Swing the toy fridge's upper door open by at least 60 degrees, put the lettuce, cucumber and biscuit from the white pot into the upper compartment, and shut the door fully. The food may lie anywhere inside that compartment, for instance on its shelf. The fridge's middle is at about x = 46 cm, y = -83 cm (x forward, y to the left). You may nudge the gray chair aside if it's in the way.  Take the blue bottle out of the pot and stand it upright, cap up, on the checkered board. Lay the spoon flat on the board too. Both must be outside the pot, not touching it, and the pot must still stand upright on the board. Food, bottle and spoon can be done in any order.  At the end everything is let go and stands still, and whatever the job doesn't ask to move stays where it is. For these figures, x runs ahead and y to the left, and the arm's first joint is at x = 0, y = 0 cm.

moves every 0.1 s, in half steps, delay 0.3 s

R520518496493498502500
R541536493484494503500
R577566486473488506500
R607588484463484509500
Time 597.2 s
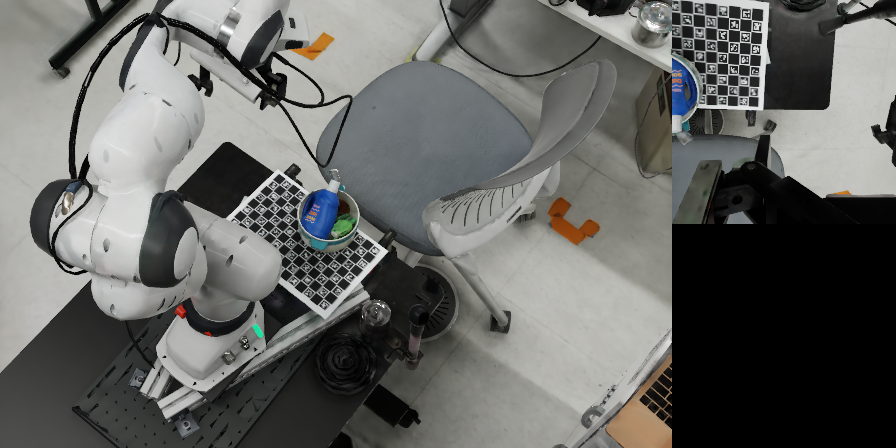C563 R457840490479598501421483558088e429755379

R626602484456482511492
R634608484453482514492
R634610486453480514481
R632610484452480516487
R630608483453480514474
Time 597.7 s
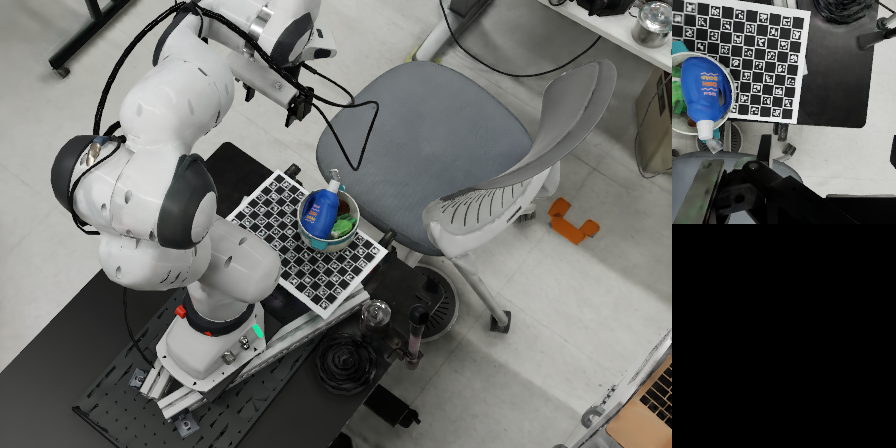C563 R470853485478596484417490555083e436750393

R628606482455480514484
R615592486462482512476
R599576489467484510486
R569544496477490507493
R542518500486492504500
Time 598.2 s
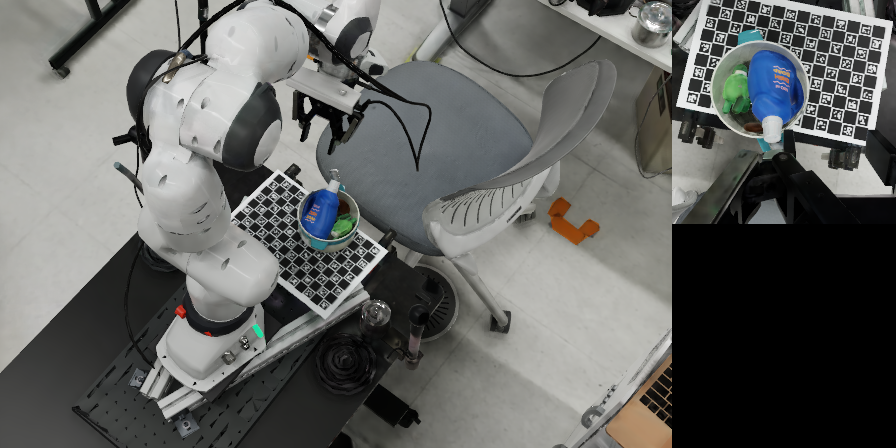C563 R492874480475586457412498547053e456750422

R525496502493496502500
R517486499
R514482496
R512484496
R510488495
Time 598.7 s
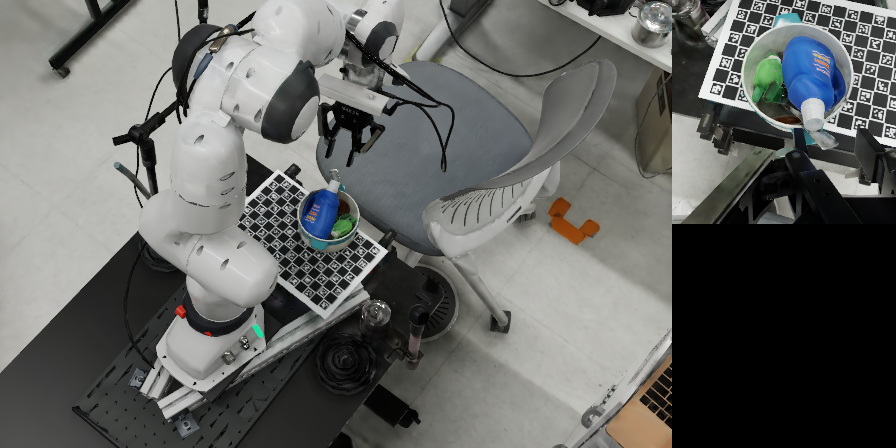C563 R501884480473580446410499544042e468756436

R508492494
R504496495
R501498496
hold
hold
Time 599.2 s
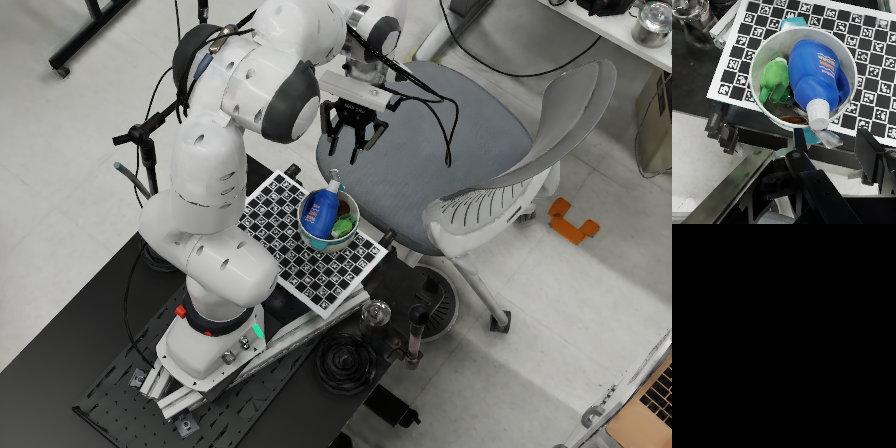C563 R502882480474579445410500543042e468756436

hold
R492520487
R484542473500498500500
R480556466
R481566464
R483562469
R486558474
R489554477
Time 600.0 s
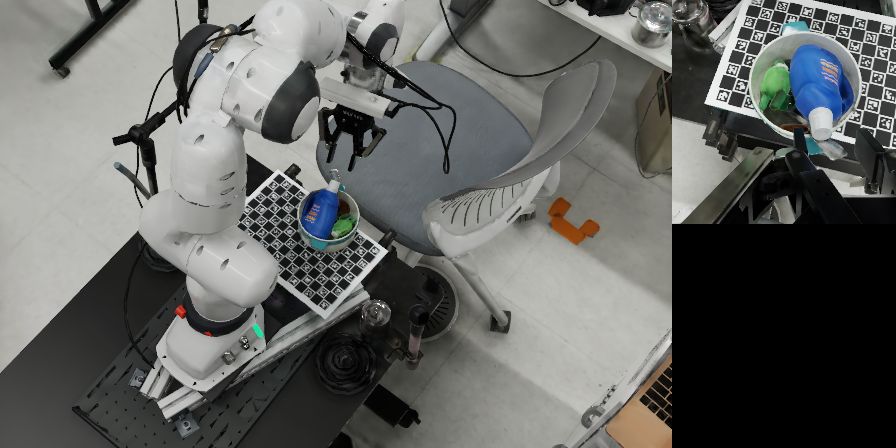C563 R501884477474579444409500542042e468756436

R491552478
R494542485
R497532490
R499524497
R502520501
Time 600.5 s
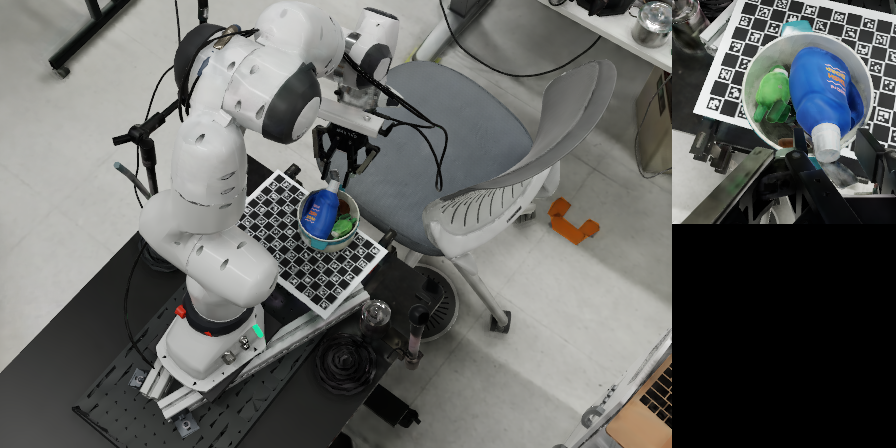C563 R498892472474578444409499541042e468756437

R501518503
R501518503
R500516500501500498460
R500512500501500498460
R500508500501502498461
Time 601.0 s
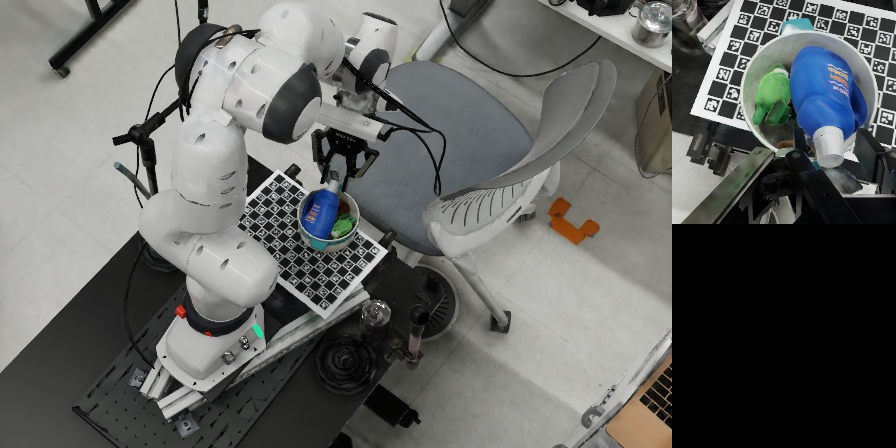C563 R498894471474579444409499541042e469756437

R500502500501502498471
R500500500501502498477
R500500500501502498477
R499500502500500500477
hold
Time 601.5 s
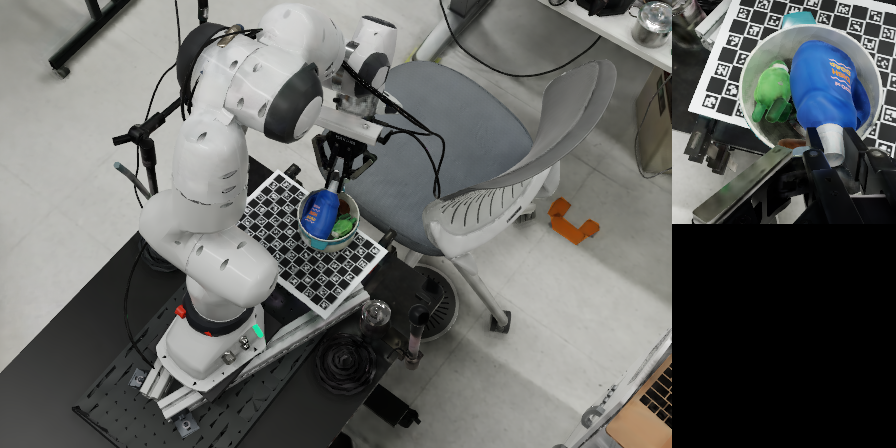C563 R498896471475579445409499541023e469756437

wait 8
R499468502
R501436503
R501392504
R501354504
R494348504501504498490
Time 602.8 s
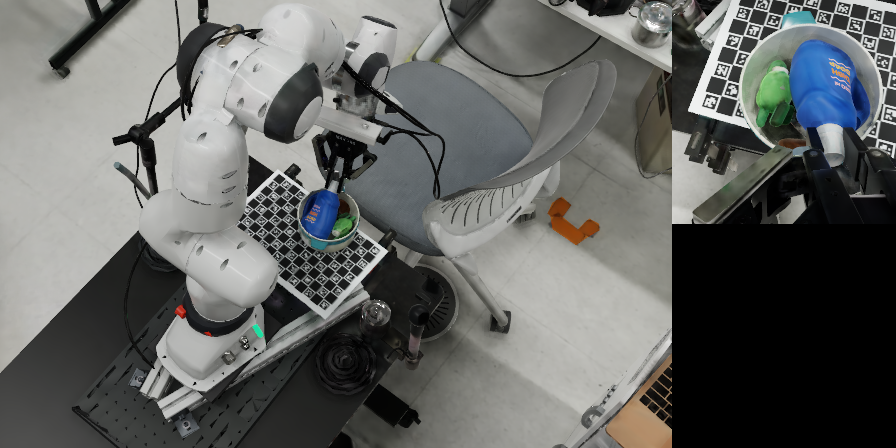C563 R498896471475579445409500541022e469756437

R486360504502508494490
R473398504502516488490
R461430504500526481490
R445458507500542468490
R431474504502554458490
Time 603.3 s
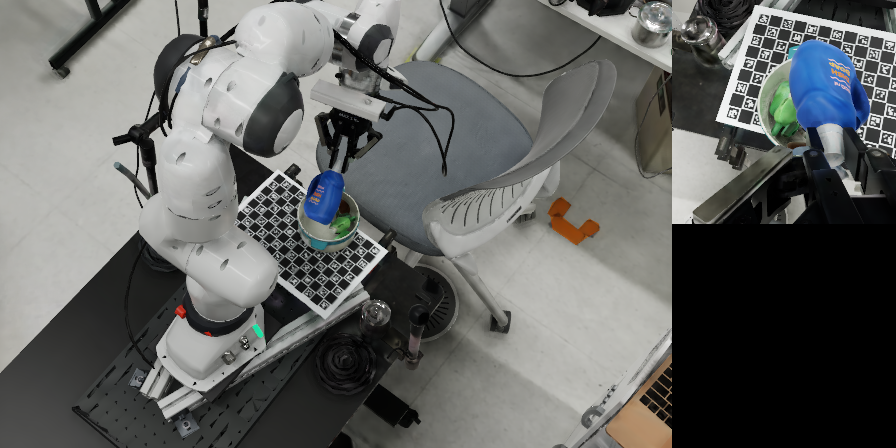C563 R500876472477581446410503543022e462752428

R422480505505564449490
R420482506507568443490
R418480504508570439490
R421480503510572438490
R422484499512572439490
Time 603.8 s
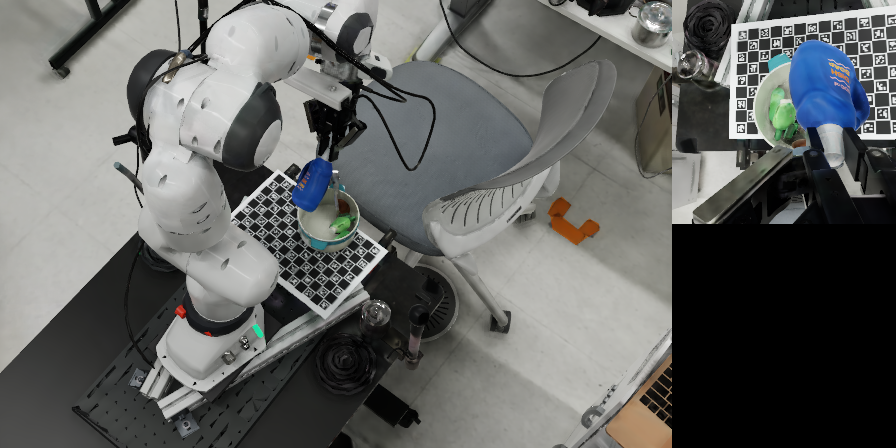C563 R494870475484586451428524565022e454749420

R426488494514572439490
R428492488516572440490
R431496485519572439490
R432496483521572439490
R432498483521572439490
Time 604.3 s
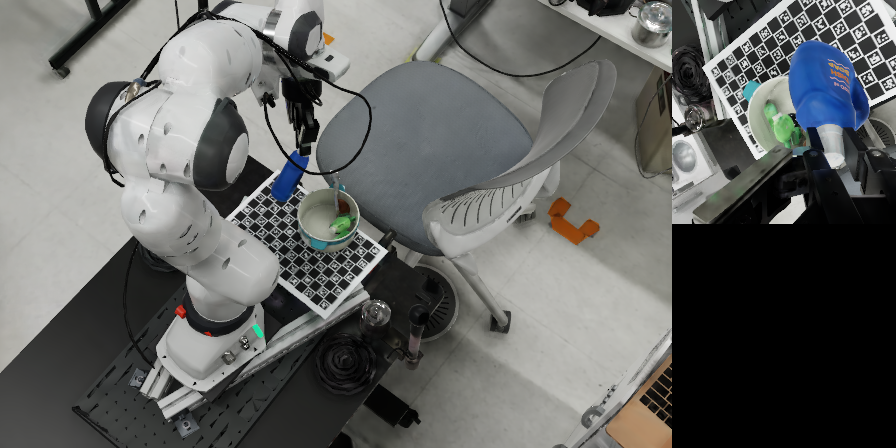C563 R484869477499591458471540587022e444748410

R434498482521570439490
R436498484521570439490
R444500485520564448490
R451502488517556455490
R464516488513542468490
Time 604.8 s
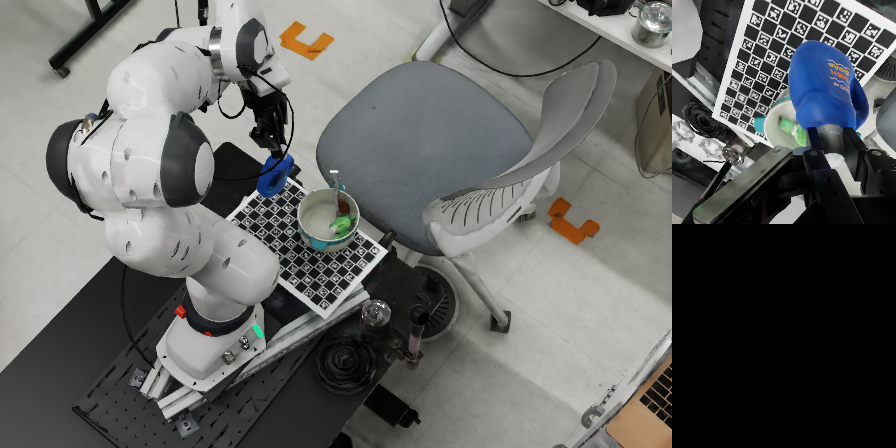C563 R471870476521591463531529590022e432749400

R474532489510534478490
R484554490506522489490
R491574495501514496490
R492570497500508500490
R496560499497506503490
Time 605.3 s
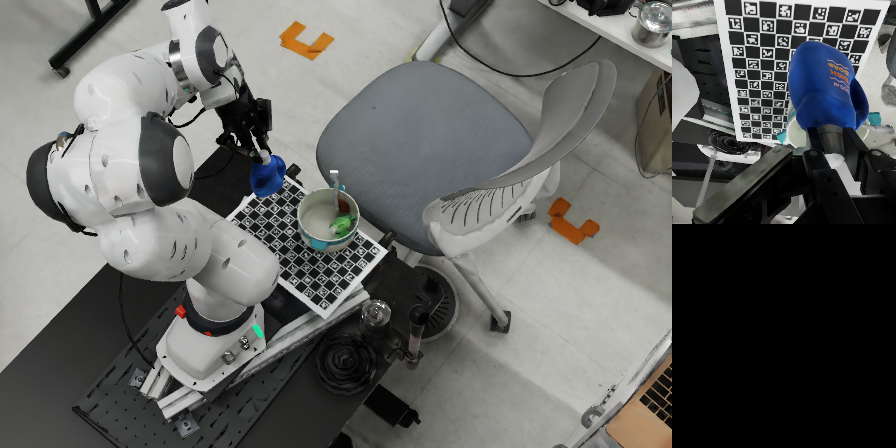C563 R464872475535587464561508579022e426751399

R496548501
R497540503
R497526503
R497516503
R497508503
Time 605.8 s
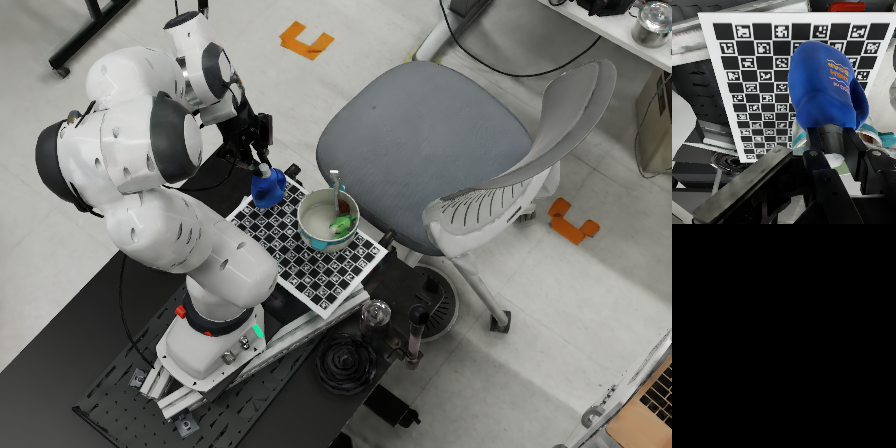C563 R463883474534587464564507576022e428750406

R499502504
R499502504
R499502504
R499500504498500499526
R496498505498500499526
R496498505500500500526
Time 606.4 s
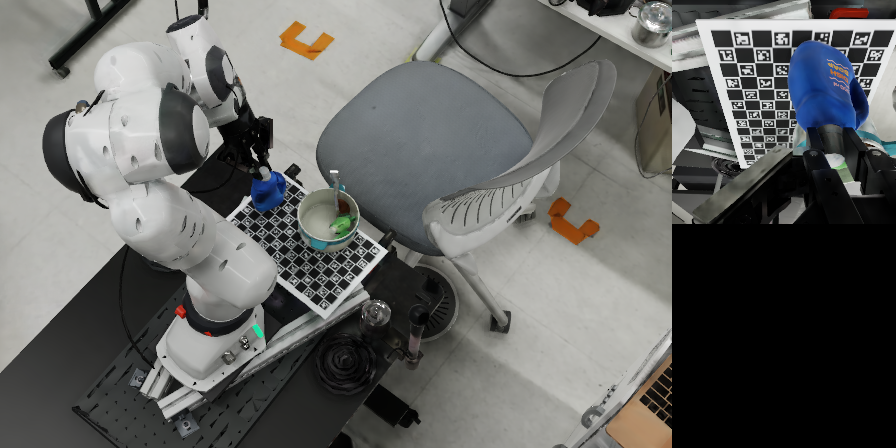C563 R463886474534587463565507576022e430749409

R497496503500500500517
R499496504500500500508
R499496504
R499496504
R499496502
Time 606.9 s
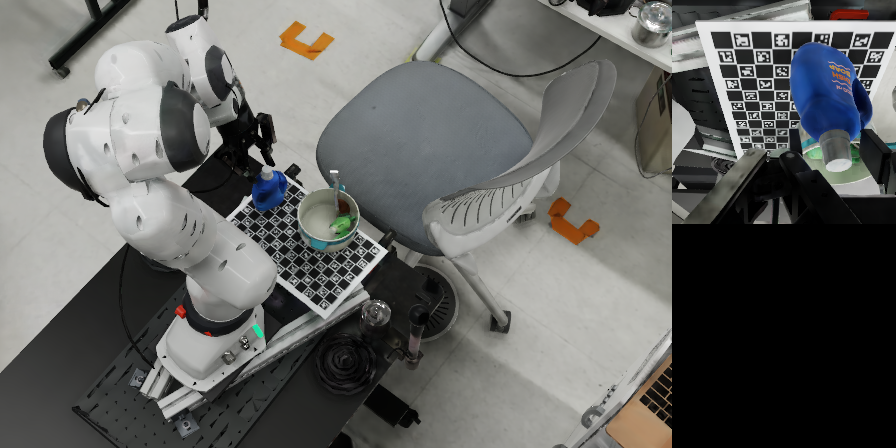C563 R463886474534587463564507576048e431749409

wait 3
R492472506
R485446514
R485424518
R487414519
R503418510
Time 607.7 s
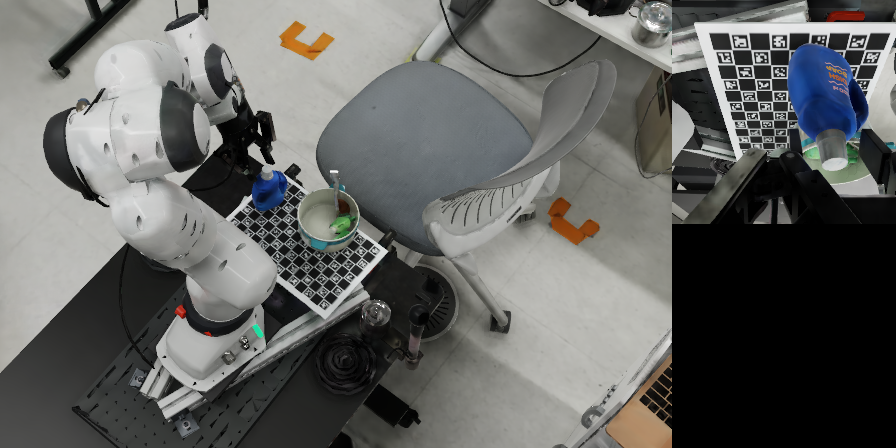C563 R463885475534587463564507576048e430749409

R517426499500498506500
R546446482503496510500
R567464470504494512500
R601484452509492516500
R629500436513490517500
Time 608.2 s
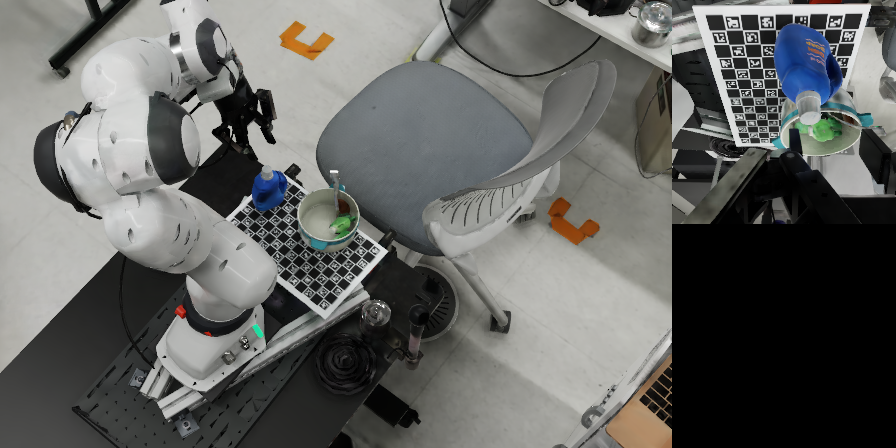C563 R464873480536586463565506576048e428750405

R652514427519486519495
R662522422521484520495
R660530419523482520500
R656534420525482521500
R651542422526482522500
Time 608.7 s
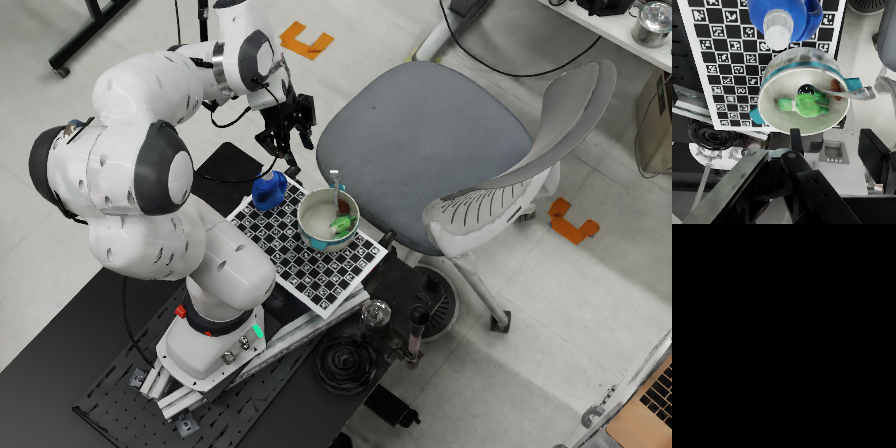C563 R486870473528591468562508578045e426750399

R648546426526482522500
R647558429523482518500
R645568433520484517500
R646576436513484513500
R652580440508486509500
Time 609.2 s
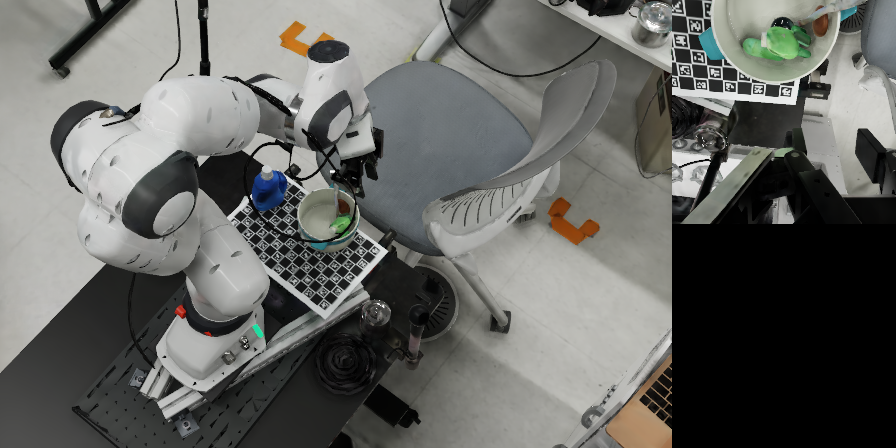C563 R514875460519597483555504583043e430750399

R657586441501488503500
R657590441498488499500
R658590438491488495500
R659588431485490489500
R655572422477490482500
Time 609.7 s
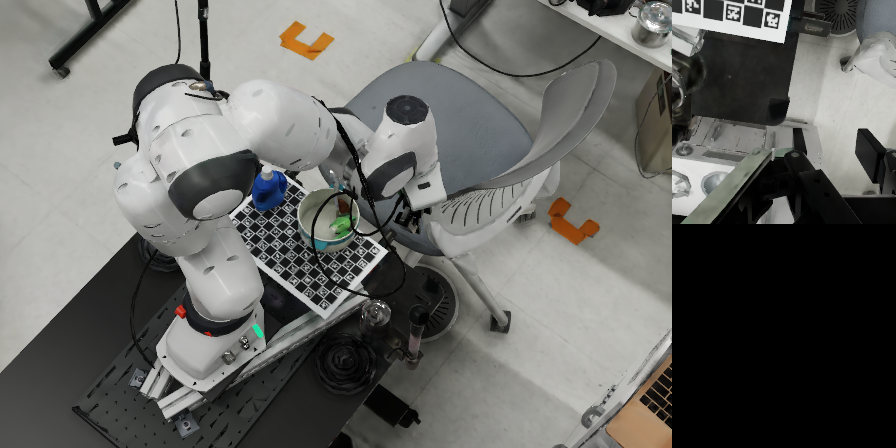C563 R540885446513599493549499587043e451748408

R652556414472492478500
R634528417469492475500
R619504422465494473500
R596480435464494475500
R579464442464496475500
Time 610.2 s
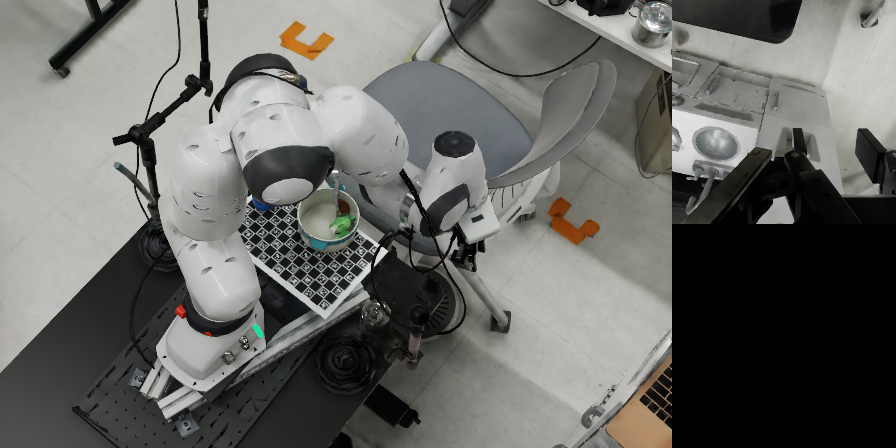C563 R570899430523596482544507589043e479755417

R550468464474498483500
R527476482485500489500
R510488495491500495500
R503492497
R501494498
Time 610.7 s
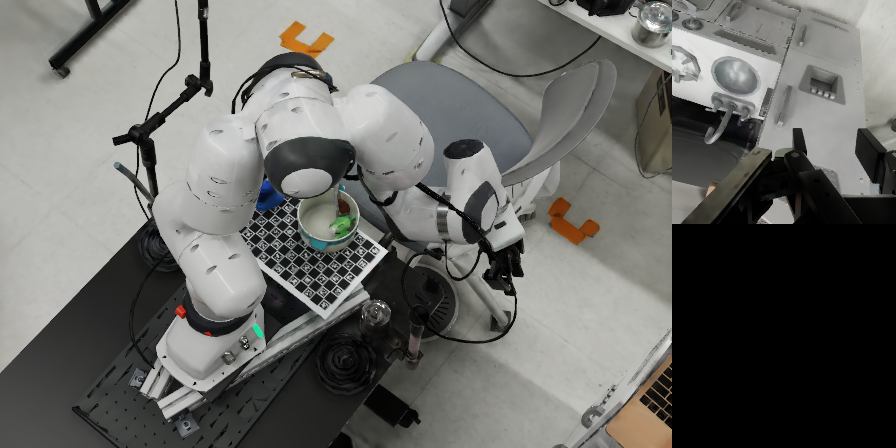C563 R585897417536586465543518589043e486759421

R501494498
R498496499
hold
hold
hold
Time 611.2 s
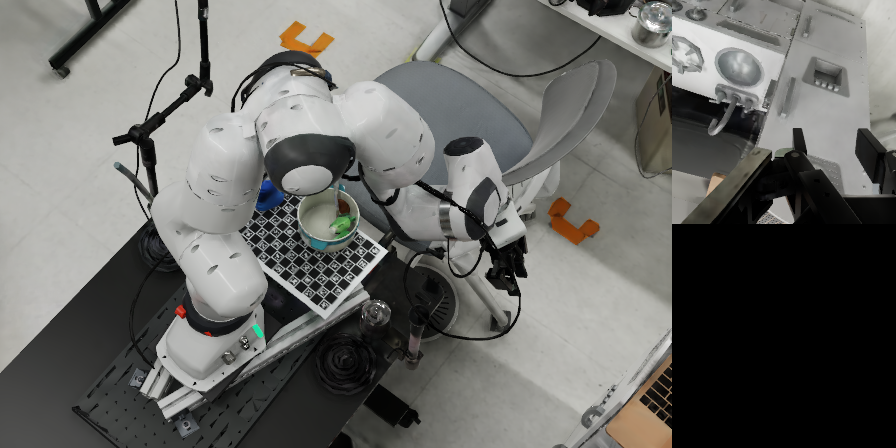C563 R586896417537585463543520588043e486759422

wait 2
R508530501499504508500
R518560502499510515500
R536608506497518528505
R553648512495522539505
R566674510497524541505
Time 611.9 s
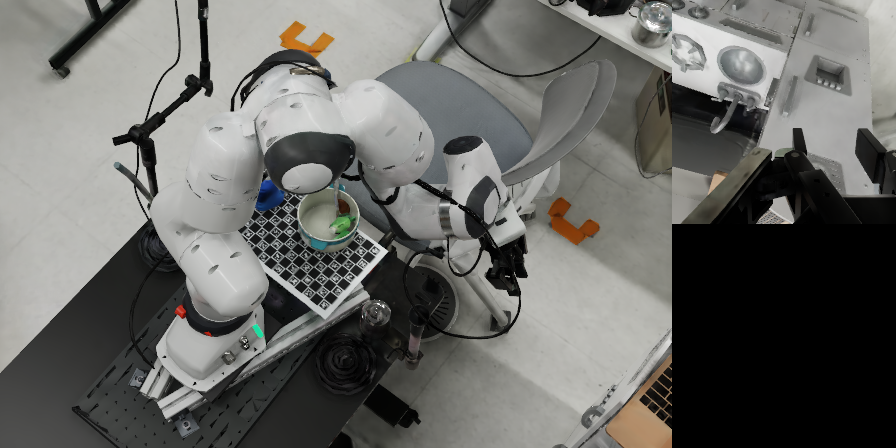C563 R586896417537584462543521588043e486759423

R577686505499524540500
R583678486503524528500
R589664469506522519500
R594640441511520504500
R597620421513520492500
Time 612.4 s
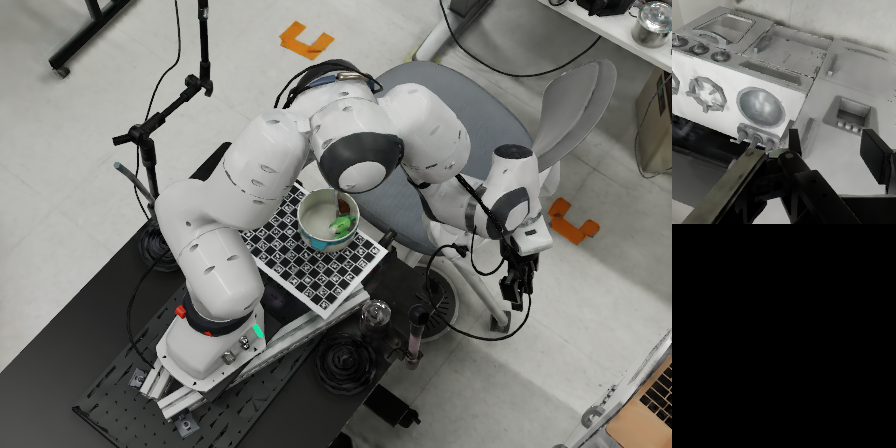C563 R593919416513588454552534579050e504777430

R601598397518518477500
R606584382522516465500
R603570370523516457500
R600564367522516455500
R584558395519512462500
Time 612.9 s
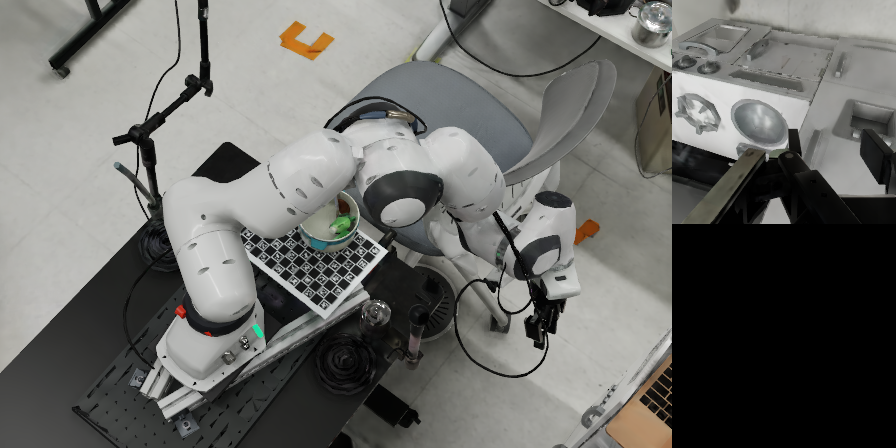C563 R606939404508588454560533573050e519798428

R571554423519508470500
R556552454515504480500
R551548469513502486500
R546546477514500490500
R542548483515498492500
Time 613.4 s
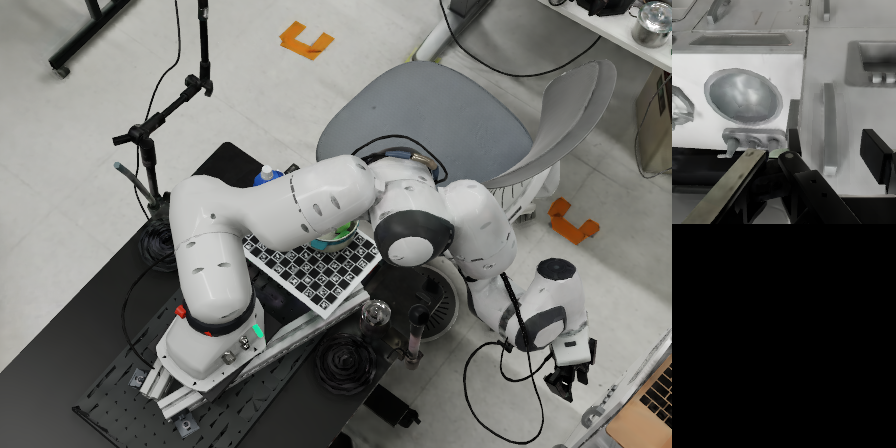C563 R621949380525589461570511570050e526812417

R538550481515498494500
R537550479514496496500
R530538485512498496500
R523528493512498496500
R517516499510500497500
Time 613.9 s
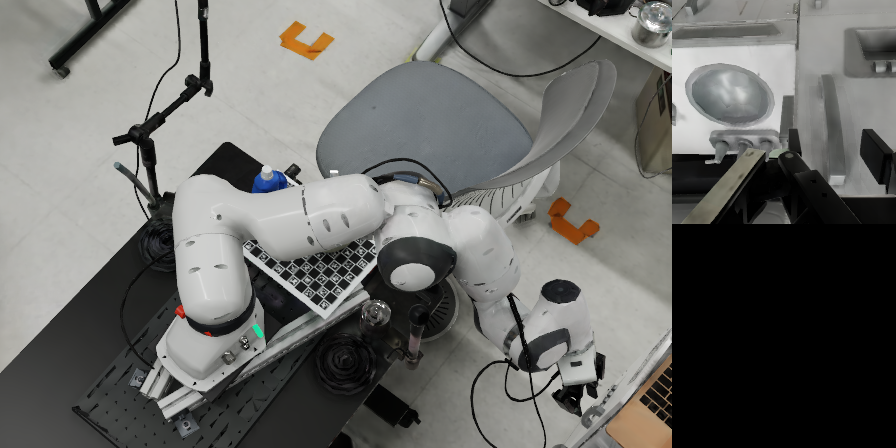C563 R628957374529589464571505571050e528821410

R511510504510500497500
R509508503509500499460
R506508502509500499460
R504508499507500498460
R503506497504500499463
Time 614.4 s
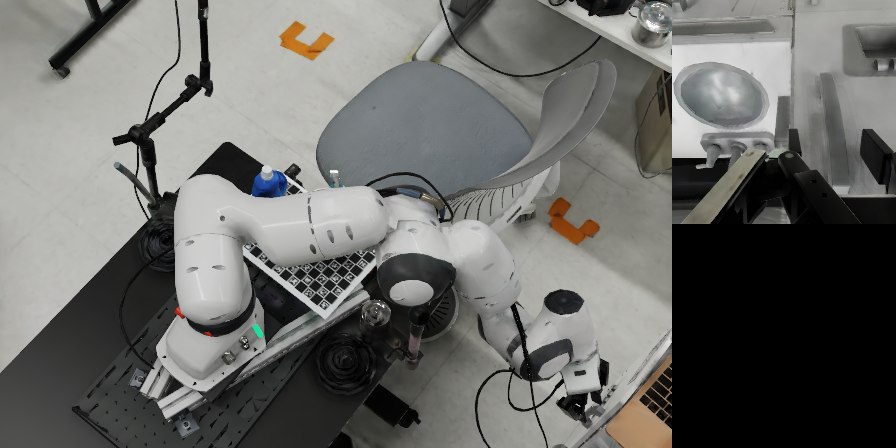C563 R630960372530589466570503571050e528826407

R503504499503500499473
R498502499500500500483
R493498496500500500486
R495498496500500500486
R495498496500500500486
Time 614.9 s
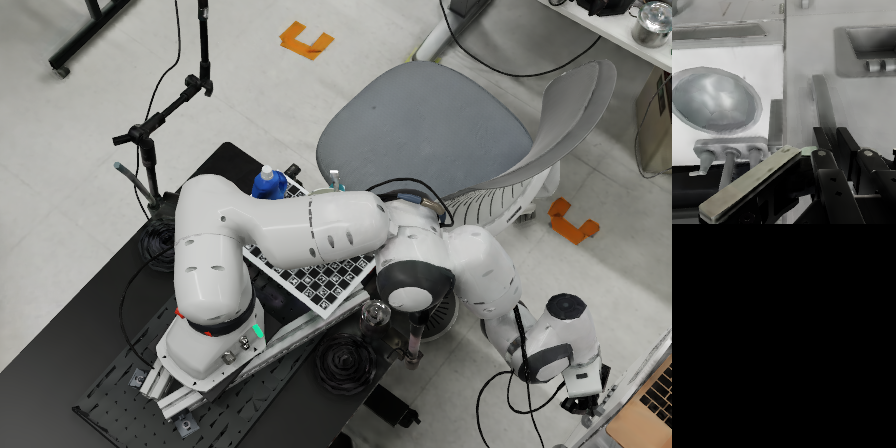C563 R631960373531590469570500571013e528827406

R495498496
R495498496
R493498496
R493498496
R493498496
R495498496
R493498496
R495498496
R495498496
R495498496
R495498496
R495498496
R480498514500508500490
R466498533500514500490
R454498554500522500490
R441498575500530500490
R436498590500532500490
R436498601499532502490
R440500608501530503490
R445500612501530503490
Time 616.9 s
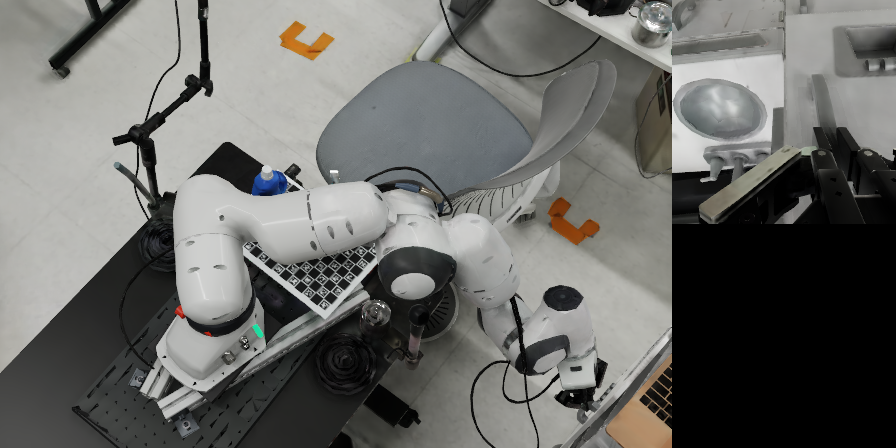C563 R629960375530590468574500567013e528826409

R453500615501528503490
R459500615500528500490
R469500604500524500490
R475500593498520499490
R481500568498512499490
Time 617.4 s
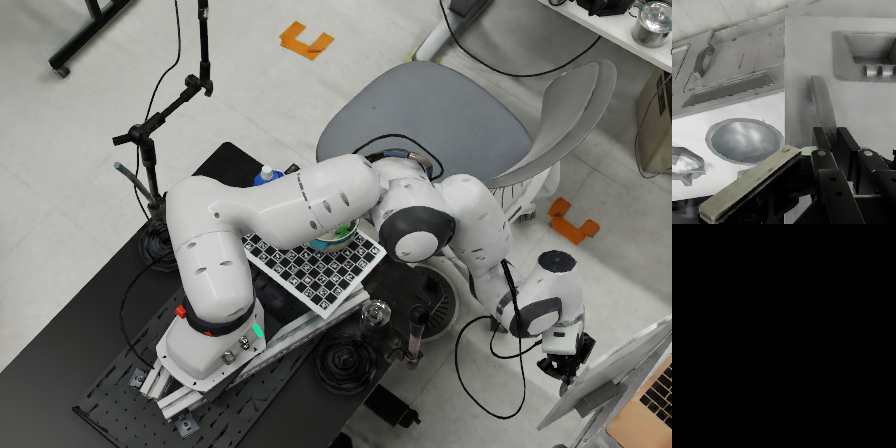C563 R621960391521590462587500549013e526822424

R487500544498506499490
R490498524498502499523
R491496514498500499523
R491496514498500499523
R493494508498500499514
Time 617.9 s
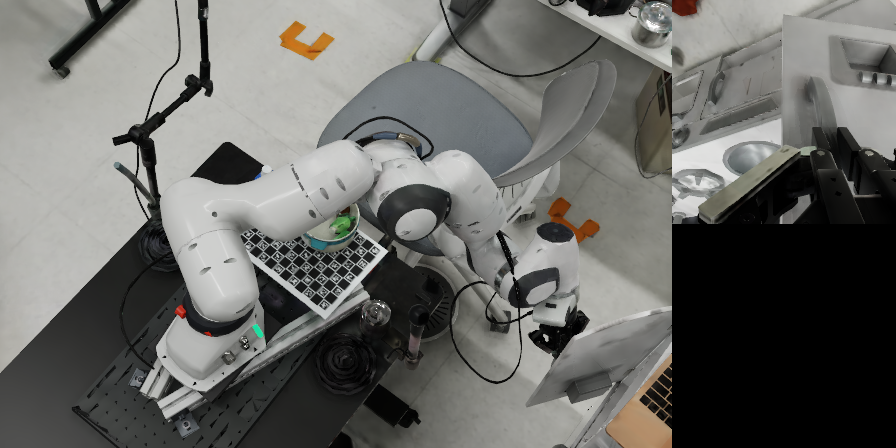C563 R618960403517590461592500540014e524822432

R486458510496500499521
R478424516496498499516
R467384516496492501529
R452352511493486502519
R441338486487470506518
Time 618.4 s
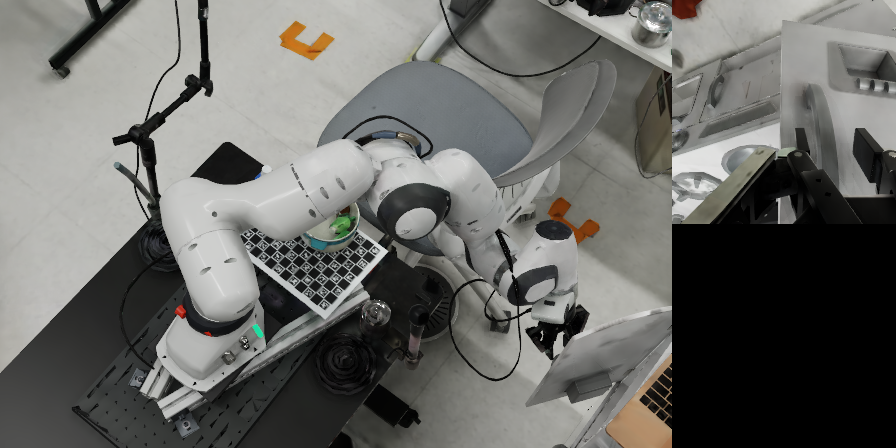C563 R618960405518591461591500541044e524820433

R433336462480454510513
R424332436474436514505
R417328421470424515500
R418342426471428516500
R418358436476436515500
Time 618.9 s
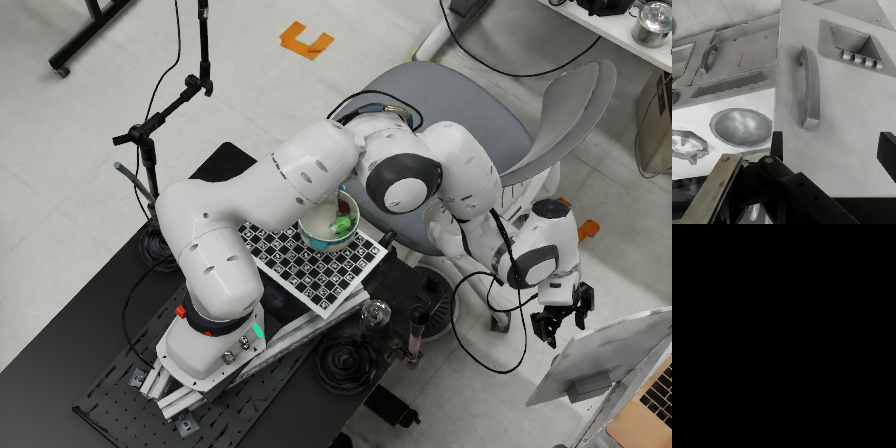C563 R618940405524588459583504556072e519805436

R427404467487458513500
R438442490495476509500
R450470504498490506500
R461480508499494504500
R468484506
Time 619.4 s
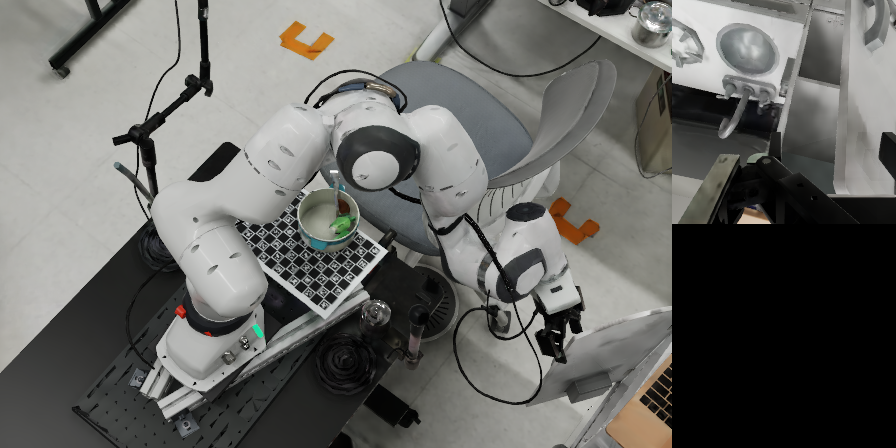C563 R612917391535583457554520582074e511787435

R473482504
R477482500
R482484498
R490490499
R496496501
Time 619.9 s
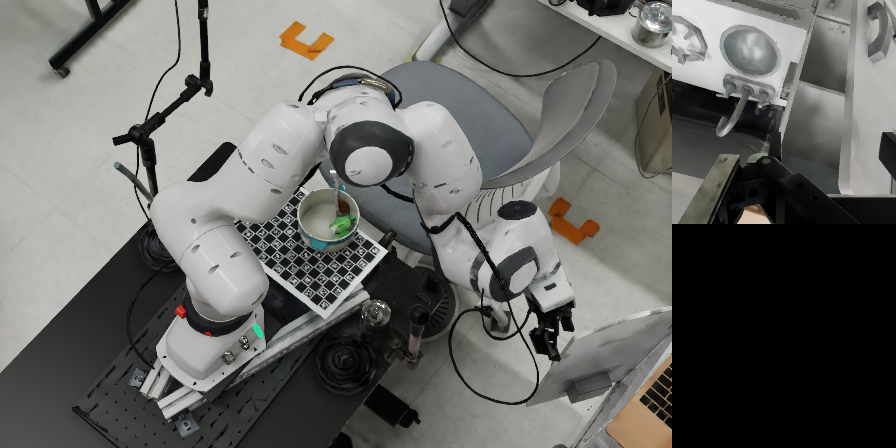C563 R609916392535583458550522584074e509784435

hold
R504504501
R504504499
R504504499
R505504497
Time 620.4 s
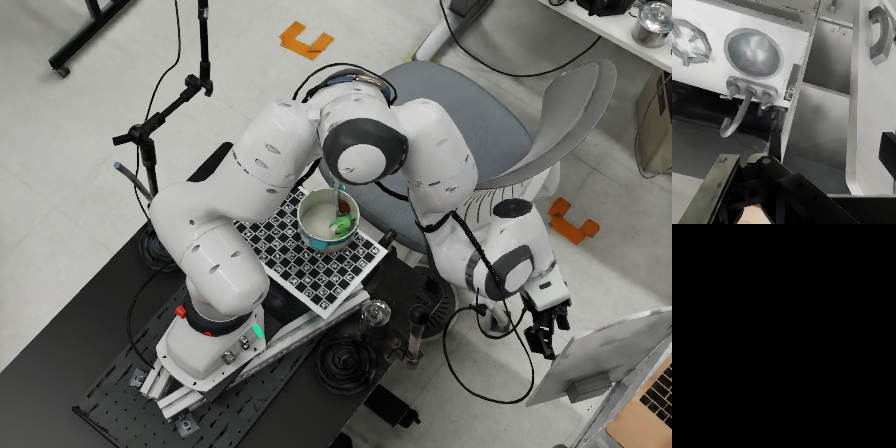C563 R606913392535584458550521584074e506781435

R505504497
R505504497
R505504497
R505504497
R505504497
R505504497
R507502498
R506500500
R506500500
R504500499
hold
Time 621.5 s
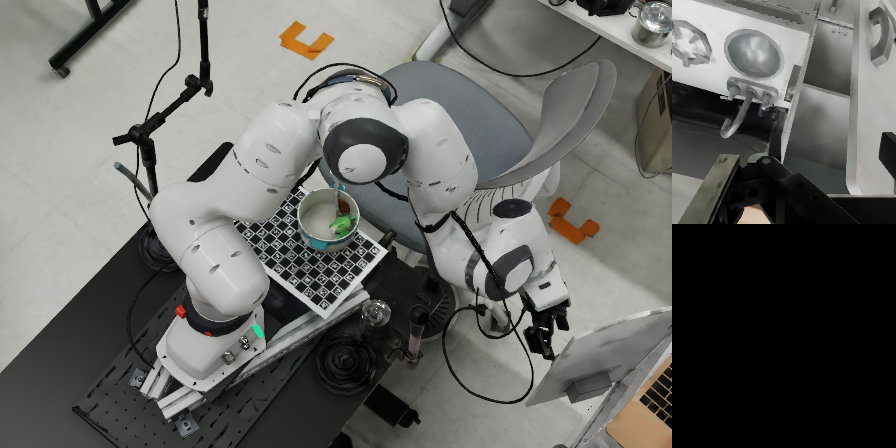C563 R606914392535584458550521584074e507781435

hold
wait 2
R515500505497486501500
R532502511493472502500
R556504517488450504500
R572506518484434505500
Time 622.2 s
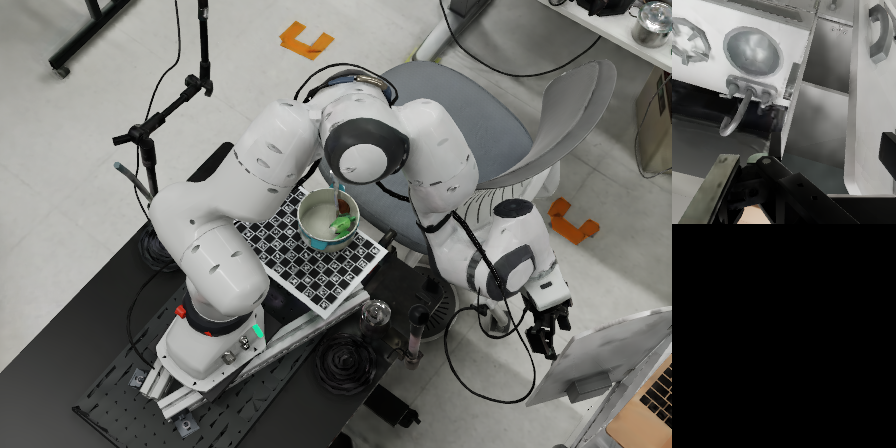C563 R607914392535583458550521584074e507782435

R569506515484436505500
R559508512484444505500
R540506526490458503500
R523502544496466501500
R505498571504474499493
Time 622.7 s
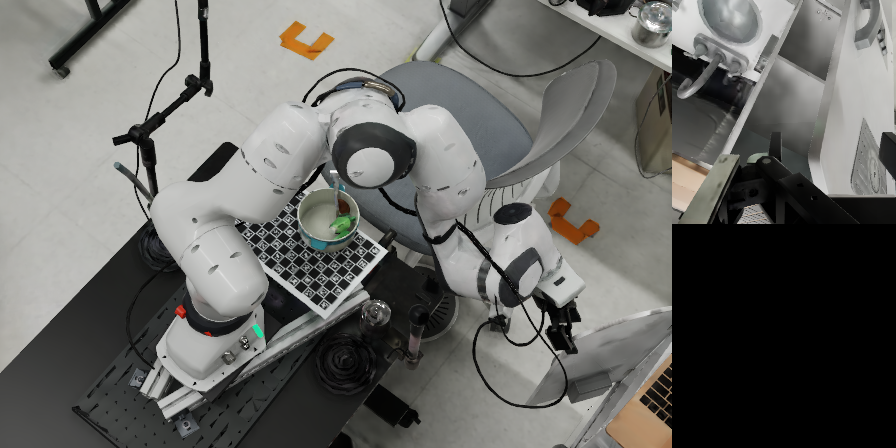C563 R615914396545582463527527593074e510785435

R490494592509478499493
R485490607511478499488
R478490615515478501493
R478488615517476499486
R480484614520476498491
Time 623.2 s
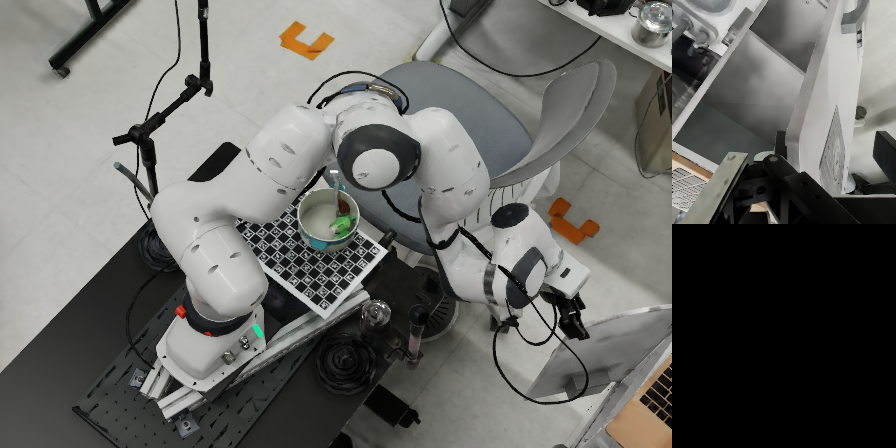C563 R620914405552581473508527596066e511788436

R485478607518476498487
R489478602516478497493
R490478573511484498495
R491482545506490500500
R492482523502494501500
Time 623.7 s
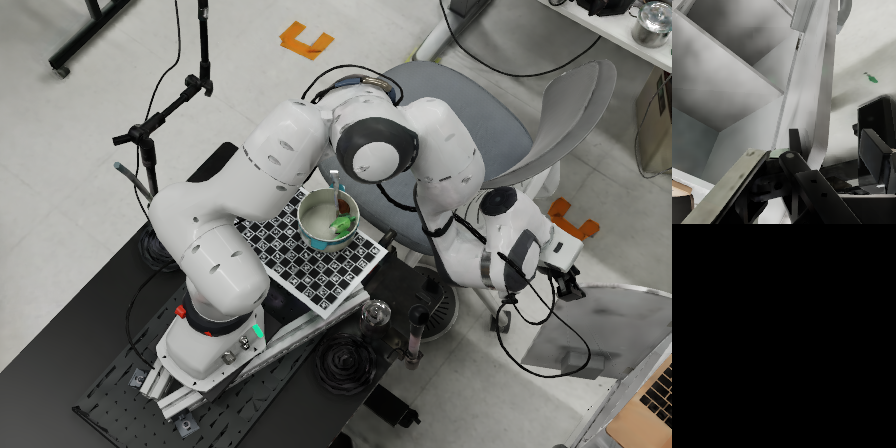C563 R620914426557582489495516599046e510789439

R492484510
R493484508
R493484508
R492486506
R491490501
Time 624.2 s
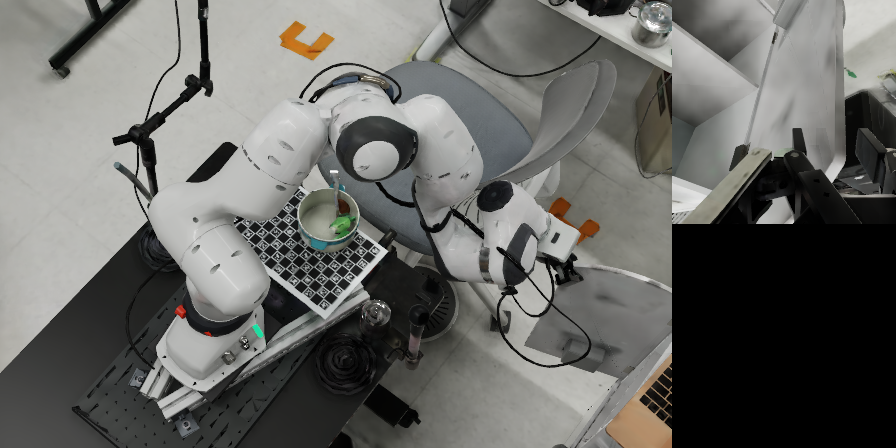C563 R620914432558581495491513599044e510788440

R489496496
R489500494
R493504496
R497504497
R501504498
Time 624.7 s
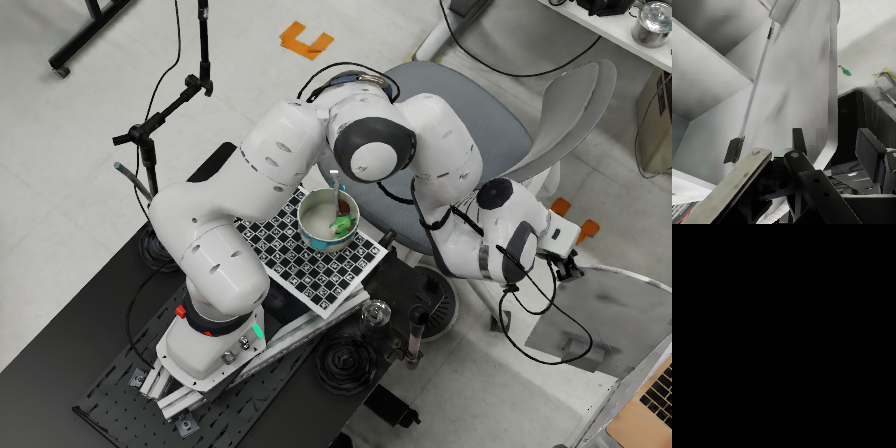C563 R620911433558581496489513599044e509786439

R503502499
R504500499
R504500499
hold
hold
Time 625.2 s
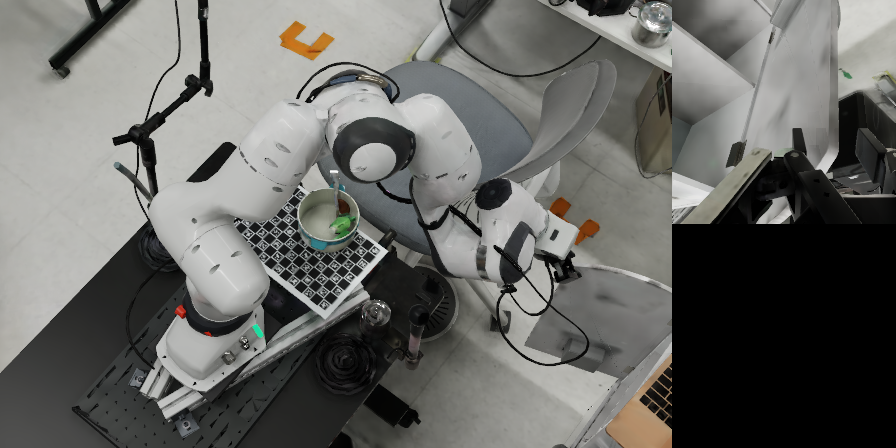C563 R619912433557582496489513599044e509786438

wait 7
R485472499498494499500
R469444498497488501500
R448418497494484504500
R425402496494480506500
R401412498492482512500
R384430505493484515500
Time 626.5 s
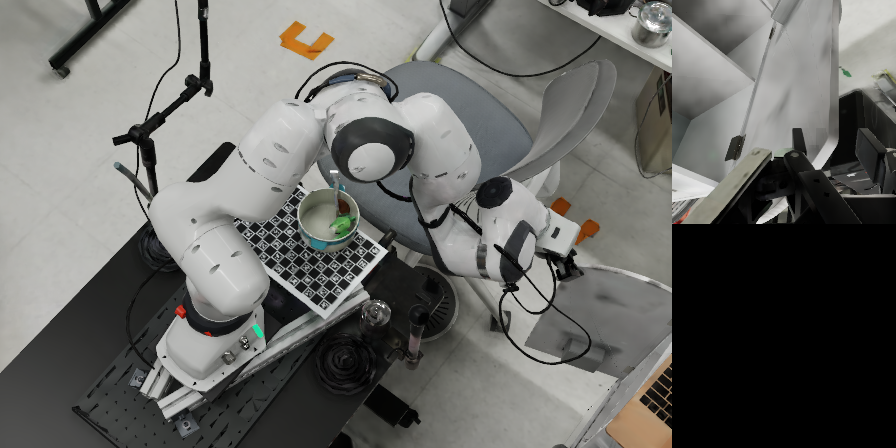C563 R619909433558581496487514598044e507783437

R351456515490486522500
R328474522487486525500
R306480523482484528500
R298474518480482529500
R290472528476482528500
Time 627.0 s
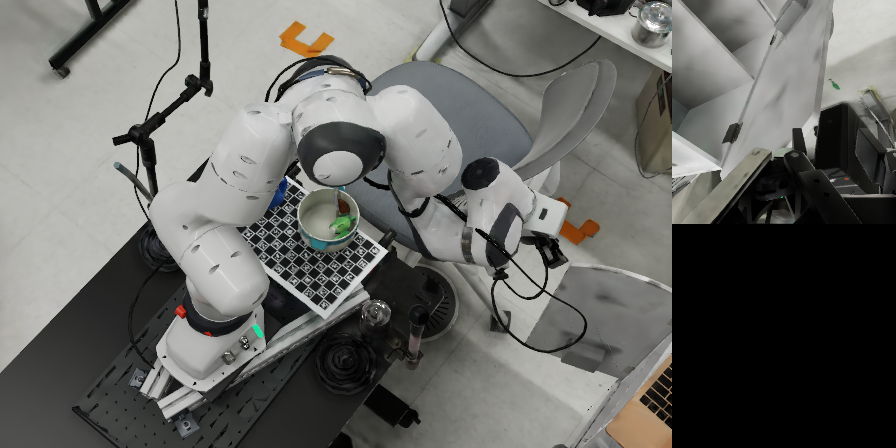C563 R608896434554584496478518596044e497769430

R289472538474482527500
R290472547473480523500
R292476552472480520500
R297476549473480518500
R302478547474480514500
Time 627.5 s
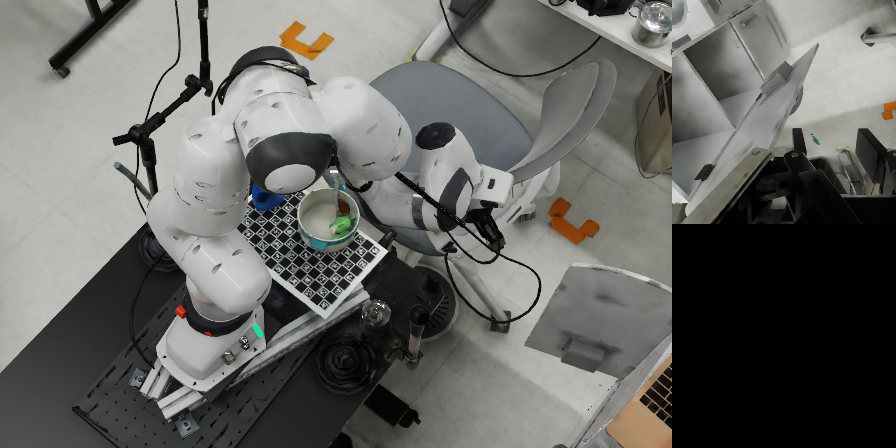C563 R572894441538591486463529588044e477755420

R304478543475482513500
R307478540474480508500
R311478535475480506500
R313478534478480503500
R337482525483484501500
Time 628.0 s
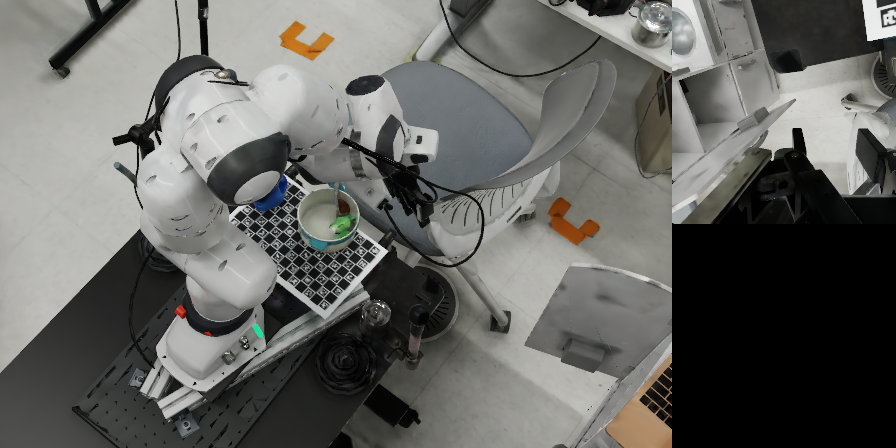C563 R540892451531591473448540576044e460749413

R360484520485486499500
R414488511494494498500
R456492504
R487496502505504497500
R498498499505506497500
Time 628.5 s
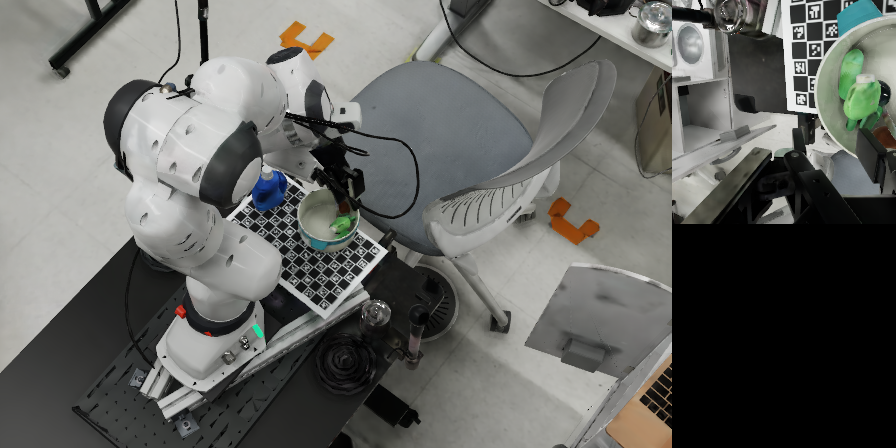C563 R504889458532586461435550557044e449747407

R499498502505506497500
R499500504505506497500
R499500504505506497500
R499500502504504499500
hold
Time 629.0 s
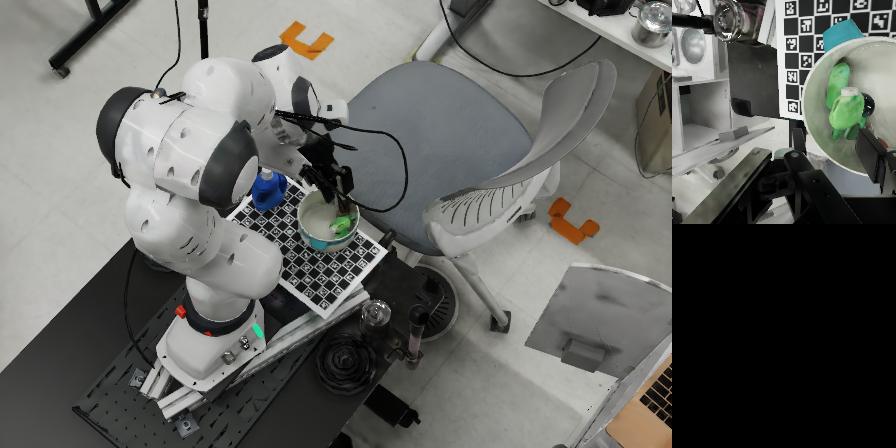C563 R501888458533586461434551555044e447747405

hold
R497502503
R497502503
R499502504
R499502504
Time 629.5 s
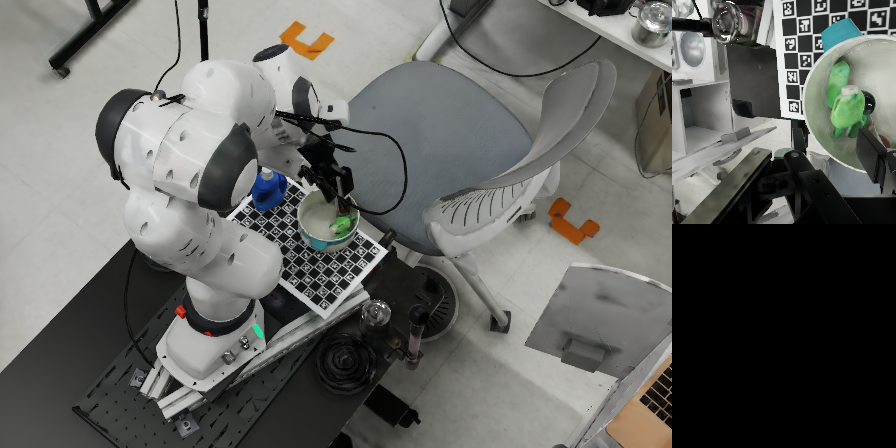C563 R501888458533586461436550558044e447747404

hold
hold
hold
hold
hold
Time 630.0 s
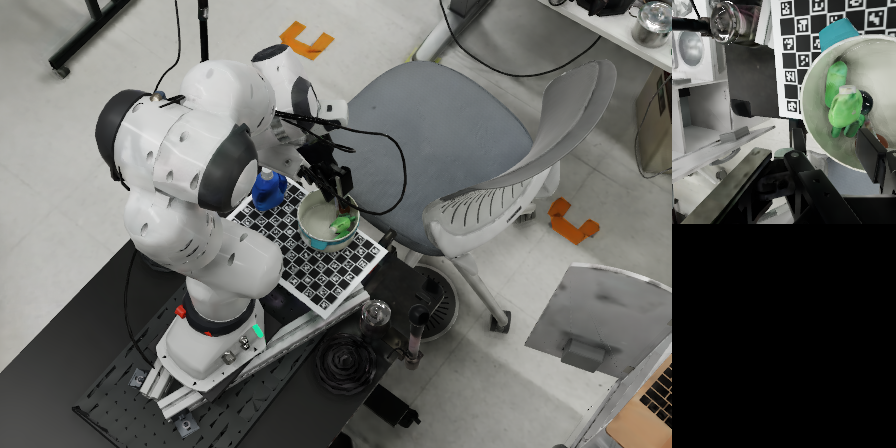C563 R501888458533586462436550558044e447747404

R493524496498502499500
R485548493499504497500
R485564489501506498500
R489574488503504499500
R504572489509500499500
R518566489515498501500
R525556487516496501500
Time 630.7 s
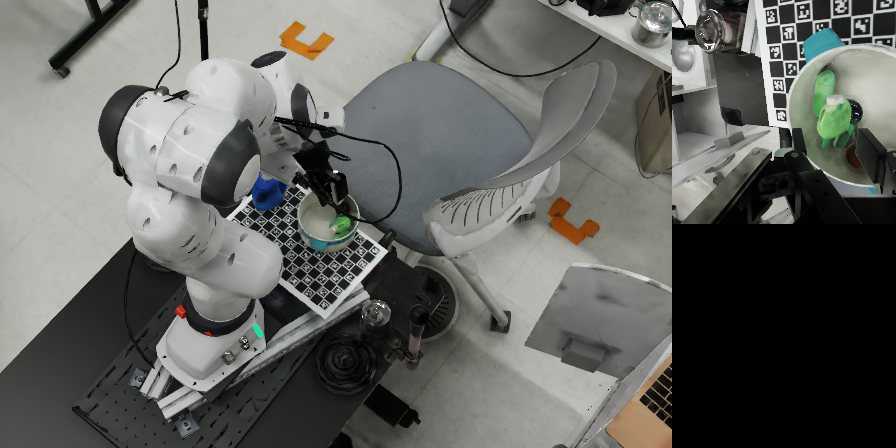C563 R498893458531588463437548561044e449747406

R526548486516496503500
R523542487515496501500
R521538488515496501500
R518536489513496500500
R517534489510496501500
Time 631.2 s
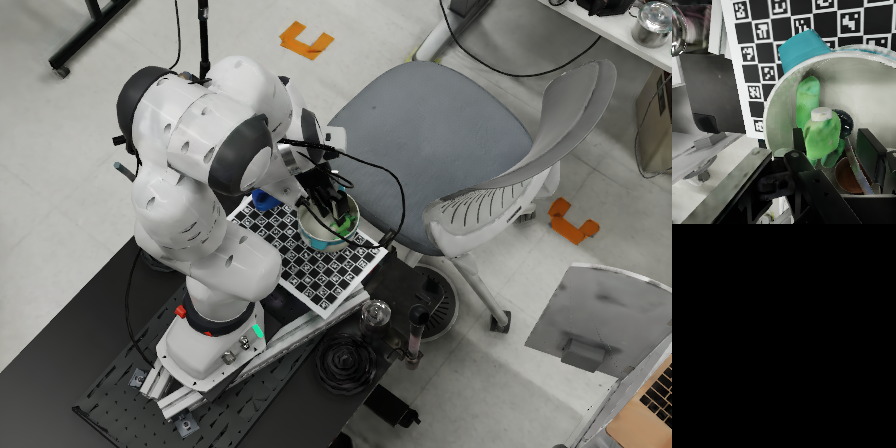C563 R499903457530591472436541565044e453748412

R514526490506496500500
R511520491
R511514493
R510510495
R510508495
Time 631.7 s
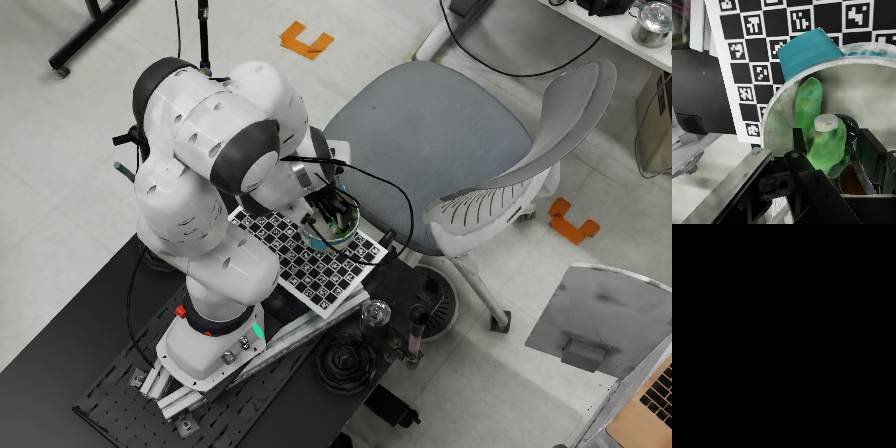C563 R500907456530593481434535567044e456748414

R510508495
R510508495498498499460
R509508499498500499460
R508506503498500499460
R507504504500500500468
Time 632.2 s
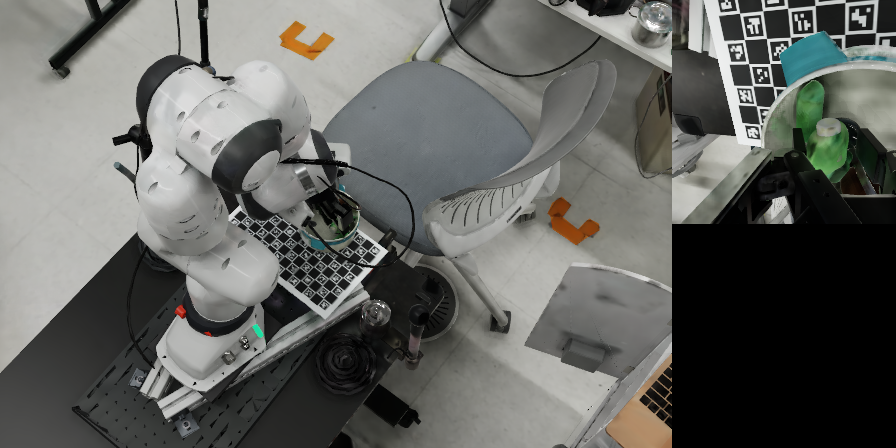C563 R500908455530593481434535567044e457748415

R503502503500500500468
R501502503500500500468
hold
hold
hold
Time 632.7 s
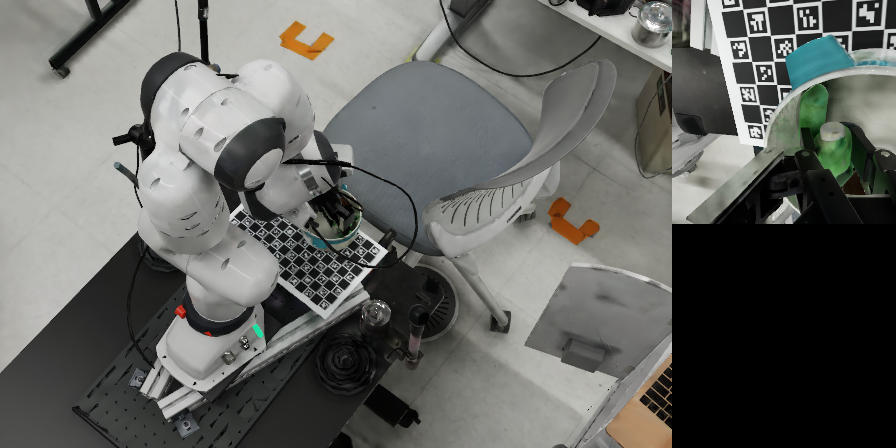C563 R502909455530593481434535567032e458749416

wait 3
R490482503496500499490
R485460508495502496490
R480446508493502496490
R480430508491502495490
R478410507488502498490
R475394504486502504490
R482394502487504506490
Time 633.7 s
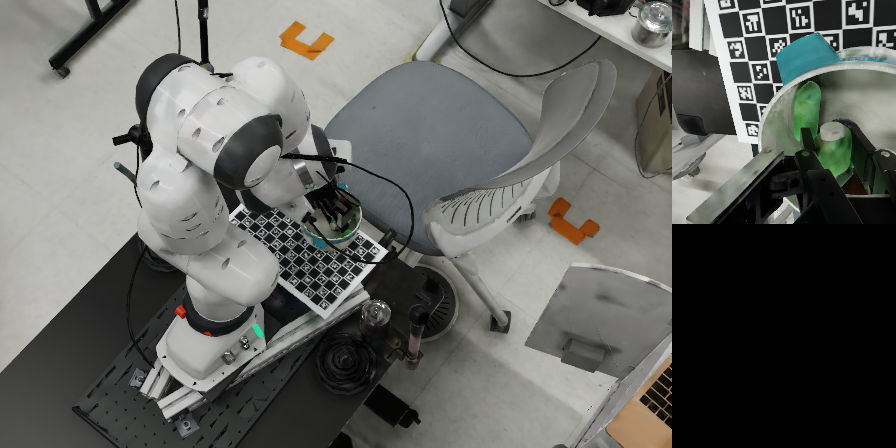C563 R501907456530593479436536567031e456748415

R487400500491504508490
R511422491495508503490
R533440484499512502490
R574464474506520496490
R613480465510528491490
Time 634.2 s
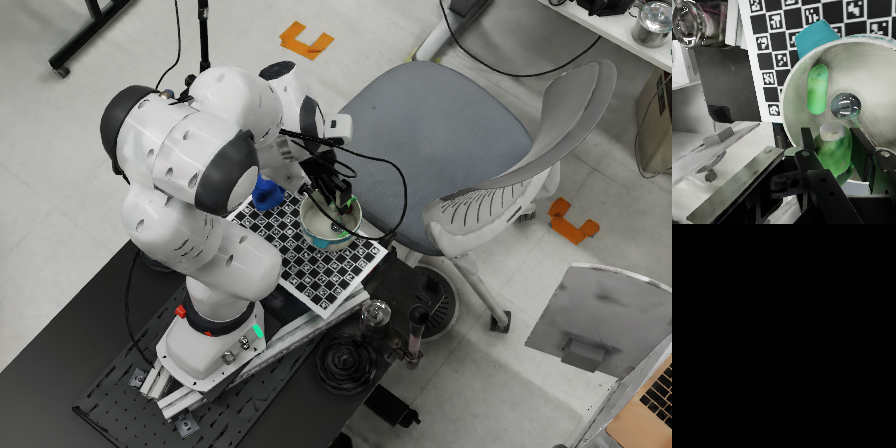C563 R501892459529591470439542567031e448747404

R650492458513532486490
R668504460517534482490
R674514462517536482490
R677520465515536482490
R677524465515534482490
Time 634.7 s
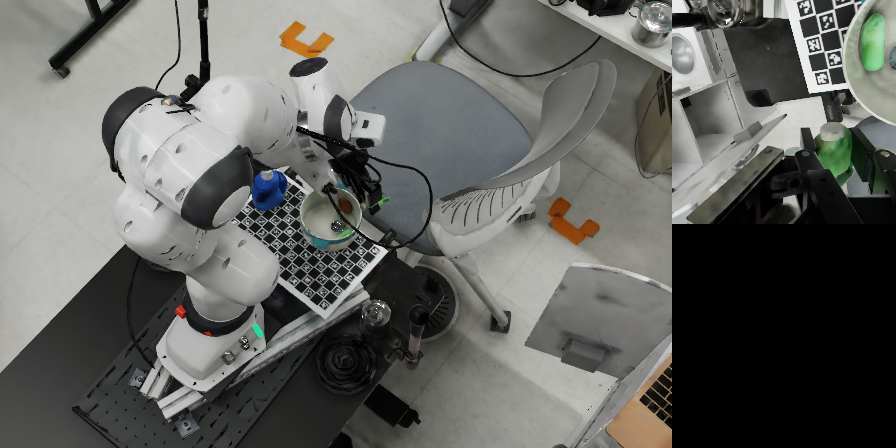C563 R519887454532590471452542577031e449748402

R679528464515532482490
R675532452515534482490
R673534438517536480490
R663540424515536482490
R656546414515536482490
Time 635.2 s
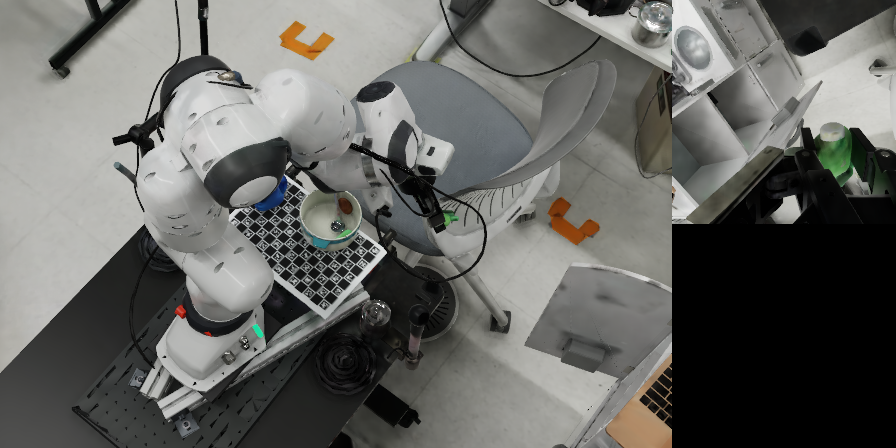C563 R548889446536589473474538589031e461749412

R647560409512536483490
R643570407508534482490
R641582408504532482490
R640590412501528484490
R641596415499526483490
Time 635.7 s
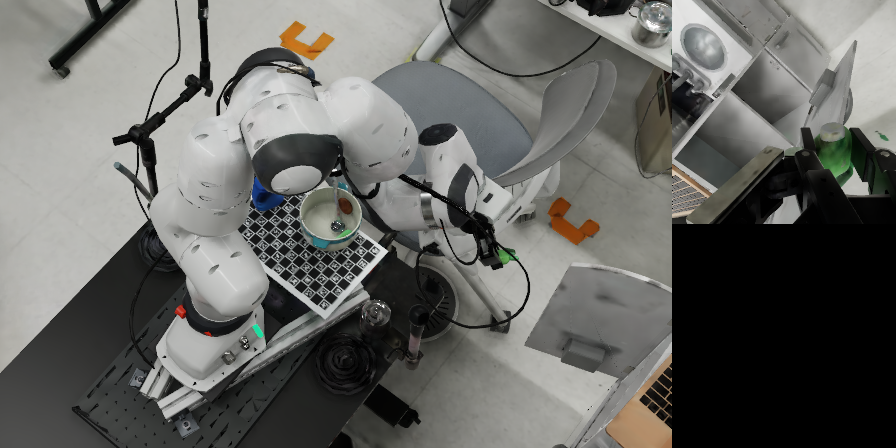C563 R577897430539588473500530595031e481756421

R641598415498526482490
R643600415496526482490
R645600416496526482490
R646596419498526480490
R645592421499526478490
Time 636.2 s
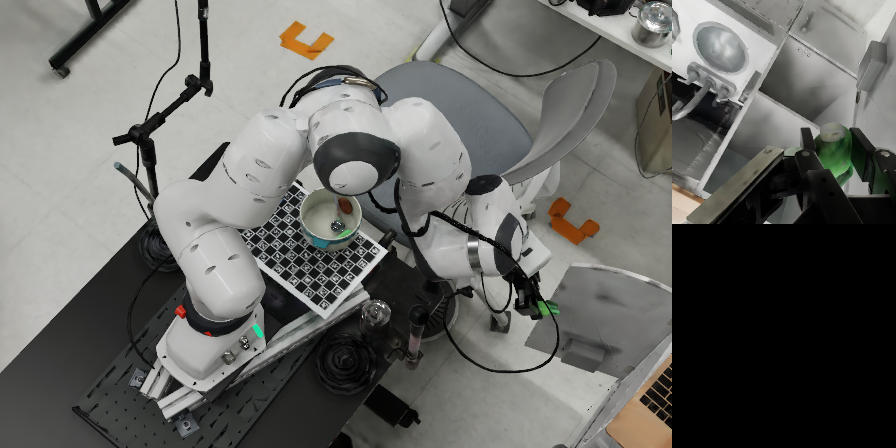C563 R600916409540585464524528593031e505776429

R635582432501524477490e568646487
R627572442501524477490
R620564450504524476490
R619556454505524474490
R618552451506528470490
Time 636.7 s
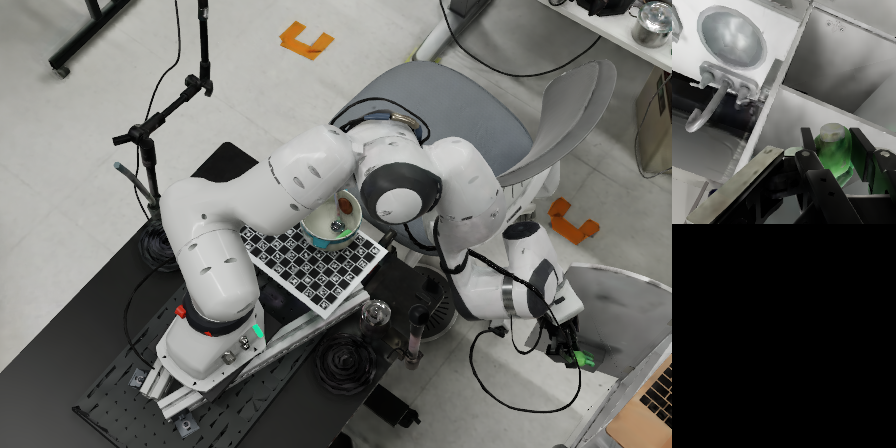C563 R620936390540580455542527587031e521802427

R617552449508530469490
R607544452508532471490
R599536458507532473490
R591526461507532473490
R586516464506534475490
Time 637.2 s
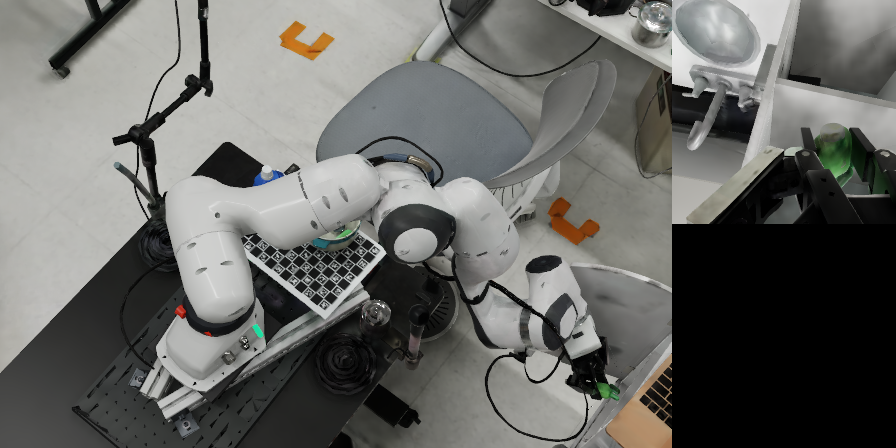C563 R635950378543576452559517579031e527824420

R572510469506530477490
R561506476508526477490
R546504482508520477490
R537502483509516480490
R532492492505510485490
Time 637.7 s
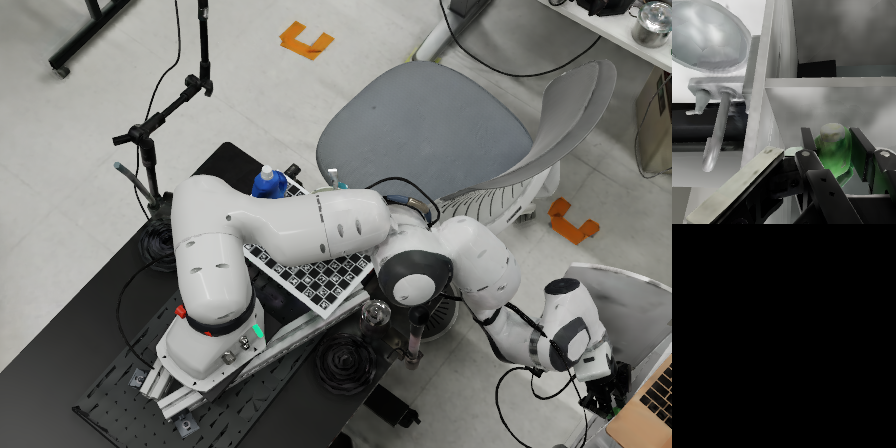C563 R645959369543573447573506568031e527842411

R532480500501506490490
R528470505500504494514
R523466506499504496514
R523464508499504496514
R518466504497504497508
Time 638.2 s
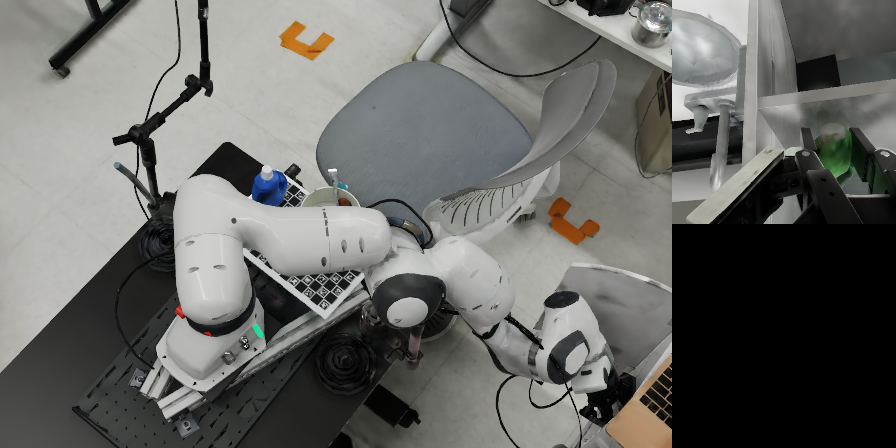C563 R647964365545572447579495561031e525852405

R513468498
R513468498
R513468498
R513470498
R510476501
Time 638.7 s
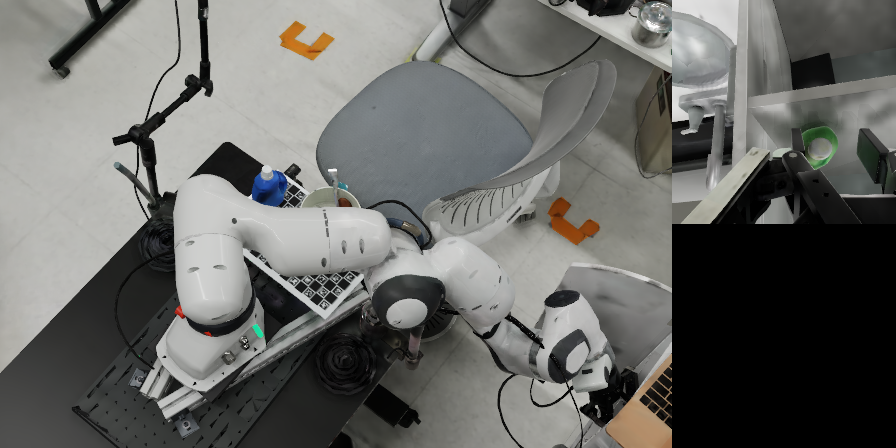C563 R649964366546572448579494561045e525853405

R505484504
R502490507
R500496506
R497500503
R495504503
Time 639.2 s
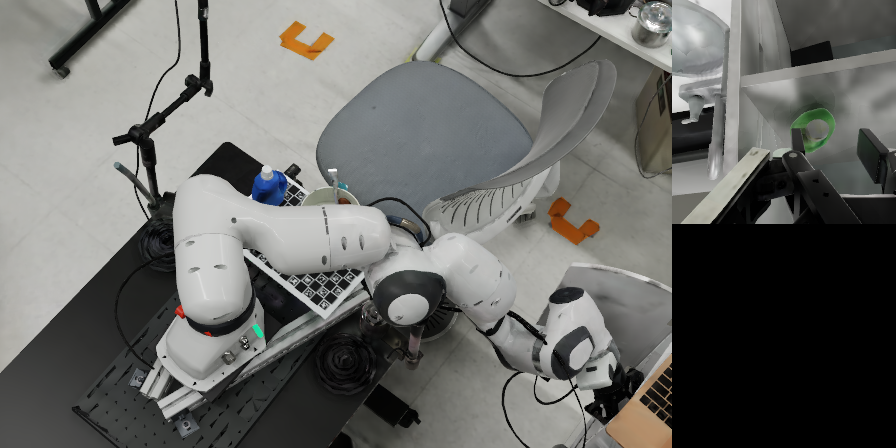C563 R650960365546570446580494560045e525852406

R496504501
R496504501
R496504501
R496502501
R497502503
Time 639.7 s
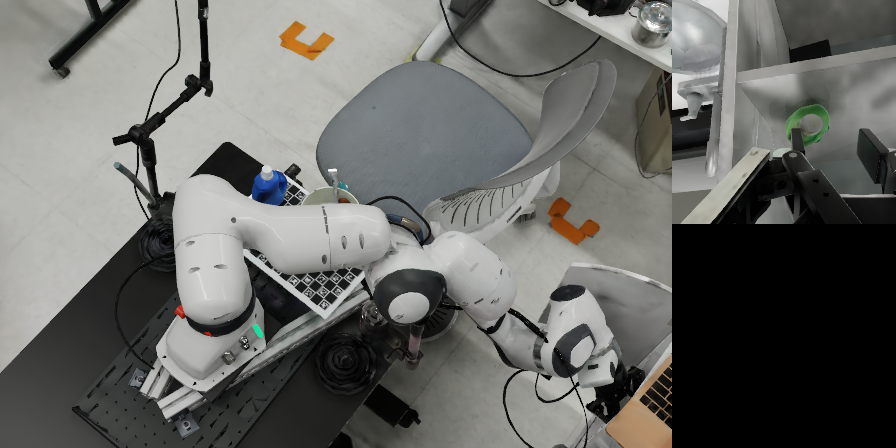C563 R651960365546570445580494560045e525852407

hold
hold
hold
hold
hold
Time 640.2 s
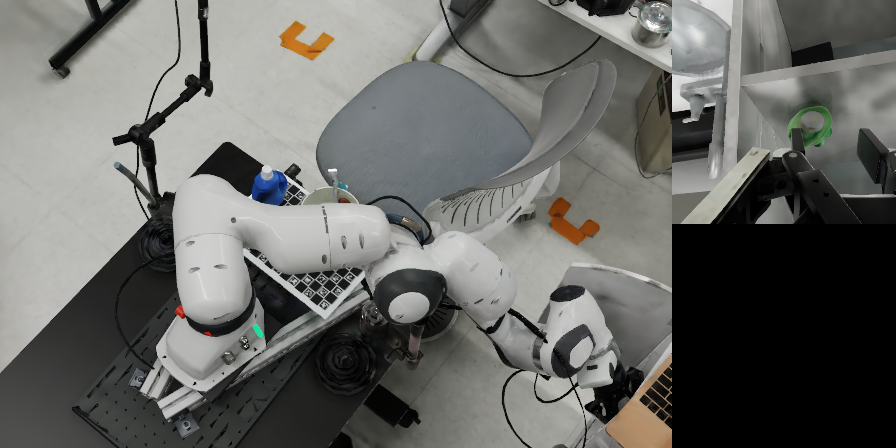C563 R650960365546570445580495560045e525852407

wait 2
R491484514498494506500
R482470528496488511500
R462444550491478520500
R442424565486470529500
R407412574480462540500
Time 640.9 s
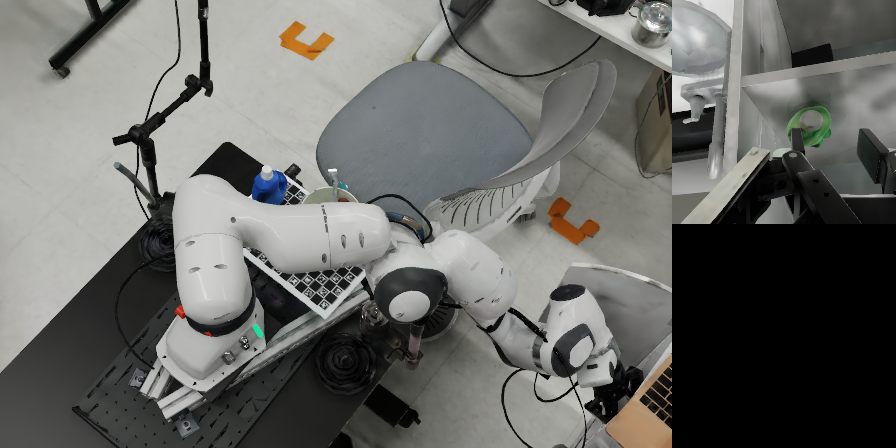C563 R650960366545571446579496561045e526849408

R377408576478456547500
R345410578476452553494
R309424570474452559494
R288436565475456561500
R280442565476458559500
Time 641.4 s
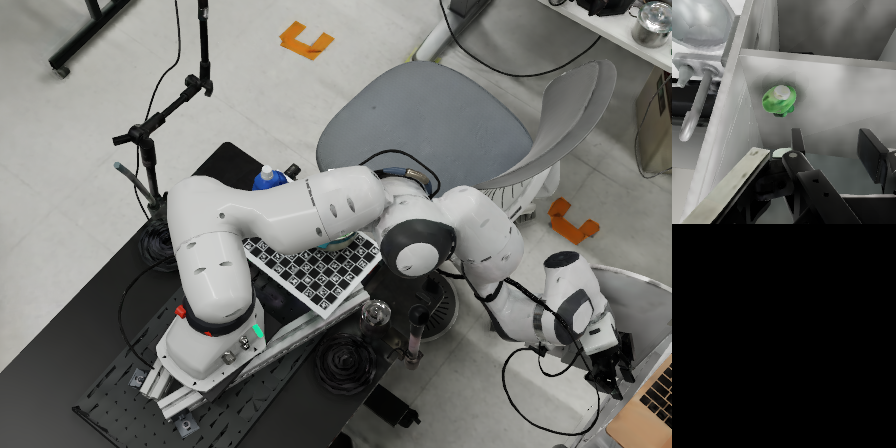C563 R645945382546573449562514577045e527828421

R289436568477458556500
R316414575477454549500
R340394579479452544500
R353386577480452540500
R362384571481452538500
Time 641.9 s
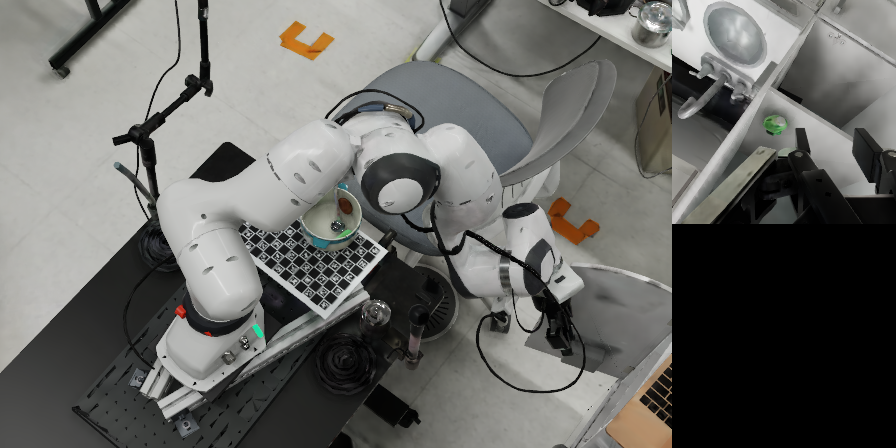C563 R618936399537579451530540587039e519801433

R367384569481450536500
R372386566484450535500
R374388565487450532500
R376392566487450532500
R378394566490452530500
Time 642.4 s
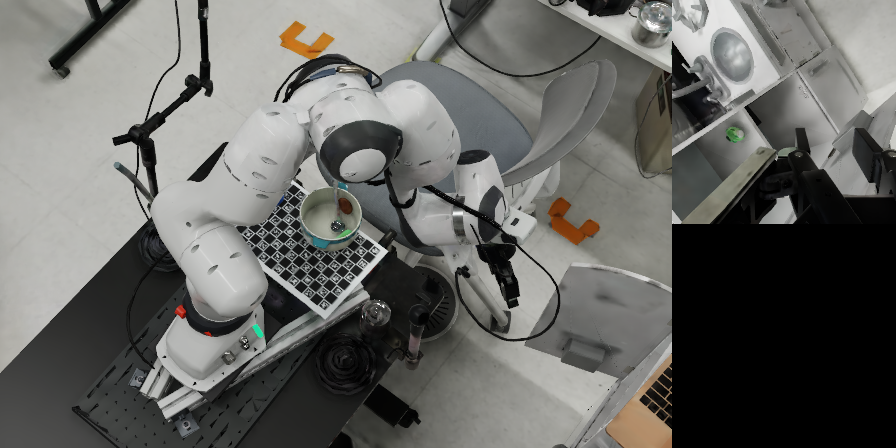C563 R587922420529584454487551585039e502776435

R379396569492452531500
R381398571493452532500
R383400572494452530500
R384402575496450530500
R384406579498450531500
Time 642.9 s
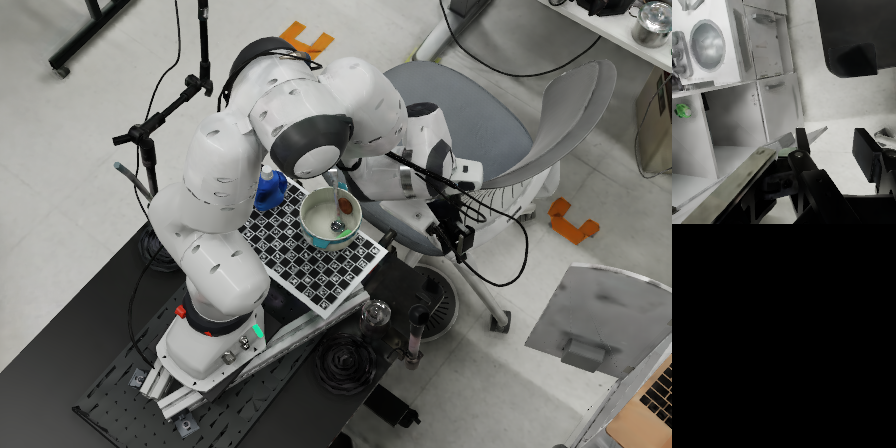C563 R559908438525587458446548569039e482759428

R386408582500448532500
R386410586502448532500
R387412590504448533500
R386414592505446535500
R385414596507446536500
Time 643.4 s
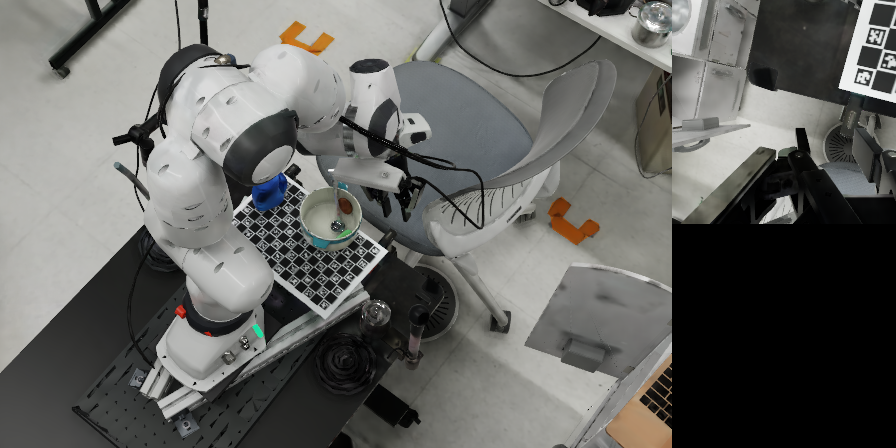C563 R527894456516592463412530537039e461750419

R403422587508454532500
R420428579507462528500
R464444557507478517500
R498458544506492508500
R523468533506502502500
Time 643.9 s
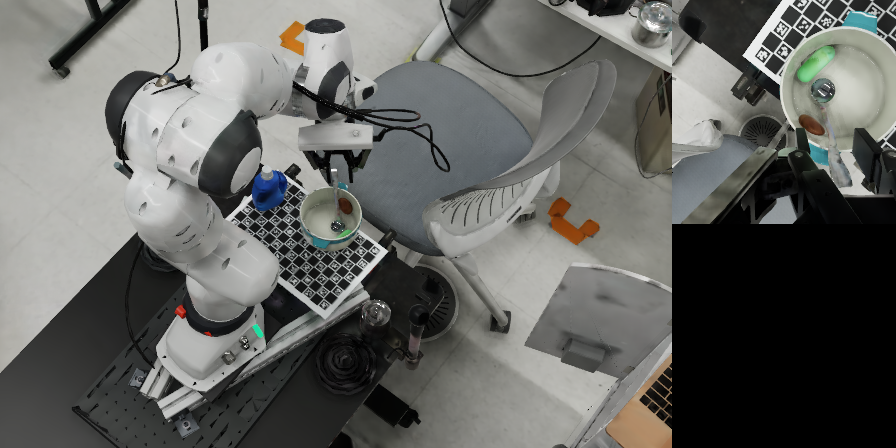C563 R499884470506594468400506501039e449747410

R532472530506506500500
R532474530504508499500
R532474530504510499500
R533476528504510499500
R528482522504508499500
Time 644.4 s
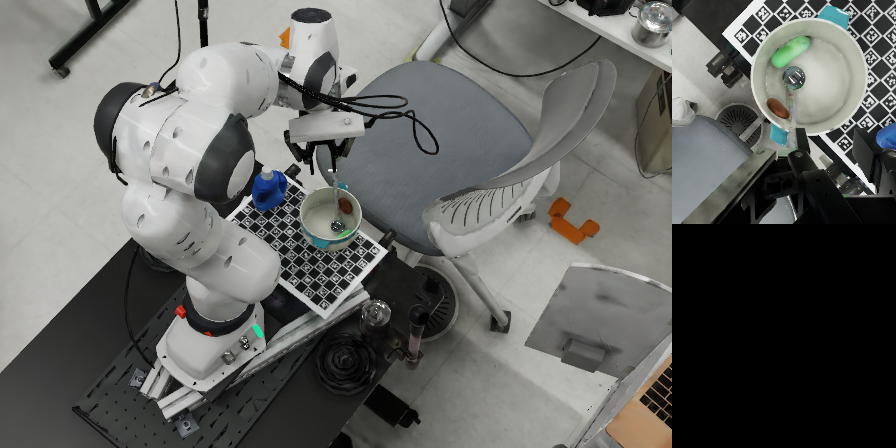C563 R493881473503595469400500490039e446747407

R520492515
R510500508
R501506504
R497508501
R497506501
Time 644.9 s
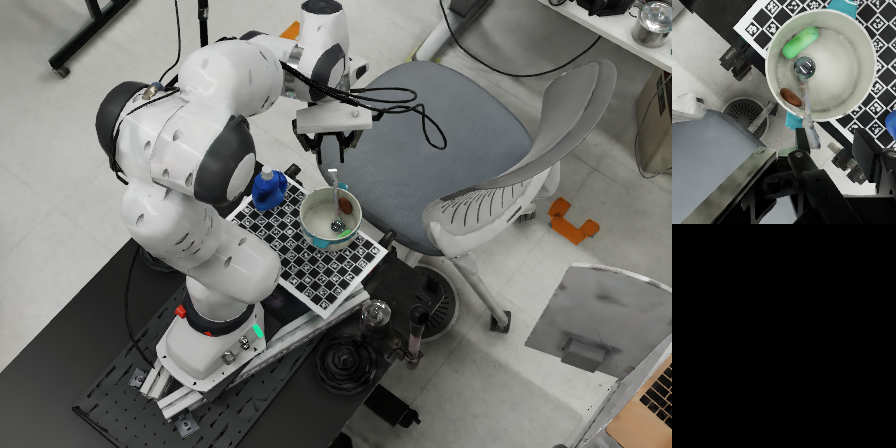C563 R497877476503596471400501494039e447747407

hold
hold
hold
hold
R499512504513498500500
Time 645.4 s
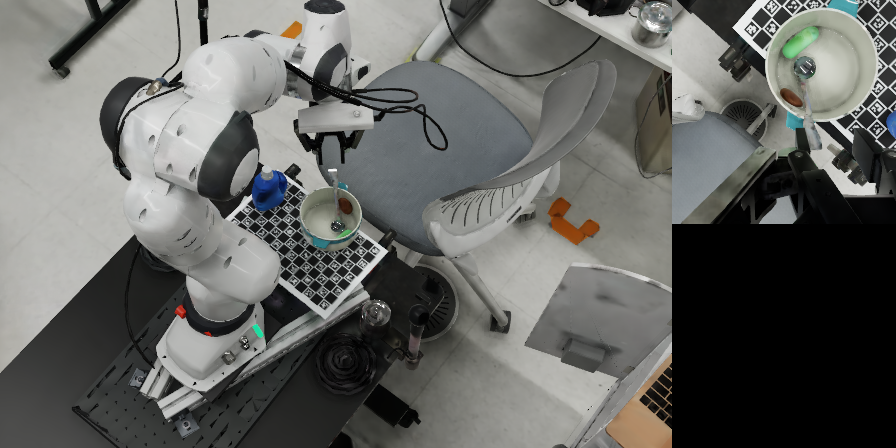C563 R497878476502595470400500494039e448747409

R501528509525496502500
R503548510541492503500
R503562503553490505500
R502562494547490503500
R497554490539492503500
R492544491527494501500
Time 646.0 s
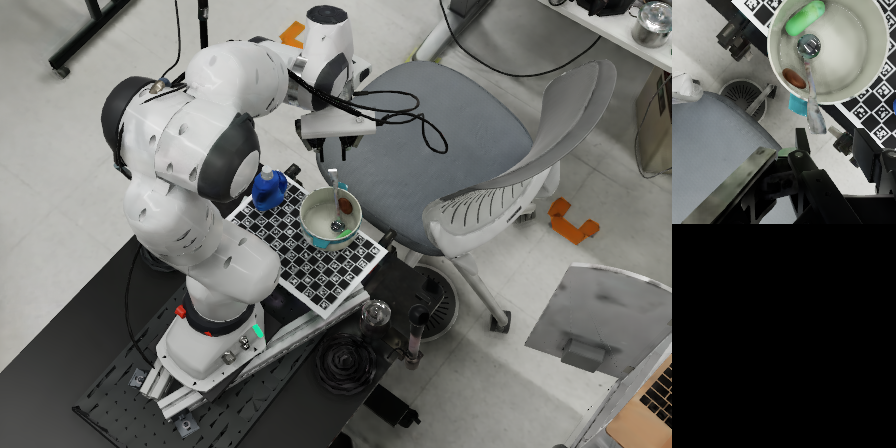C563 R498881480501598479400500493039e448747409

R489540496519494500500
R490540499511496499500
R491544501507496498500
R494536500
R494526500
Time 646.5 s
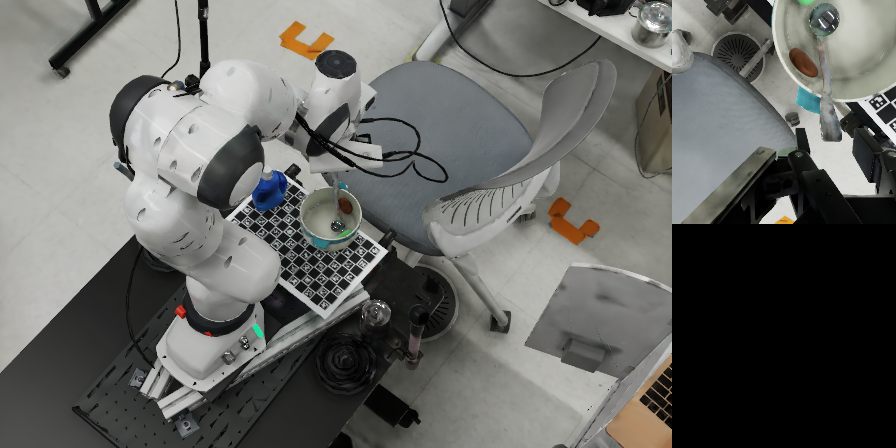C563 R499891480499600501401499490039e450747408

R494516498
R494508498
R496504499
R496504499
R495504496504498499461
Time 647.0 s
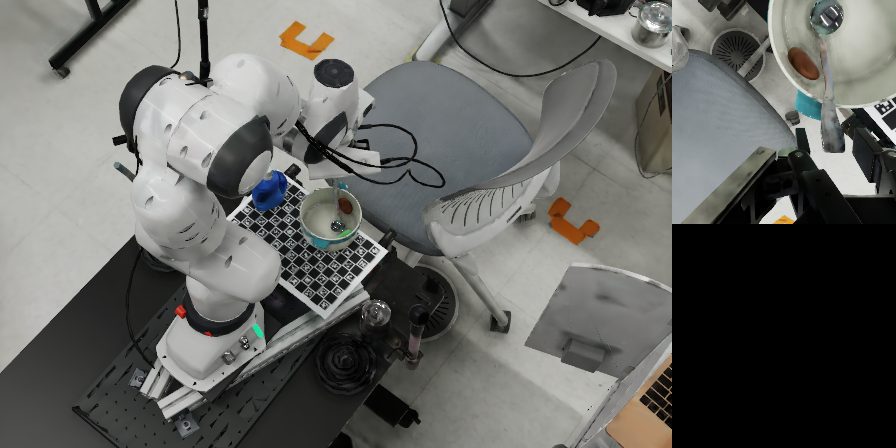C563 R499896480499600502401500489039e453748412

R495504496502500501461
R495502496502500501464
R498498499500500500474
R500498500500500500481
R500498500500500500481
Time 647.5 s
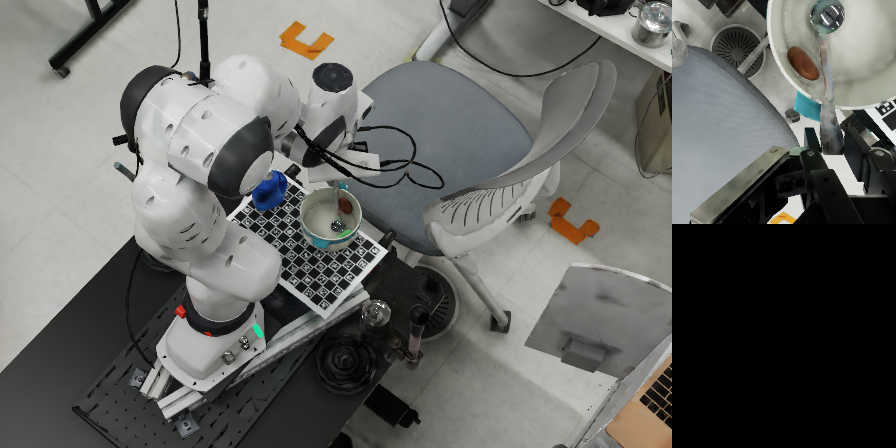C563 R498897480500600503401500489022e453748411

R500498500500500500481
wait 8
R499480502496506499490
R499462504491512497490
R499450502474514495490
R503442499458512492490
R510436495439510486490
R520434492426508481490
R523444489430512483490
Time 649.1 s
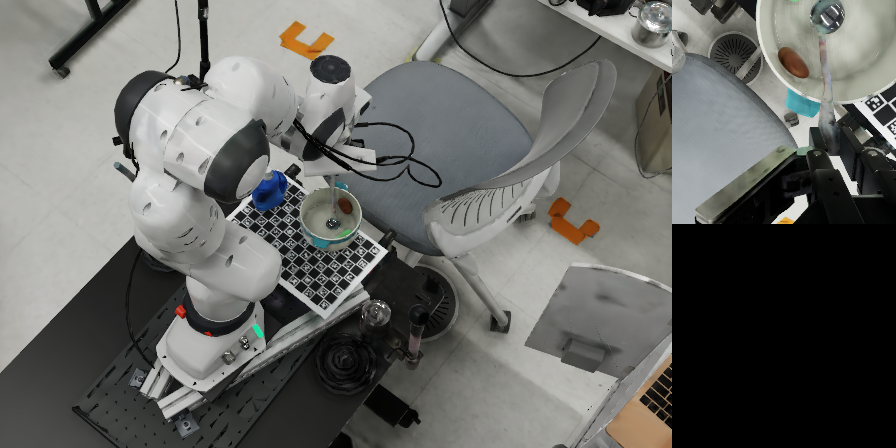C563 R496893480499600498400499492018e452748410

R525460489437516485490
R520488471454536493490
R517506451467552497490
R513518431479572499490
R505520417486586504490
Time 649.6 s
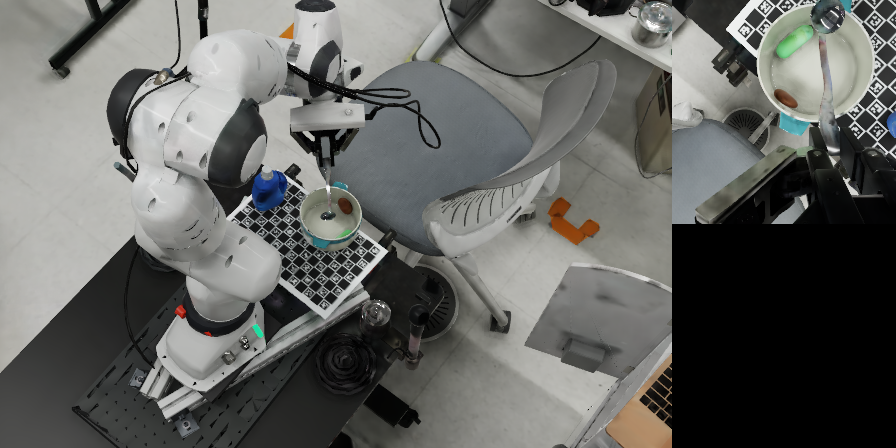C563 R495881477503593464400503498018e450748413

R499518409492594506490
R493518403494596506490
R486518398494596504490
R482514399494596504490
R479512400497596503490
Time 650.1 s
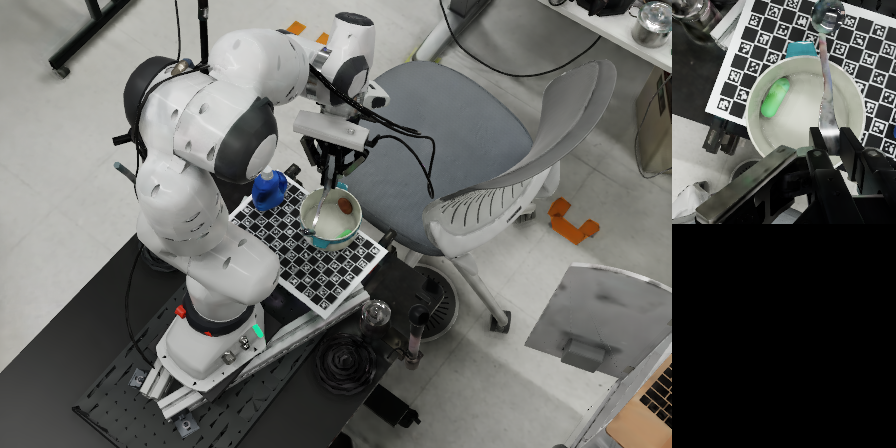C563 R496883466485589457406502535018e454748417

R478510402497598501490
R481514407497598501490
R482518411497598501490
R485524421495598503490
R488530430492598504490
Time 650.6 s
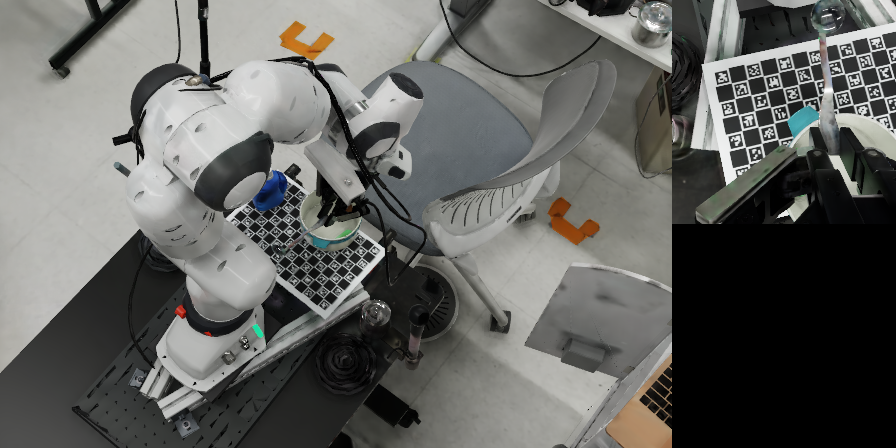C563 R494887449458586472441498581018e454748410

R489536439490598505490
R491542444490598505490
R494546449489596507490
R497548453489592509490
R505554461487580508490
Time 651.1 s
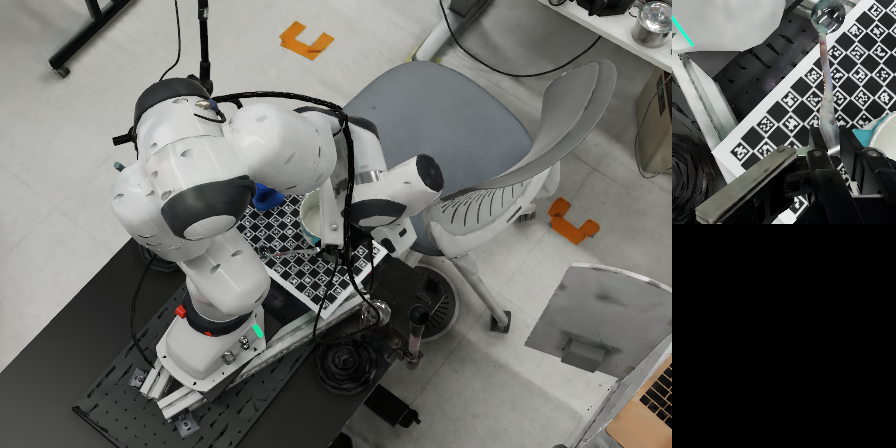C563 R491892433446584503502498600018e451748401

R513562467484570509490
R515564475484552509490
R514564477484536509490
R510558478485522508490
R509554480487512506490
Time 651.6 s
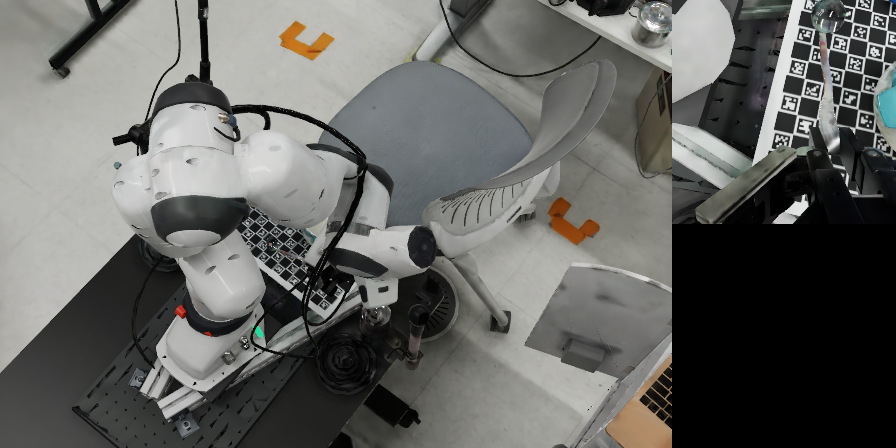C563 R490899428451583527547500588018e453748399

R510538484490504505490
R511526487492502504490
R512518489493500502490
R511512491
R511512493495500503517
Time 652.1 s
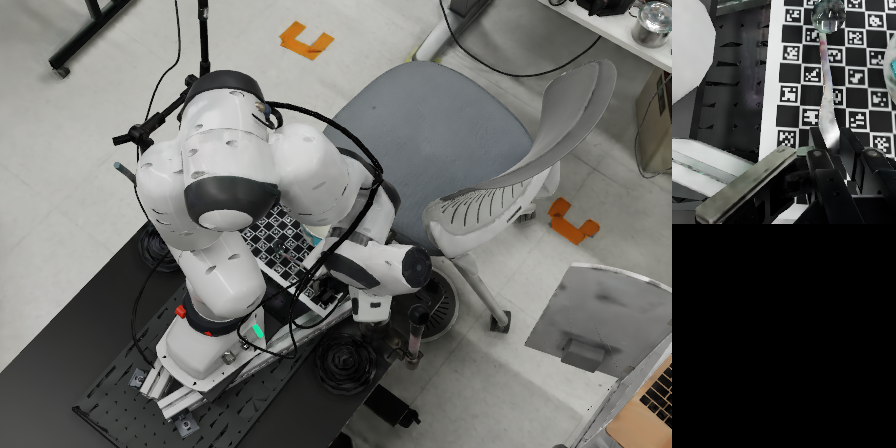C563 R491907427453583531561505579018e463749405

R511512493495500503517
R509512492495500503517
R506512494497500503509
R503508497
R501506498
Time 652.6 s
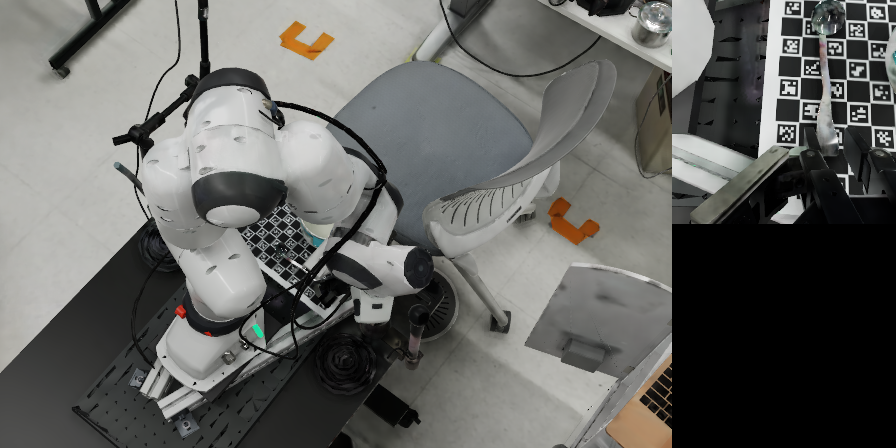C563 R492909426453583530561506579030e465750407

R501504498
hold
hold
hold
hold
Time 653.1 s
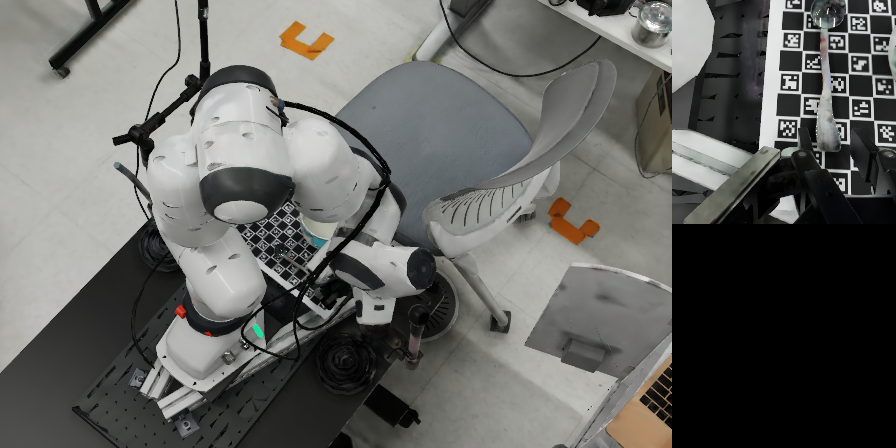C563 R492910426452583529561507579035e467750408

hold
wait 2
R503476499495496496500
R506452496491490495500
R512432496485482493500
R514416503484476490500
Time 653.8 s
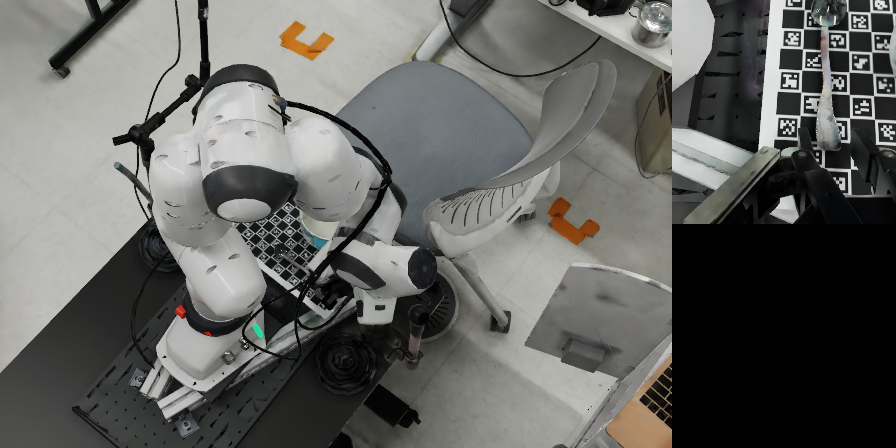C563 R492910426452583529560508579035e467750408

R523418512481464487500
R530428517477452486500
R539434522470436483500
R547440524464426481500
R545446530461418478500
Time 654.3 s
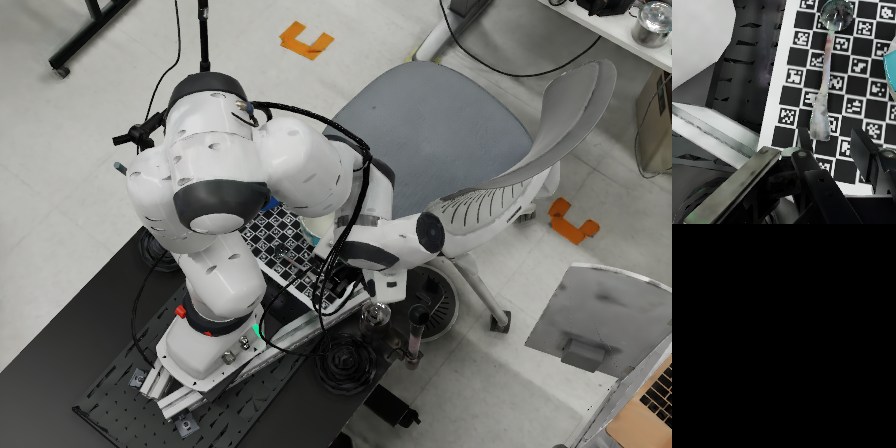C563 R496901426452587513547513587035e458748404

R542452533462416476500
R531460540465414473504
R523464544468414470500
R510474550471414467500
R500478555477412463500
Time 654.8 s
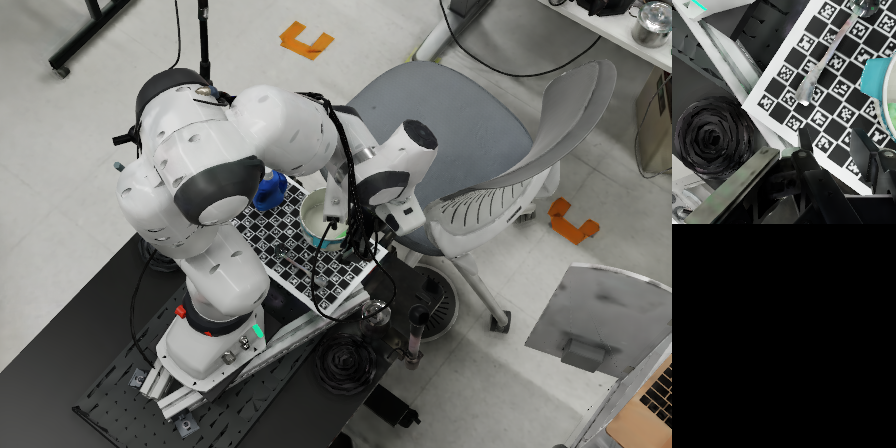C563 R503893434466591476504527596035e452748406

R493484563482412460500
R486490567486412459500
R484494558489422463500
R488494549493432466500
R497492527498456476500
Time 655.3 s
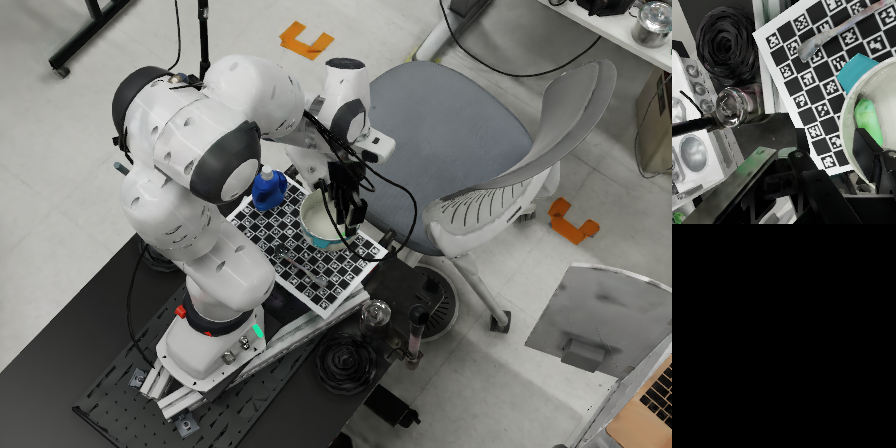C563 R504890445499588453463543582039e450748410

R504492508501476484500
R510492497503488491500
R513490492503494492500
R513490492503496492500
R511490491503496492500
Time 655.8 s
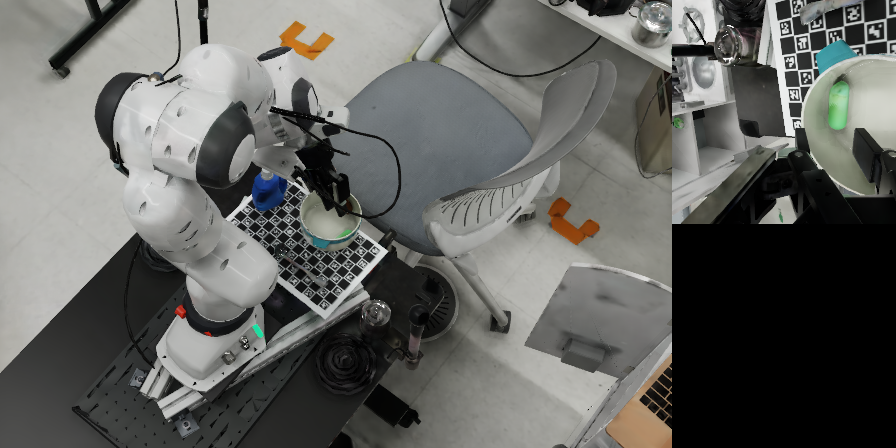C563 R500891455531583454442555561039e446748412

R509492492504496493500
R506494494504498495500
R504496495
R503498497
hold
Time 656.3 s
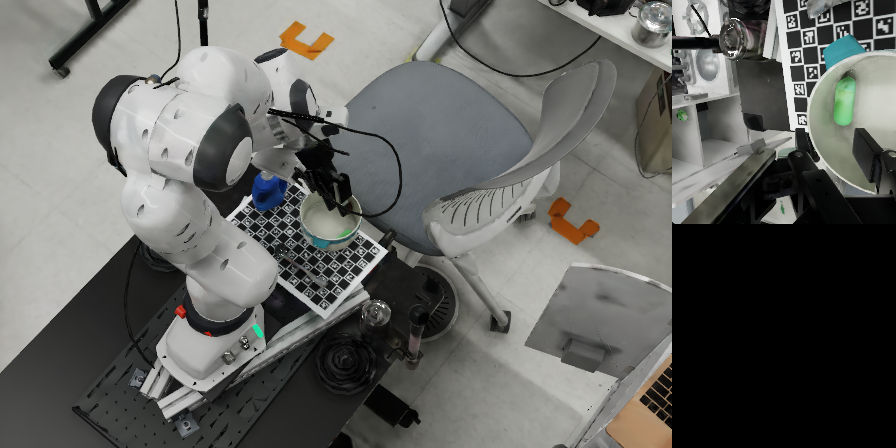C563 R501890455534583455442556560039e445748411

hold
hold
hold
hold
hold
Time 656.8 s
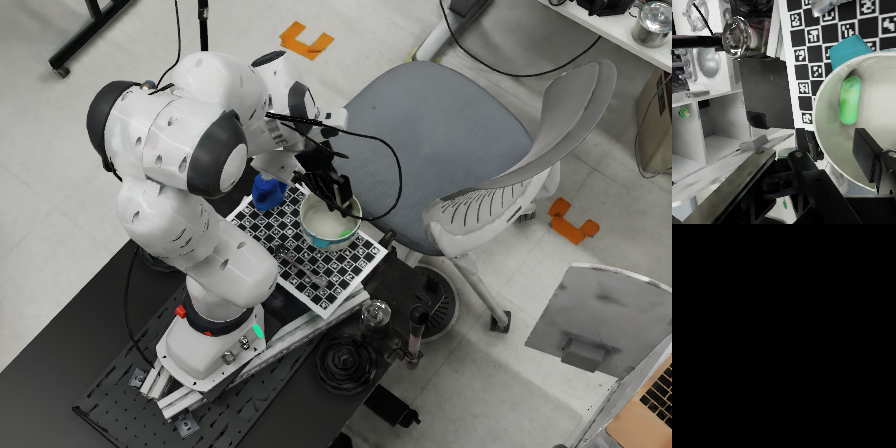C563 R502889454535583457443556560039e444747409

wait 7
R501498504
R501498504
hold
hold
hold
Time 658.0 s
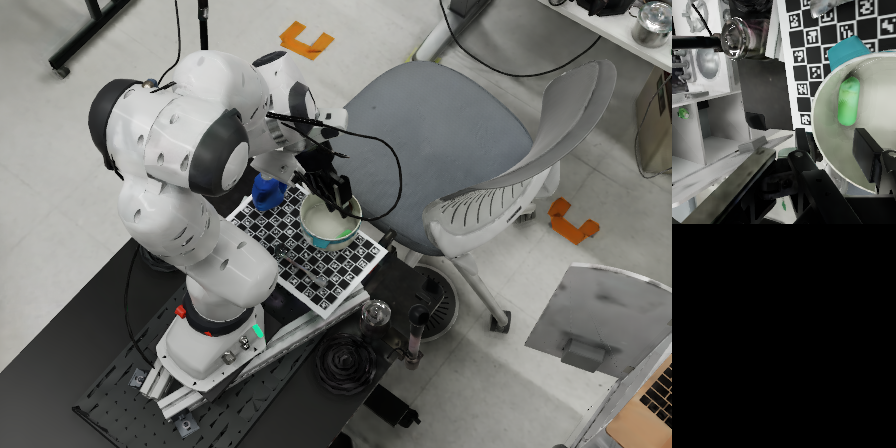C563 R501890454535583456443556560039e444747409

hold
hold
R501526490499502508490
R504552482501504517490
R505570480504504520490
R507576479506502521500
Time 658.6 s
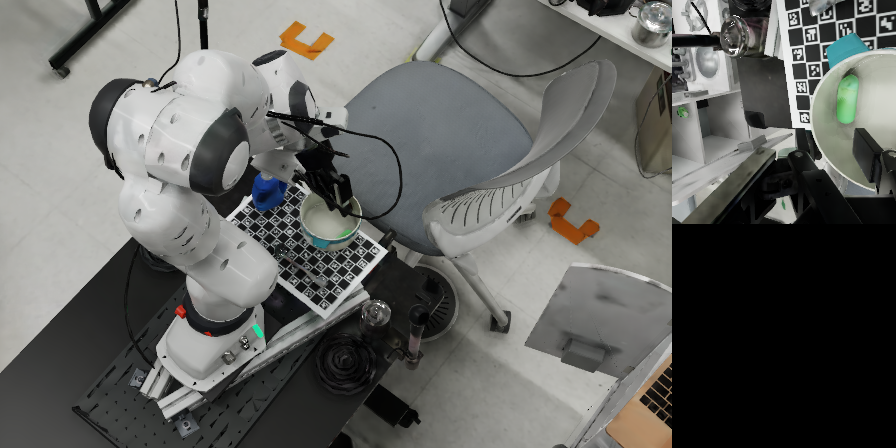C563 R502890455535583457443556560039e444747409

R508574482507500517500
R506570483508498515500
R503560486509498511500
R502554488509498510500
R499546489510500508500
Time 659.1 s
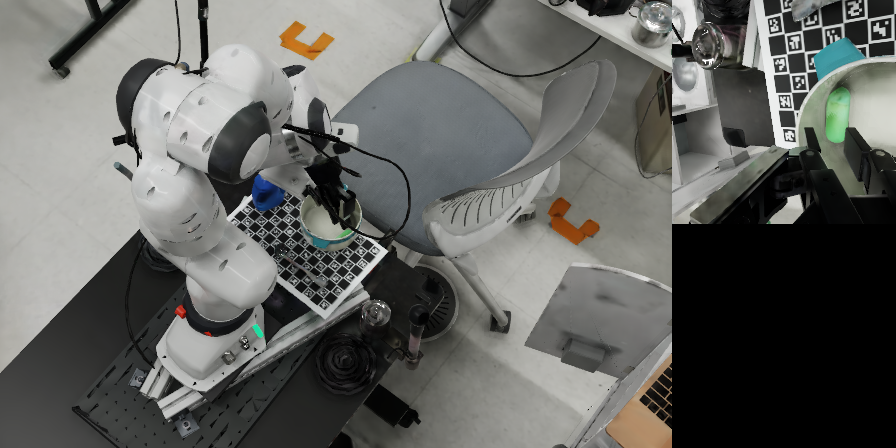C563 R502900452526587458440549563026e453748417

R499542489511500506500
R497528490508500503500
R496516492
R494508494
R497502495
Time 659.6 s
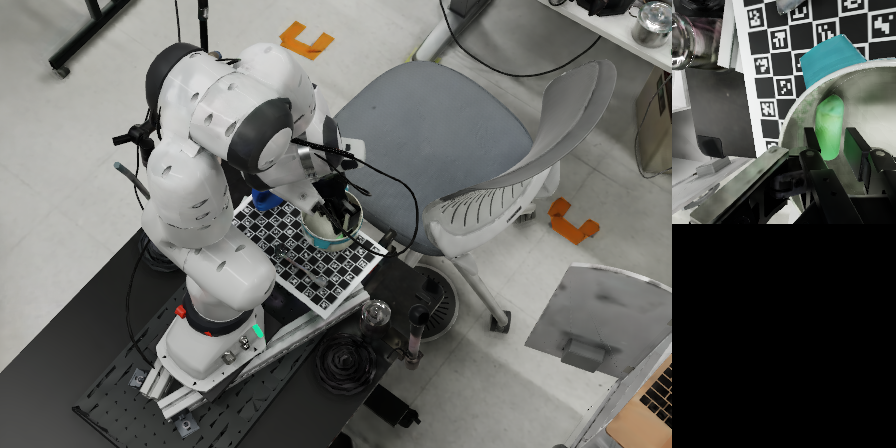C563 R503909451522590462436543564026e460750422

R493502502508502509500
R487504506513504517500
R482504509517506525500
R478504509519506530500
R477502511519506532500
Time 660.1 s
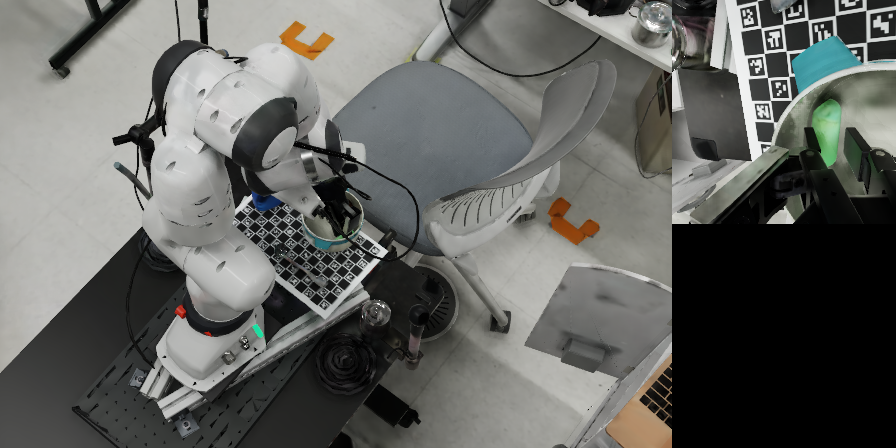C563 R503911451521591464436541565026e462750423

R475502513521504532500
R473502510519502525500
R478502507514502520500
R483500501511500512500
R486500497508500509500
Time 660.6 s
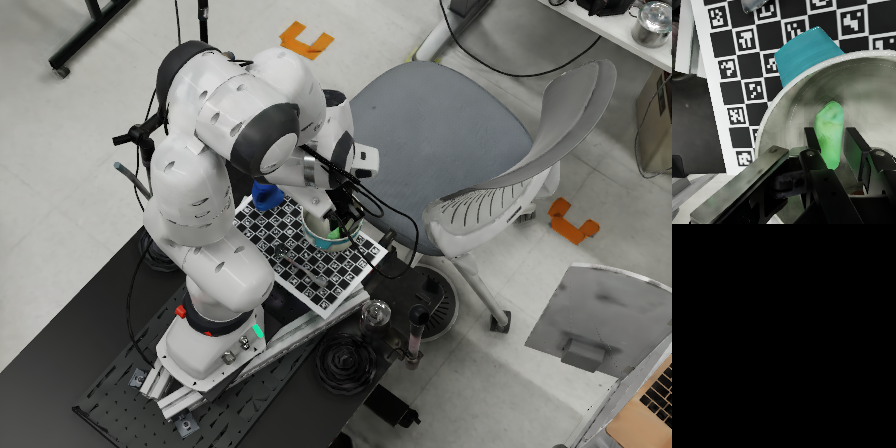C563 R501912454506596471434525571026e462750423

R489502496504500506473
R489504494505500504473
R489504494503500503477
R489504494503500503480
R489504494503500503480
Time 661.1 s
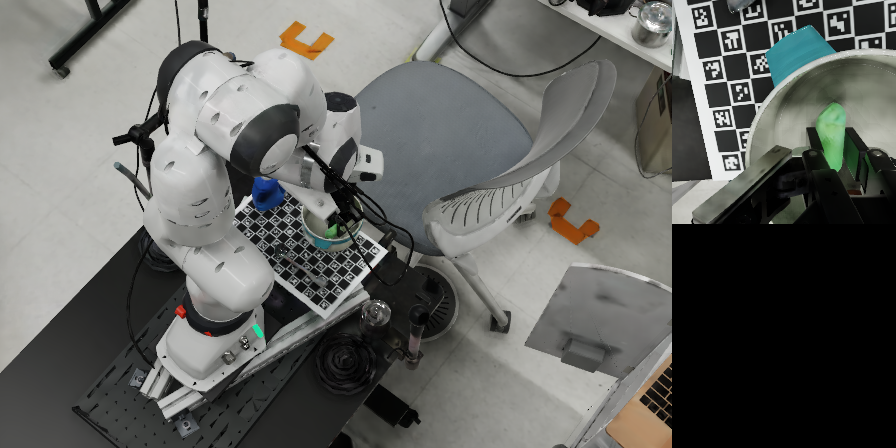C563 R500912455499597476433517572023e463750422

R489504494503500503480
R489504494
R489504494
R489504494
R489504494
R489502494
R489502494
R491478501
R492452506500500500490
R492416510
R493384515
R501372515
R507374511503500499490
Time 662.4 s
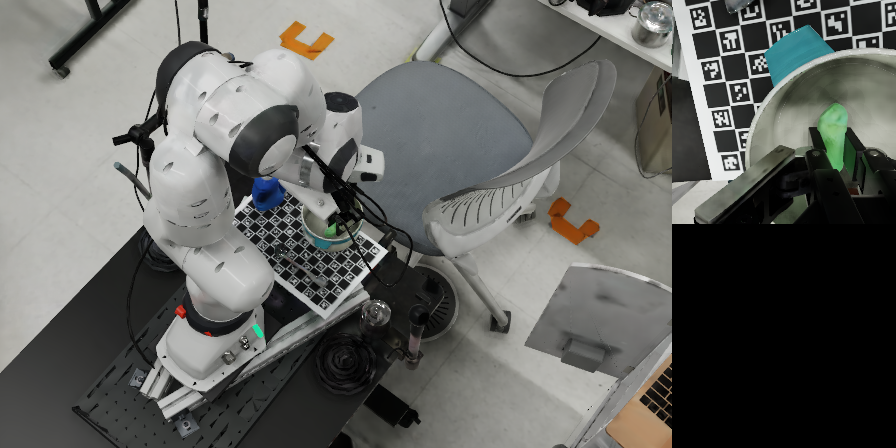C563 R499911456498597477434516573020e461750421

R525394494502506494490
R541412478501510492490
R577434454499520483490
R611448434498526476490
R636472422494532473490
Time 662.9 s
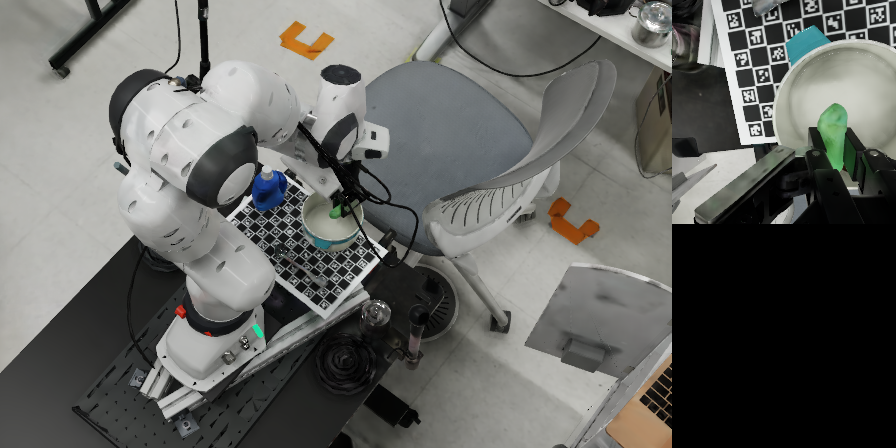C563 R503894458500597477435518574020e448747408

R645494422494534475490
R650526433493534477490
R653556440490534480490
R662574441489536482490
R668584441489536482490
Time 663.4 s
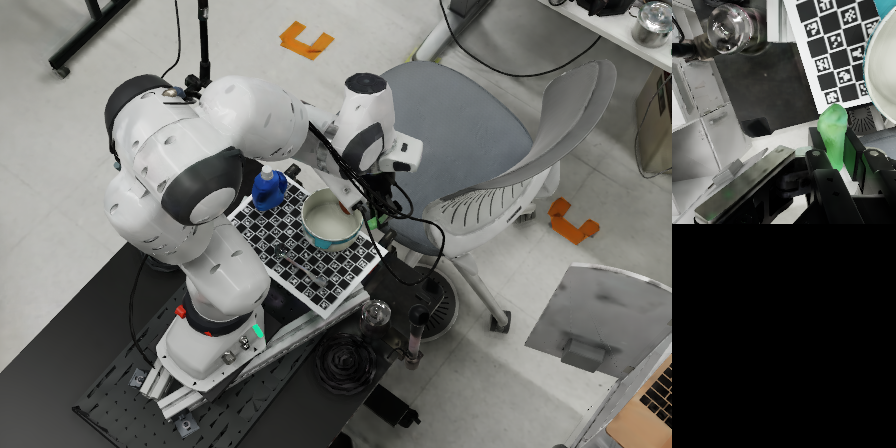C563 R523887446510596475452526584020e447748406

R674586436492536480490
R677586433493536478490
R677586431493534477490
R677586431494532475490
R675586433496530473490
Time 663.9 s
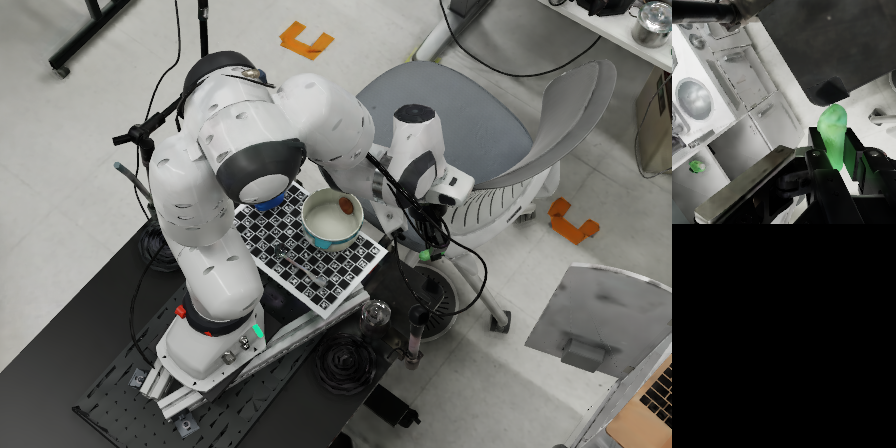C563 R547897434515594469473534590020e467750415

R675588433497530472490
R674588430498530470490
R674590428498528470490
R675590426498528468490
R675592426499526466490
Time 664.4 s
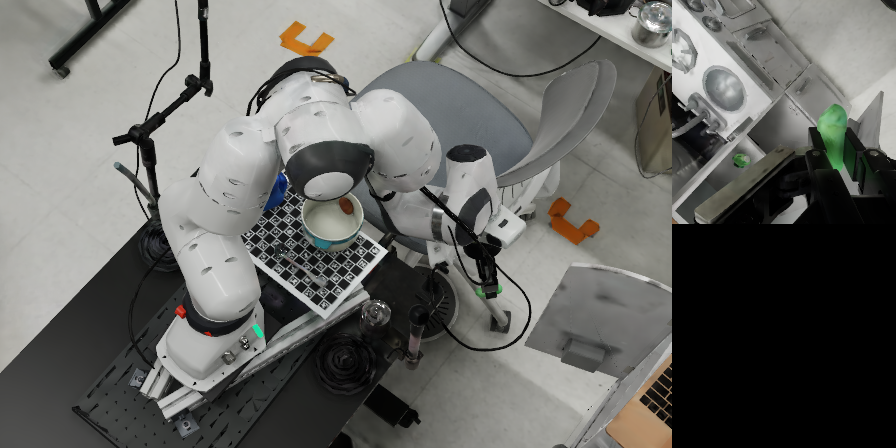C563 R578912418522590462500538592020e494765423

R676592424500526464490
R674592424500524464490
R674594422502524463490
R672594421503522461490
R662588426505520461490
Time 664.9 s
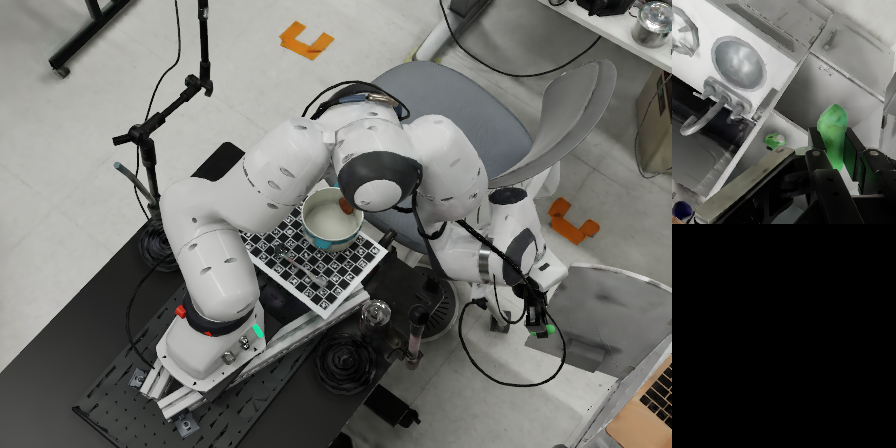C563 R605927402531585457525536590020e512785427

R651584435507518462490
R641576446508518463490
R632570452508516463490
R618560458508514465490
R603554463507512467490
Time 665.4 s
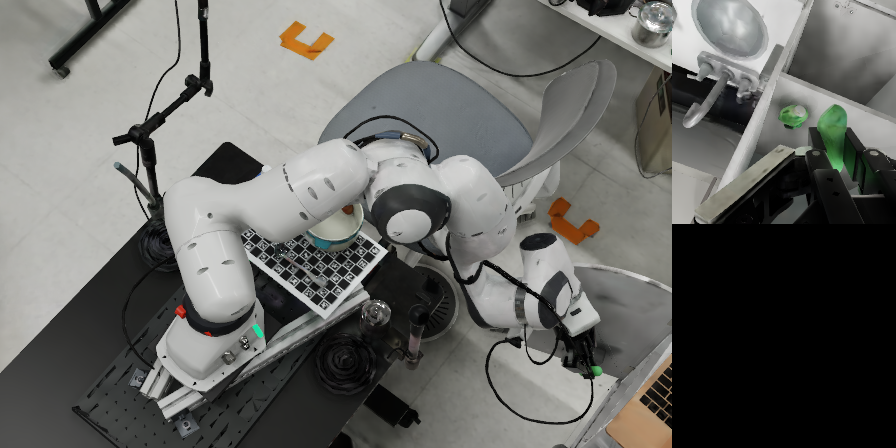C563 R628940386540578453543529585020e524809424

R593546464508510469490
R584542463508510471490
R572536468506508475490
R561534470506506477490
R548532478502506482490
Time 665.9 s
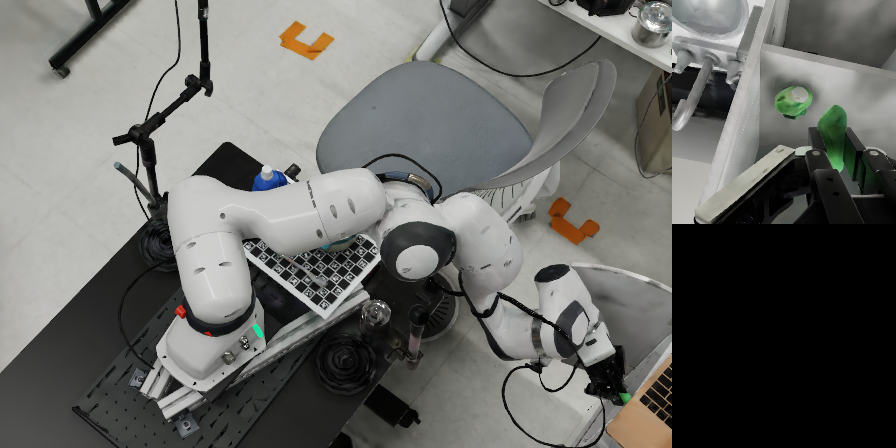C563 R644950375549572450556518581020e528832417

R539530484501504484490
R530520493502504488490
R523510500501504492490
R518500502500504494514
R514492503500506494514
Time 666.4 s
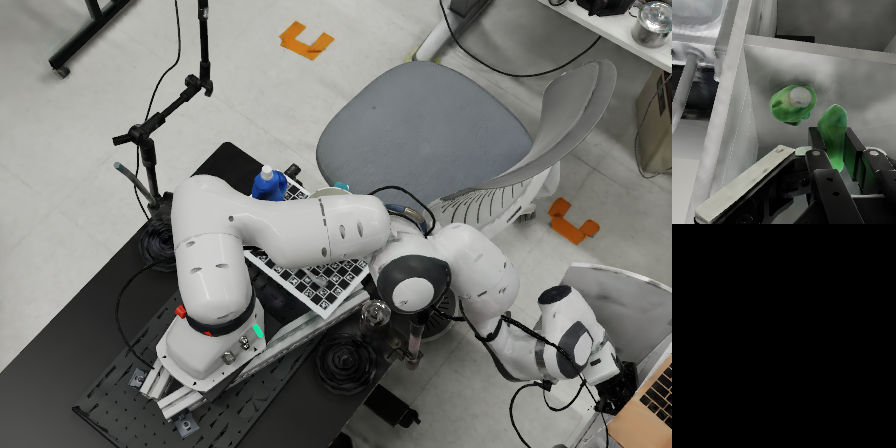C563 R652957368555567451560510580020e526847409

R510492501499506496514
R509492499499506496507
R507494498499506497500
R506496500501506498500
R506496500501506498500
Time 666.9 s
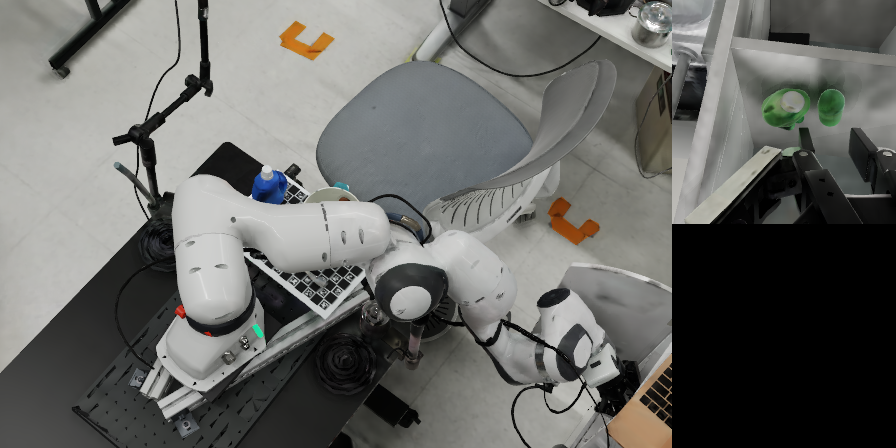C563 R654958369557566451559508580034e525851407

R504498501
hold
hold
hold
hold
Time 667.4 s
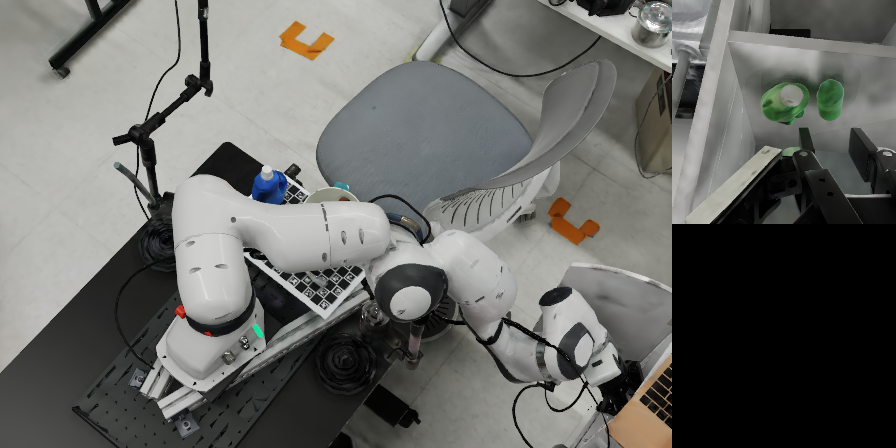C563 R655957368557566450561507579034e525851407

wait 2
R489484513498496506500
R476468526495494513500
R454446548490490524500
R432422563487486533500
R395410580483480543505
R361406592483478551505
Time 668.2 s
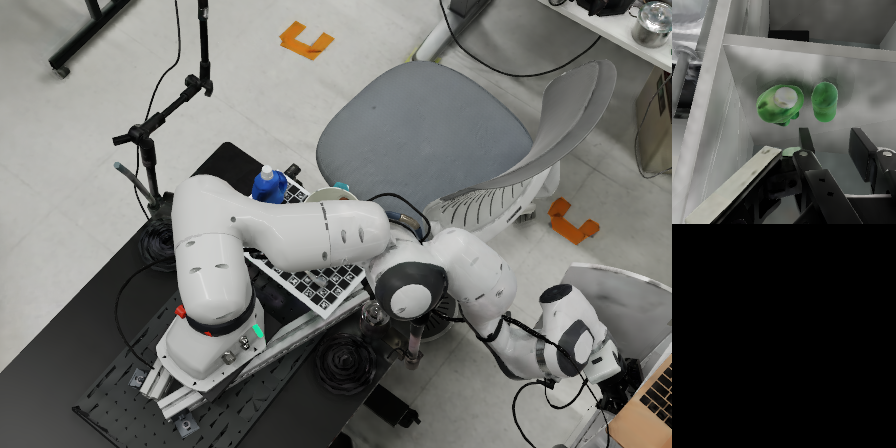C563 R655957370556566450561508579034e525851408

R327408598483476556500
R296414596482476559500
R275420590484474560500
R264424585486474561500
R268418586489472557500
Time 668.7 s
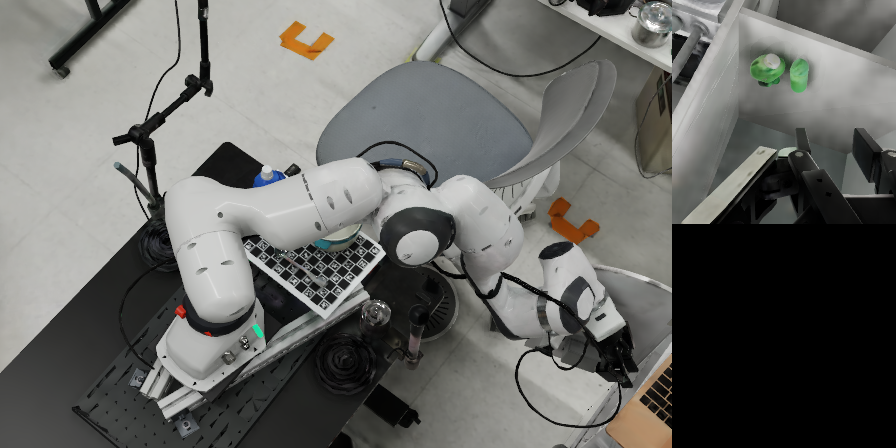C563 R647941386551570449546529584039e526826423

R281406590490470554500
R291396594493466551500
R297392594494466549500
R302392591495464545500
R307394591498464544500
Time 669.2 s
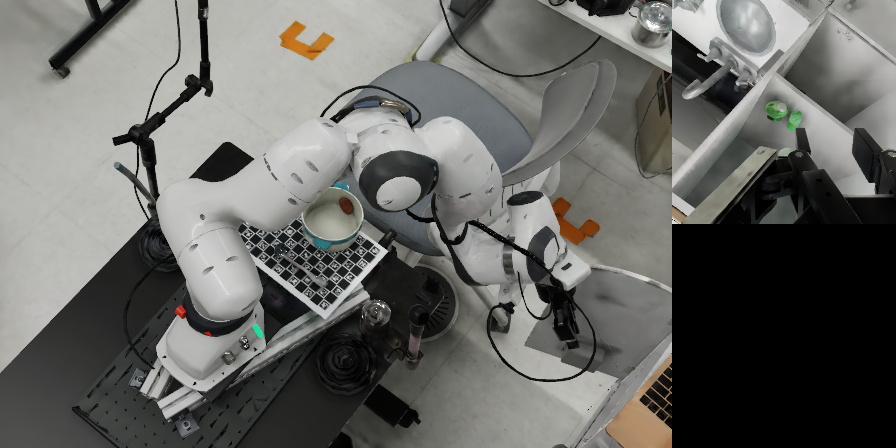C563 R616930403535578448520548585039e516796433

R310396587500464544500
R310400586502466545500
R313402584504464544500
R315404583505464542500
R317408584507462542500
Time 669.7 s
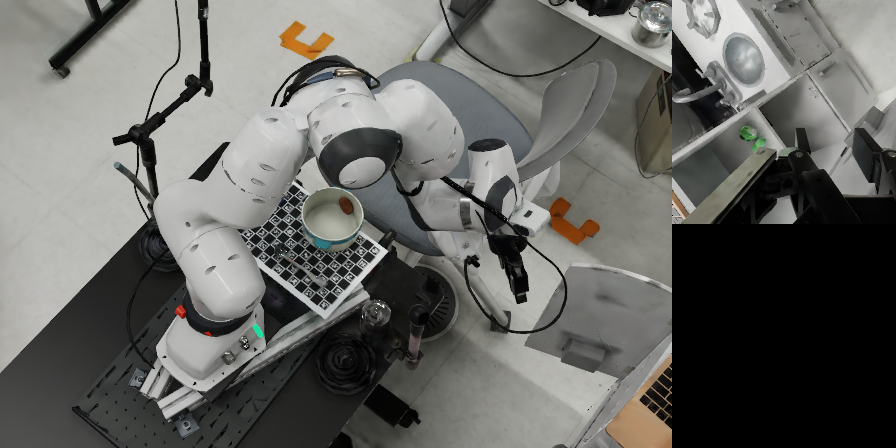C563 R588915422524584451489553584039e500772432

R322410583509462543500
R324414584511462544500
R329416581513462542500
R333420581515460543500
R336424579515460543500
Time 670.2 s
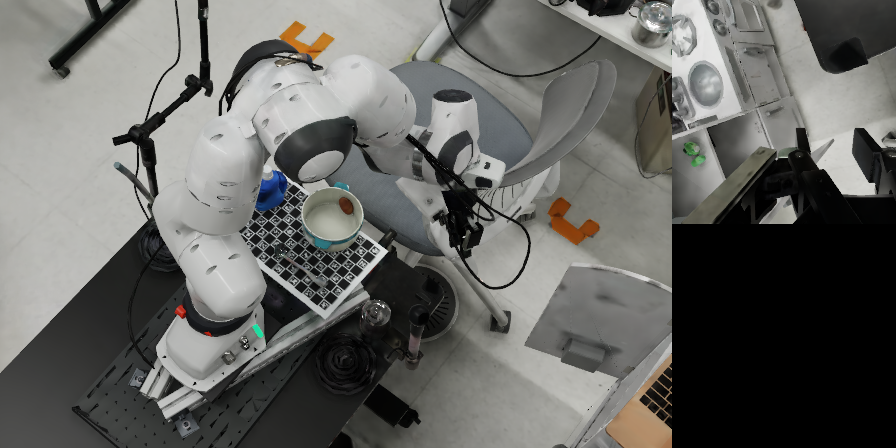C563 R561903439510589456460544580039e483759427

R338428580517458544500
R342430579519458544500
R363440568519464538500
R385448554516468533500
R430464527513480519500
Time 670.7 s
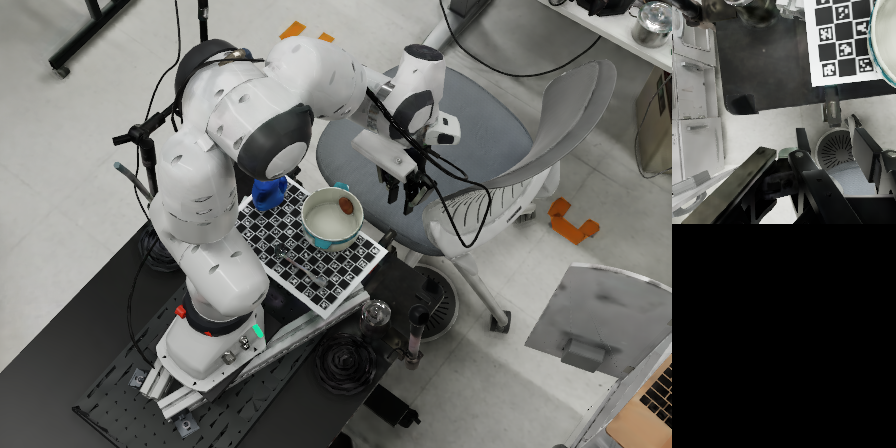C563 R528890459489593464429518568039e467751422

R465478505508488509500
R488488492504496501500
R496492488
R498492489
R499492489
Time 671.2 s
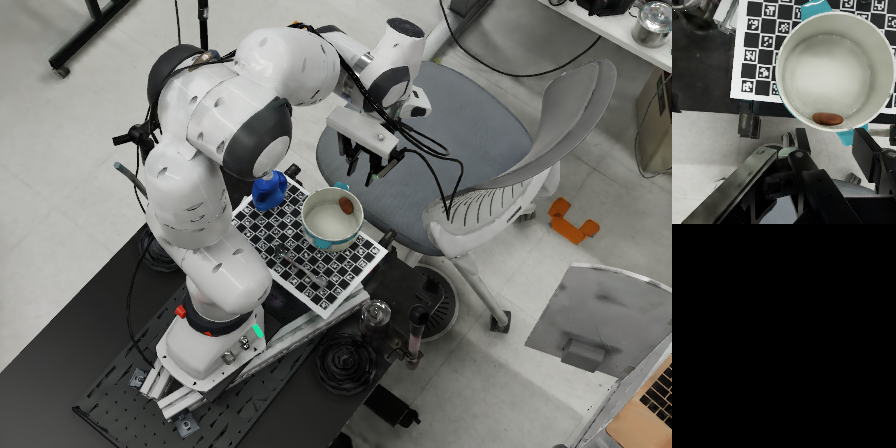C563 R511884469478592468418500557039e460750420

R499492489
R499492491
R501494492
R503498497
R504502499
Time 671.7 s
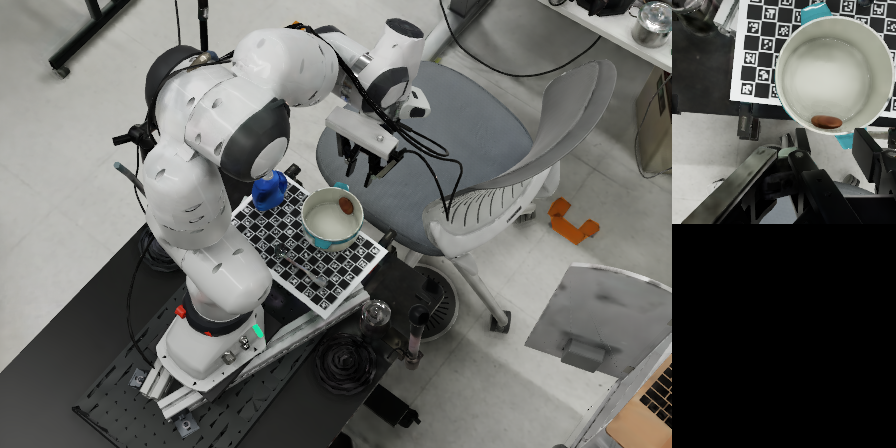C563 R510883469478592468418500557039e459749420

R504504501
R503506503
R503506503
R505506504
R503504503
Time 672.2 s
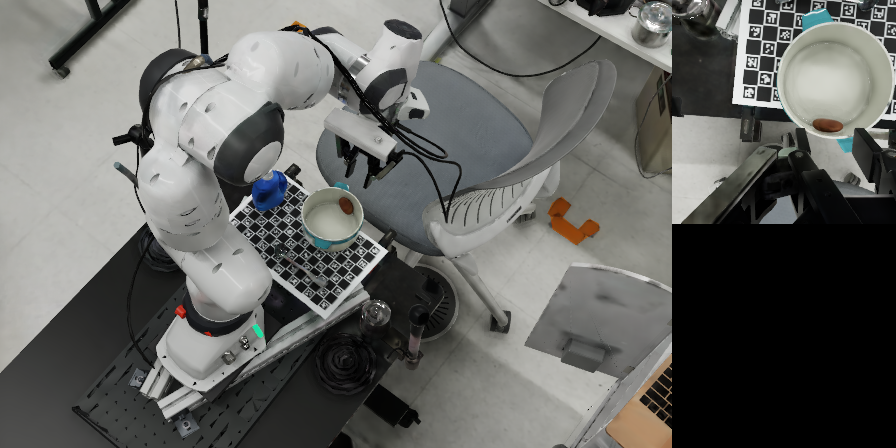C563 R510882468478593469418500557039e457749418

R503504503
R501504503
R502504501
R502504501
R502504501
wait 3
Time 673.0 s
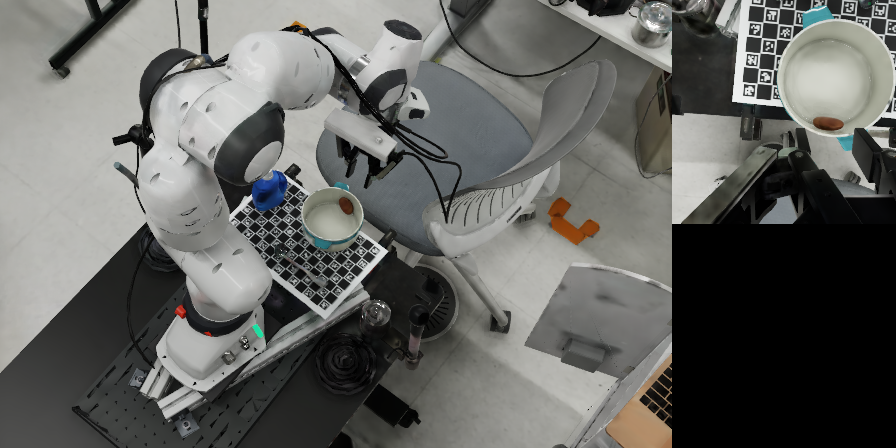C563 R510882468479593469418500557039e457749418

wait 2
R504514476489500509495
R507532449477502518495
R507552422464502526491
R513564405456502531494
R511564419461502527495
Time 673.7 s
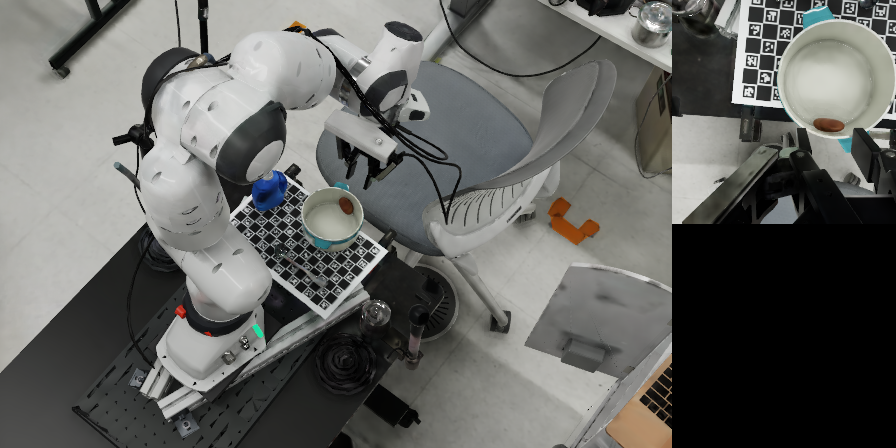C563 R510883468478593469418500557037e458749419

R507560437470500519500
R500552456479498512500
R495542465485498506500
R493534470491496501500
R494534473494498498500
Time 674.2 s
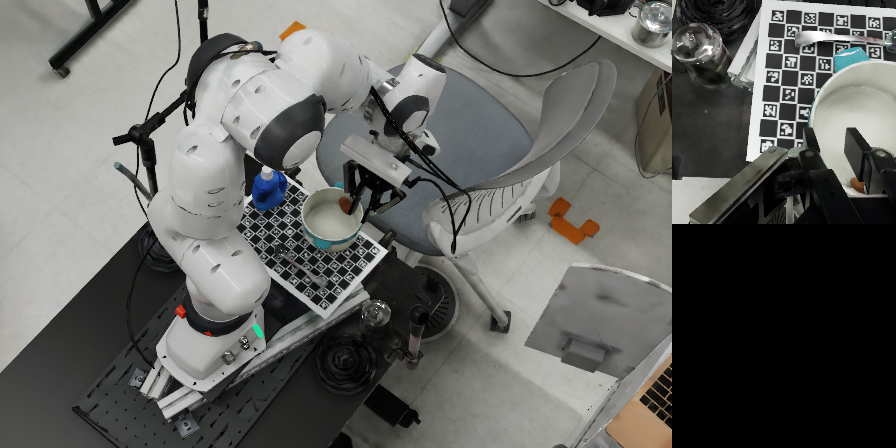C563 R509896453463580454420497560027e472754428

R498524476495498496500
R498514480495498496500
R501504484495498496500
R502500488497498495500
R504498489497498495472
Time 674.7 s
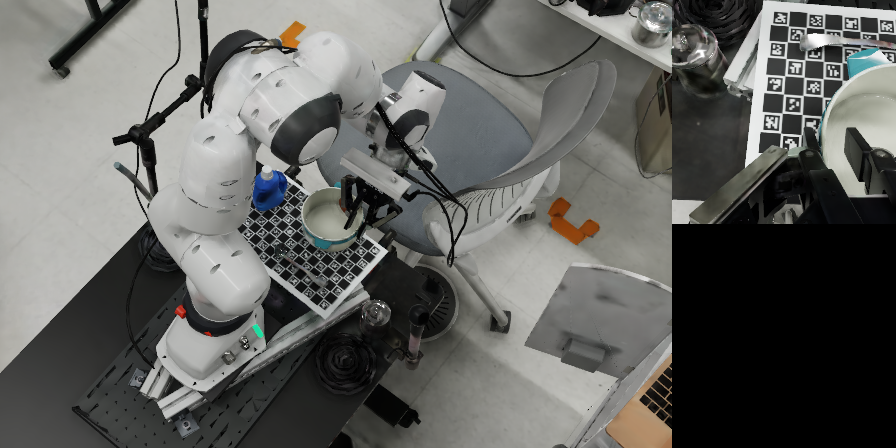C563 R508902449460577451420496560027e477757431

R502498488497498495473
R502496488497498497476
R501496492497500497486
R499496496499500497494
R499496497499500497494
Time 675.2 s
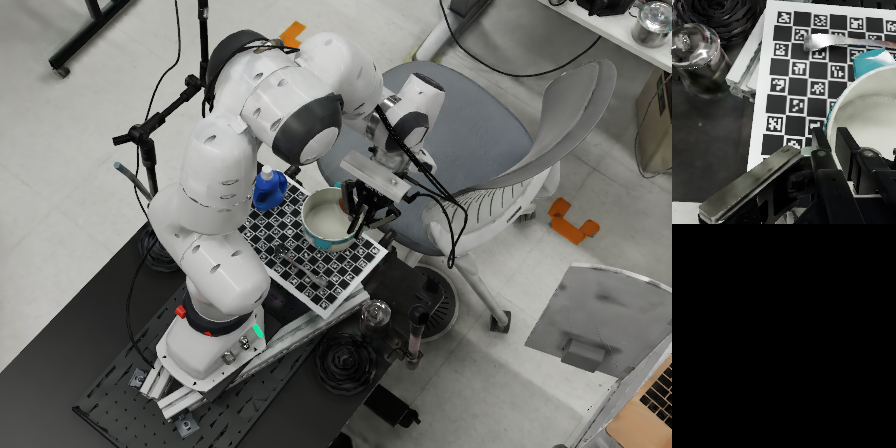C563 R508903448461577450419497559010e477757432

R499496497499500497494
R499496497
hold
hold
hold
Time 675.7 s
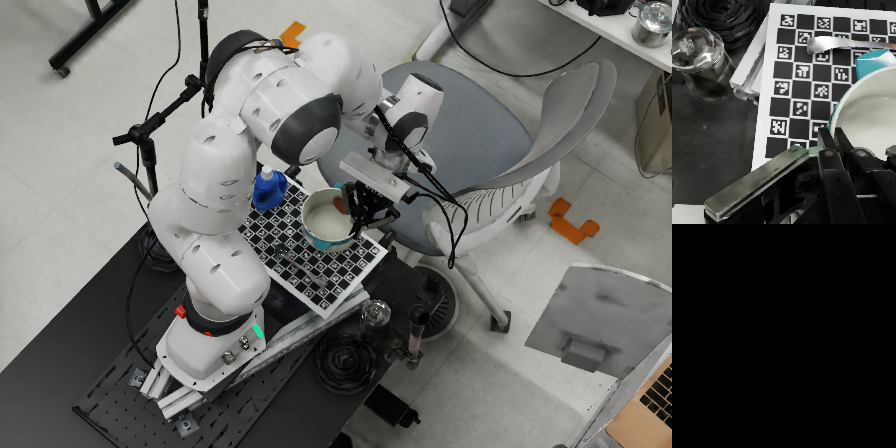C563 R508903448462577449419498559005e477757431

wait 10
R496496501508500494495
R494492500519500487494
R491488497527500482494
R487484494533502477494
R485484489536502476494
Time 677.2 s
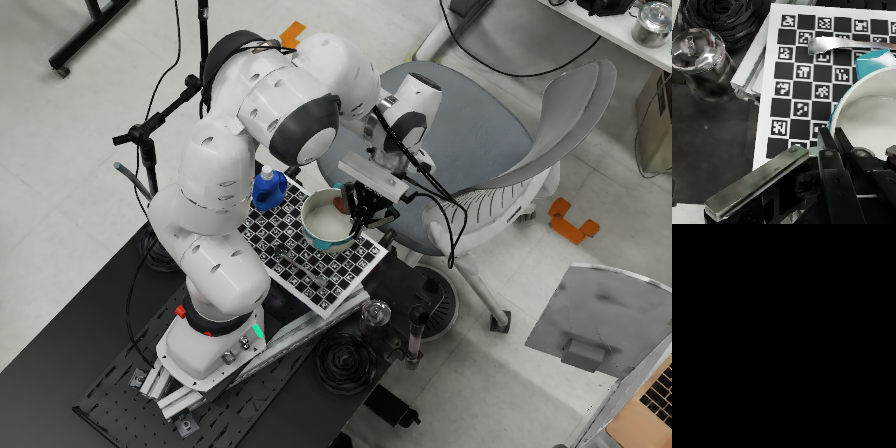C563 R508903447463578449419499559005e477757431

R485484489537504477494
R485486489537504479494
R484488490537504479494
R488492492528504486494
R489494494520504492494
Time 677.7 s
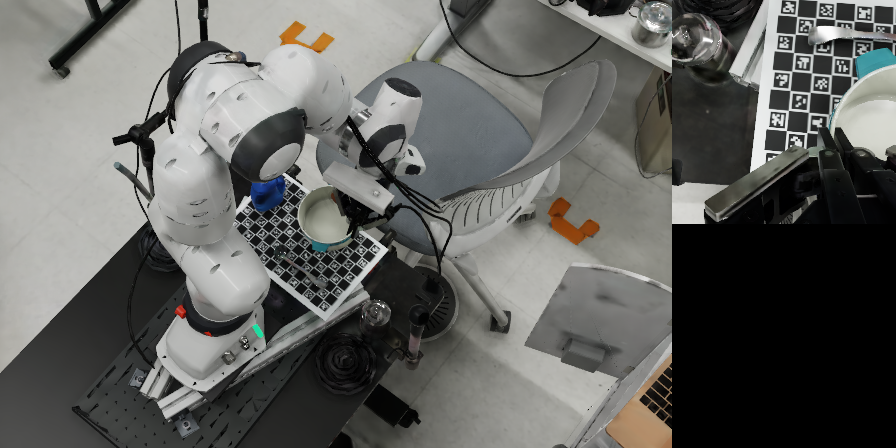C563 R507901447474589462418501558005e465751421

R492496497511502498494
R498498499508502501494
R502500501506502502494
R504500501506502502494
R504500499
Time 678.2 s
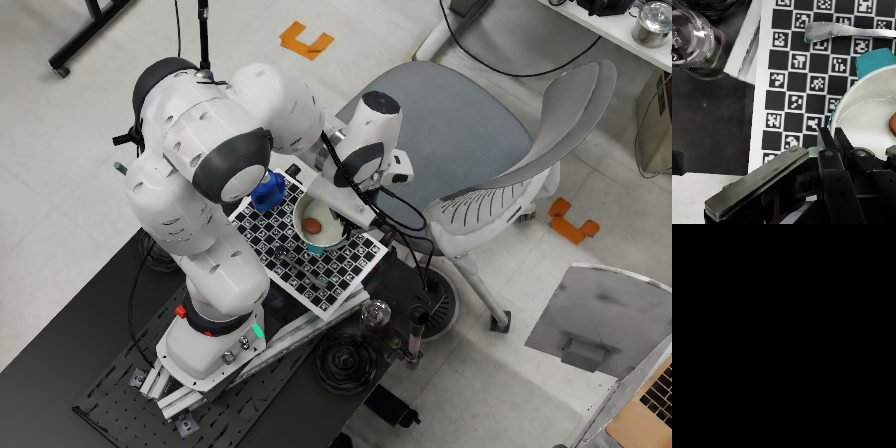C563 R505899446483595475419501558005e454748412

R504500499
hold
hold
hold
hold
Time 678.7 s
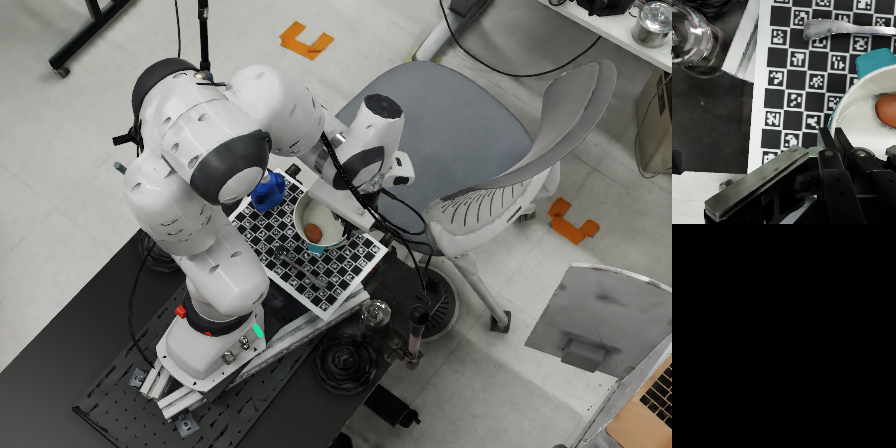C563 R505899446483596478419499559005e454748412

R499502502492500506494
R501504503483500513494
R503506503475500519494
R506510508469500523494
R508516513467500523494
R509520516465500522494
R508522515463500521494
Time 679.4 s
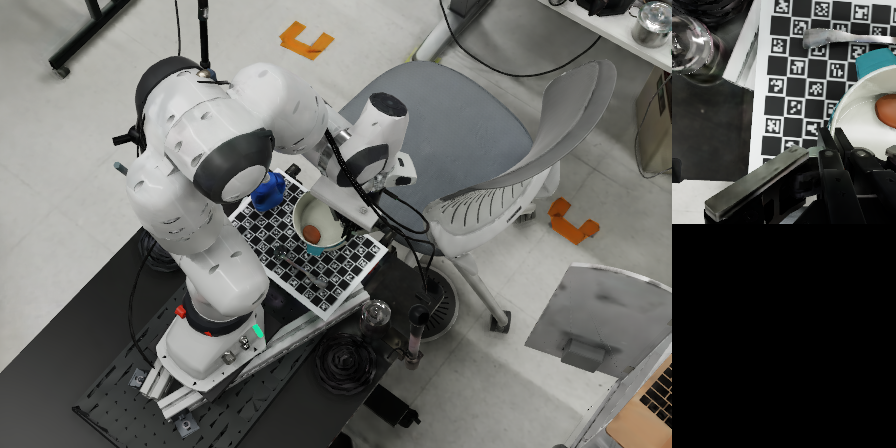C563 R504899445480595475419498559005e455748413

R508522513464498519494
R511522512464498518494
R512520508464498518494
R513516506471498511494
R513512505477496505494
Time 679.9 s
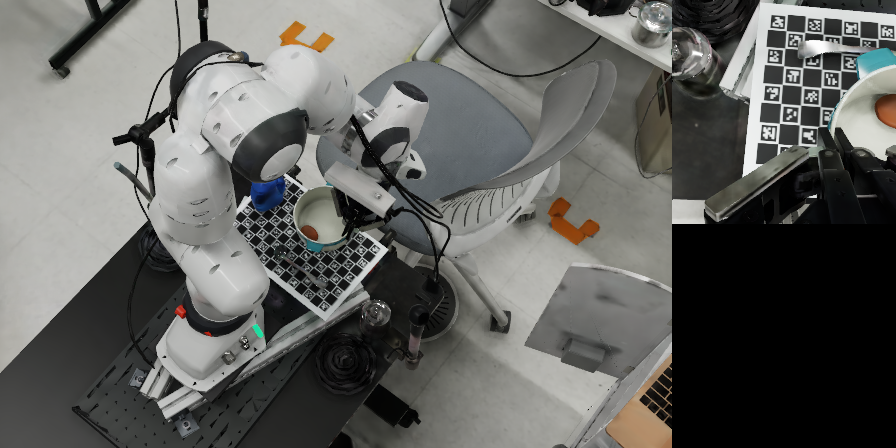C563 R504900446466586461420495559005e467751422

R510508501482496502520
R507504498484496499520
R507502498485496499519
R507502498486496497510
R506504500488498498500
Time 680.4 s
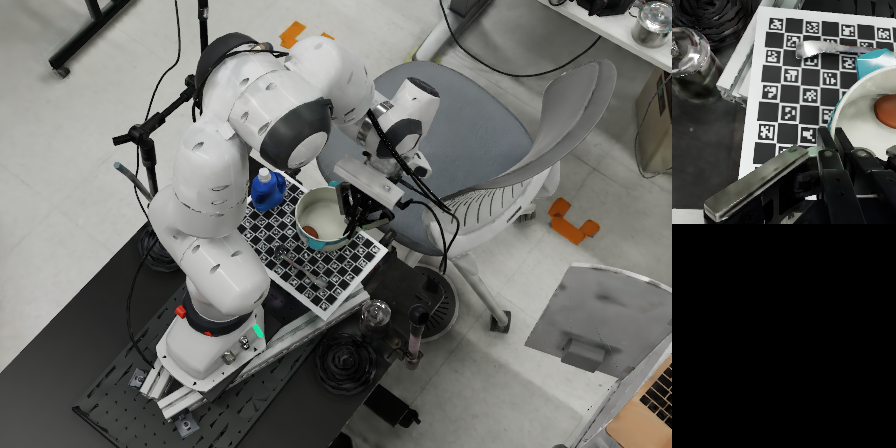C563 R505902448461580455420495560006e474755428

R504506501492500499500
R502506501
hold
hold
hold
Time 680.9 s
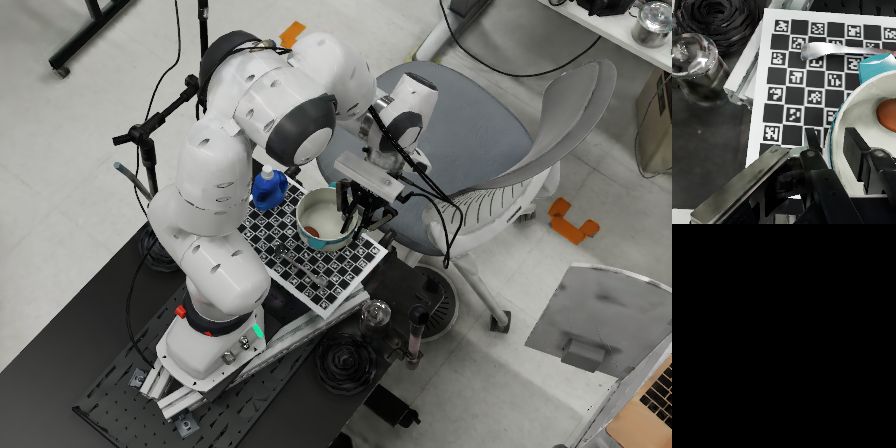C563 R506902447462578450419499559026e475756430

R499496497
R503472503
R508450507
R506436515
R498430518505498497500
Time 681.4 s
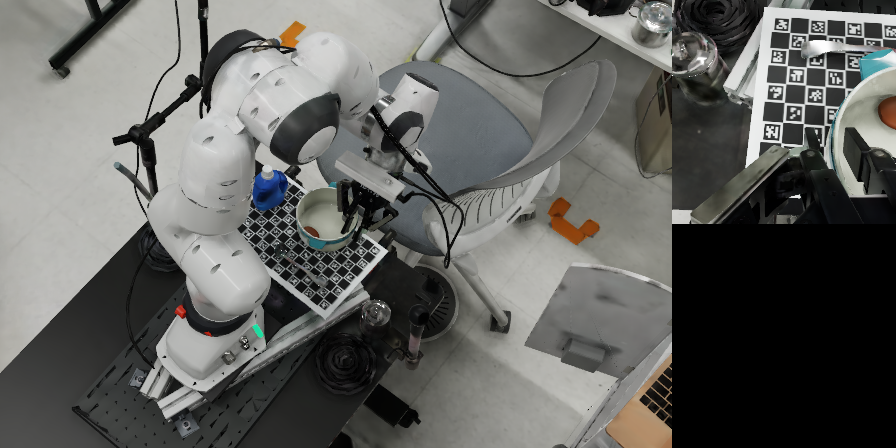C563 R506903448462577449419499559026e476757431

R469444523508498496509
R440458526512498496509
R409474530515500494516
R387484529515500494509
R409492520515502494507
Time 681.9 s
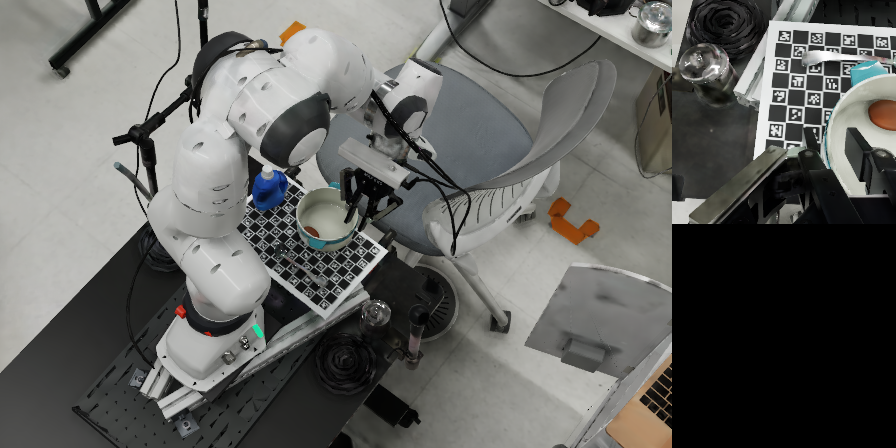C563 R507894450463577448419500558031e472755429

R440496509513502494500
R468500502512504496500
R481502500511506498500
R484504503511506499500
R486504504511506499500
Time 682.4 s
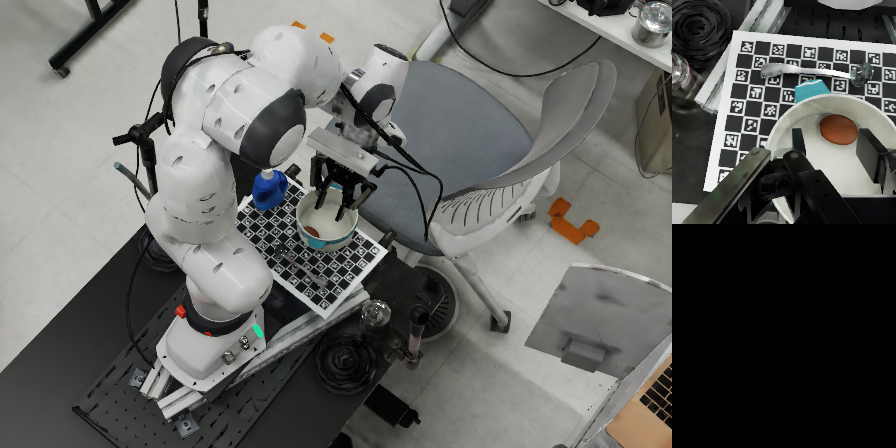C563 R495892454466579449417501556044e464751425

R489502501509504499500
R494500500506502500500
hold
hold
hold
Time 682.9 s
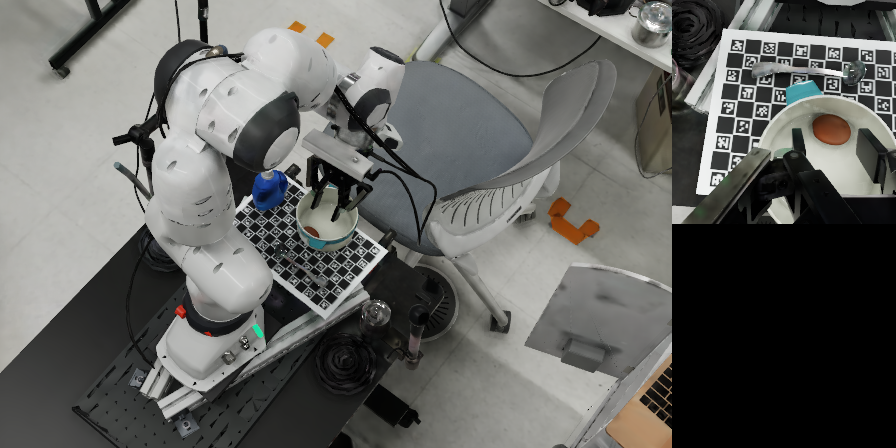C563 R493892455466581452418500558044e462751424

hold
hold
hold
hold
hold
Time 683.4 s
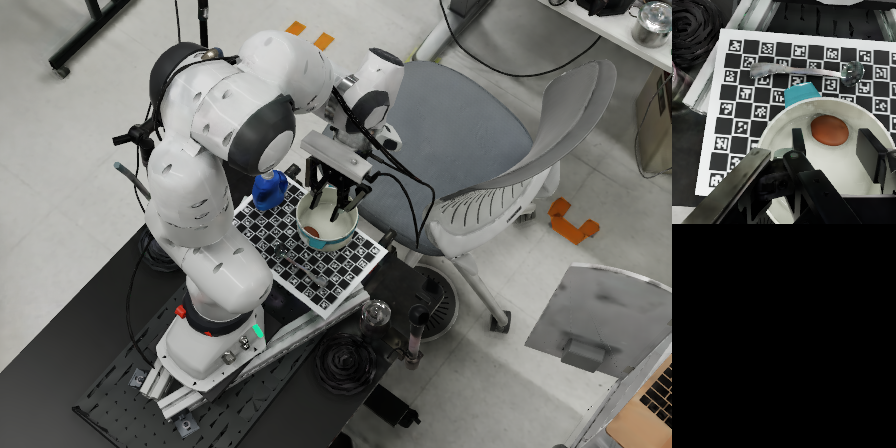C563 R493892454466582454419499558044e461750422

R497522503501514498500
R491542508501528496500
R488558504502538494500
R485568501500542494500
R481566494498538493500
R478560490497532495500
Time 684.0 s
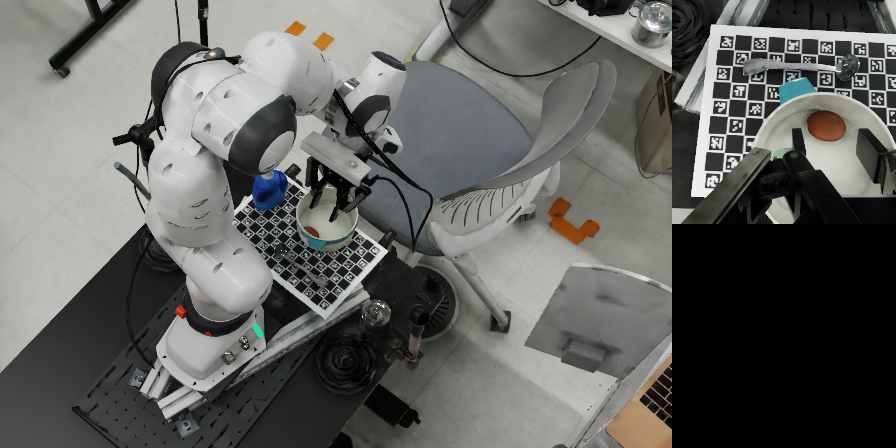C563 R492893455464583457421498561044e461750422

R477552488497526495500
R477546488496522494500
R481538487495518496500
R482534490495514496500
R484532490496510499500
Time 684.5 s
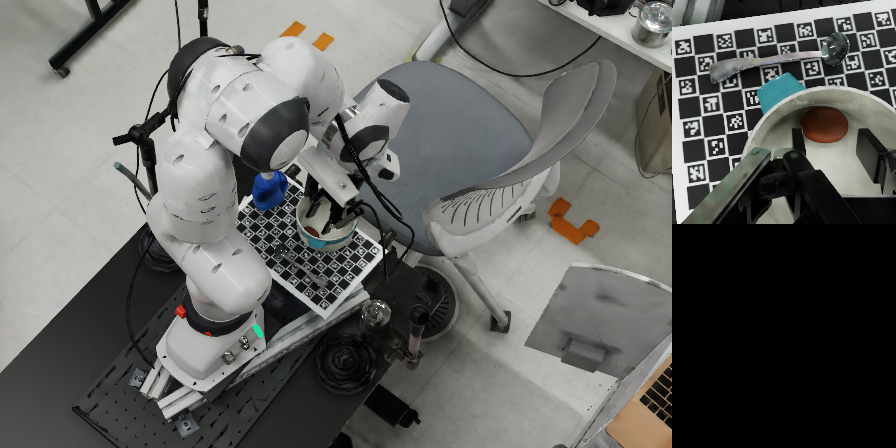C563 R489904454458585467435498576044e466752425

R484532490496510499500
R488524492496508499500
R491516495496506499500
R495512496
R495510496
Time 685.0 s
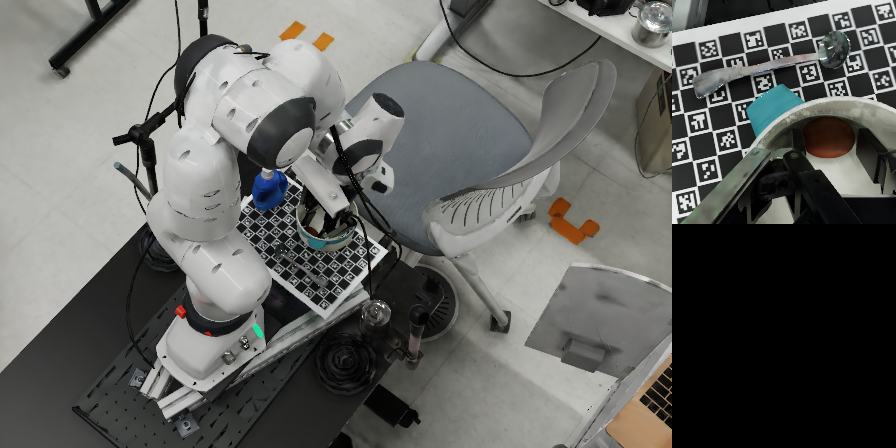C563 R486909453458585470441499581044e468753427

R497508497
R496508499
R496506499496502499460
R498506499498502499460
R498504499498500499460
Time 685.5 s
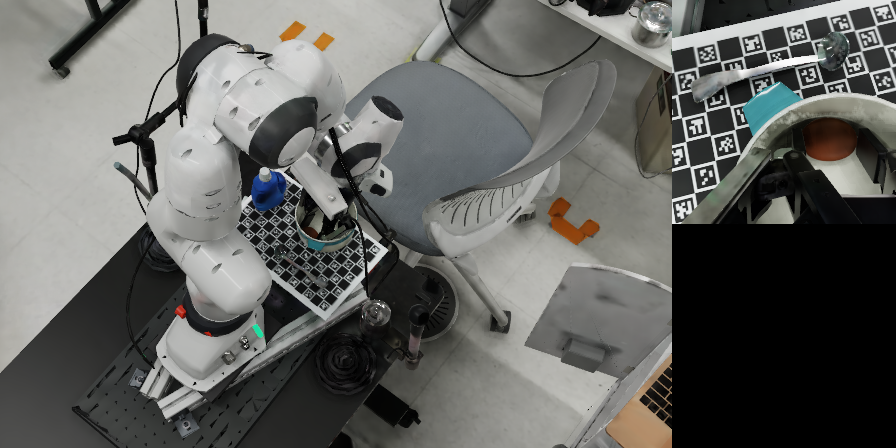C563 R486910452457585470442500582044e468753427

R498504499498500499460
R498504499498498499460
R498504499
R498504499
R498504499
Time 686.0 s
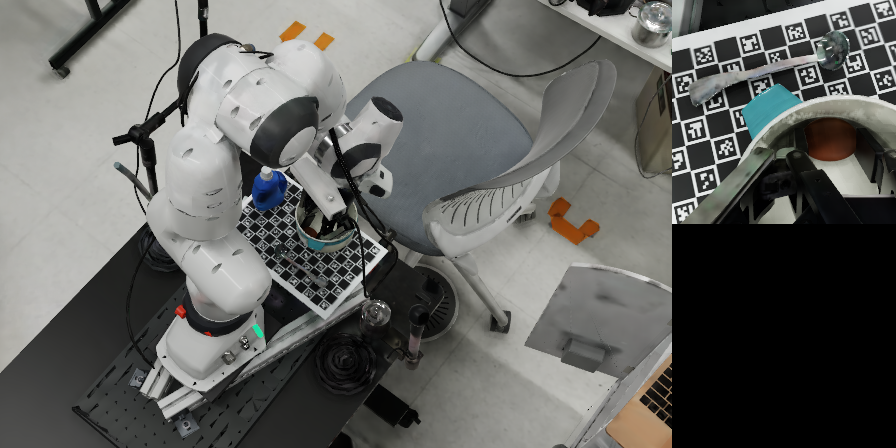C563 R486911452457585470444501583041e469753427

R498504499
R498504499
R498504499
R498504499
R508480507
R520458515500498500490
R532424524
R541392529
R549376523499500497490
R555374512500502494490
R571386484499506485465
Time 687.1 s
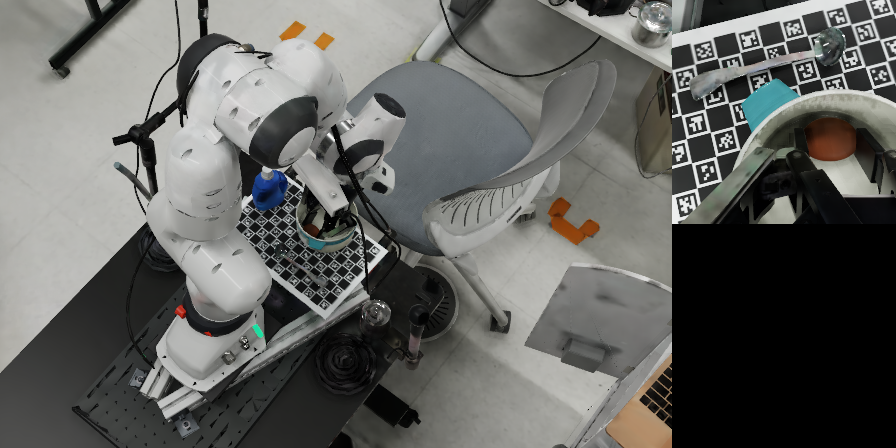C563 R487910453457585470444501583041e469753427

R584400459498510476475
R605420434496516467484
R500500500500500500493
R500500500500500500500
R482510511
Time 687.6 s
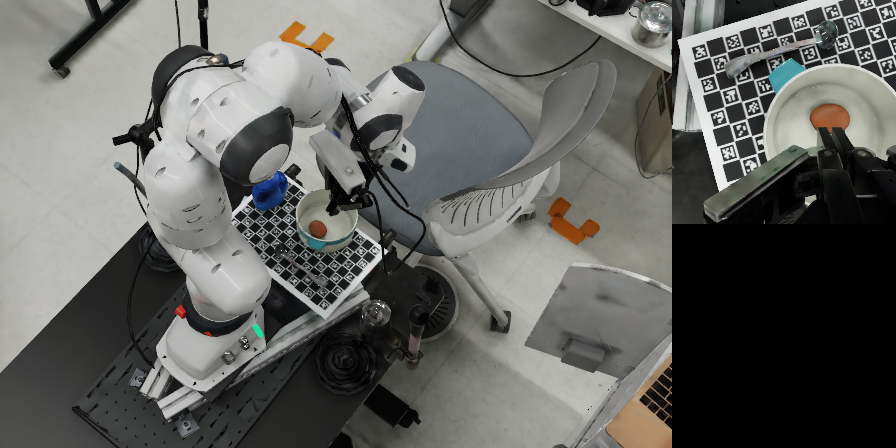C563 R499893456462588472447504585003e461749419

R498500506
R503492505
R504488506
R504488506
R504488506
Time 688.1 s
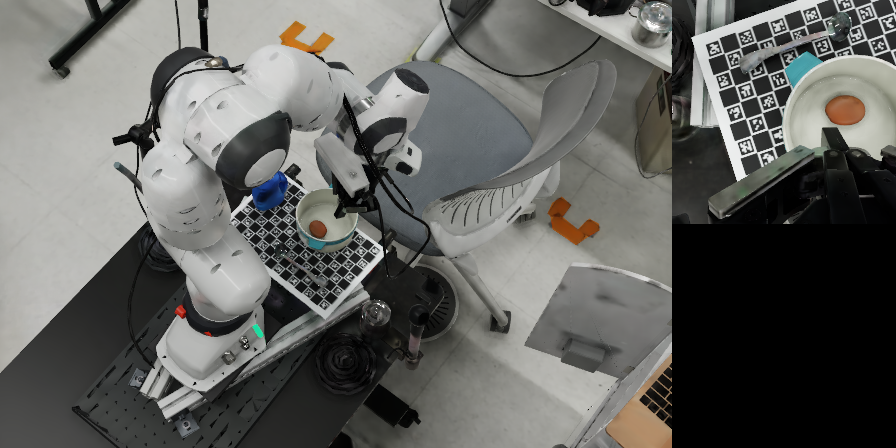C563 R500893454463589472449506586000e460749418

R488506511506506494524
R470524515510512491524
R451540515513518487540
R437552510511520485530
R442550502510518484522
R453546495509516486513
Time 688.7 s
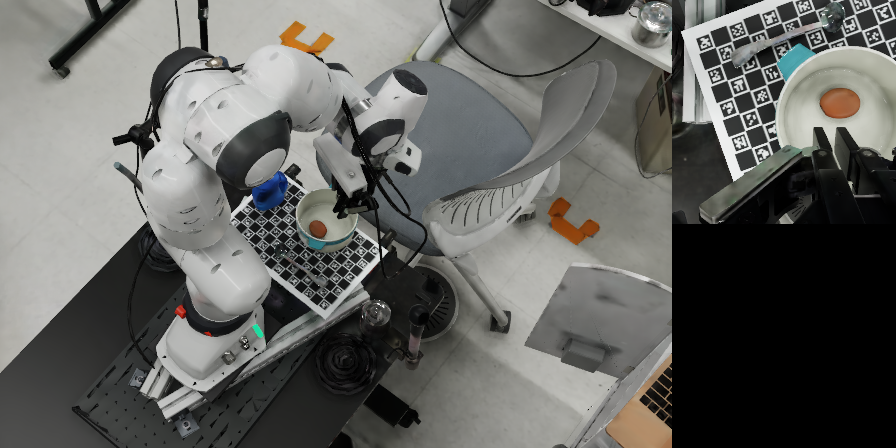C563 R500895456464590476452505587017e460749418

R465540492508514488500
R473536491505512491500
R478532490504510493500
R479532493502506494500
R480532495501506496500
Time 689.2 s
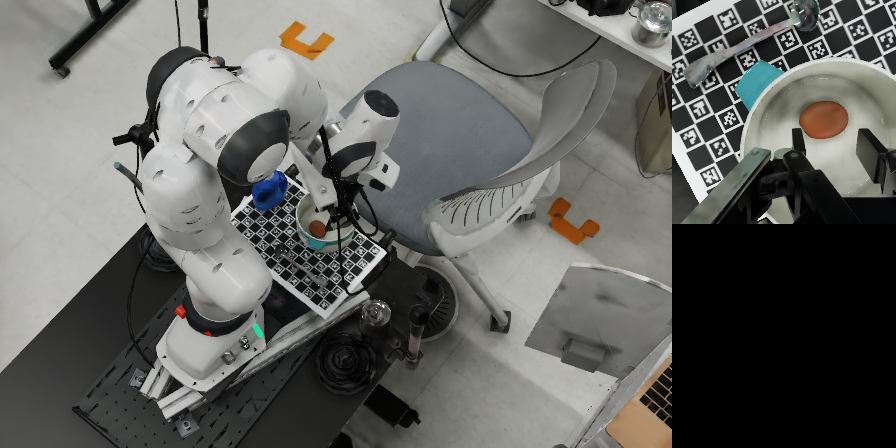C563 R493905457470594484461503592044e459749419

R480534495
R484526499
R485518499
R489510501
R491506501
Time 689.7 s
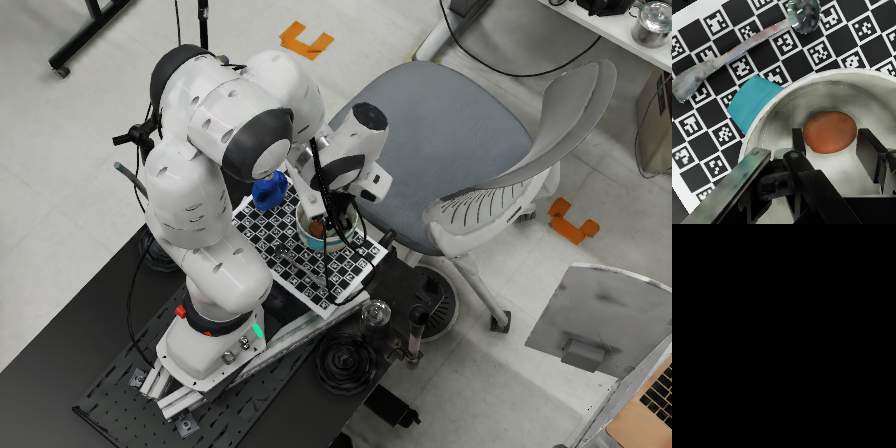C563 R491910456473595487465503594044e460750420

R491504501
R491504501
R491504501502500501460
R494506500500500500460
R494504498500500500460
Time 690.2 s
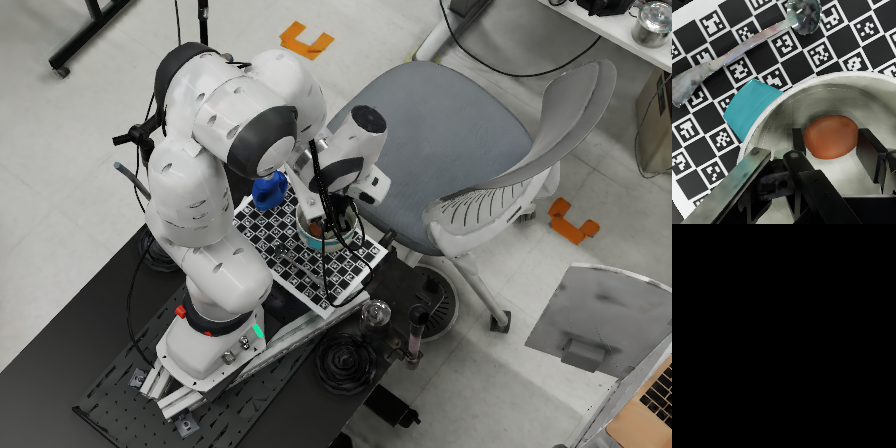C563 R490911456473595487465503594044e462750422

R495504496500500500460
R495504496500500500460
R495504496
R495504496
R495504496
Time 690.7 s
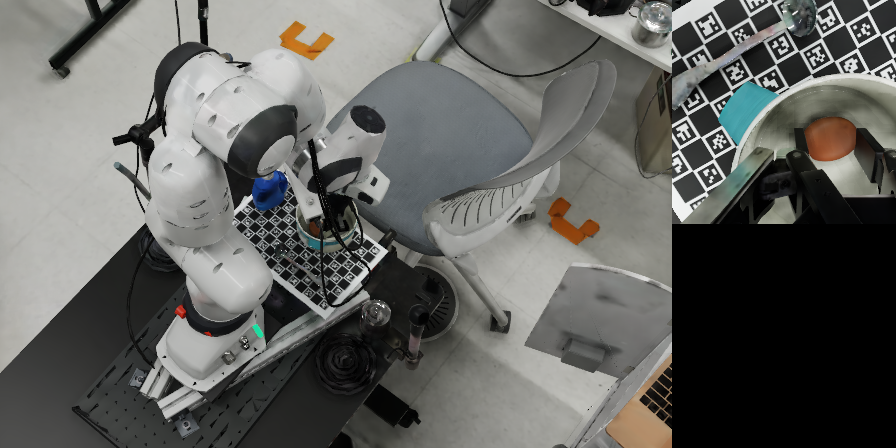C563 R490912456473595487466503594041e462750422

R495504496
R495504496
R495504496
R495504496
R495504496500498500514
R495504496
R495504496
R497502497500500500496
R498502499500500500492
R498502499500500500492
hold
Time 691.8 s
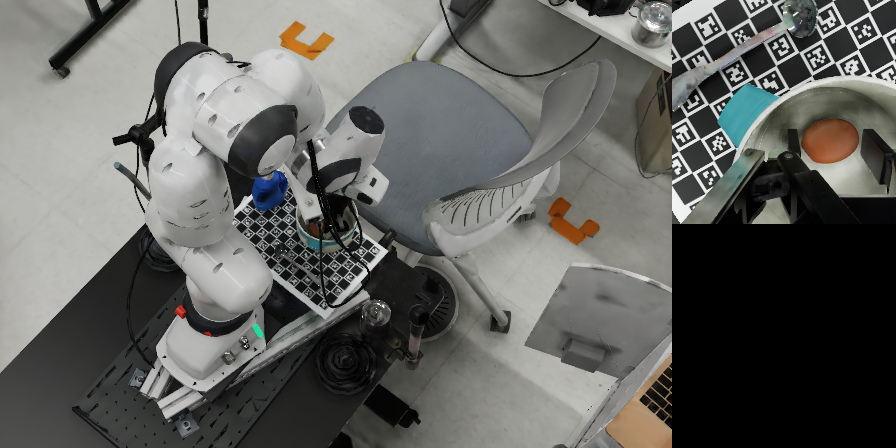C563 R490912456473595487466503594051e462750422

hold
hold
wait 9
R500500500500500500460
R500500500500500500460
R500500500500500500460
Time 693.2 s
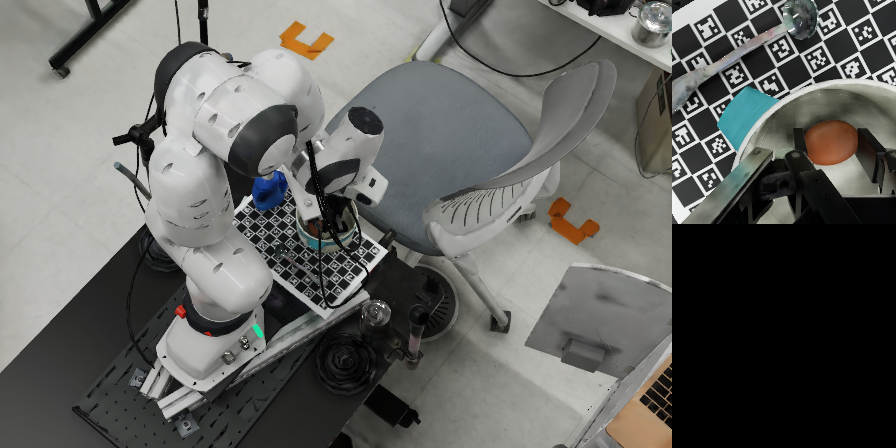C563 R489912456473595487466503594043e462750422

R500500500500500500460
R500500500500500500460
hold
hold
hold
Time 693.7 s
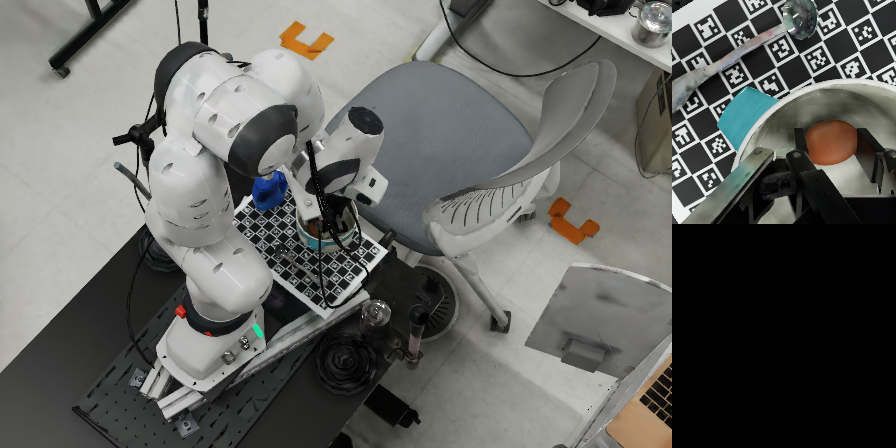C563 R489912456473595487466503594041e461750421

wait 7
R508474503
R515450507
R522414510
R528382512
R539372503
R546374490500502494490
R565394469498506487490
R581414454496510482490
R614436433492516474490
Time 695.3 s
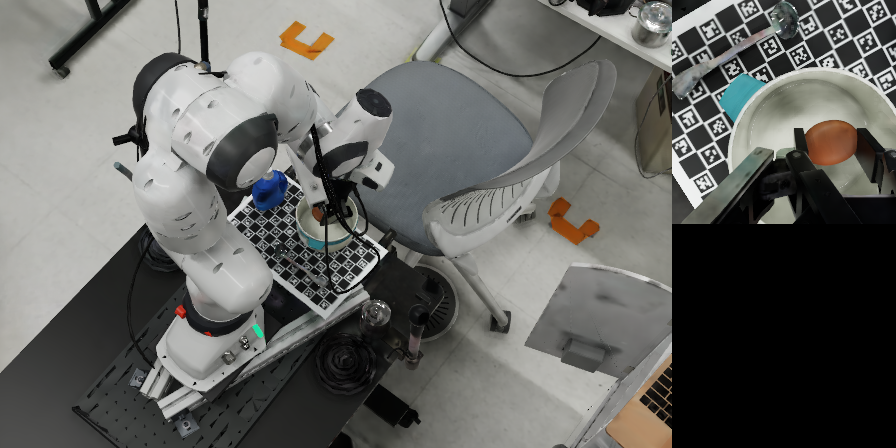C563 R492900460471595488466501594041e454748415

R637452420489520471490
R652480414486522472490
R659504417484524473490
R664536421483524475490
R667562424479522480490
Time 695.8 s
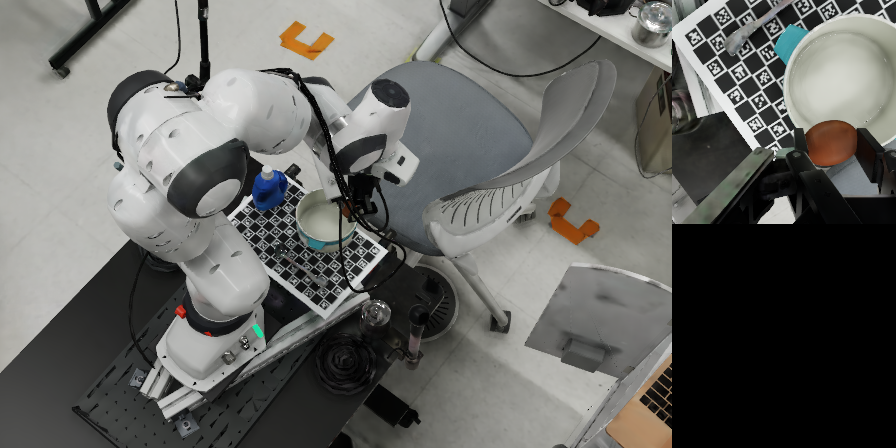C563 R506889455481597489472505596041e446747407

R674576422481522481490
R681582420481522481490
R685582417481522481490
R685580415482522479490
R686580413482520477490
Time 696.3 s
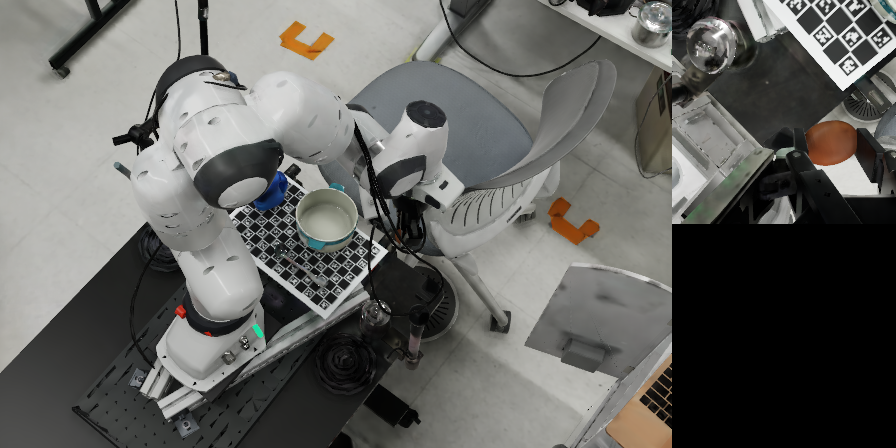C563 R535895440495598483490516598041e461749413

R686580413485518476490
R683580410485518476490
R683580408486518474490
R681582407486518474490
R682582406486516472490
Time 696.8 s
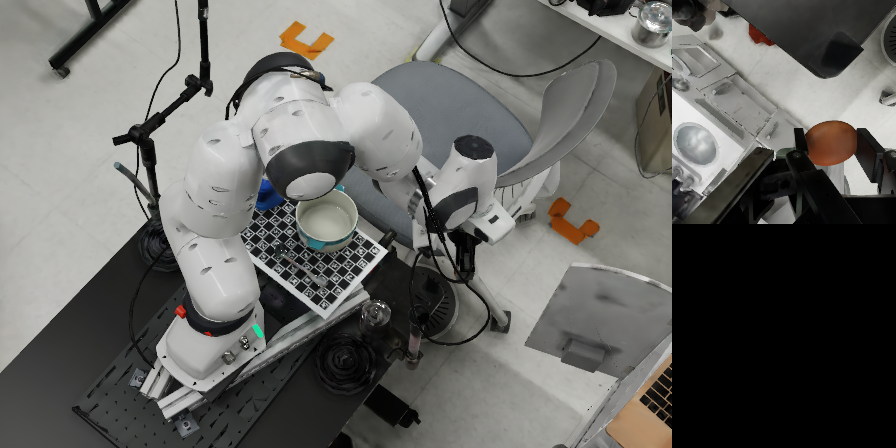C563 R564909427505597476506524597041e486759421

R680584405487516470490
R681584403487514470490
R681584401488514468490
R682584399488512466490
R680582399491512465490
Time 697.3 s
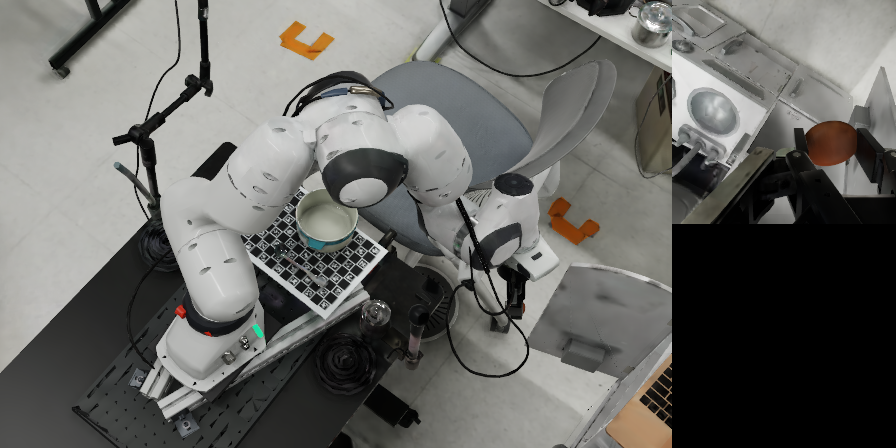C563 R593923413516594470522526594041e506777425

R679580396493510466490
R668572405495508466490
R657564412496508469490e551660467
R645556422496508469490e539652465
R638550431498506470490
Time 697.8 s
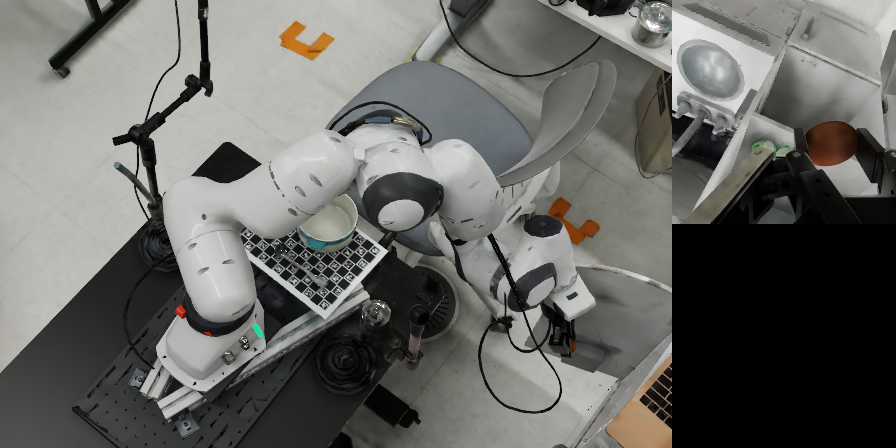C563 R620938398530589465536523590041e521801425

R622542440497504472490
R610536442499504472490
R602530444499504472490
R597526444501504473490
R584524451500502477490
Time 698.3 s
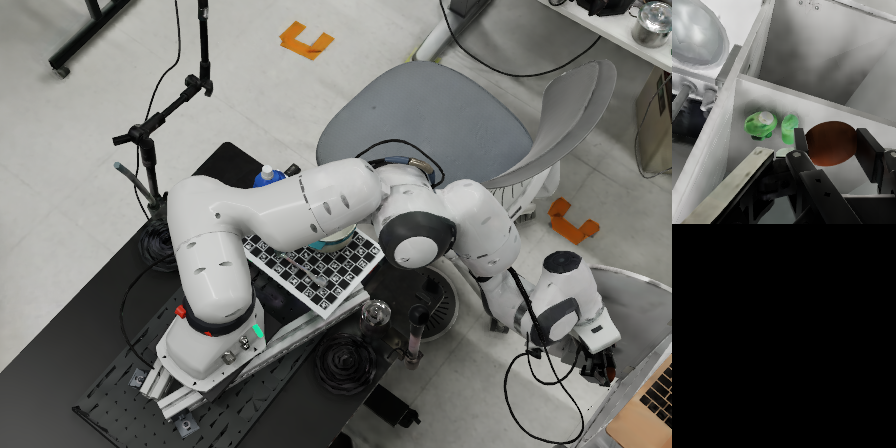C563 R640949386542583464544516588041e527824419

R572522455499500478490
R558520460498500482490
R546518465497500484490
R536510474496500488490
R528500480496500492490
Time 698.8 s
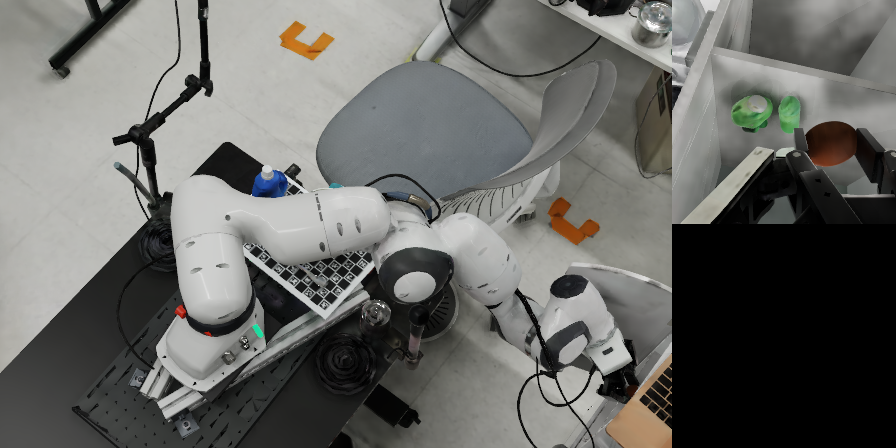C563 R652955379550578464549509587041e527842412

R520492484496500494514
R517484482495500496514
R513482481495500496514
R512484479494502498508
R510486478
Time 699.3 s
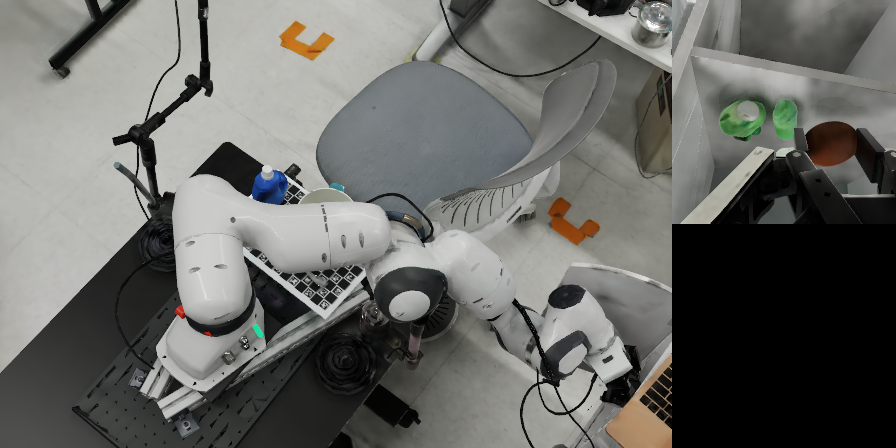C563 R656959378554576465549506587044e526851408

R509486480
R507486479
R506490481
R505494487
R503498492
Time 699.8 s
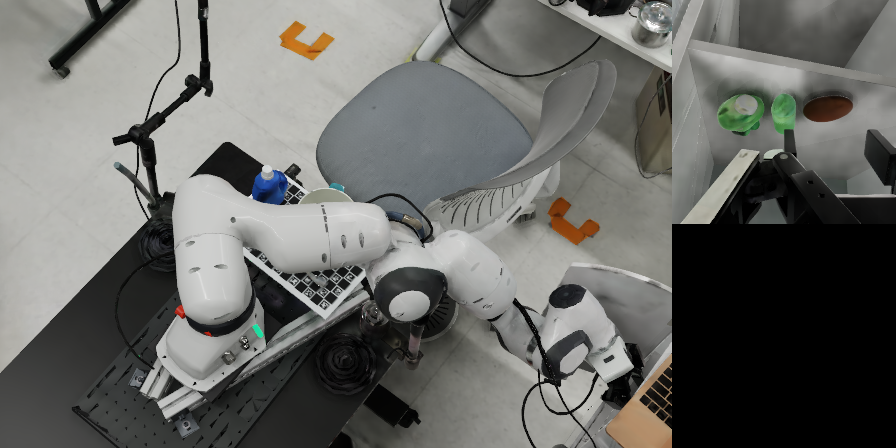C563 R656958378555575464549506587056e525851408

hold
hold
hold
hold
hold
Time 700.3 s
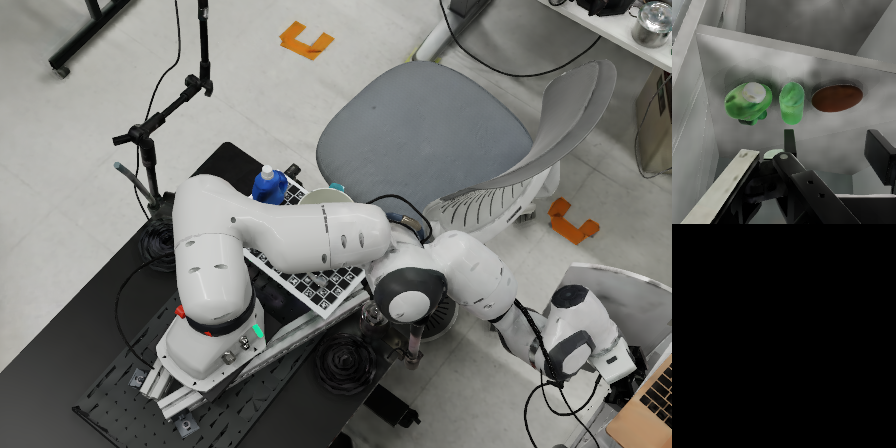C563 R657957376555575462549507587056e525851407

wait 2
R487488513499498502500
R475474523499496504500
R453452545499494510500
R433428562497494514500
R400414576498492518505
R370406585499492521505
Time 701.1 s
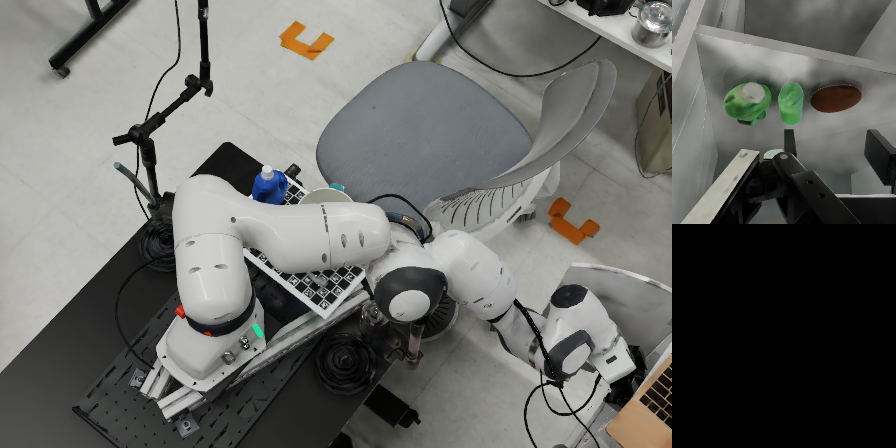C563 R657957376555575463549507587056e525851407

R332412591502492524510
R291430585504492531507
R257448574505492534512
R235460566507492536508
R230458567509492535512
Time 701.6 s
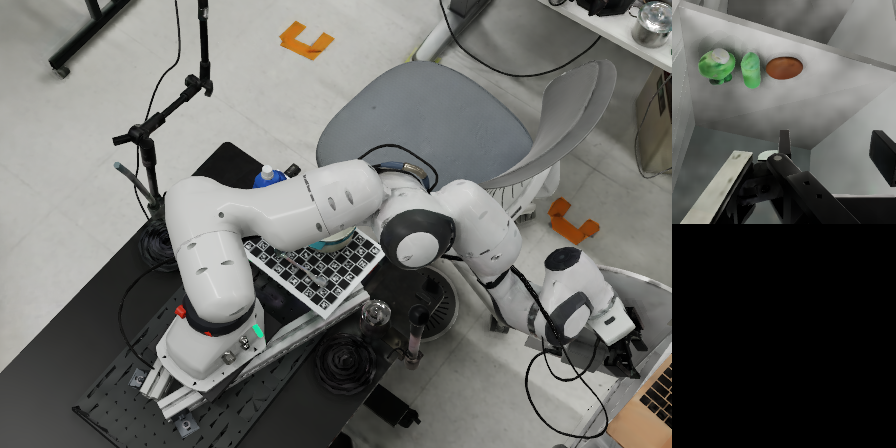C563 R654942391557575466541510591062e527831422

R238446574510490533507
R278432581513488525509
R318418588513486519500
R366424590513488513506
R400434589512488508500
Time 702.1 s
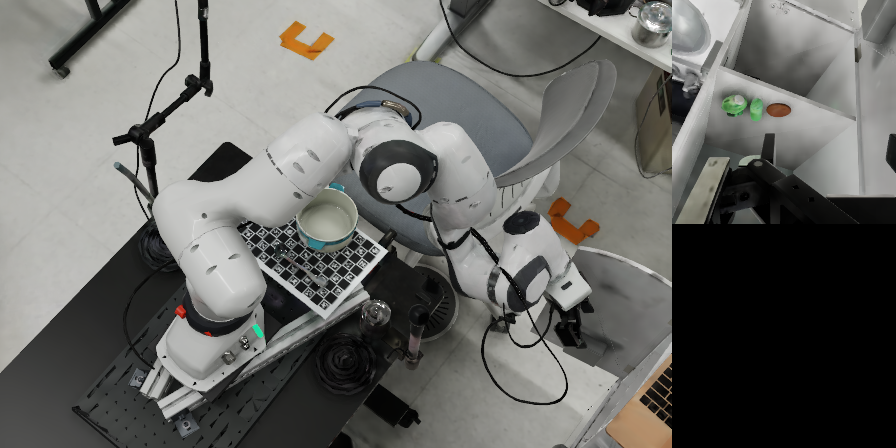C563 R623931407548582470532515593082e517802438

R442450590509488505500
R471460592506488502500
R498470575502492501500
R514476560501496498500
R538478530497504497500
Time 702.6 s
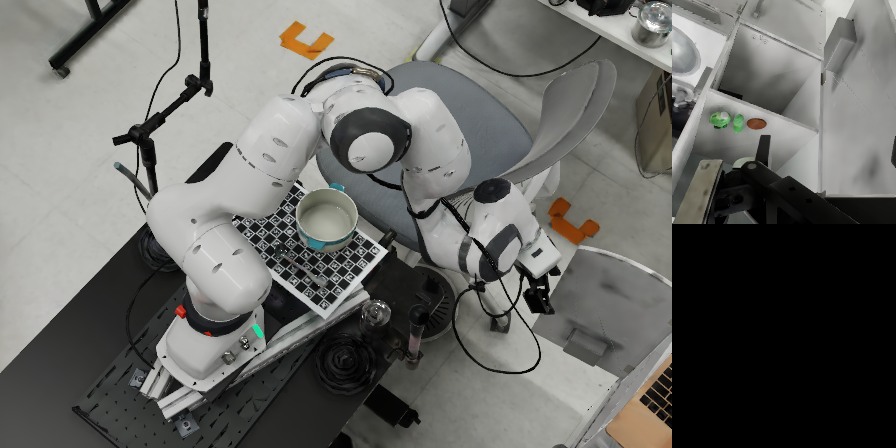C563 R609920422547585477527511596087e507786443

R559480507496510494500
R557488488496514494500
R550498477495516496500e513530513
R520508458494518498500e507526517
R500512445491520501500
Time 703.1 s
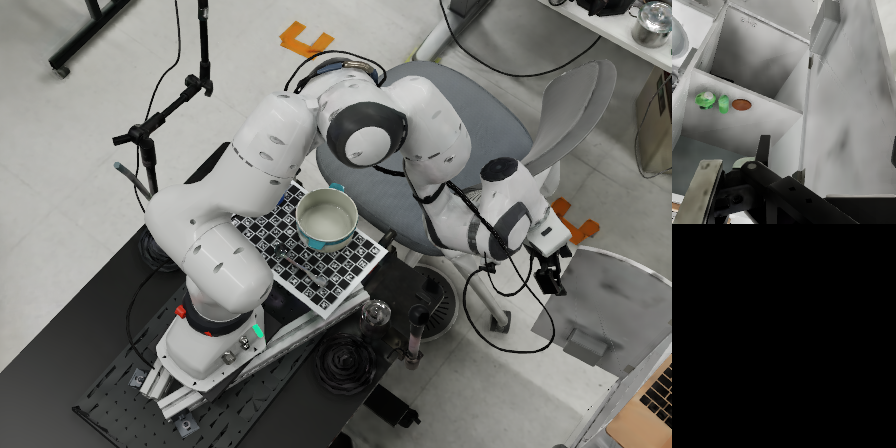C563 R615915428549584476527512596087e505785444

R477512431488520504500
R465506423487522506500
R457502414488526504500
R451502407488528504500
R453502395490530503500
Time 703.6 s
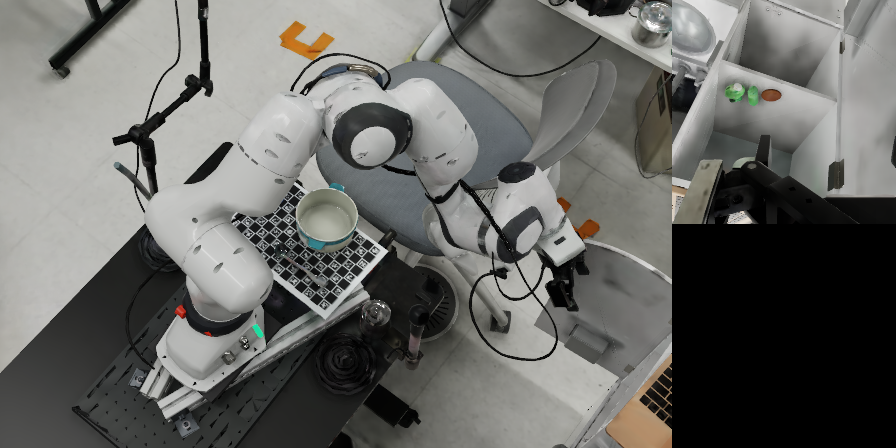C563 R621915417546581464540517590087e507790445

R456502388491530501500
R470502384492530497500
R482504380495530496500
R502506382496528494500
R521508382494528492500
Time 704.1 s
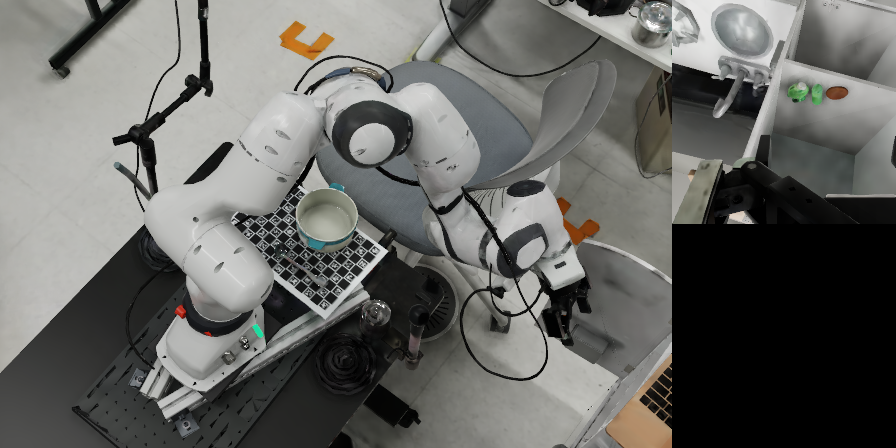C563 R617914397538578450556524580087e508791445

R542508394495526490500
R557510405494524487500
R555512432495518490500e536560481
R548512451496512492500
R538512469499506496500
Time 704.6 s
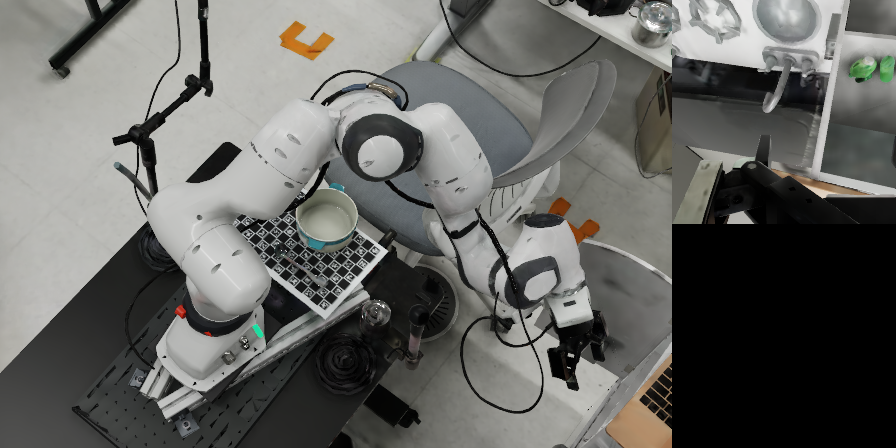C563 R619913373531574441570524567087e513796441

R532510475
R518508485
R509508492
R501508503
R497510509
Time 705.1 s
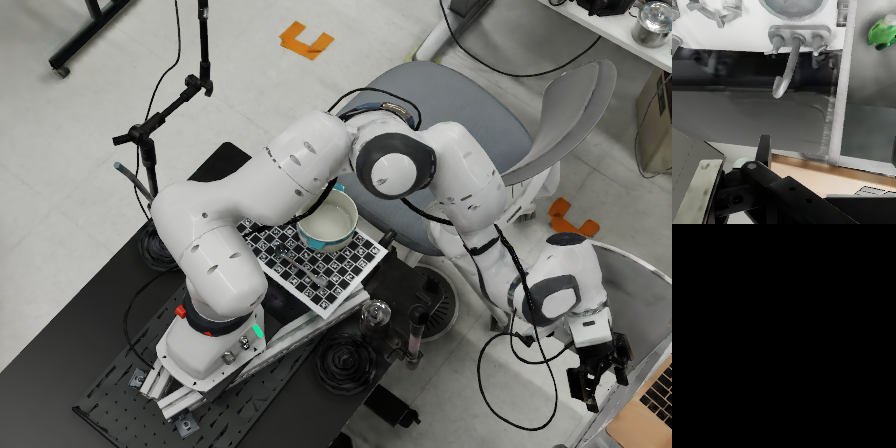C563 R628914363531571437576521561087e518804437

R494510511
R492510510
R493510508
R494506504
R496502501
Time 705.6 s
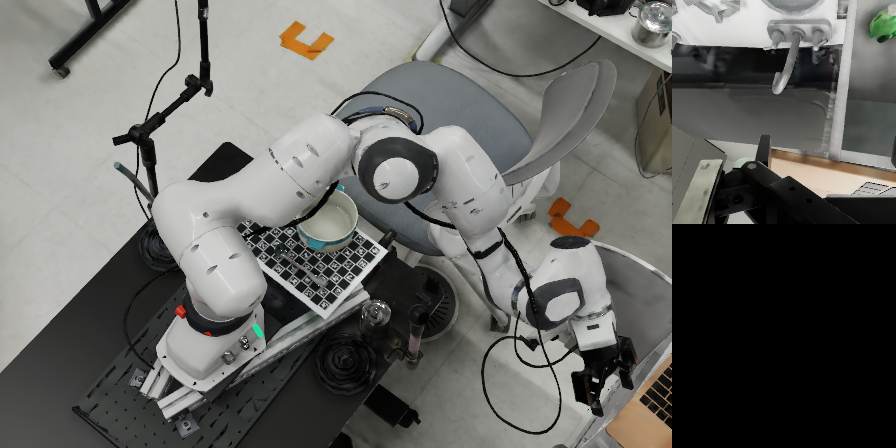C563 R629914362531571436576521561087e519805436

hold
hold
R499496502
R499496504
R499496504
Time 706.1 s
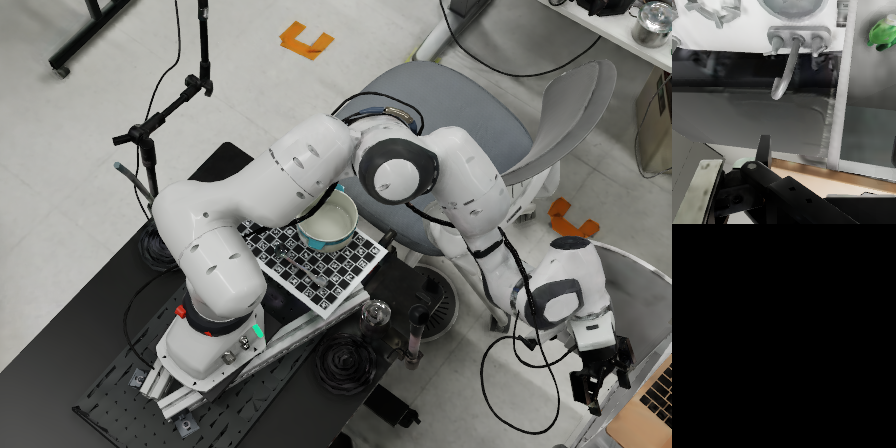C563 R628915363530572437576522562087e519805436

R499496504
R499496504
hold
hold
R496500499
R494502498
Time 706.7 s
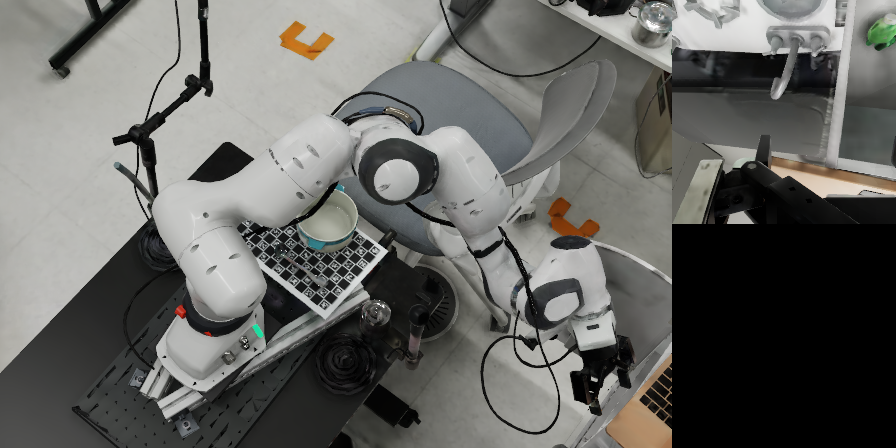C563 R629915363531572437576522562087e519805436

R494502498
R496502499
R496500499
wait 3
R503498497
R509498492
R509500492
R511500493
R510500497
R511500499
R513500500
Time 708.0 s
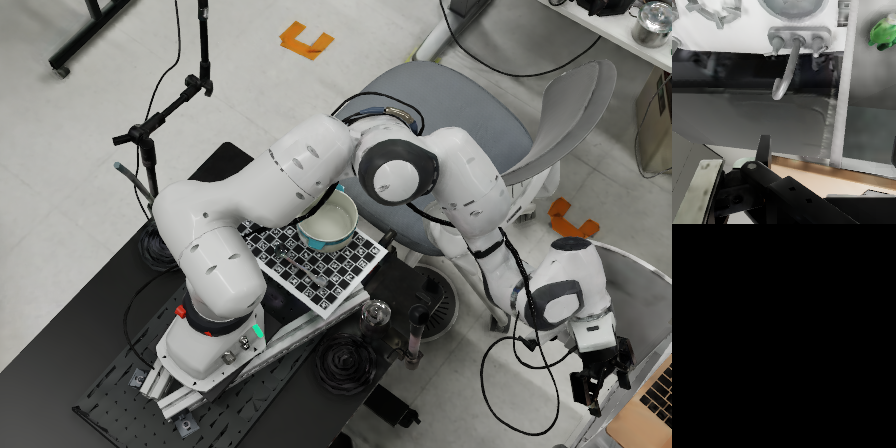C563 R628915362530572438576522562087e519805435

R511500499
R511500499
R509500499
R507502498
R504502499
R503504499
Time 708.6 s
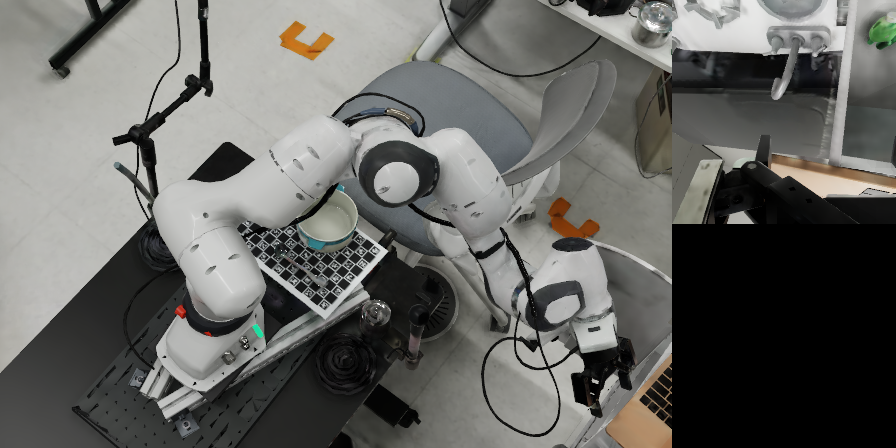C563 R629914362530572438576521562087e520805435

R501504498
R501504498
R501504498
R501504498
hold
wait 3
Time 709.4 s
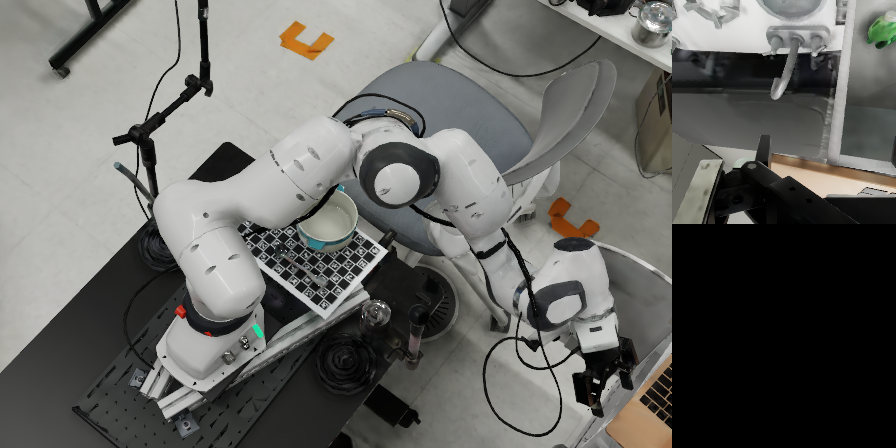C563 R629915362530572438576521562087e520805434

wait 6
R506498494
R510498489
R510500491
R507500492
R505502497
R504502501
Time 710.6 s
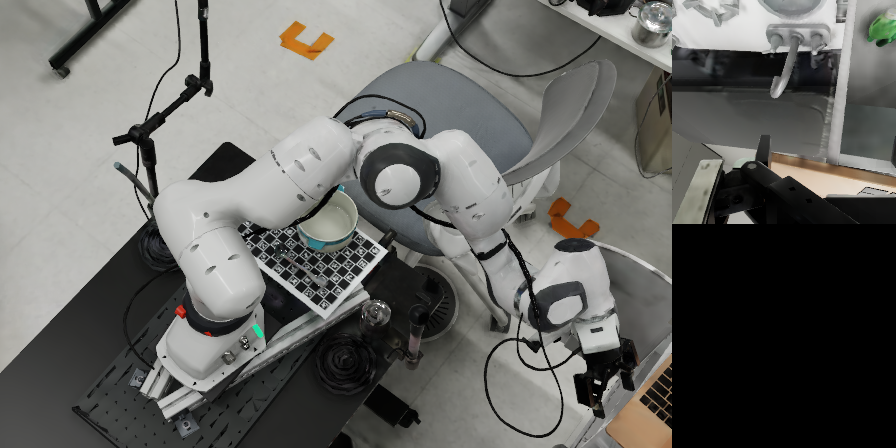C563 R630915361530572438576521562087e520805434

R504502501
R504502501
R504502501
R504502501
R504502501
R502502501
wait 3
R482498517
R463496534
R450492561499492502500
R434486583501486503500
R429478615503472503500
R426470636506460506500
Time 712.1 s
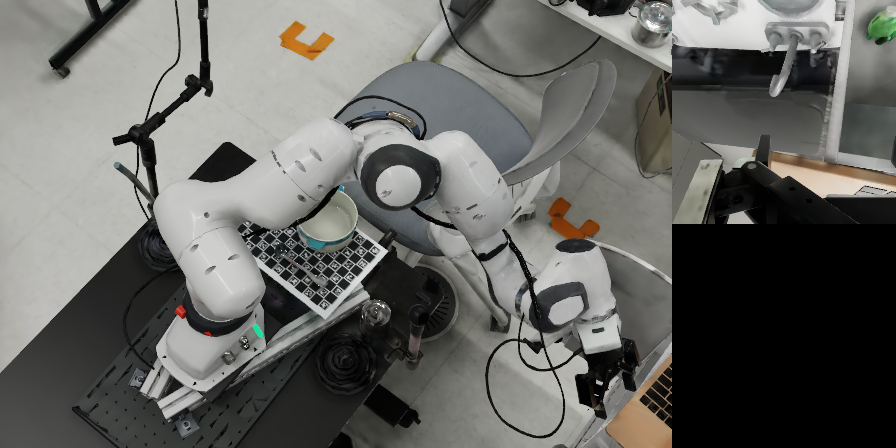C563 R630915362531572438575522562087e520805435

R425464648508452509500
R421462651509446511500
R421462651510444514500
R419464650510442514500
R419466650510442514500
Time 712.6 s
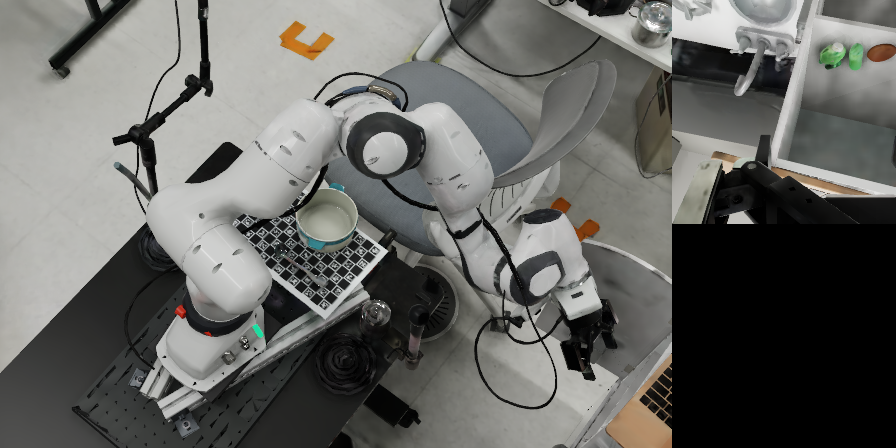C563 R627914381541572443562523575087e514801445

R419466650510442514500
R422468642508444513500
R426468637508446513500
R442474620507452511500
R457480608507458511500
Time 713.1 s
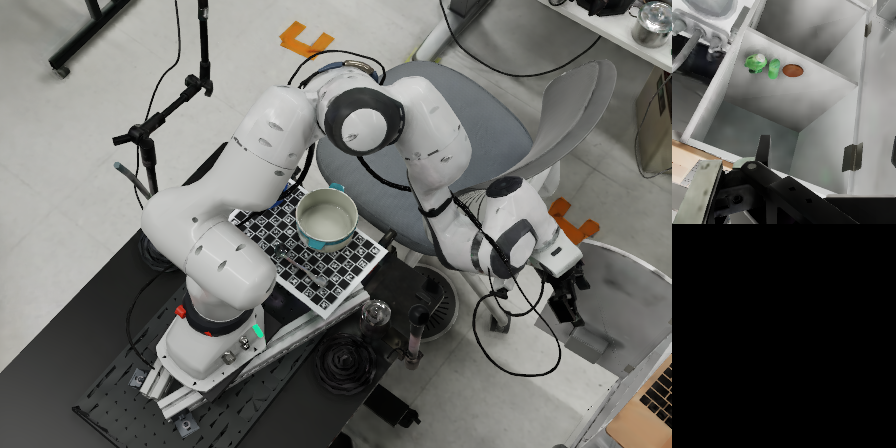C563 R620909412554576465527524593087e504790450

R484486592504464506500
R508490583503468503500
R531494576500470500500
R548498571501472498500
R556500565499472497500
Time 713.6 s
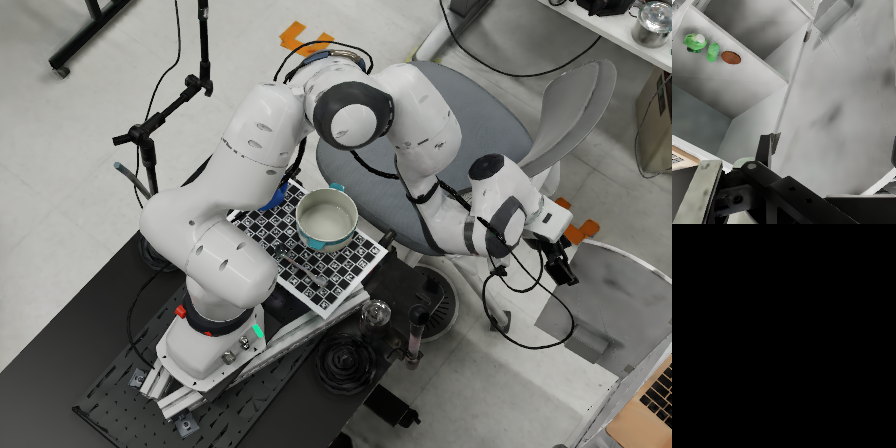C563 R617906432558579480500524597087e501785450

R560506560497474497500
R540510543496482499500
R521512526498488499500
R502512513497494501500
R493510508
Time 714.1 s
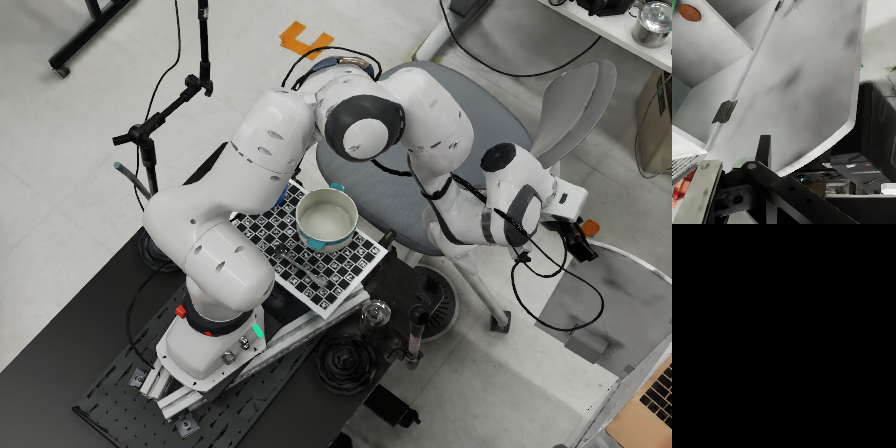C563 R626904443562578489487525596087e504787447

R489508509
R487506506
R488504504
R489502502
R491502501
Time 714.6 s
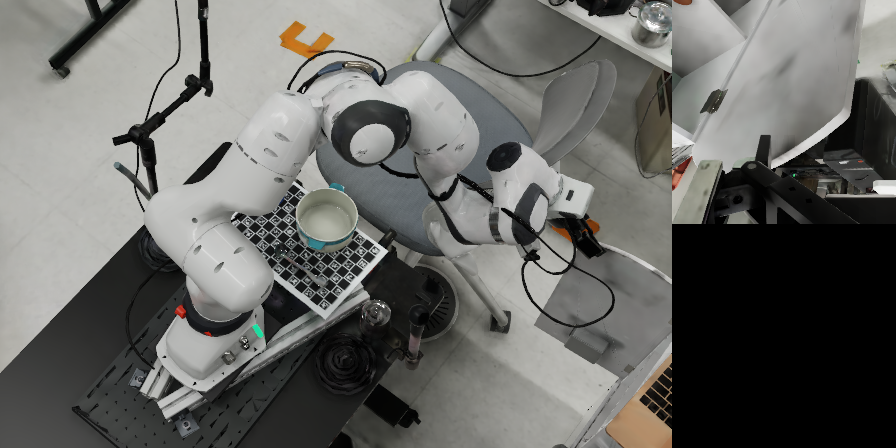C563 R630905446563577490483526595087e506789446

R492500499
R492500497
R492500497
R494498498
R494498498
R496496499
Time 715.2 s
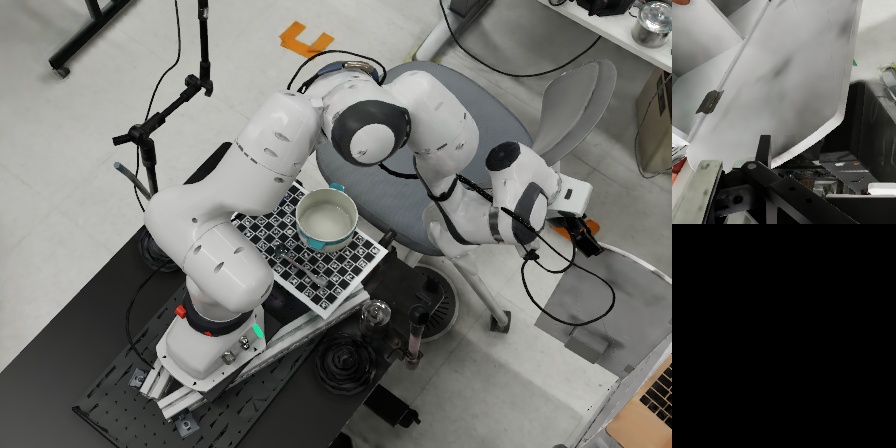C563 R629906447563577491482527595087e506789447

R496496501
R497496501
R497496501
R497496501
hold
hold
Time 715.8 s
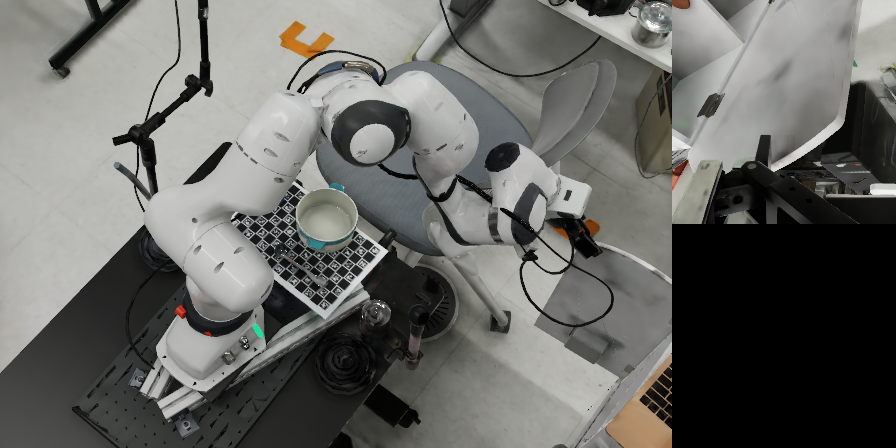C563 R629906446563577490482526595087e506789446

hold
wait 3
R514508484491508501500
R528516467484516503500
R543522455477522505500
R555524455475526504500
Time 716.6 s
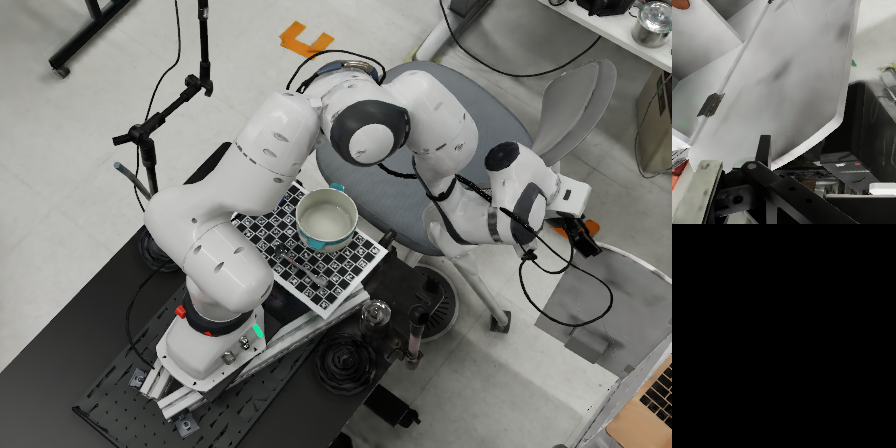C563 R628906446562577490483526595087e506789446

R550524458480526502500
R541528461483524501500
R516530459489526501500
R496530454492530499500
R482524454494532498500
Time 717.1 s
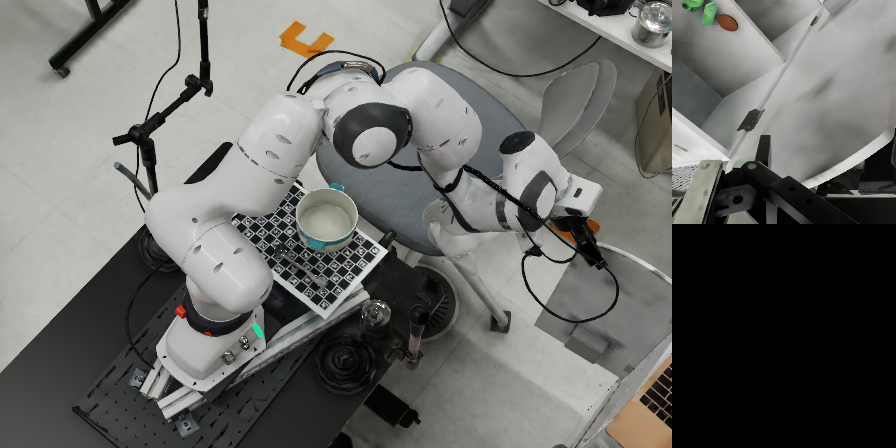C563 R631907437556577471494539592087e507790446

R474520451494534498500
R467516449495534496500
R464514445495534496500
R457512433494534494500
R454510423494534494500
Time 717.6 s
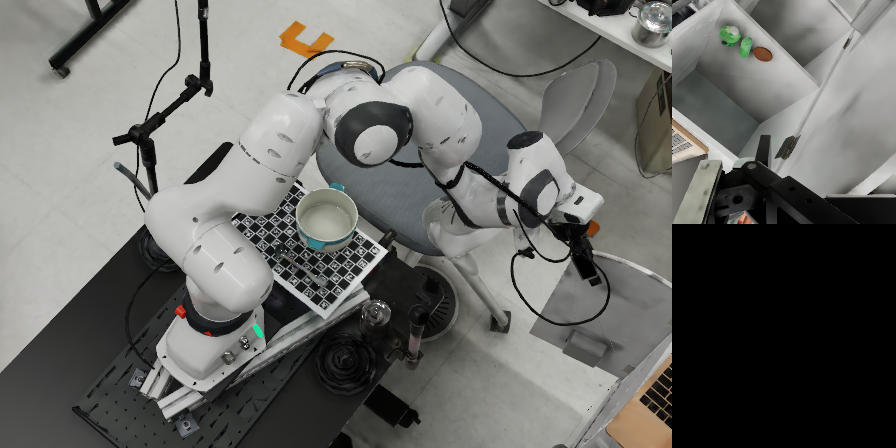C563 R628910429549576458508544590087e507791447

R455506409494534492500
R458504399497534490500
R465504391498534489500
R473502387499534489500
R486502385500534487500
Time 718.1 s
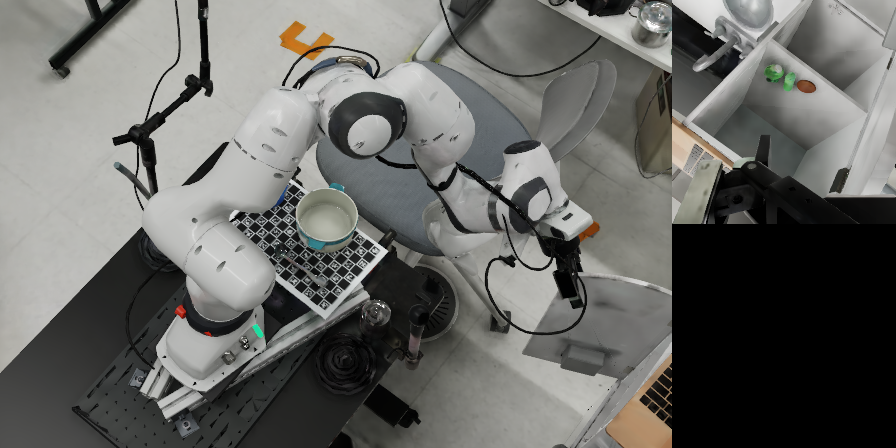C563 R619911414539574445528547584087e505790450

R499504386500534487500
R516506383501534484500
R530510381501534484500
R547510385501534479500
R565510389500532477500e553574476
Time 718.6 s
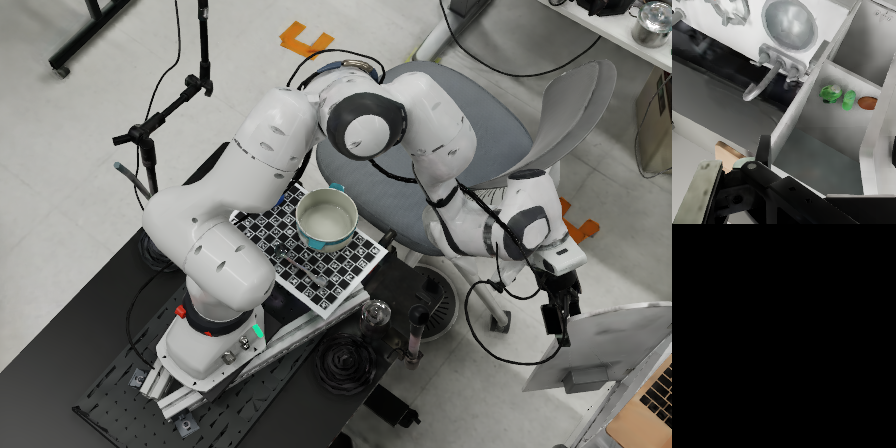C563 R613911393530572437547546575087e506790448

R580512401498530476500
R590514410498528476500
R586516434496520480500
R579516453497512484500
R570518469498504489500
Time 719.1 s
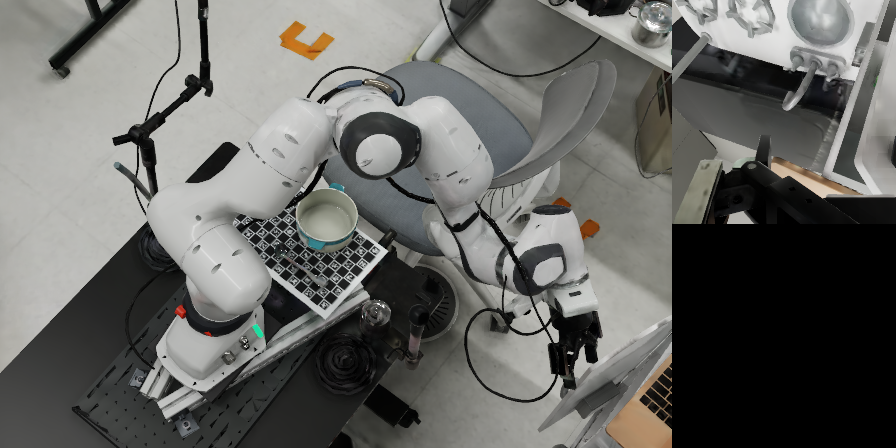C563 R616911372523571433566539564087e512795441

R563518477498502493500
R551518488
R539518496
R533518503
R527518507
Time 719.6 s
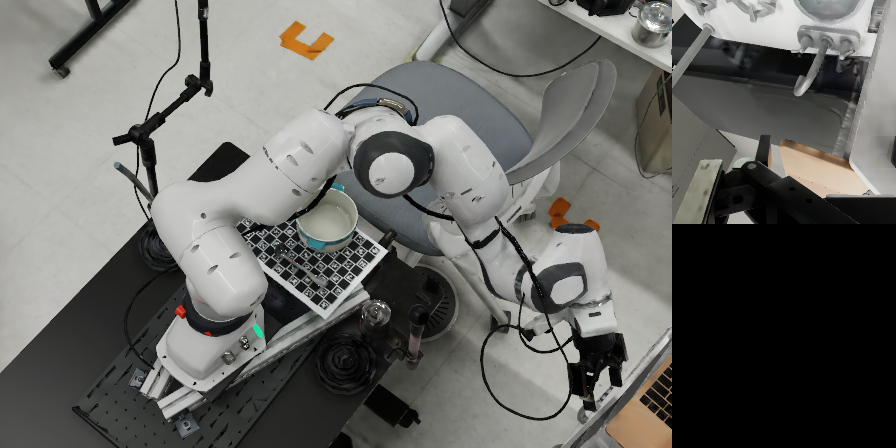C563 R624911363522568430572536559087e518802437

R525518508
R525518506
R521516505
R516512501
R511504498
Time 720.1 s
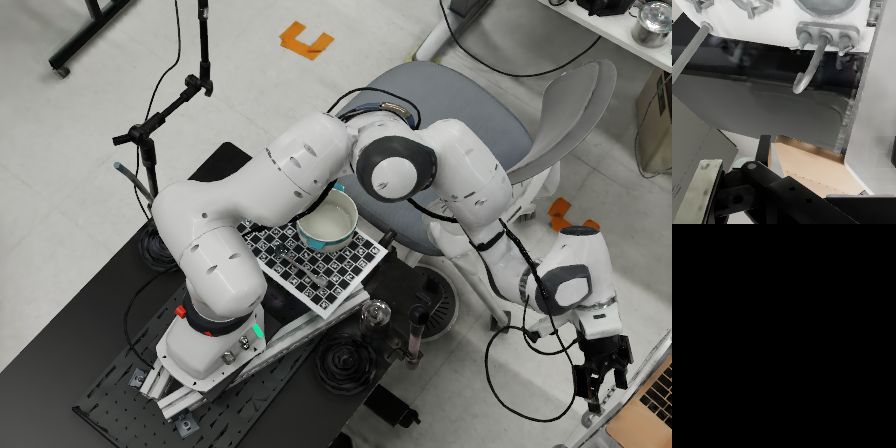C563 R626911362523568430573535558087e519803436

R510498495
R508496494
R506494494
R506494494
R495490515503500499500
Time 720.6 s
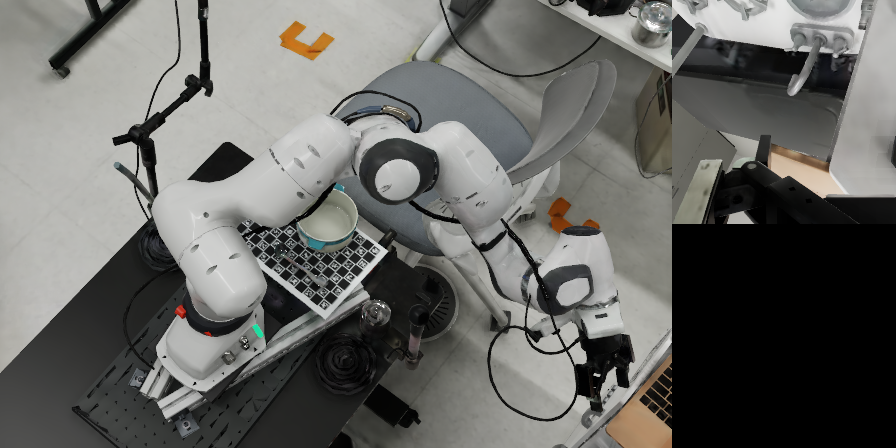C563 R628914363523568430573535559088e519806437

R482486534505498497500
R462478567509498499500
R441470600513498498500
R427466608515500499500
R418464603515502499500
R426470568513504500500
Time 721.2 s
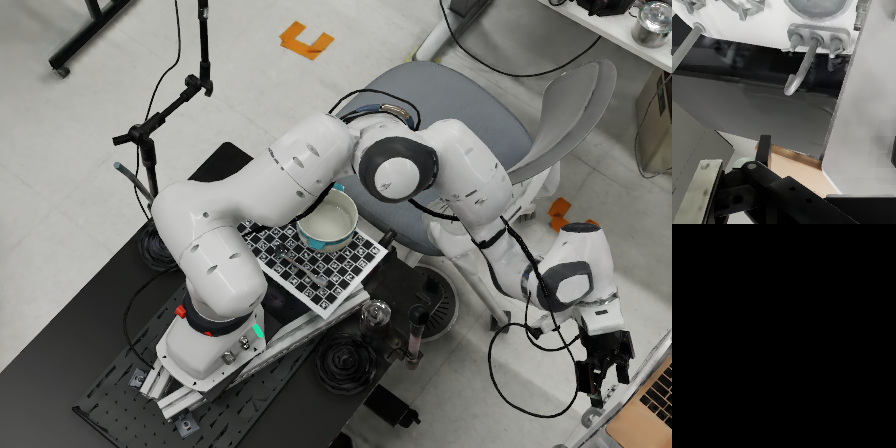C563 R628913367524569431572535560088e518805438

R439478536510504501500
R450484510506506500500
R460488501504504499500
R463490502
R468490506
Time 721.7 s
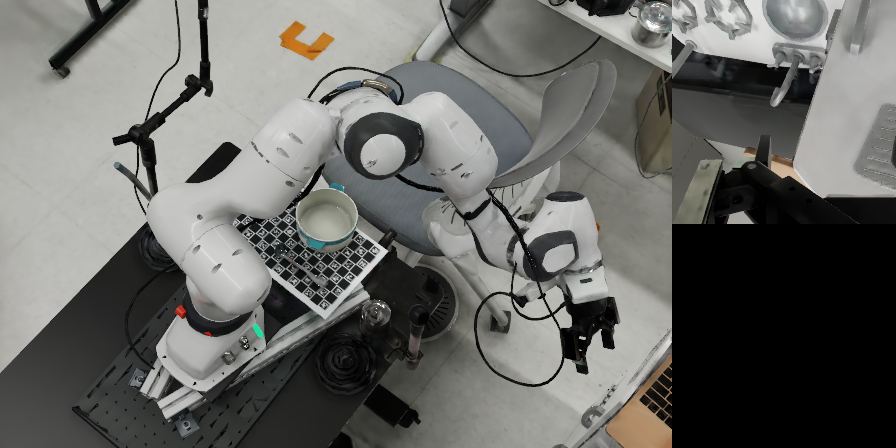C563 R622910381525572435571532562088e513797444

R473490506
R475492504
R482498498
R489502494
R498504493
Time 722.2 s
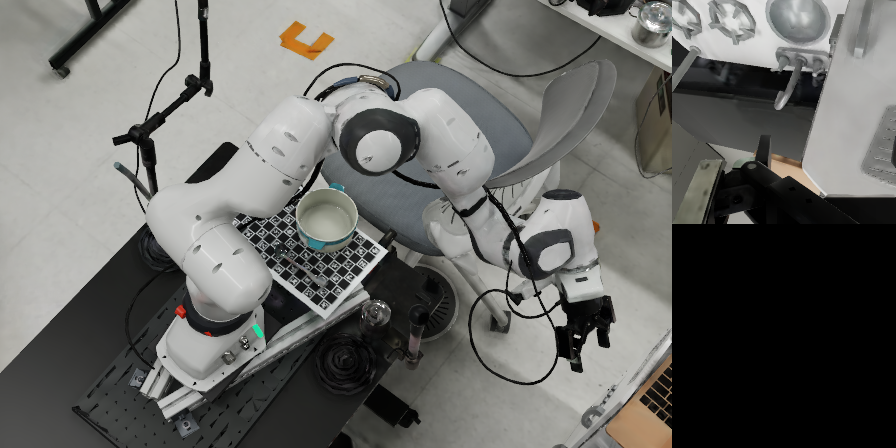C563 R619908382524573436572531562088e511795444

R504504495
R508502496
R507500498
R507500498
R507500498
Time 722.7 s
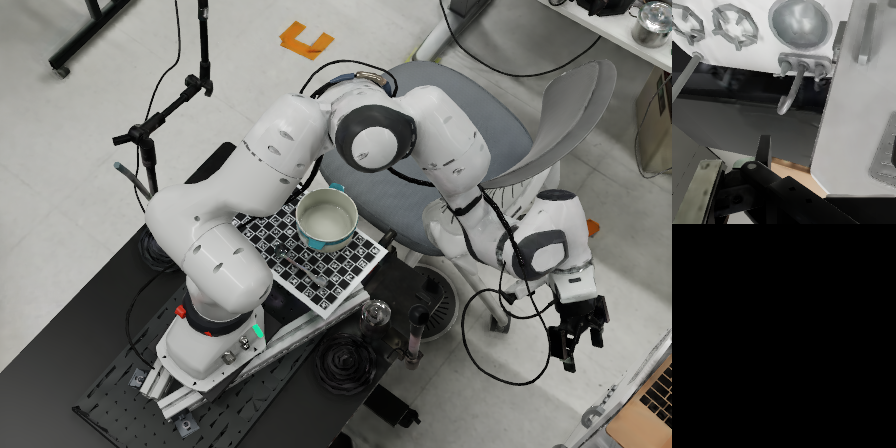C563 R617908381523574437573530562088e510793444

R507500498
R507500498
R507502498
R507502498
R507502498
R505502497
R505504497
R503504497
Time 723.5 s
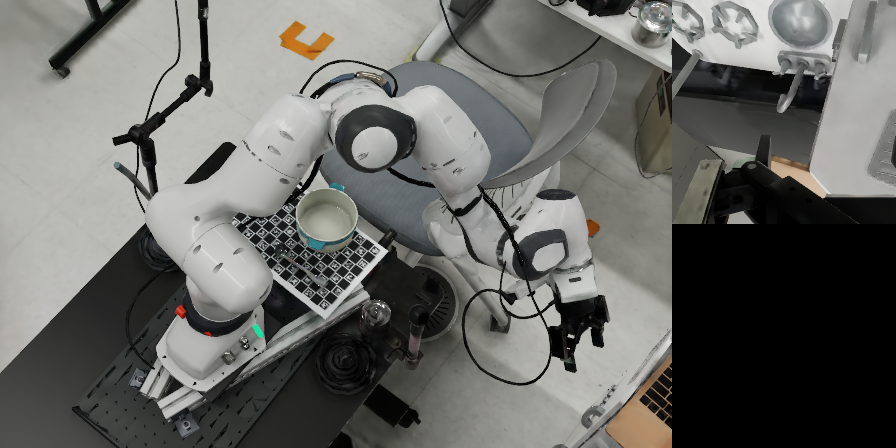C563 R617908382524573436572530562088e510793444

R503504499
hold
hold
hold
hold
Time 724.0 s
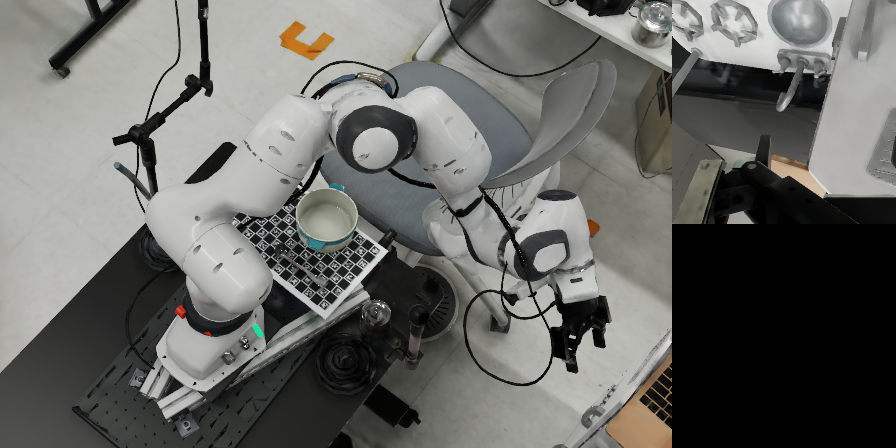C563 R618908381524573436572530562088e510793444

hold
hold
hold
hold
hold
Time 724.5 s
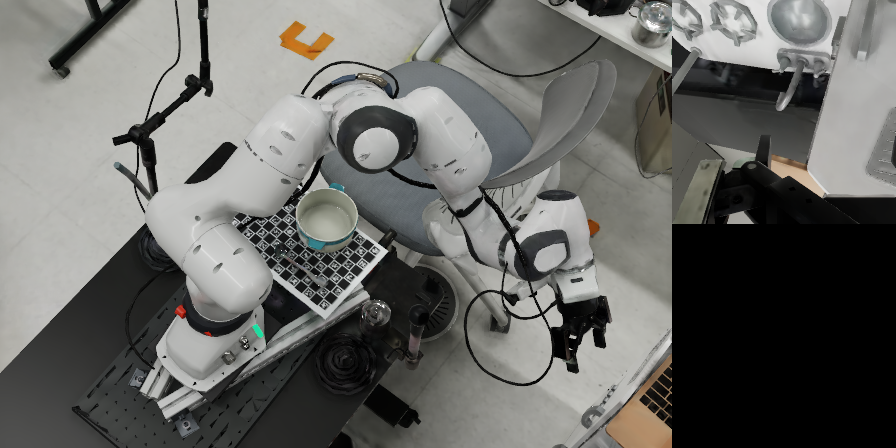C563 R618908381524573436572530562088e510794444

hold
hold
hold
hold
hold
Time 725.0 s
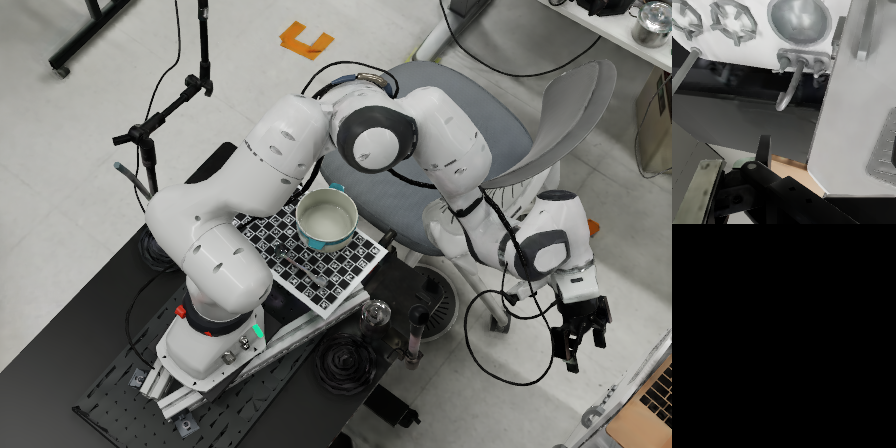C563 R618908381524573436572530562088e510794444

hold
hold
hold
hold
hold
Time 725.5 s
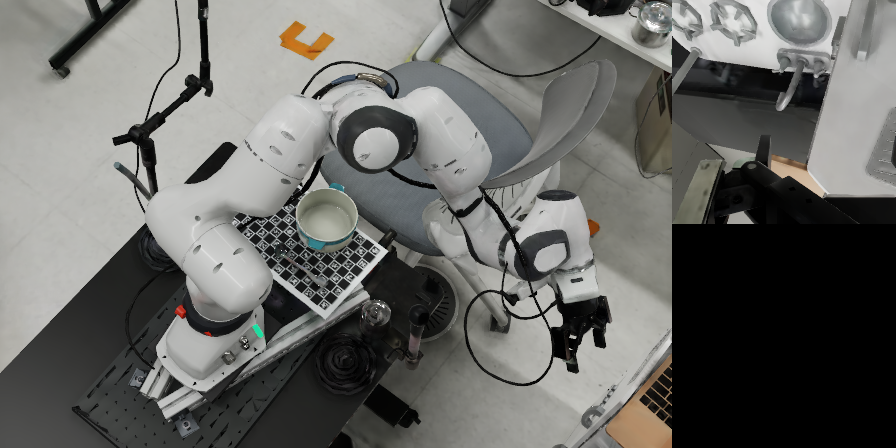C563 R618908381524573436572530562088e510794444

done
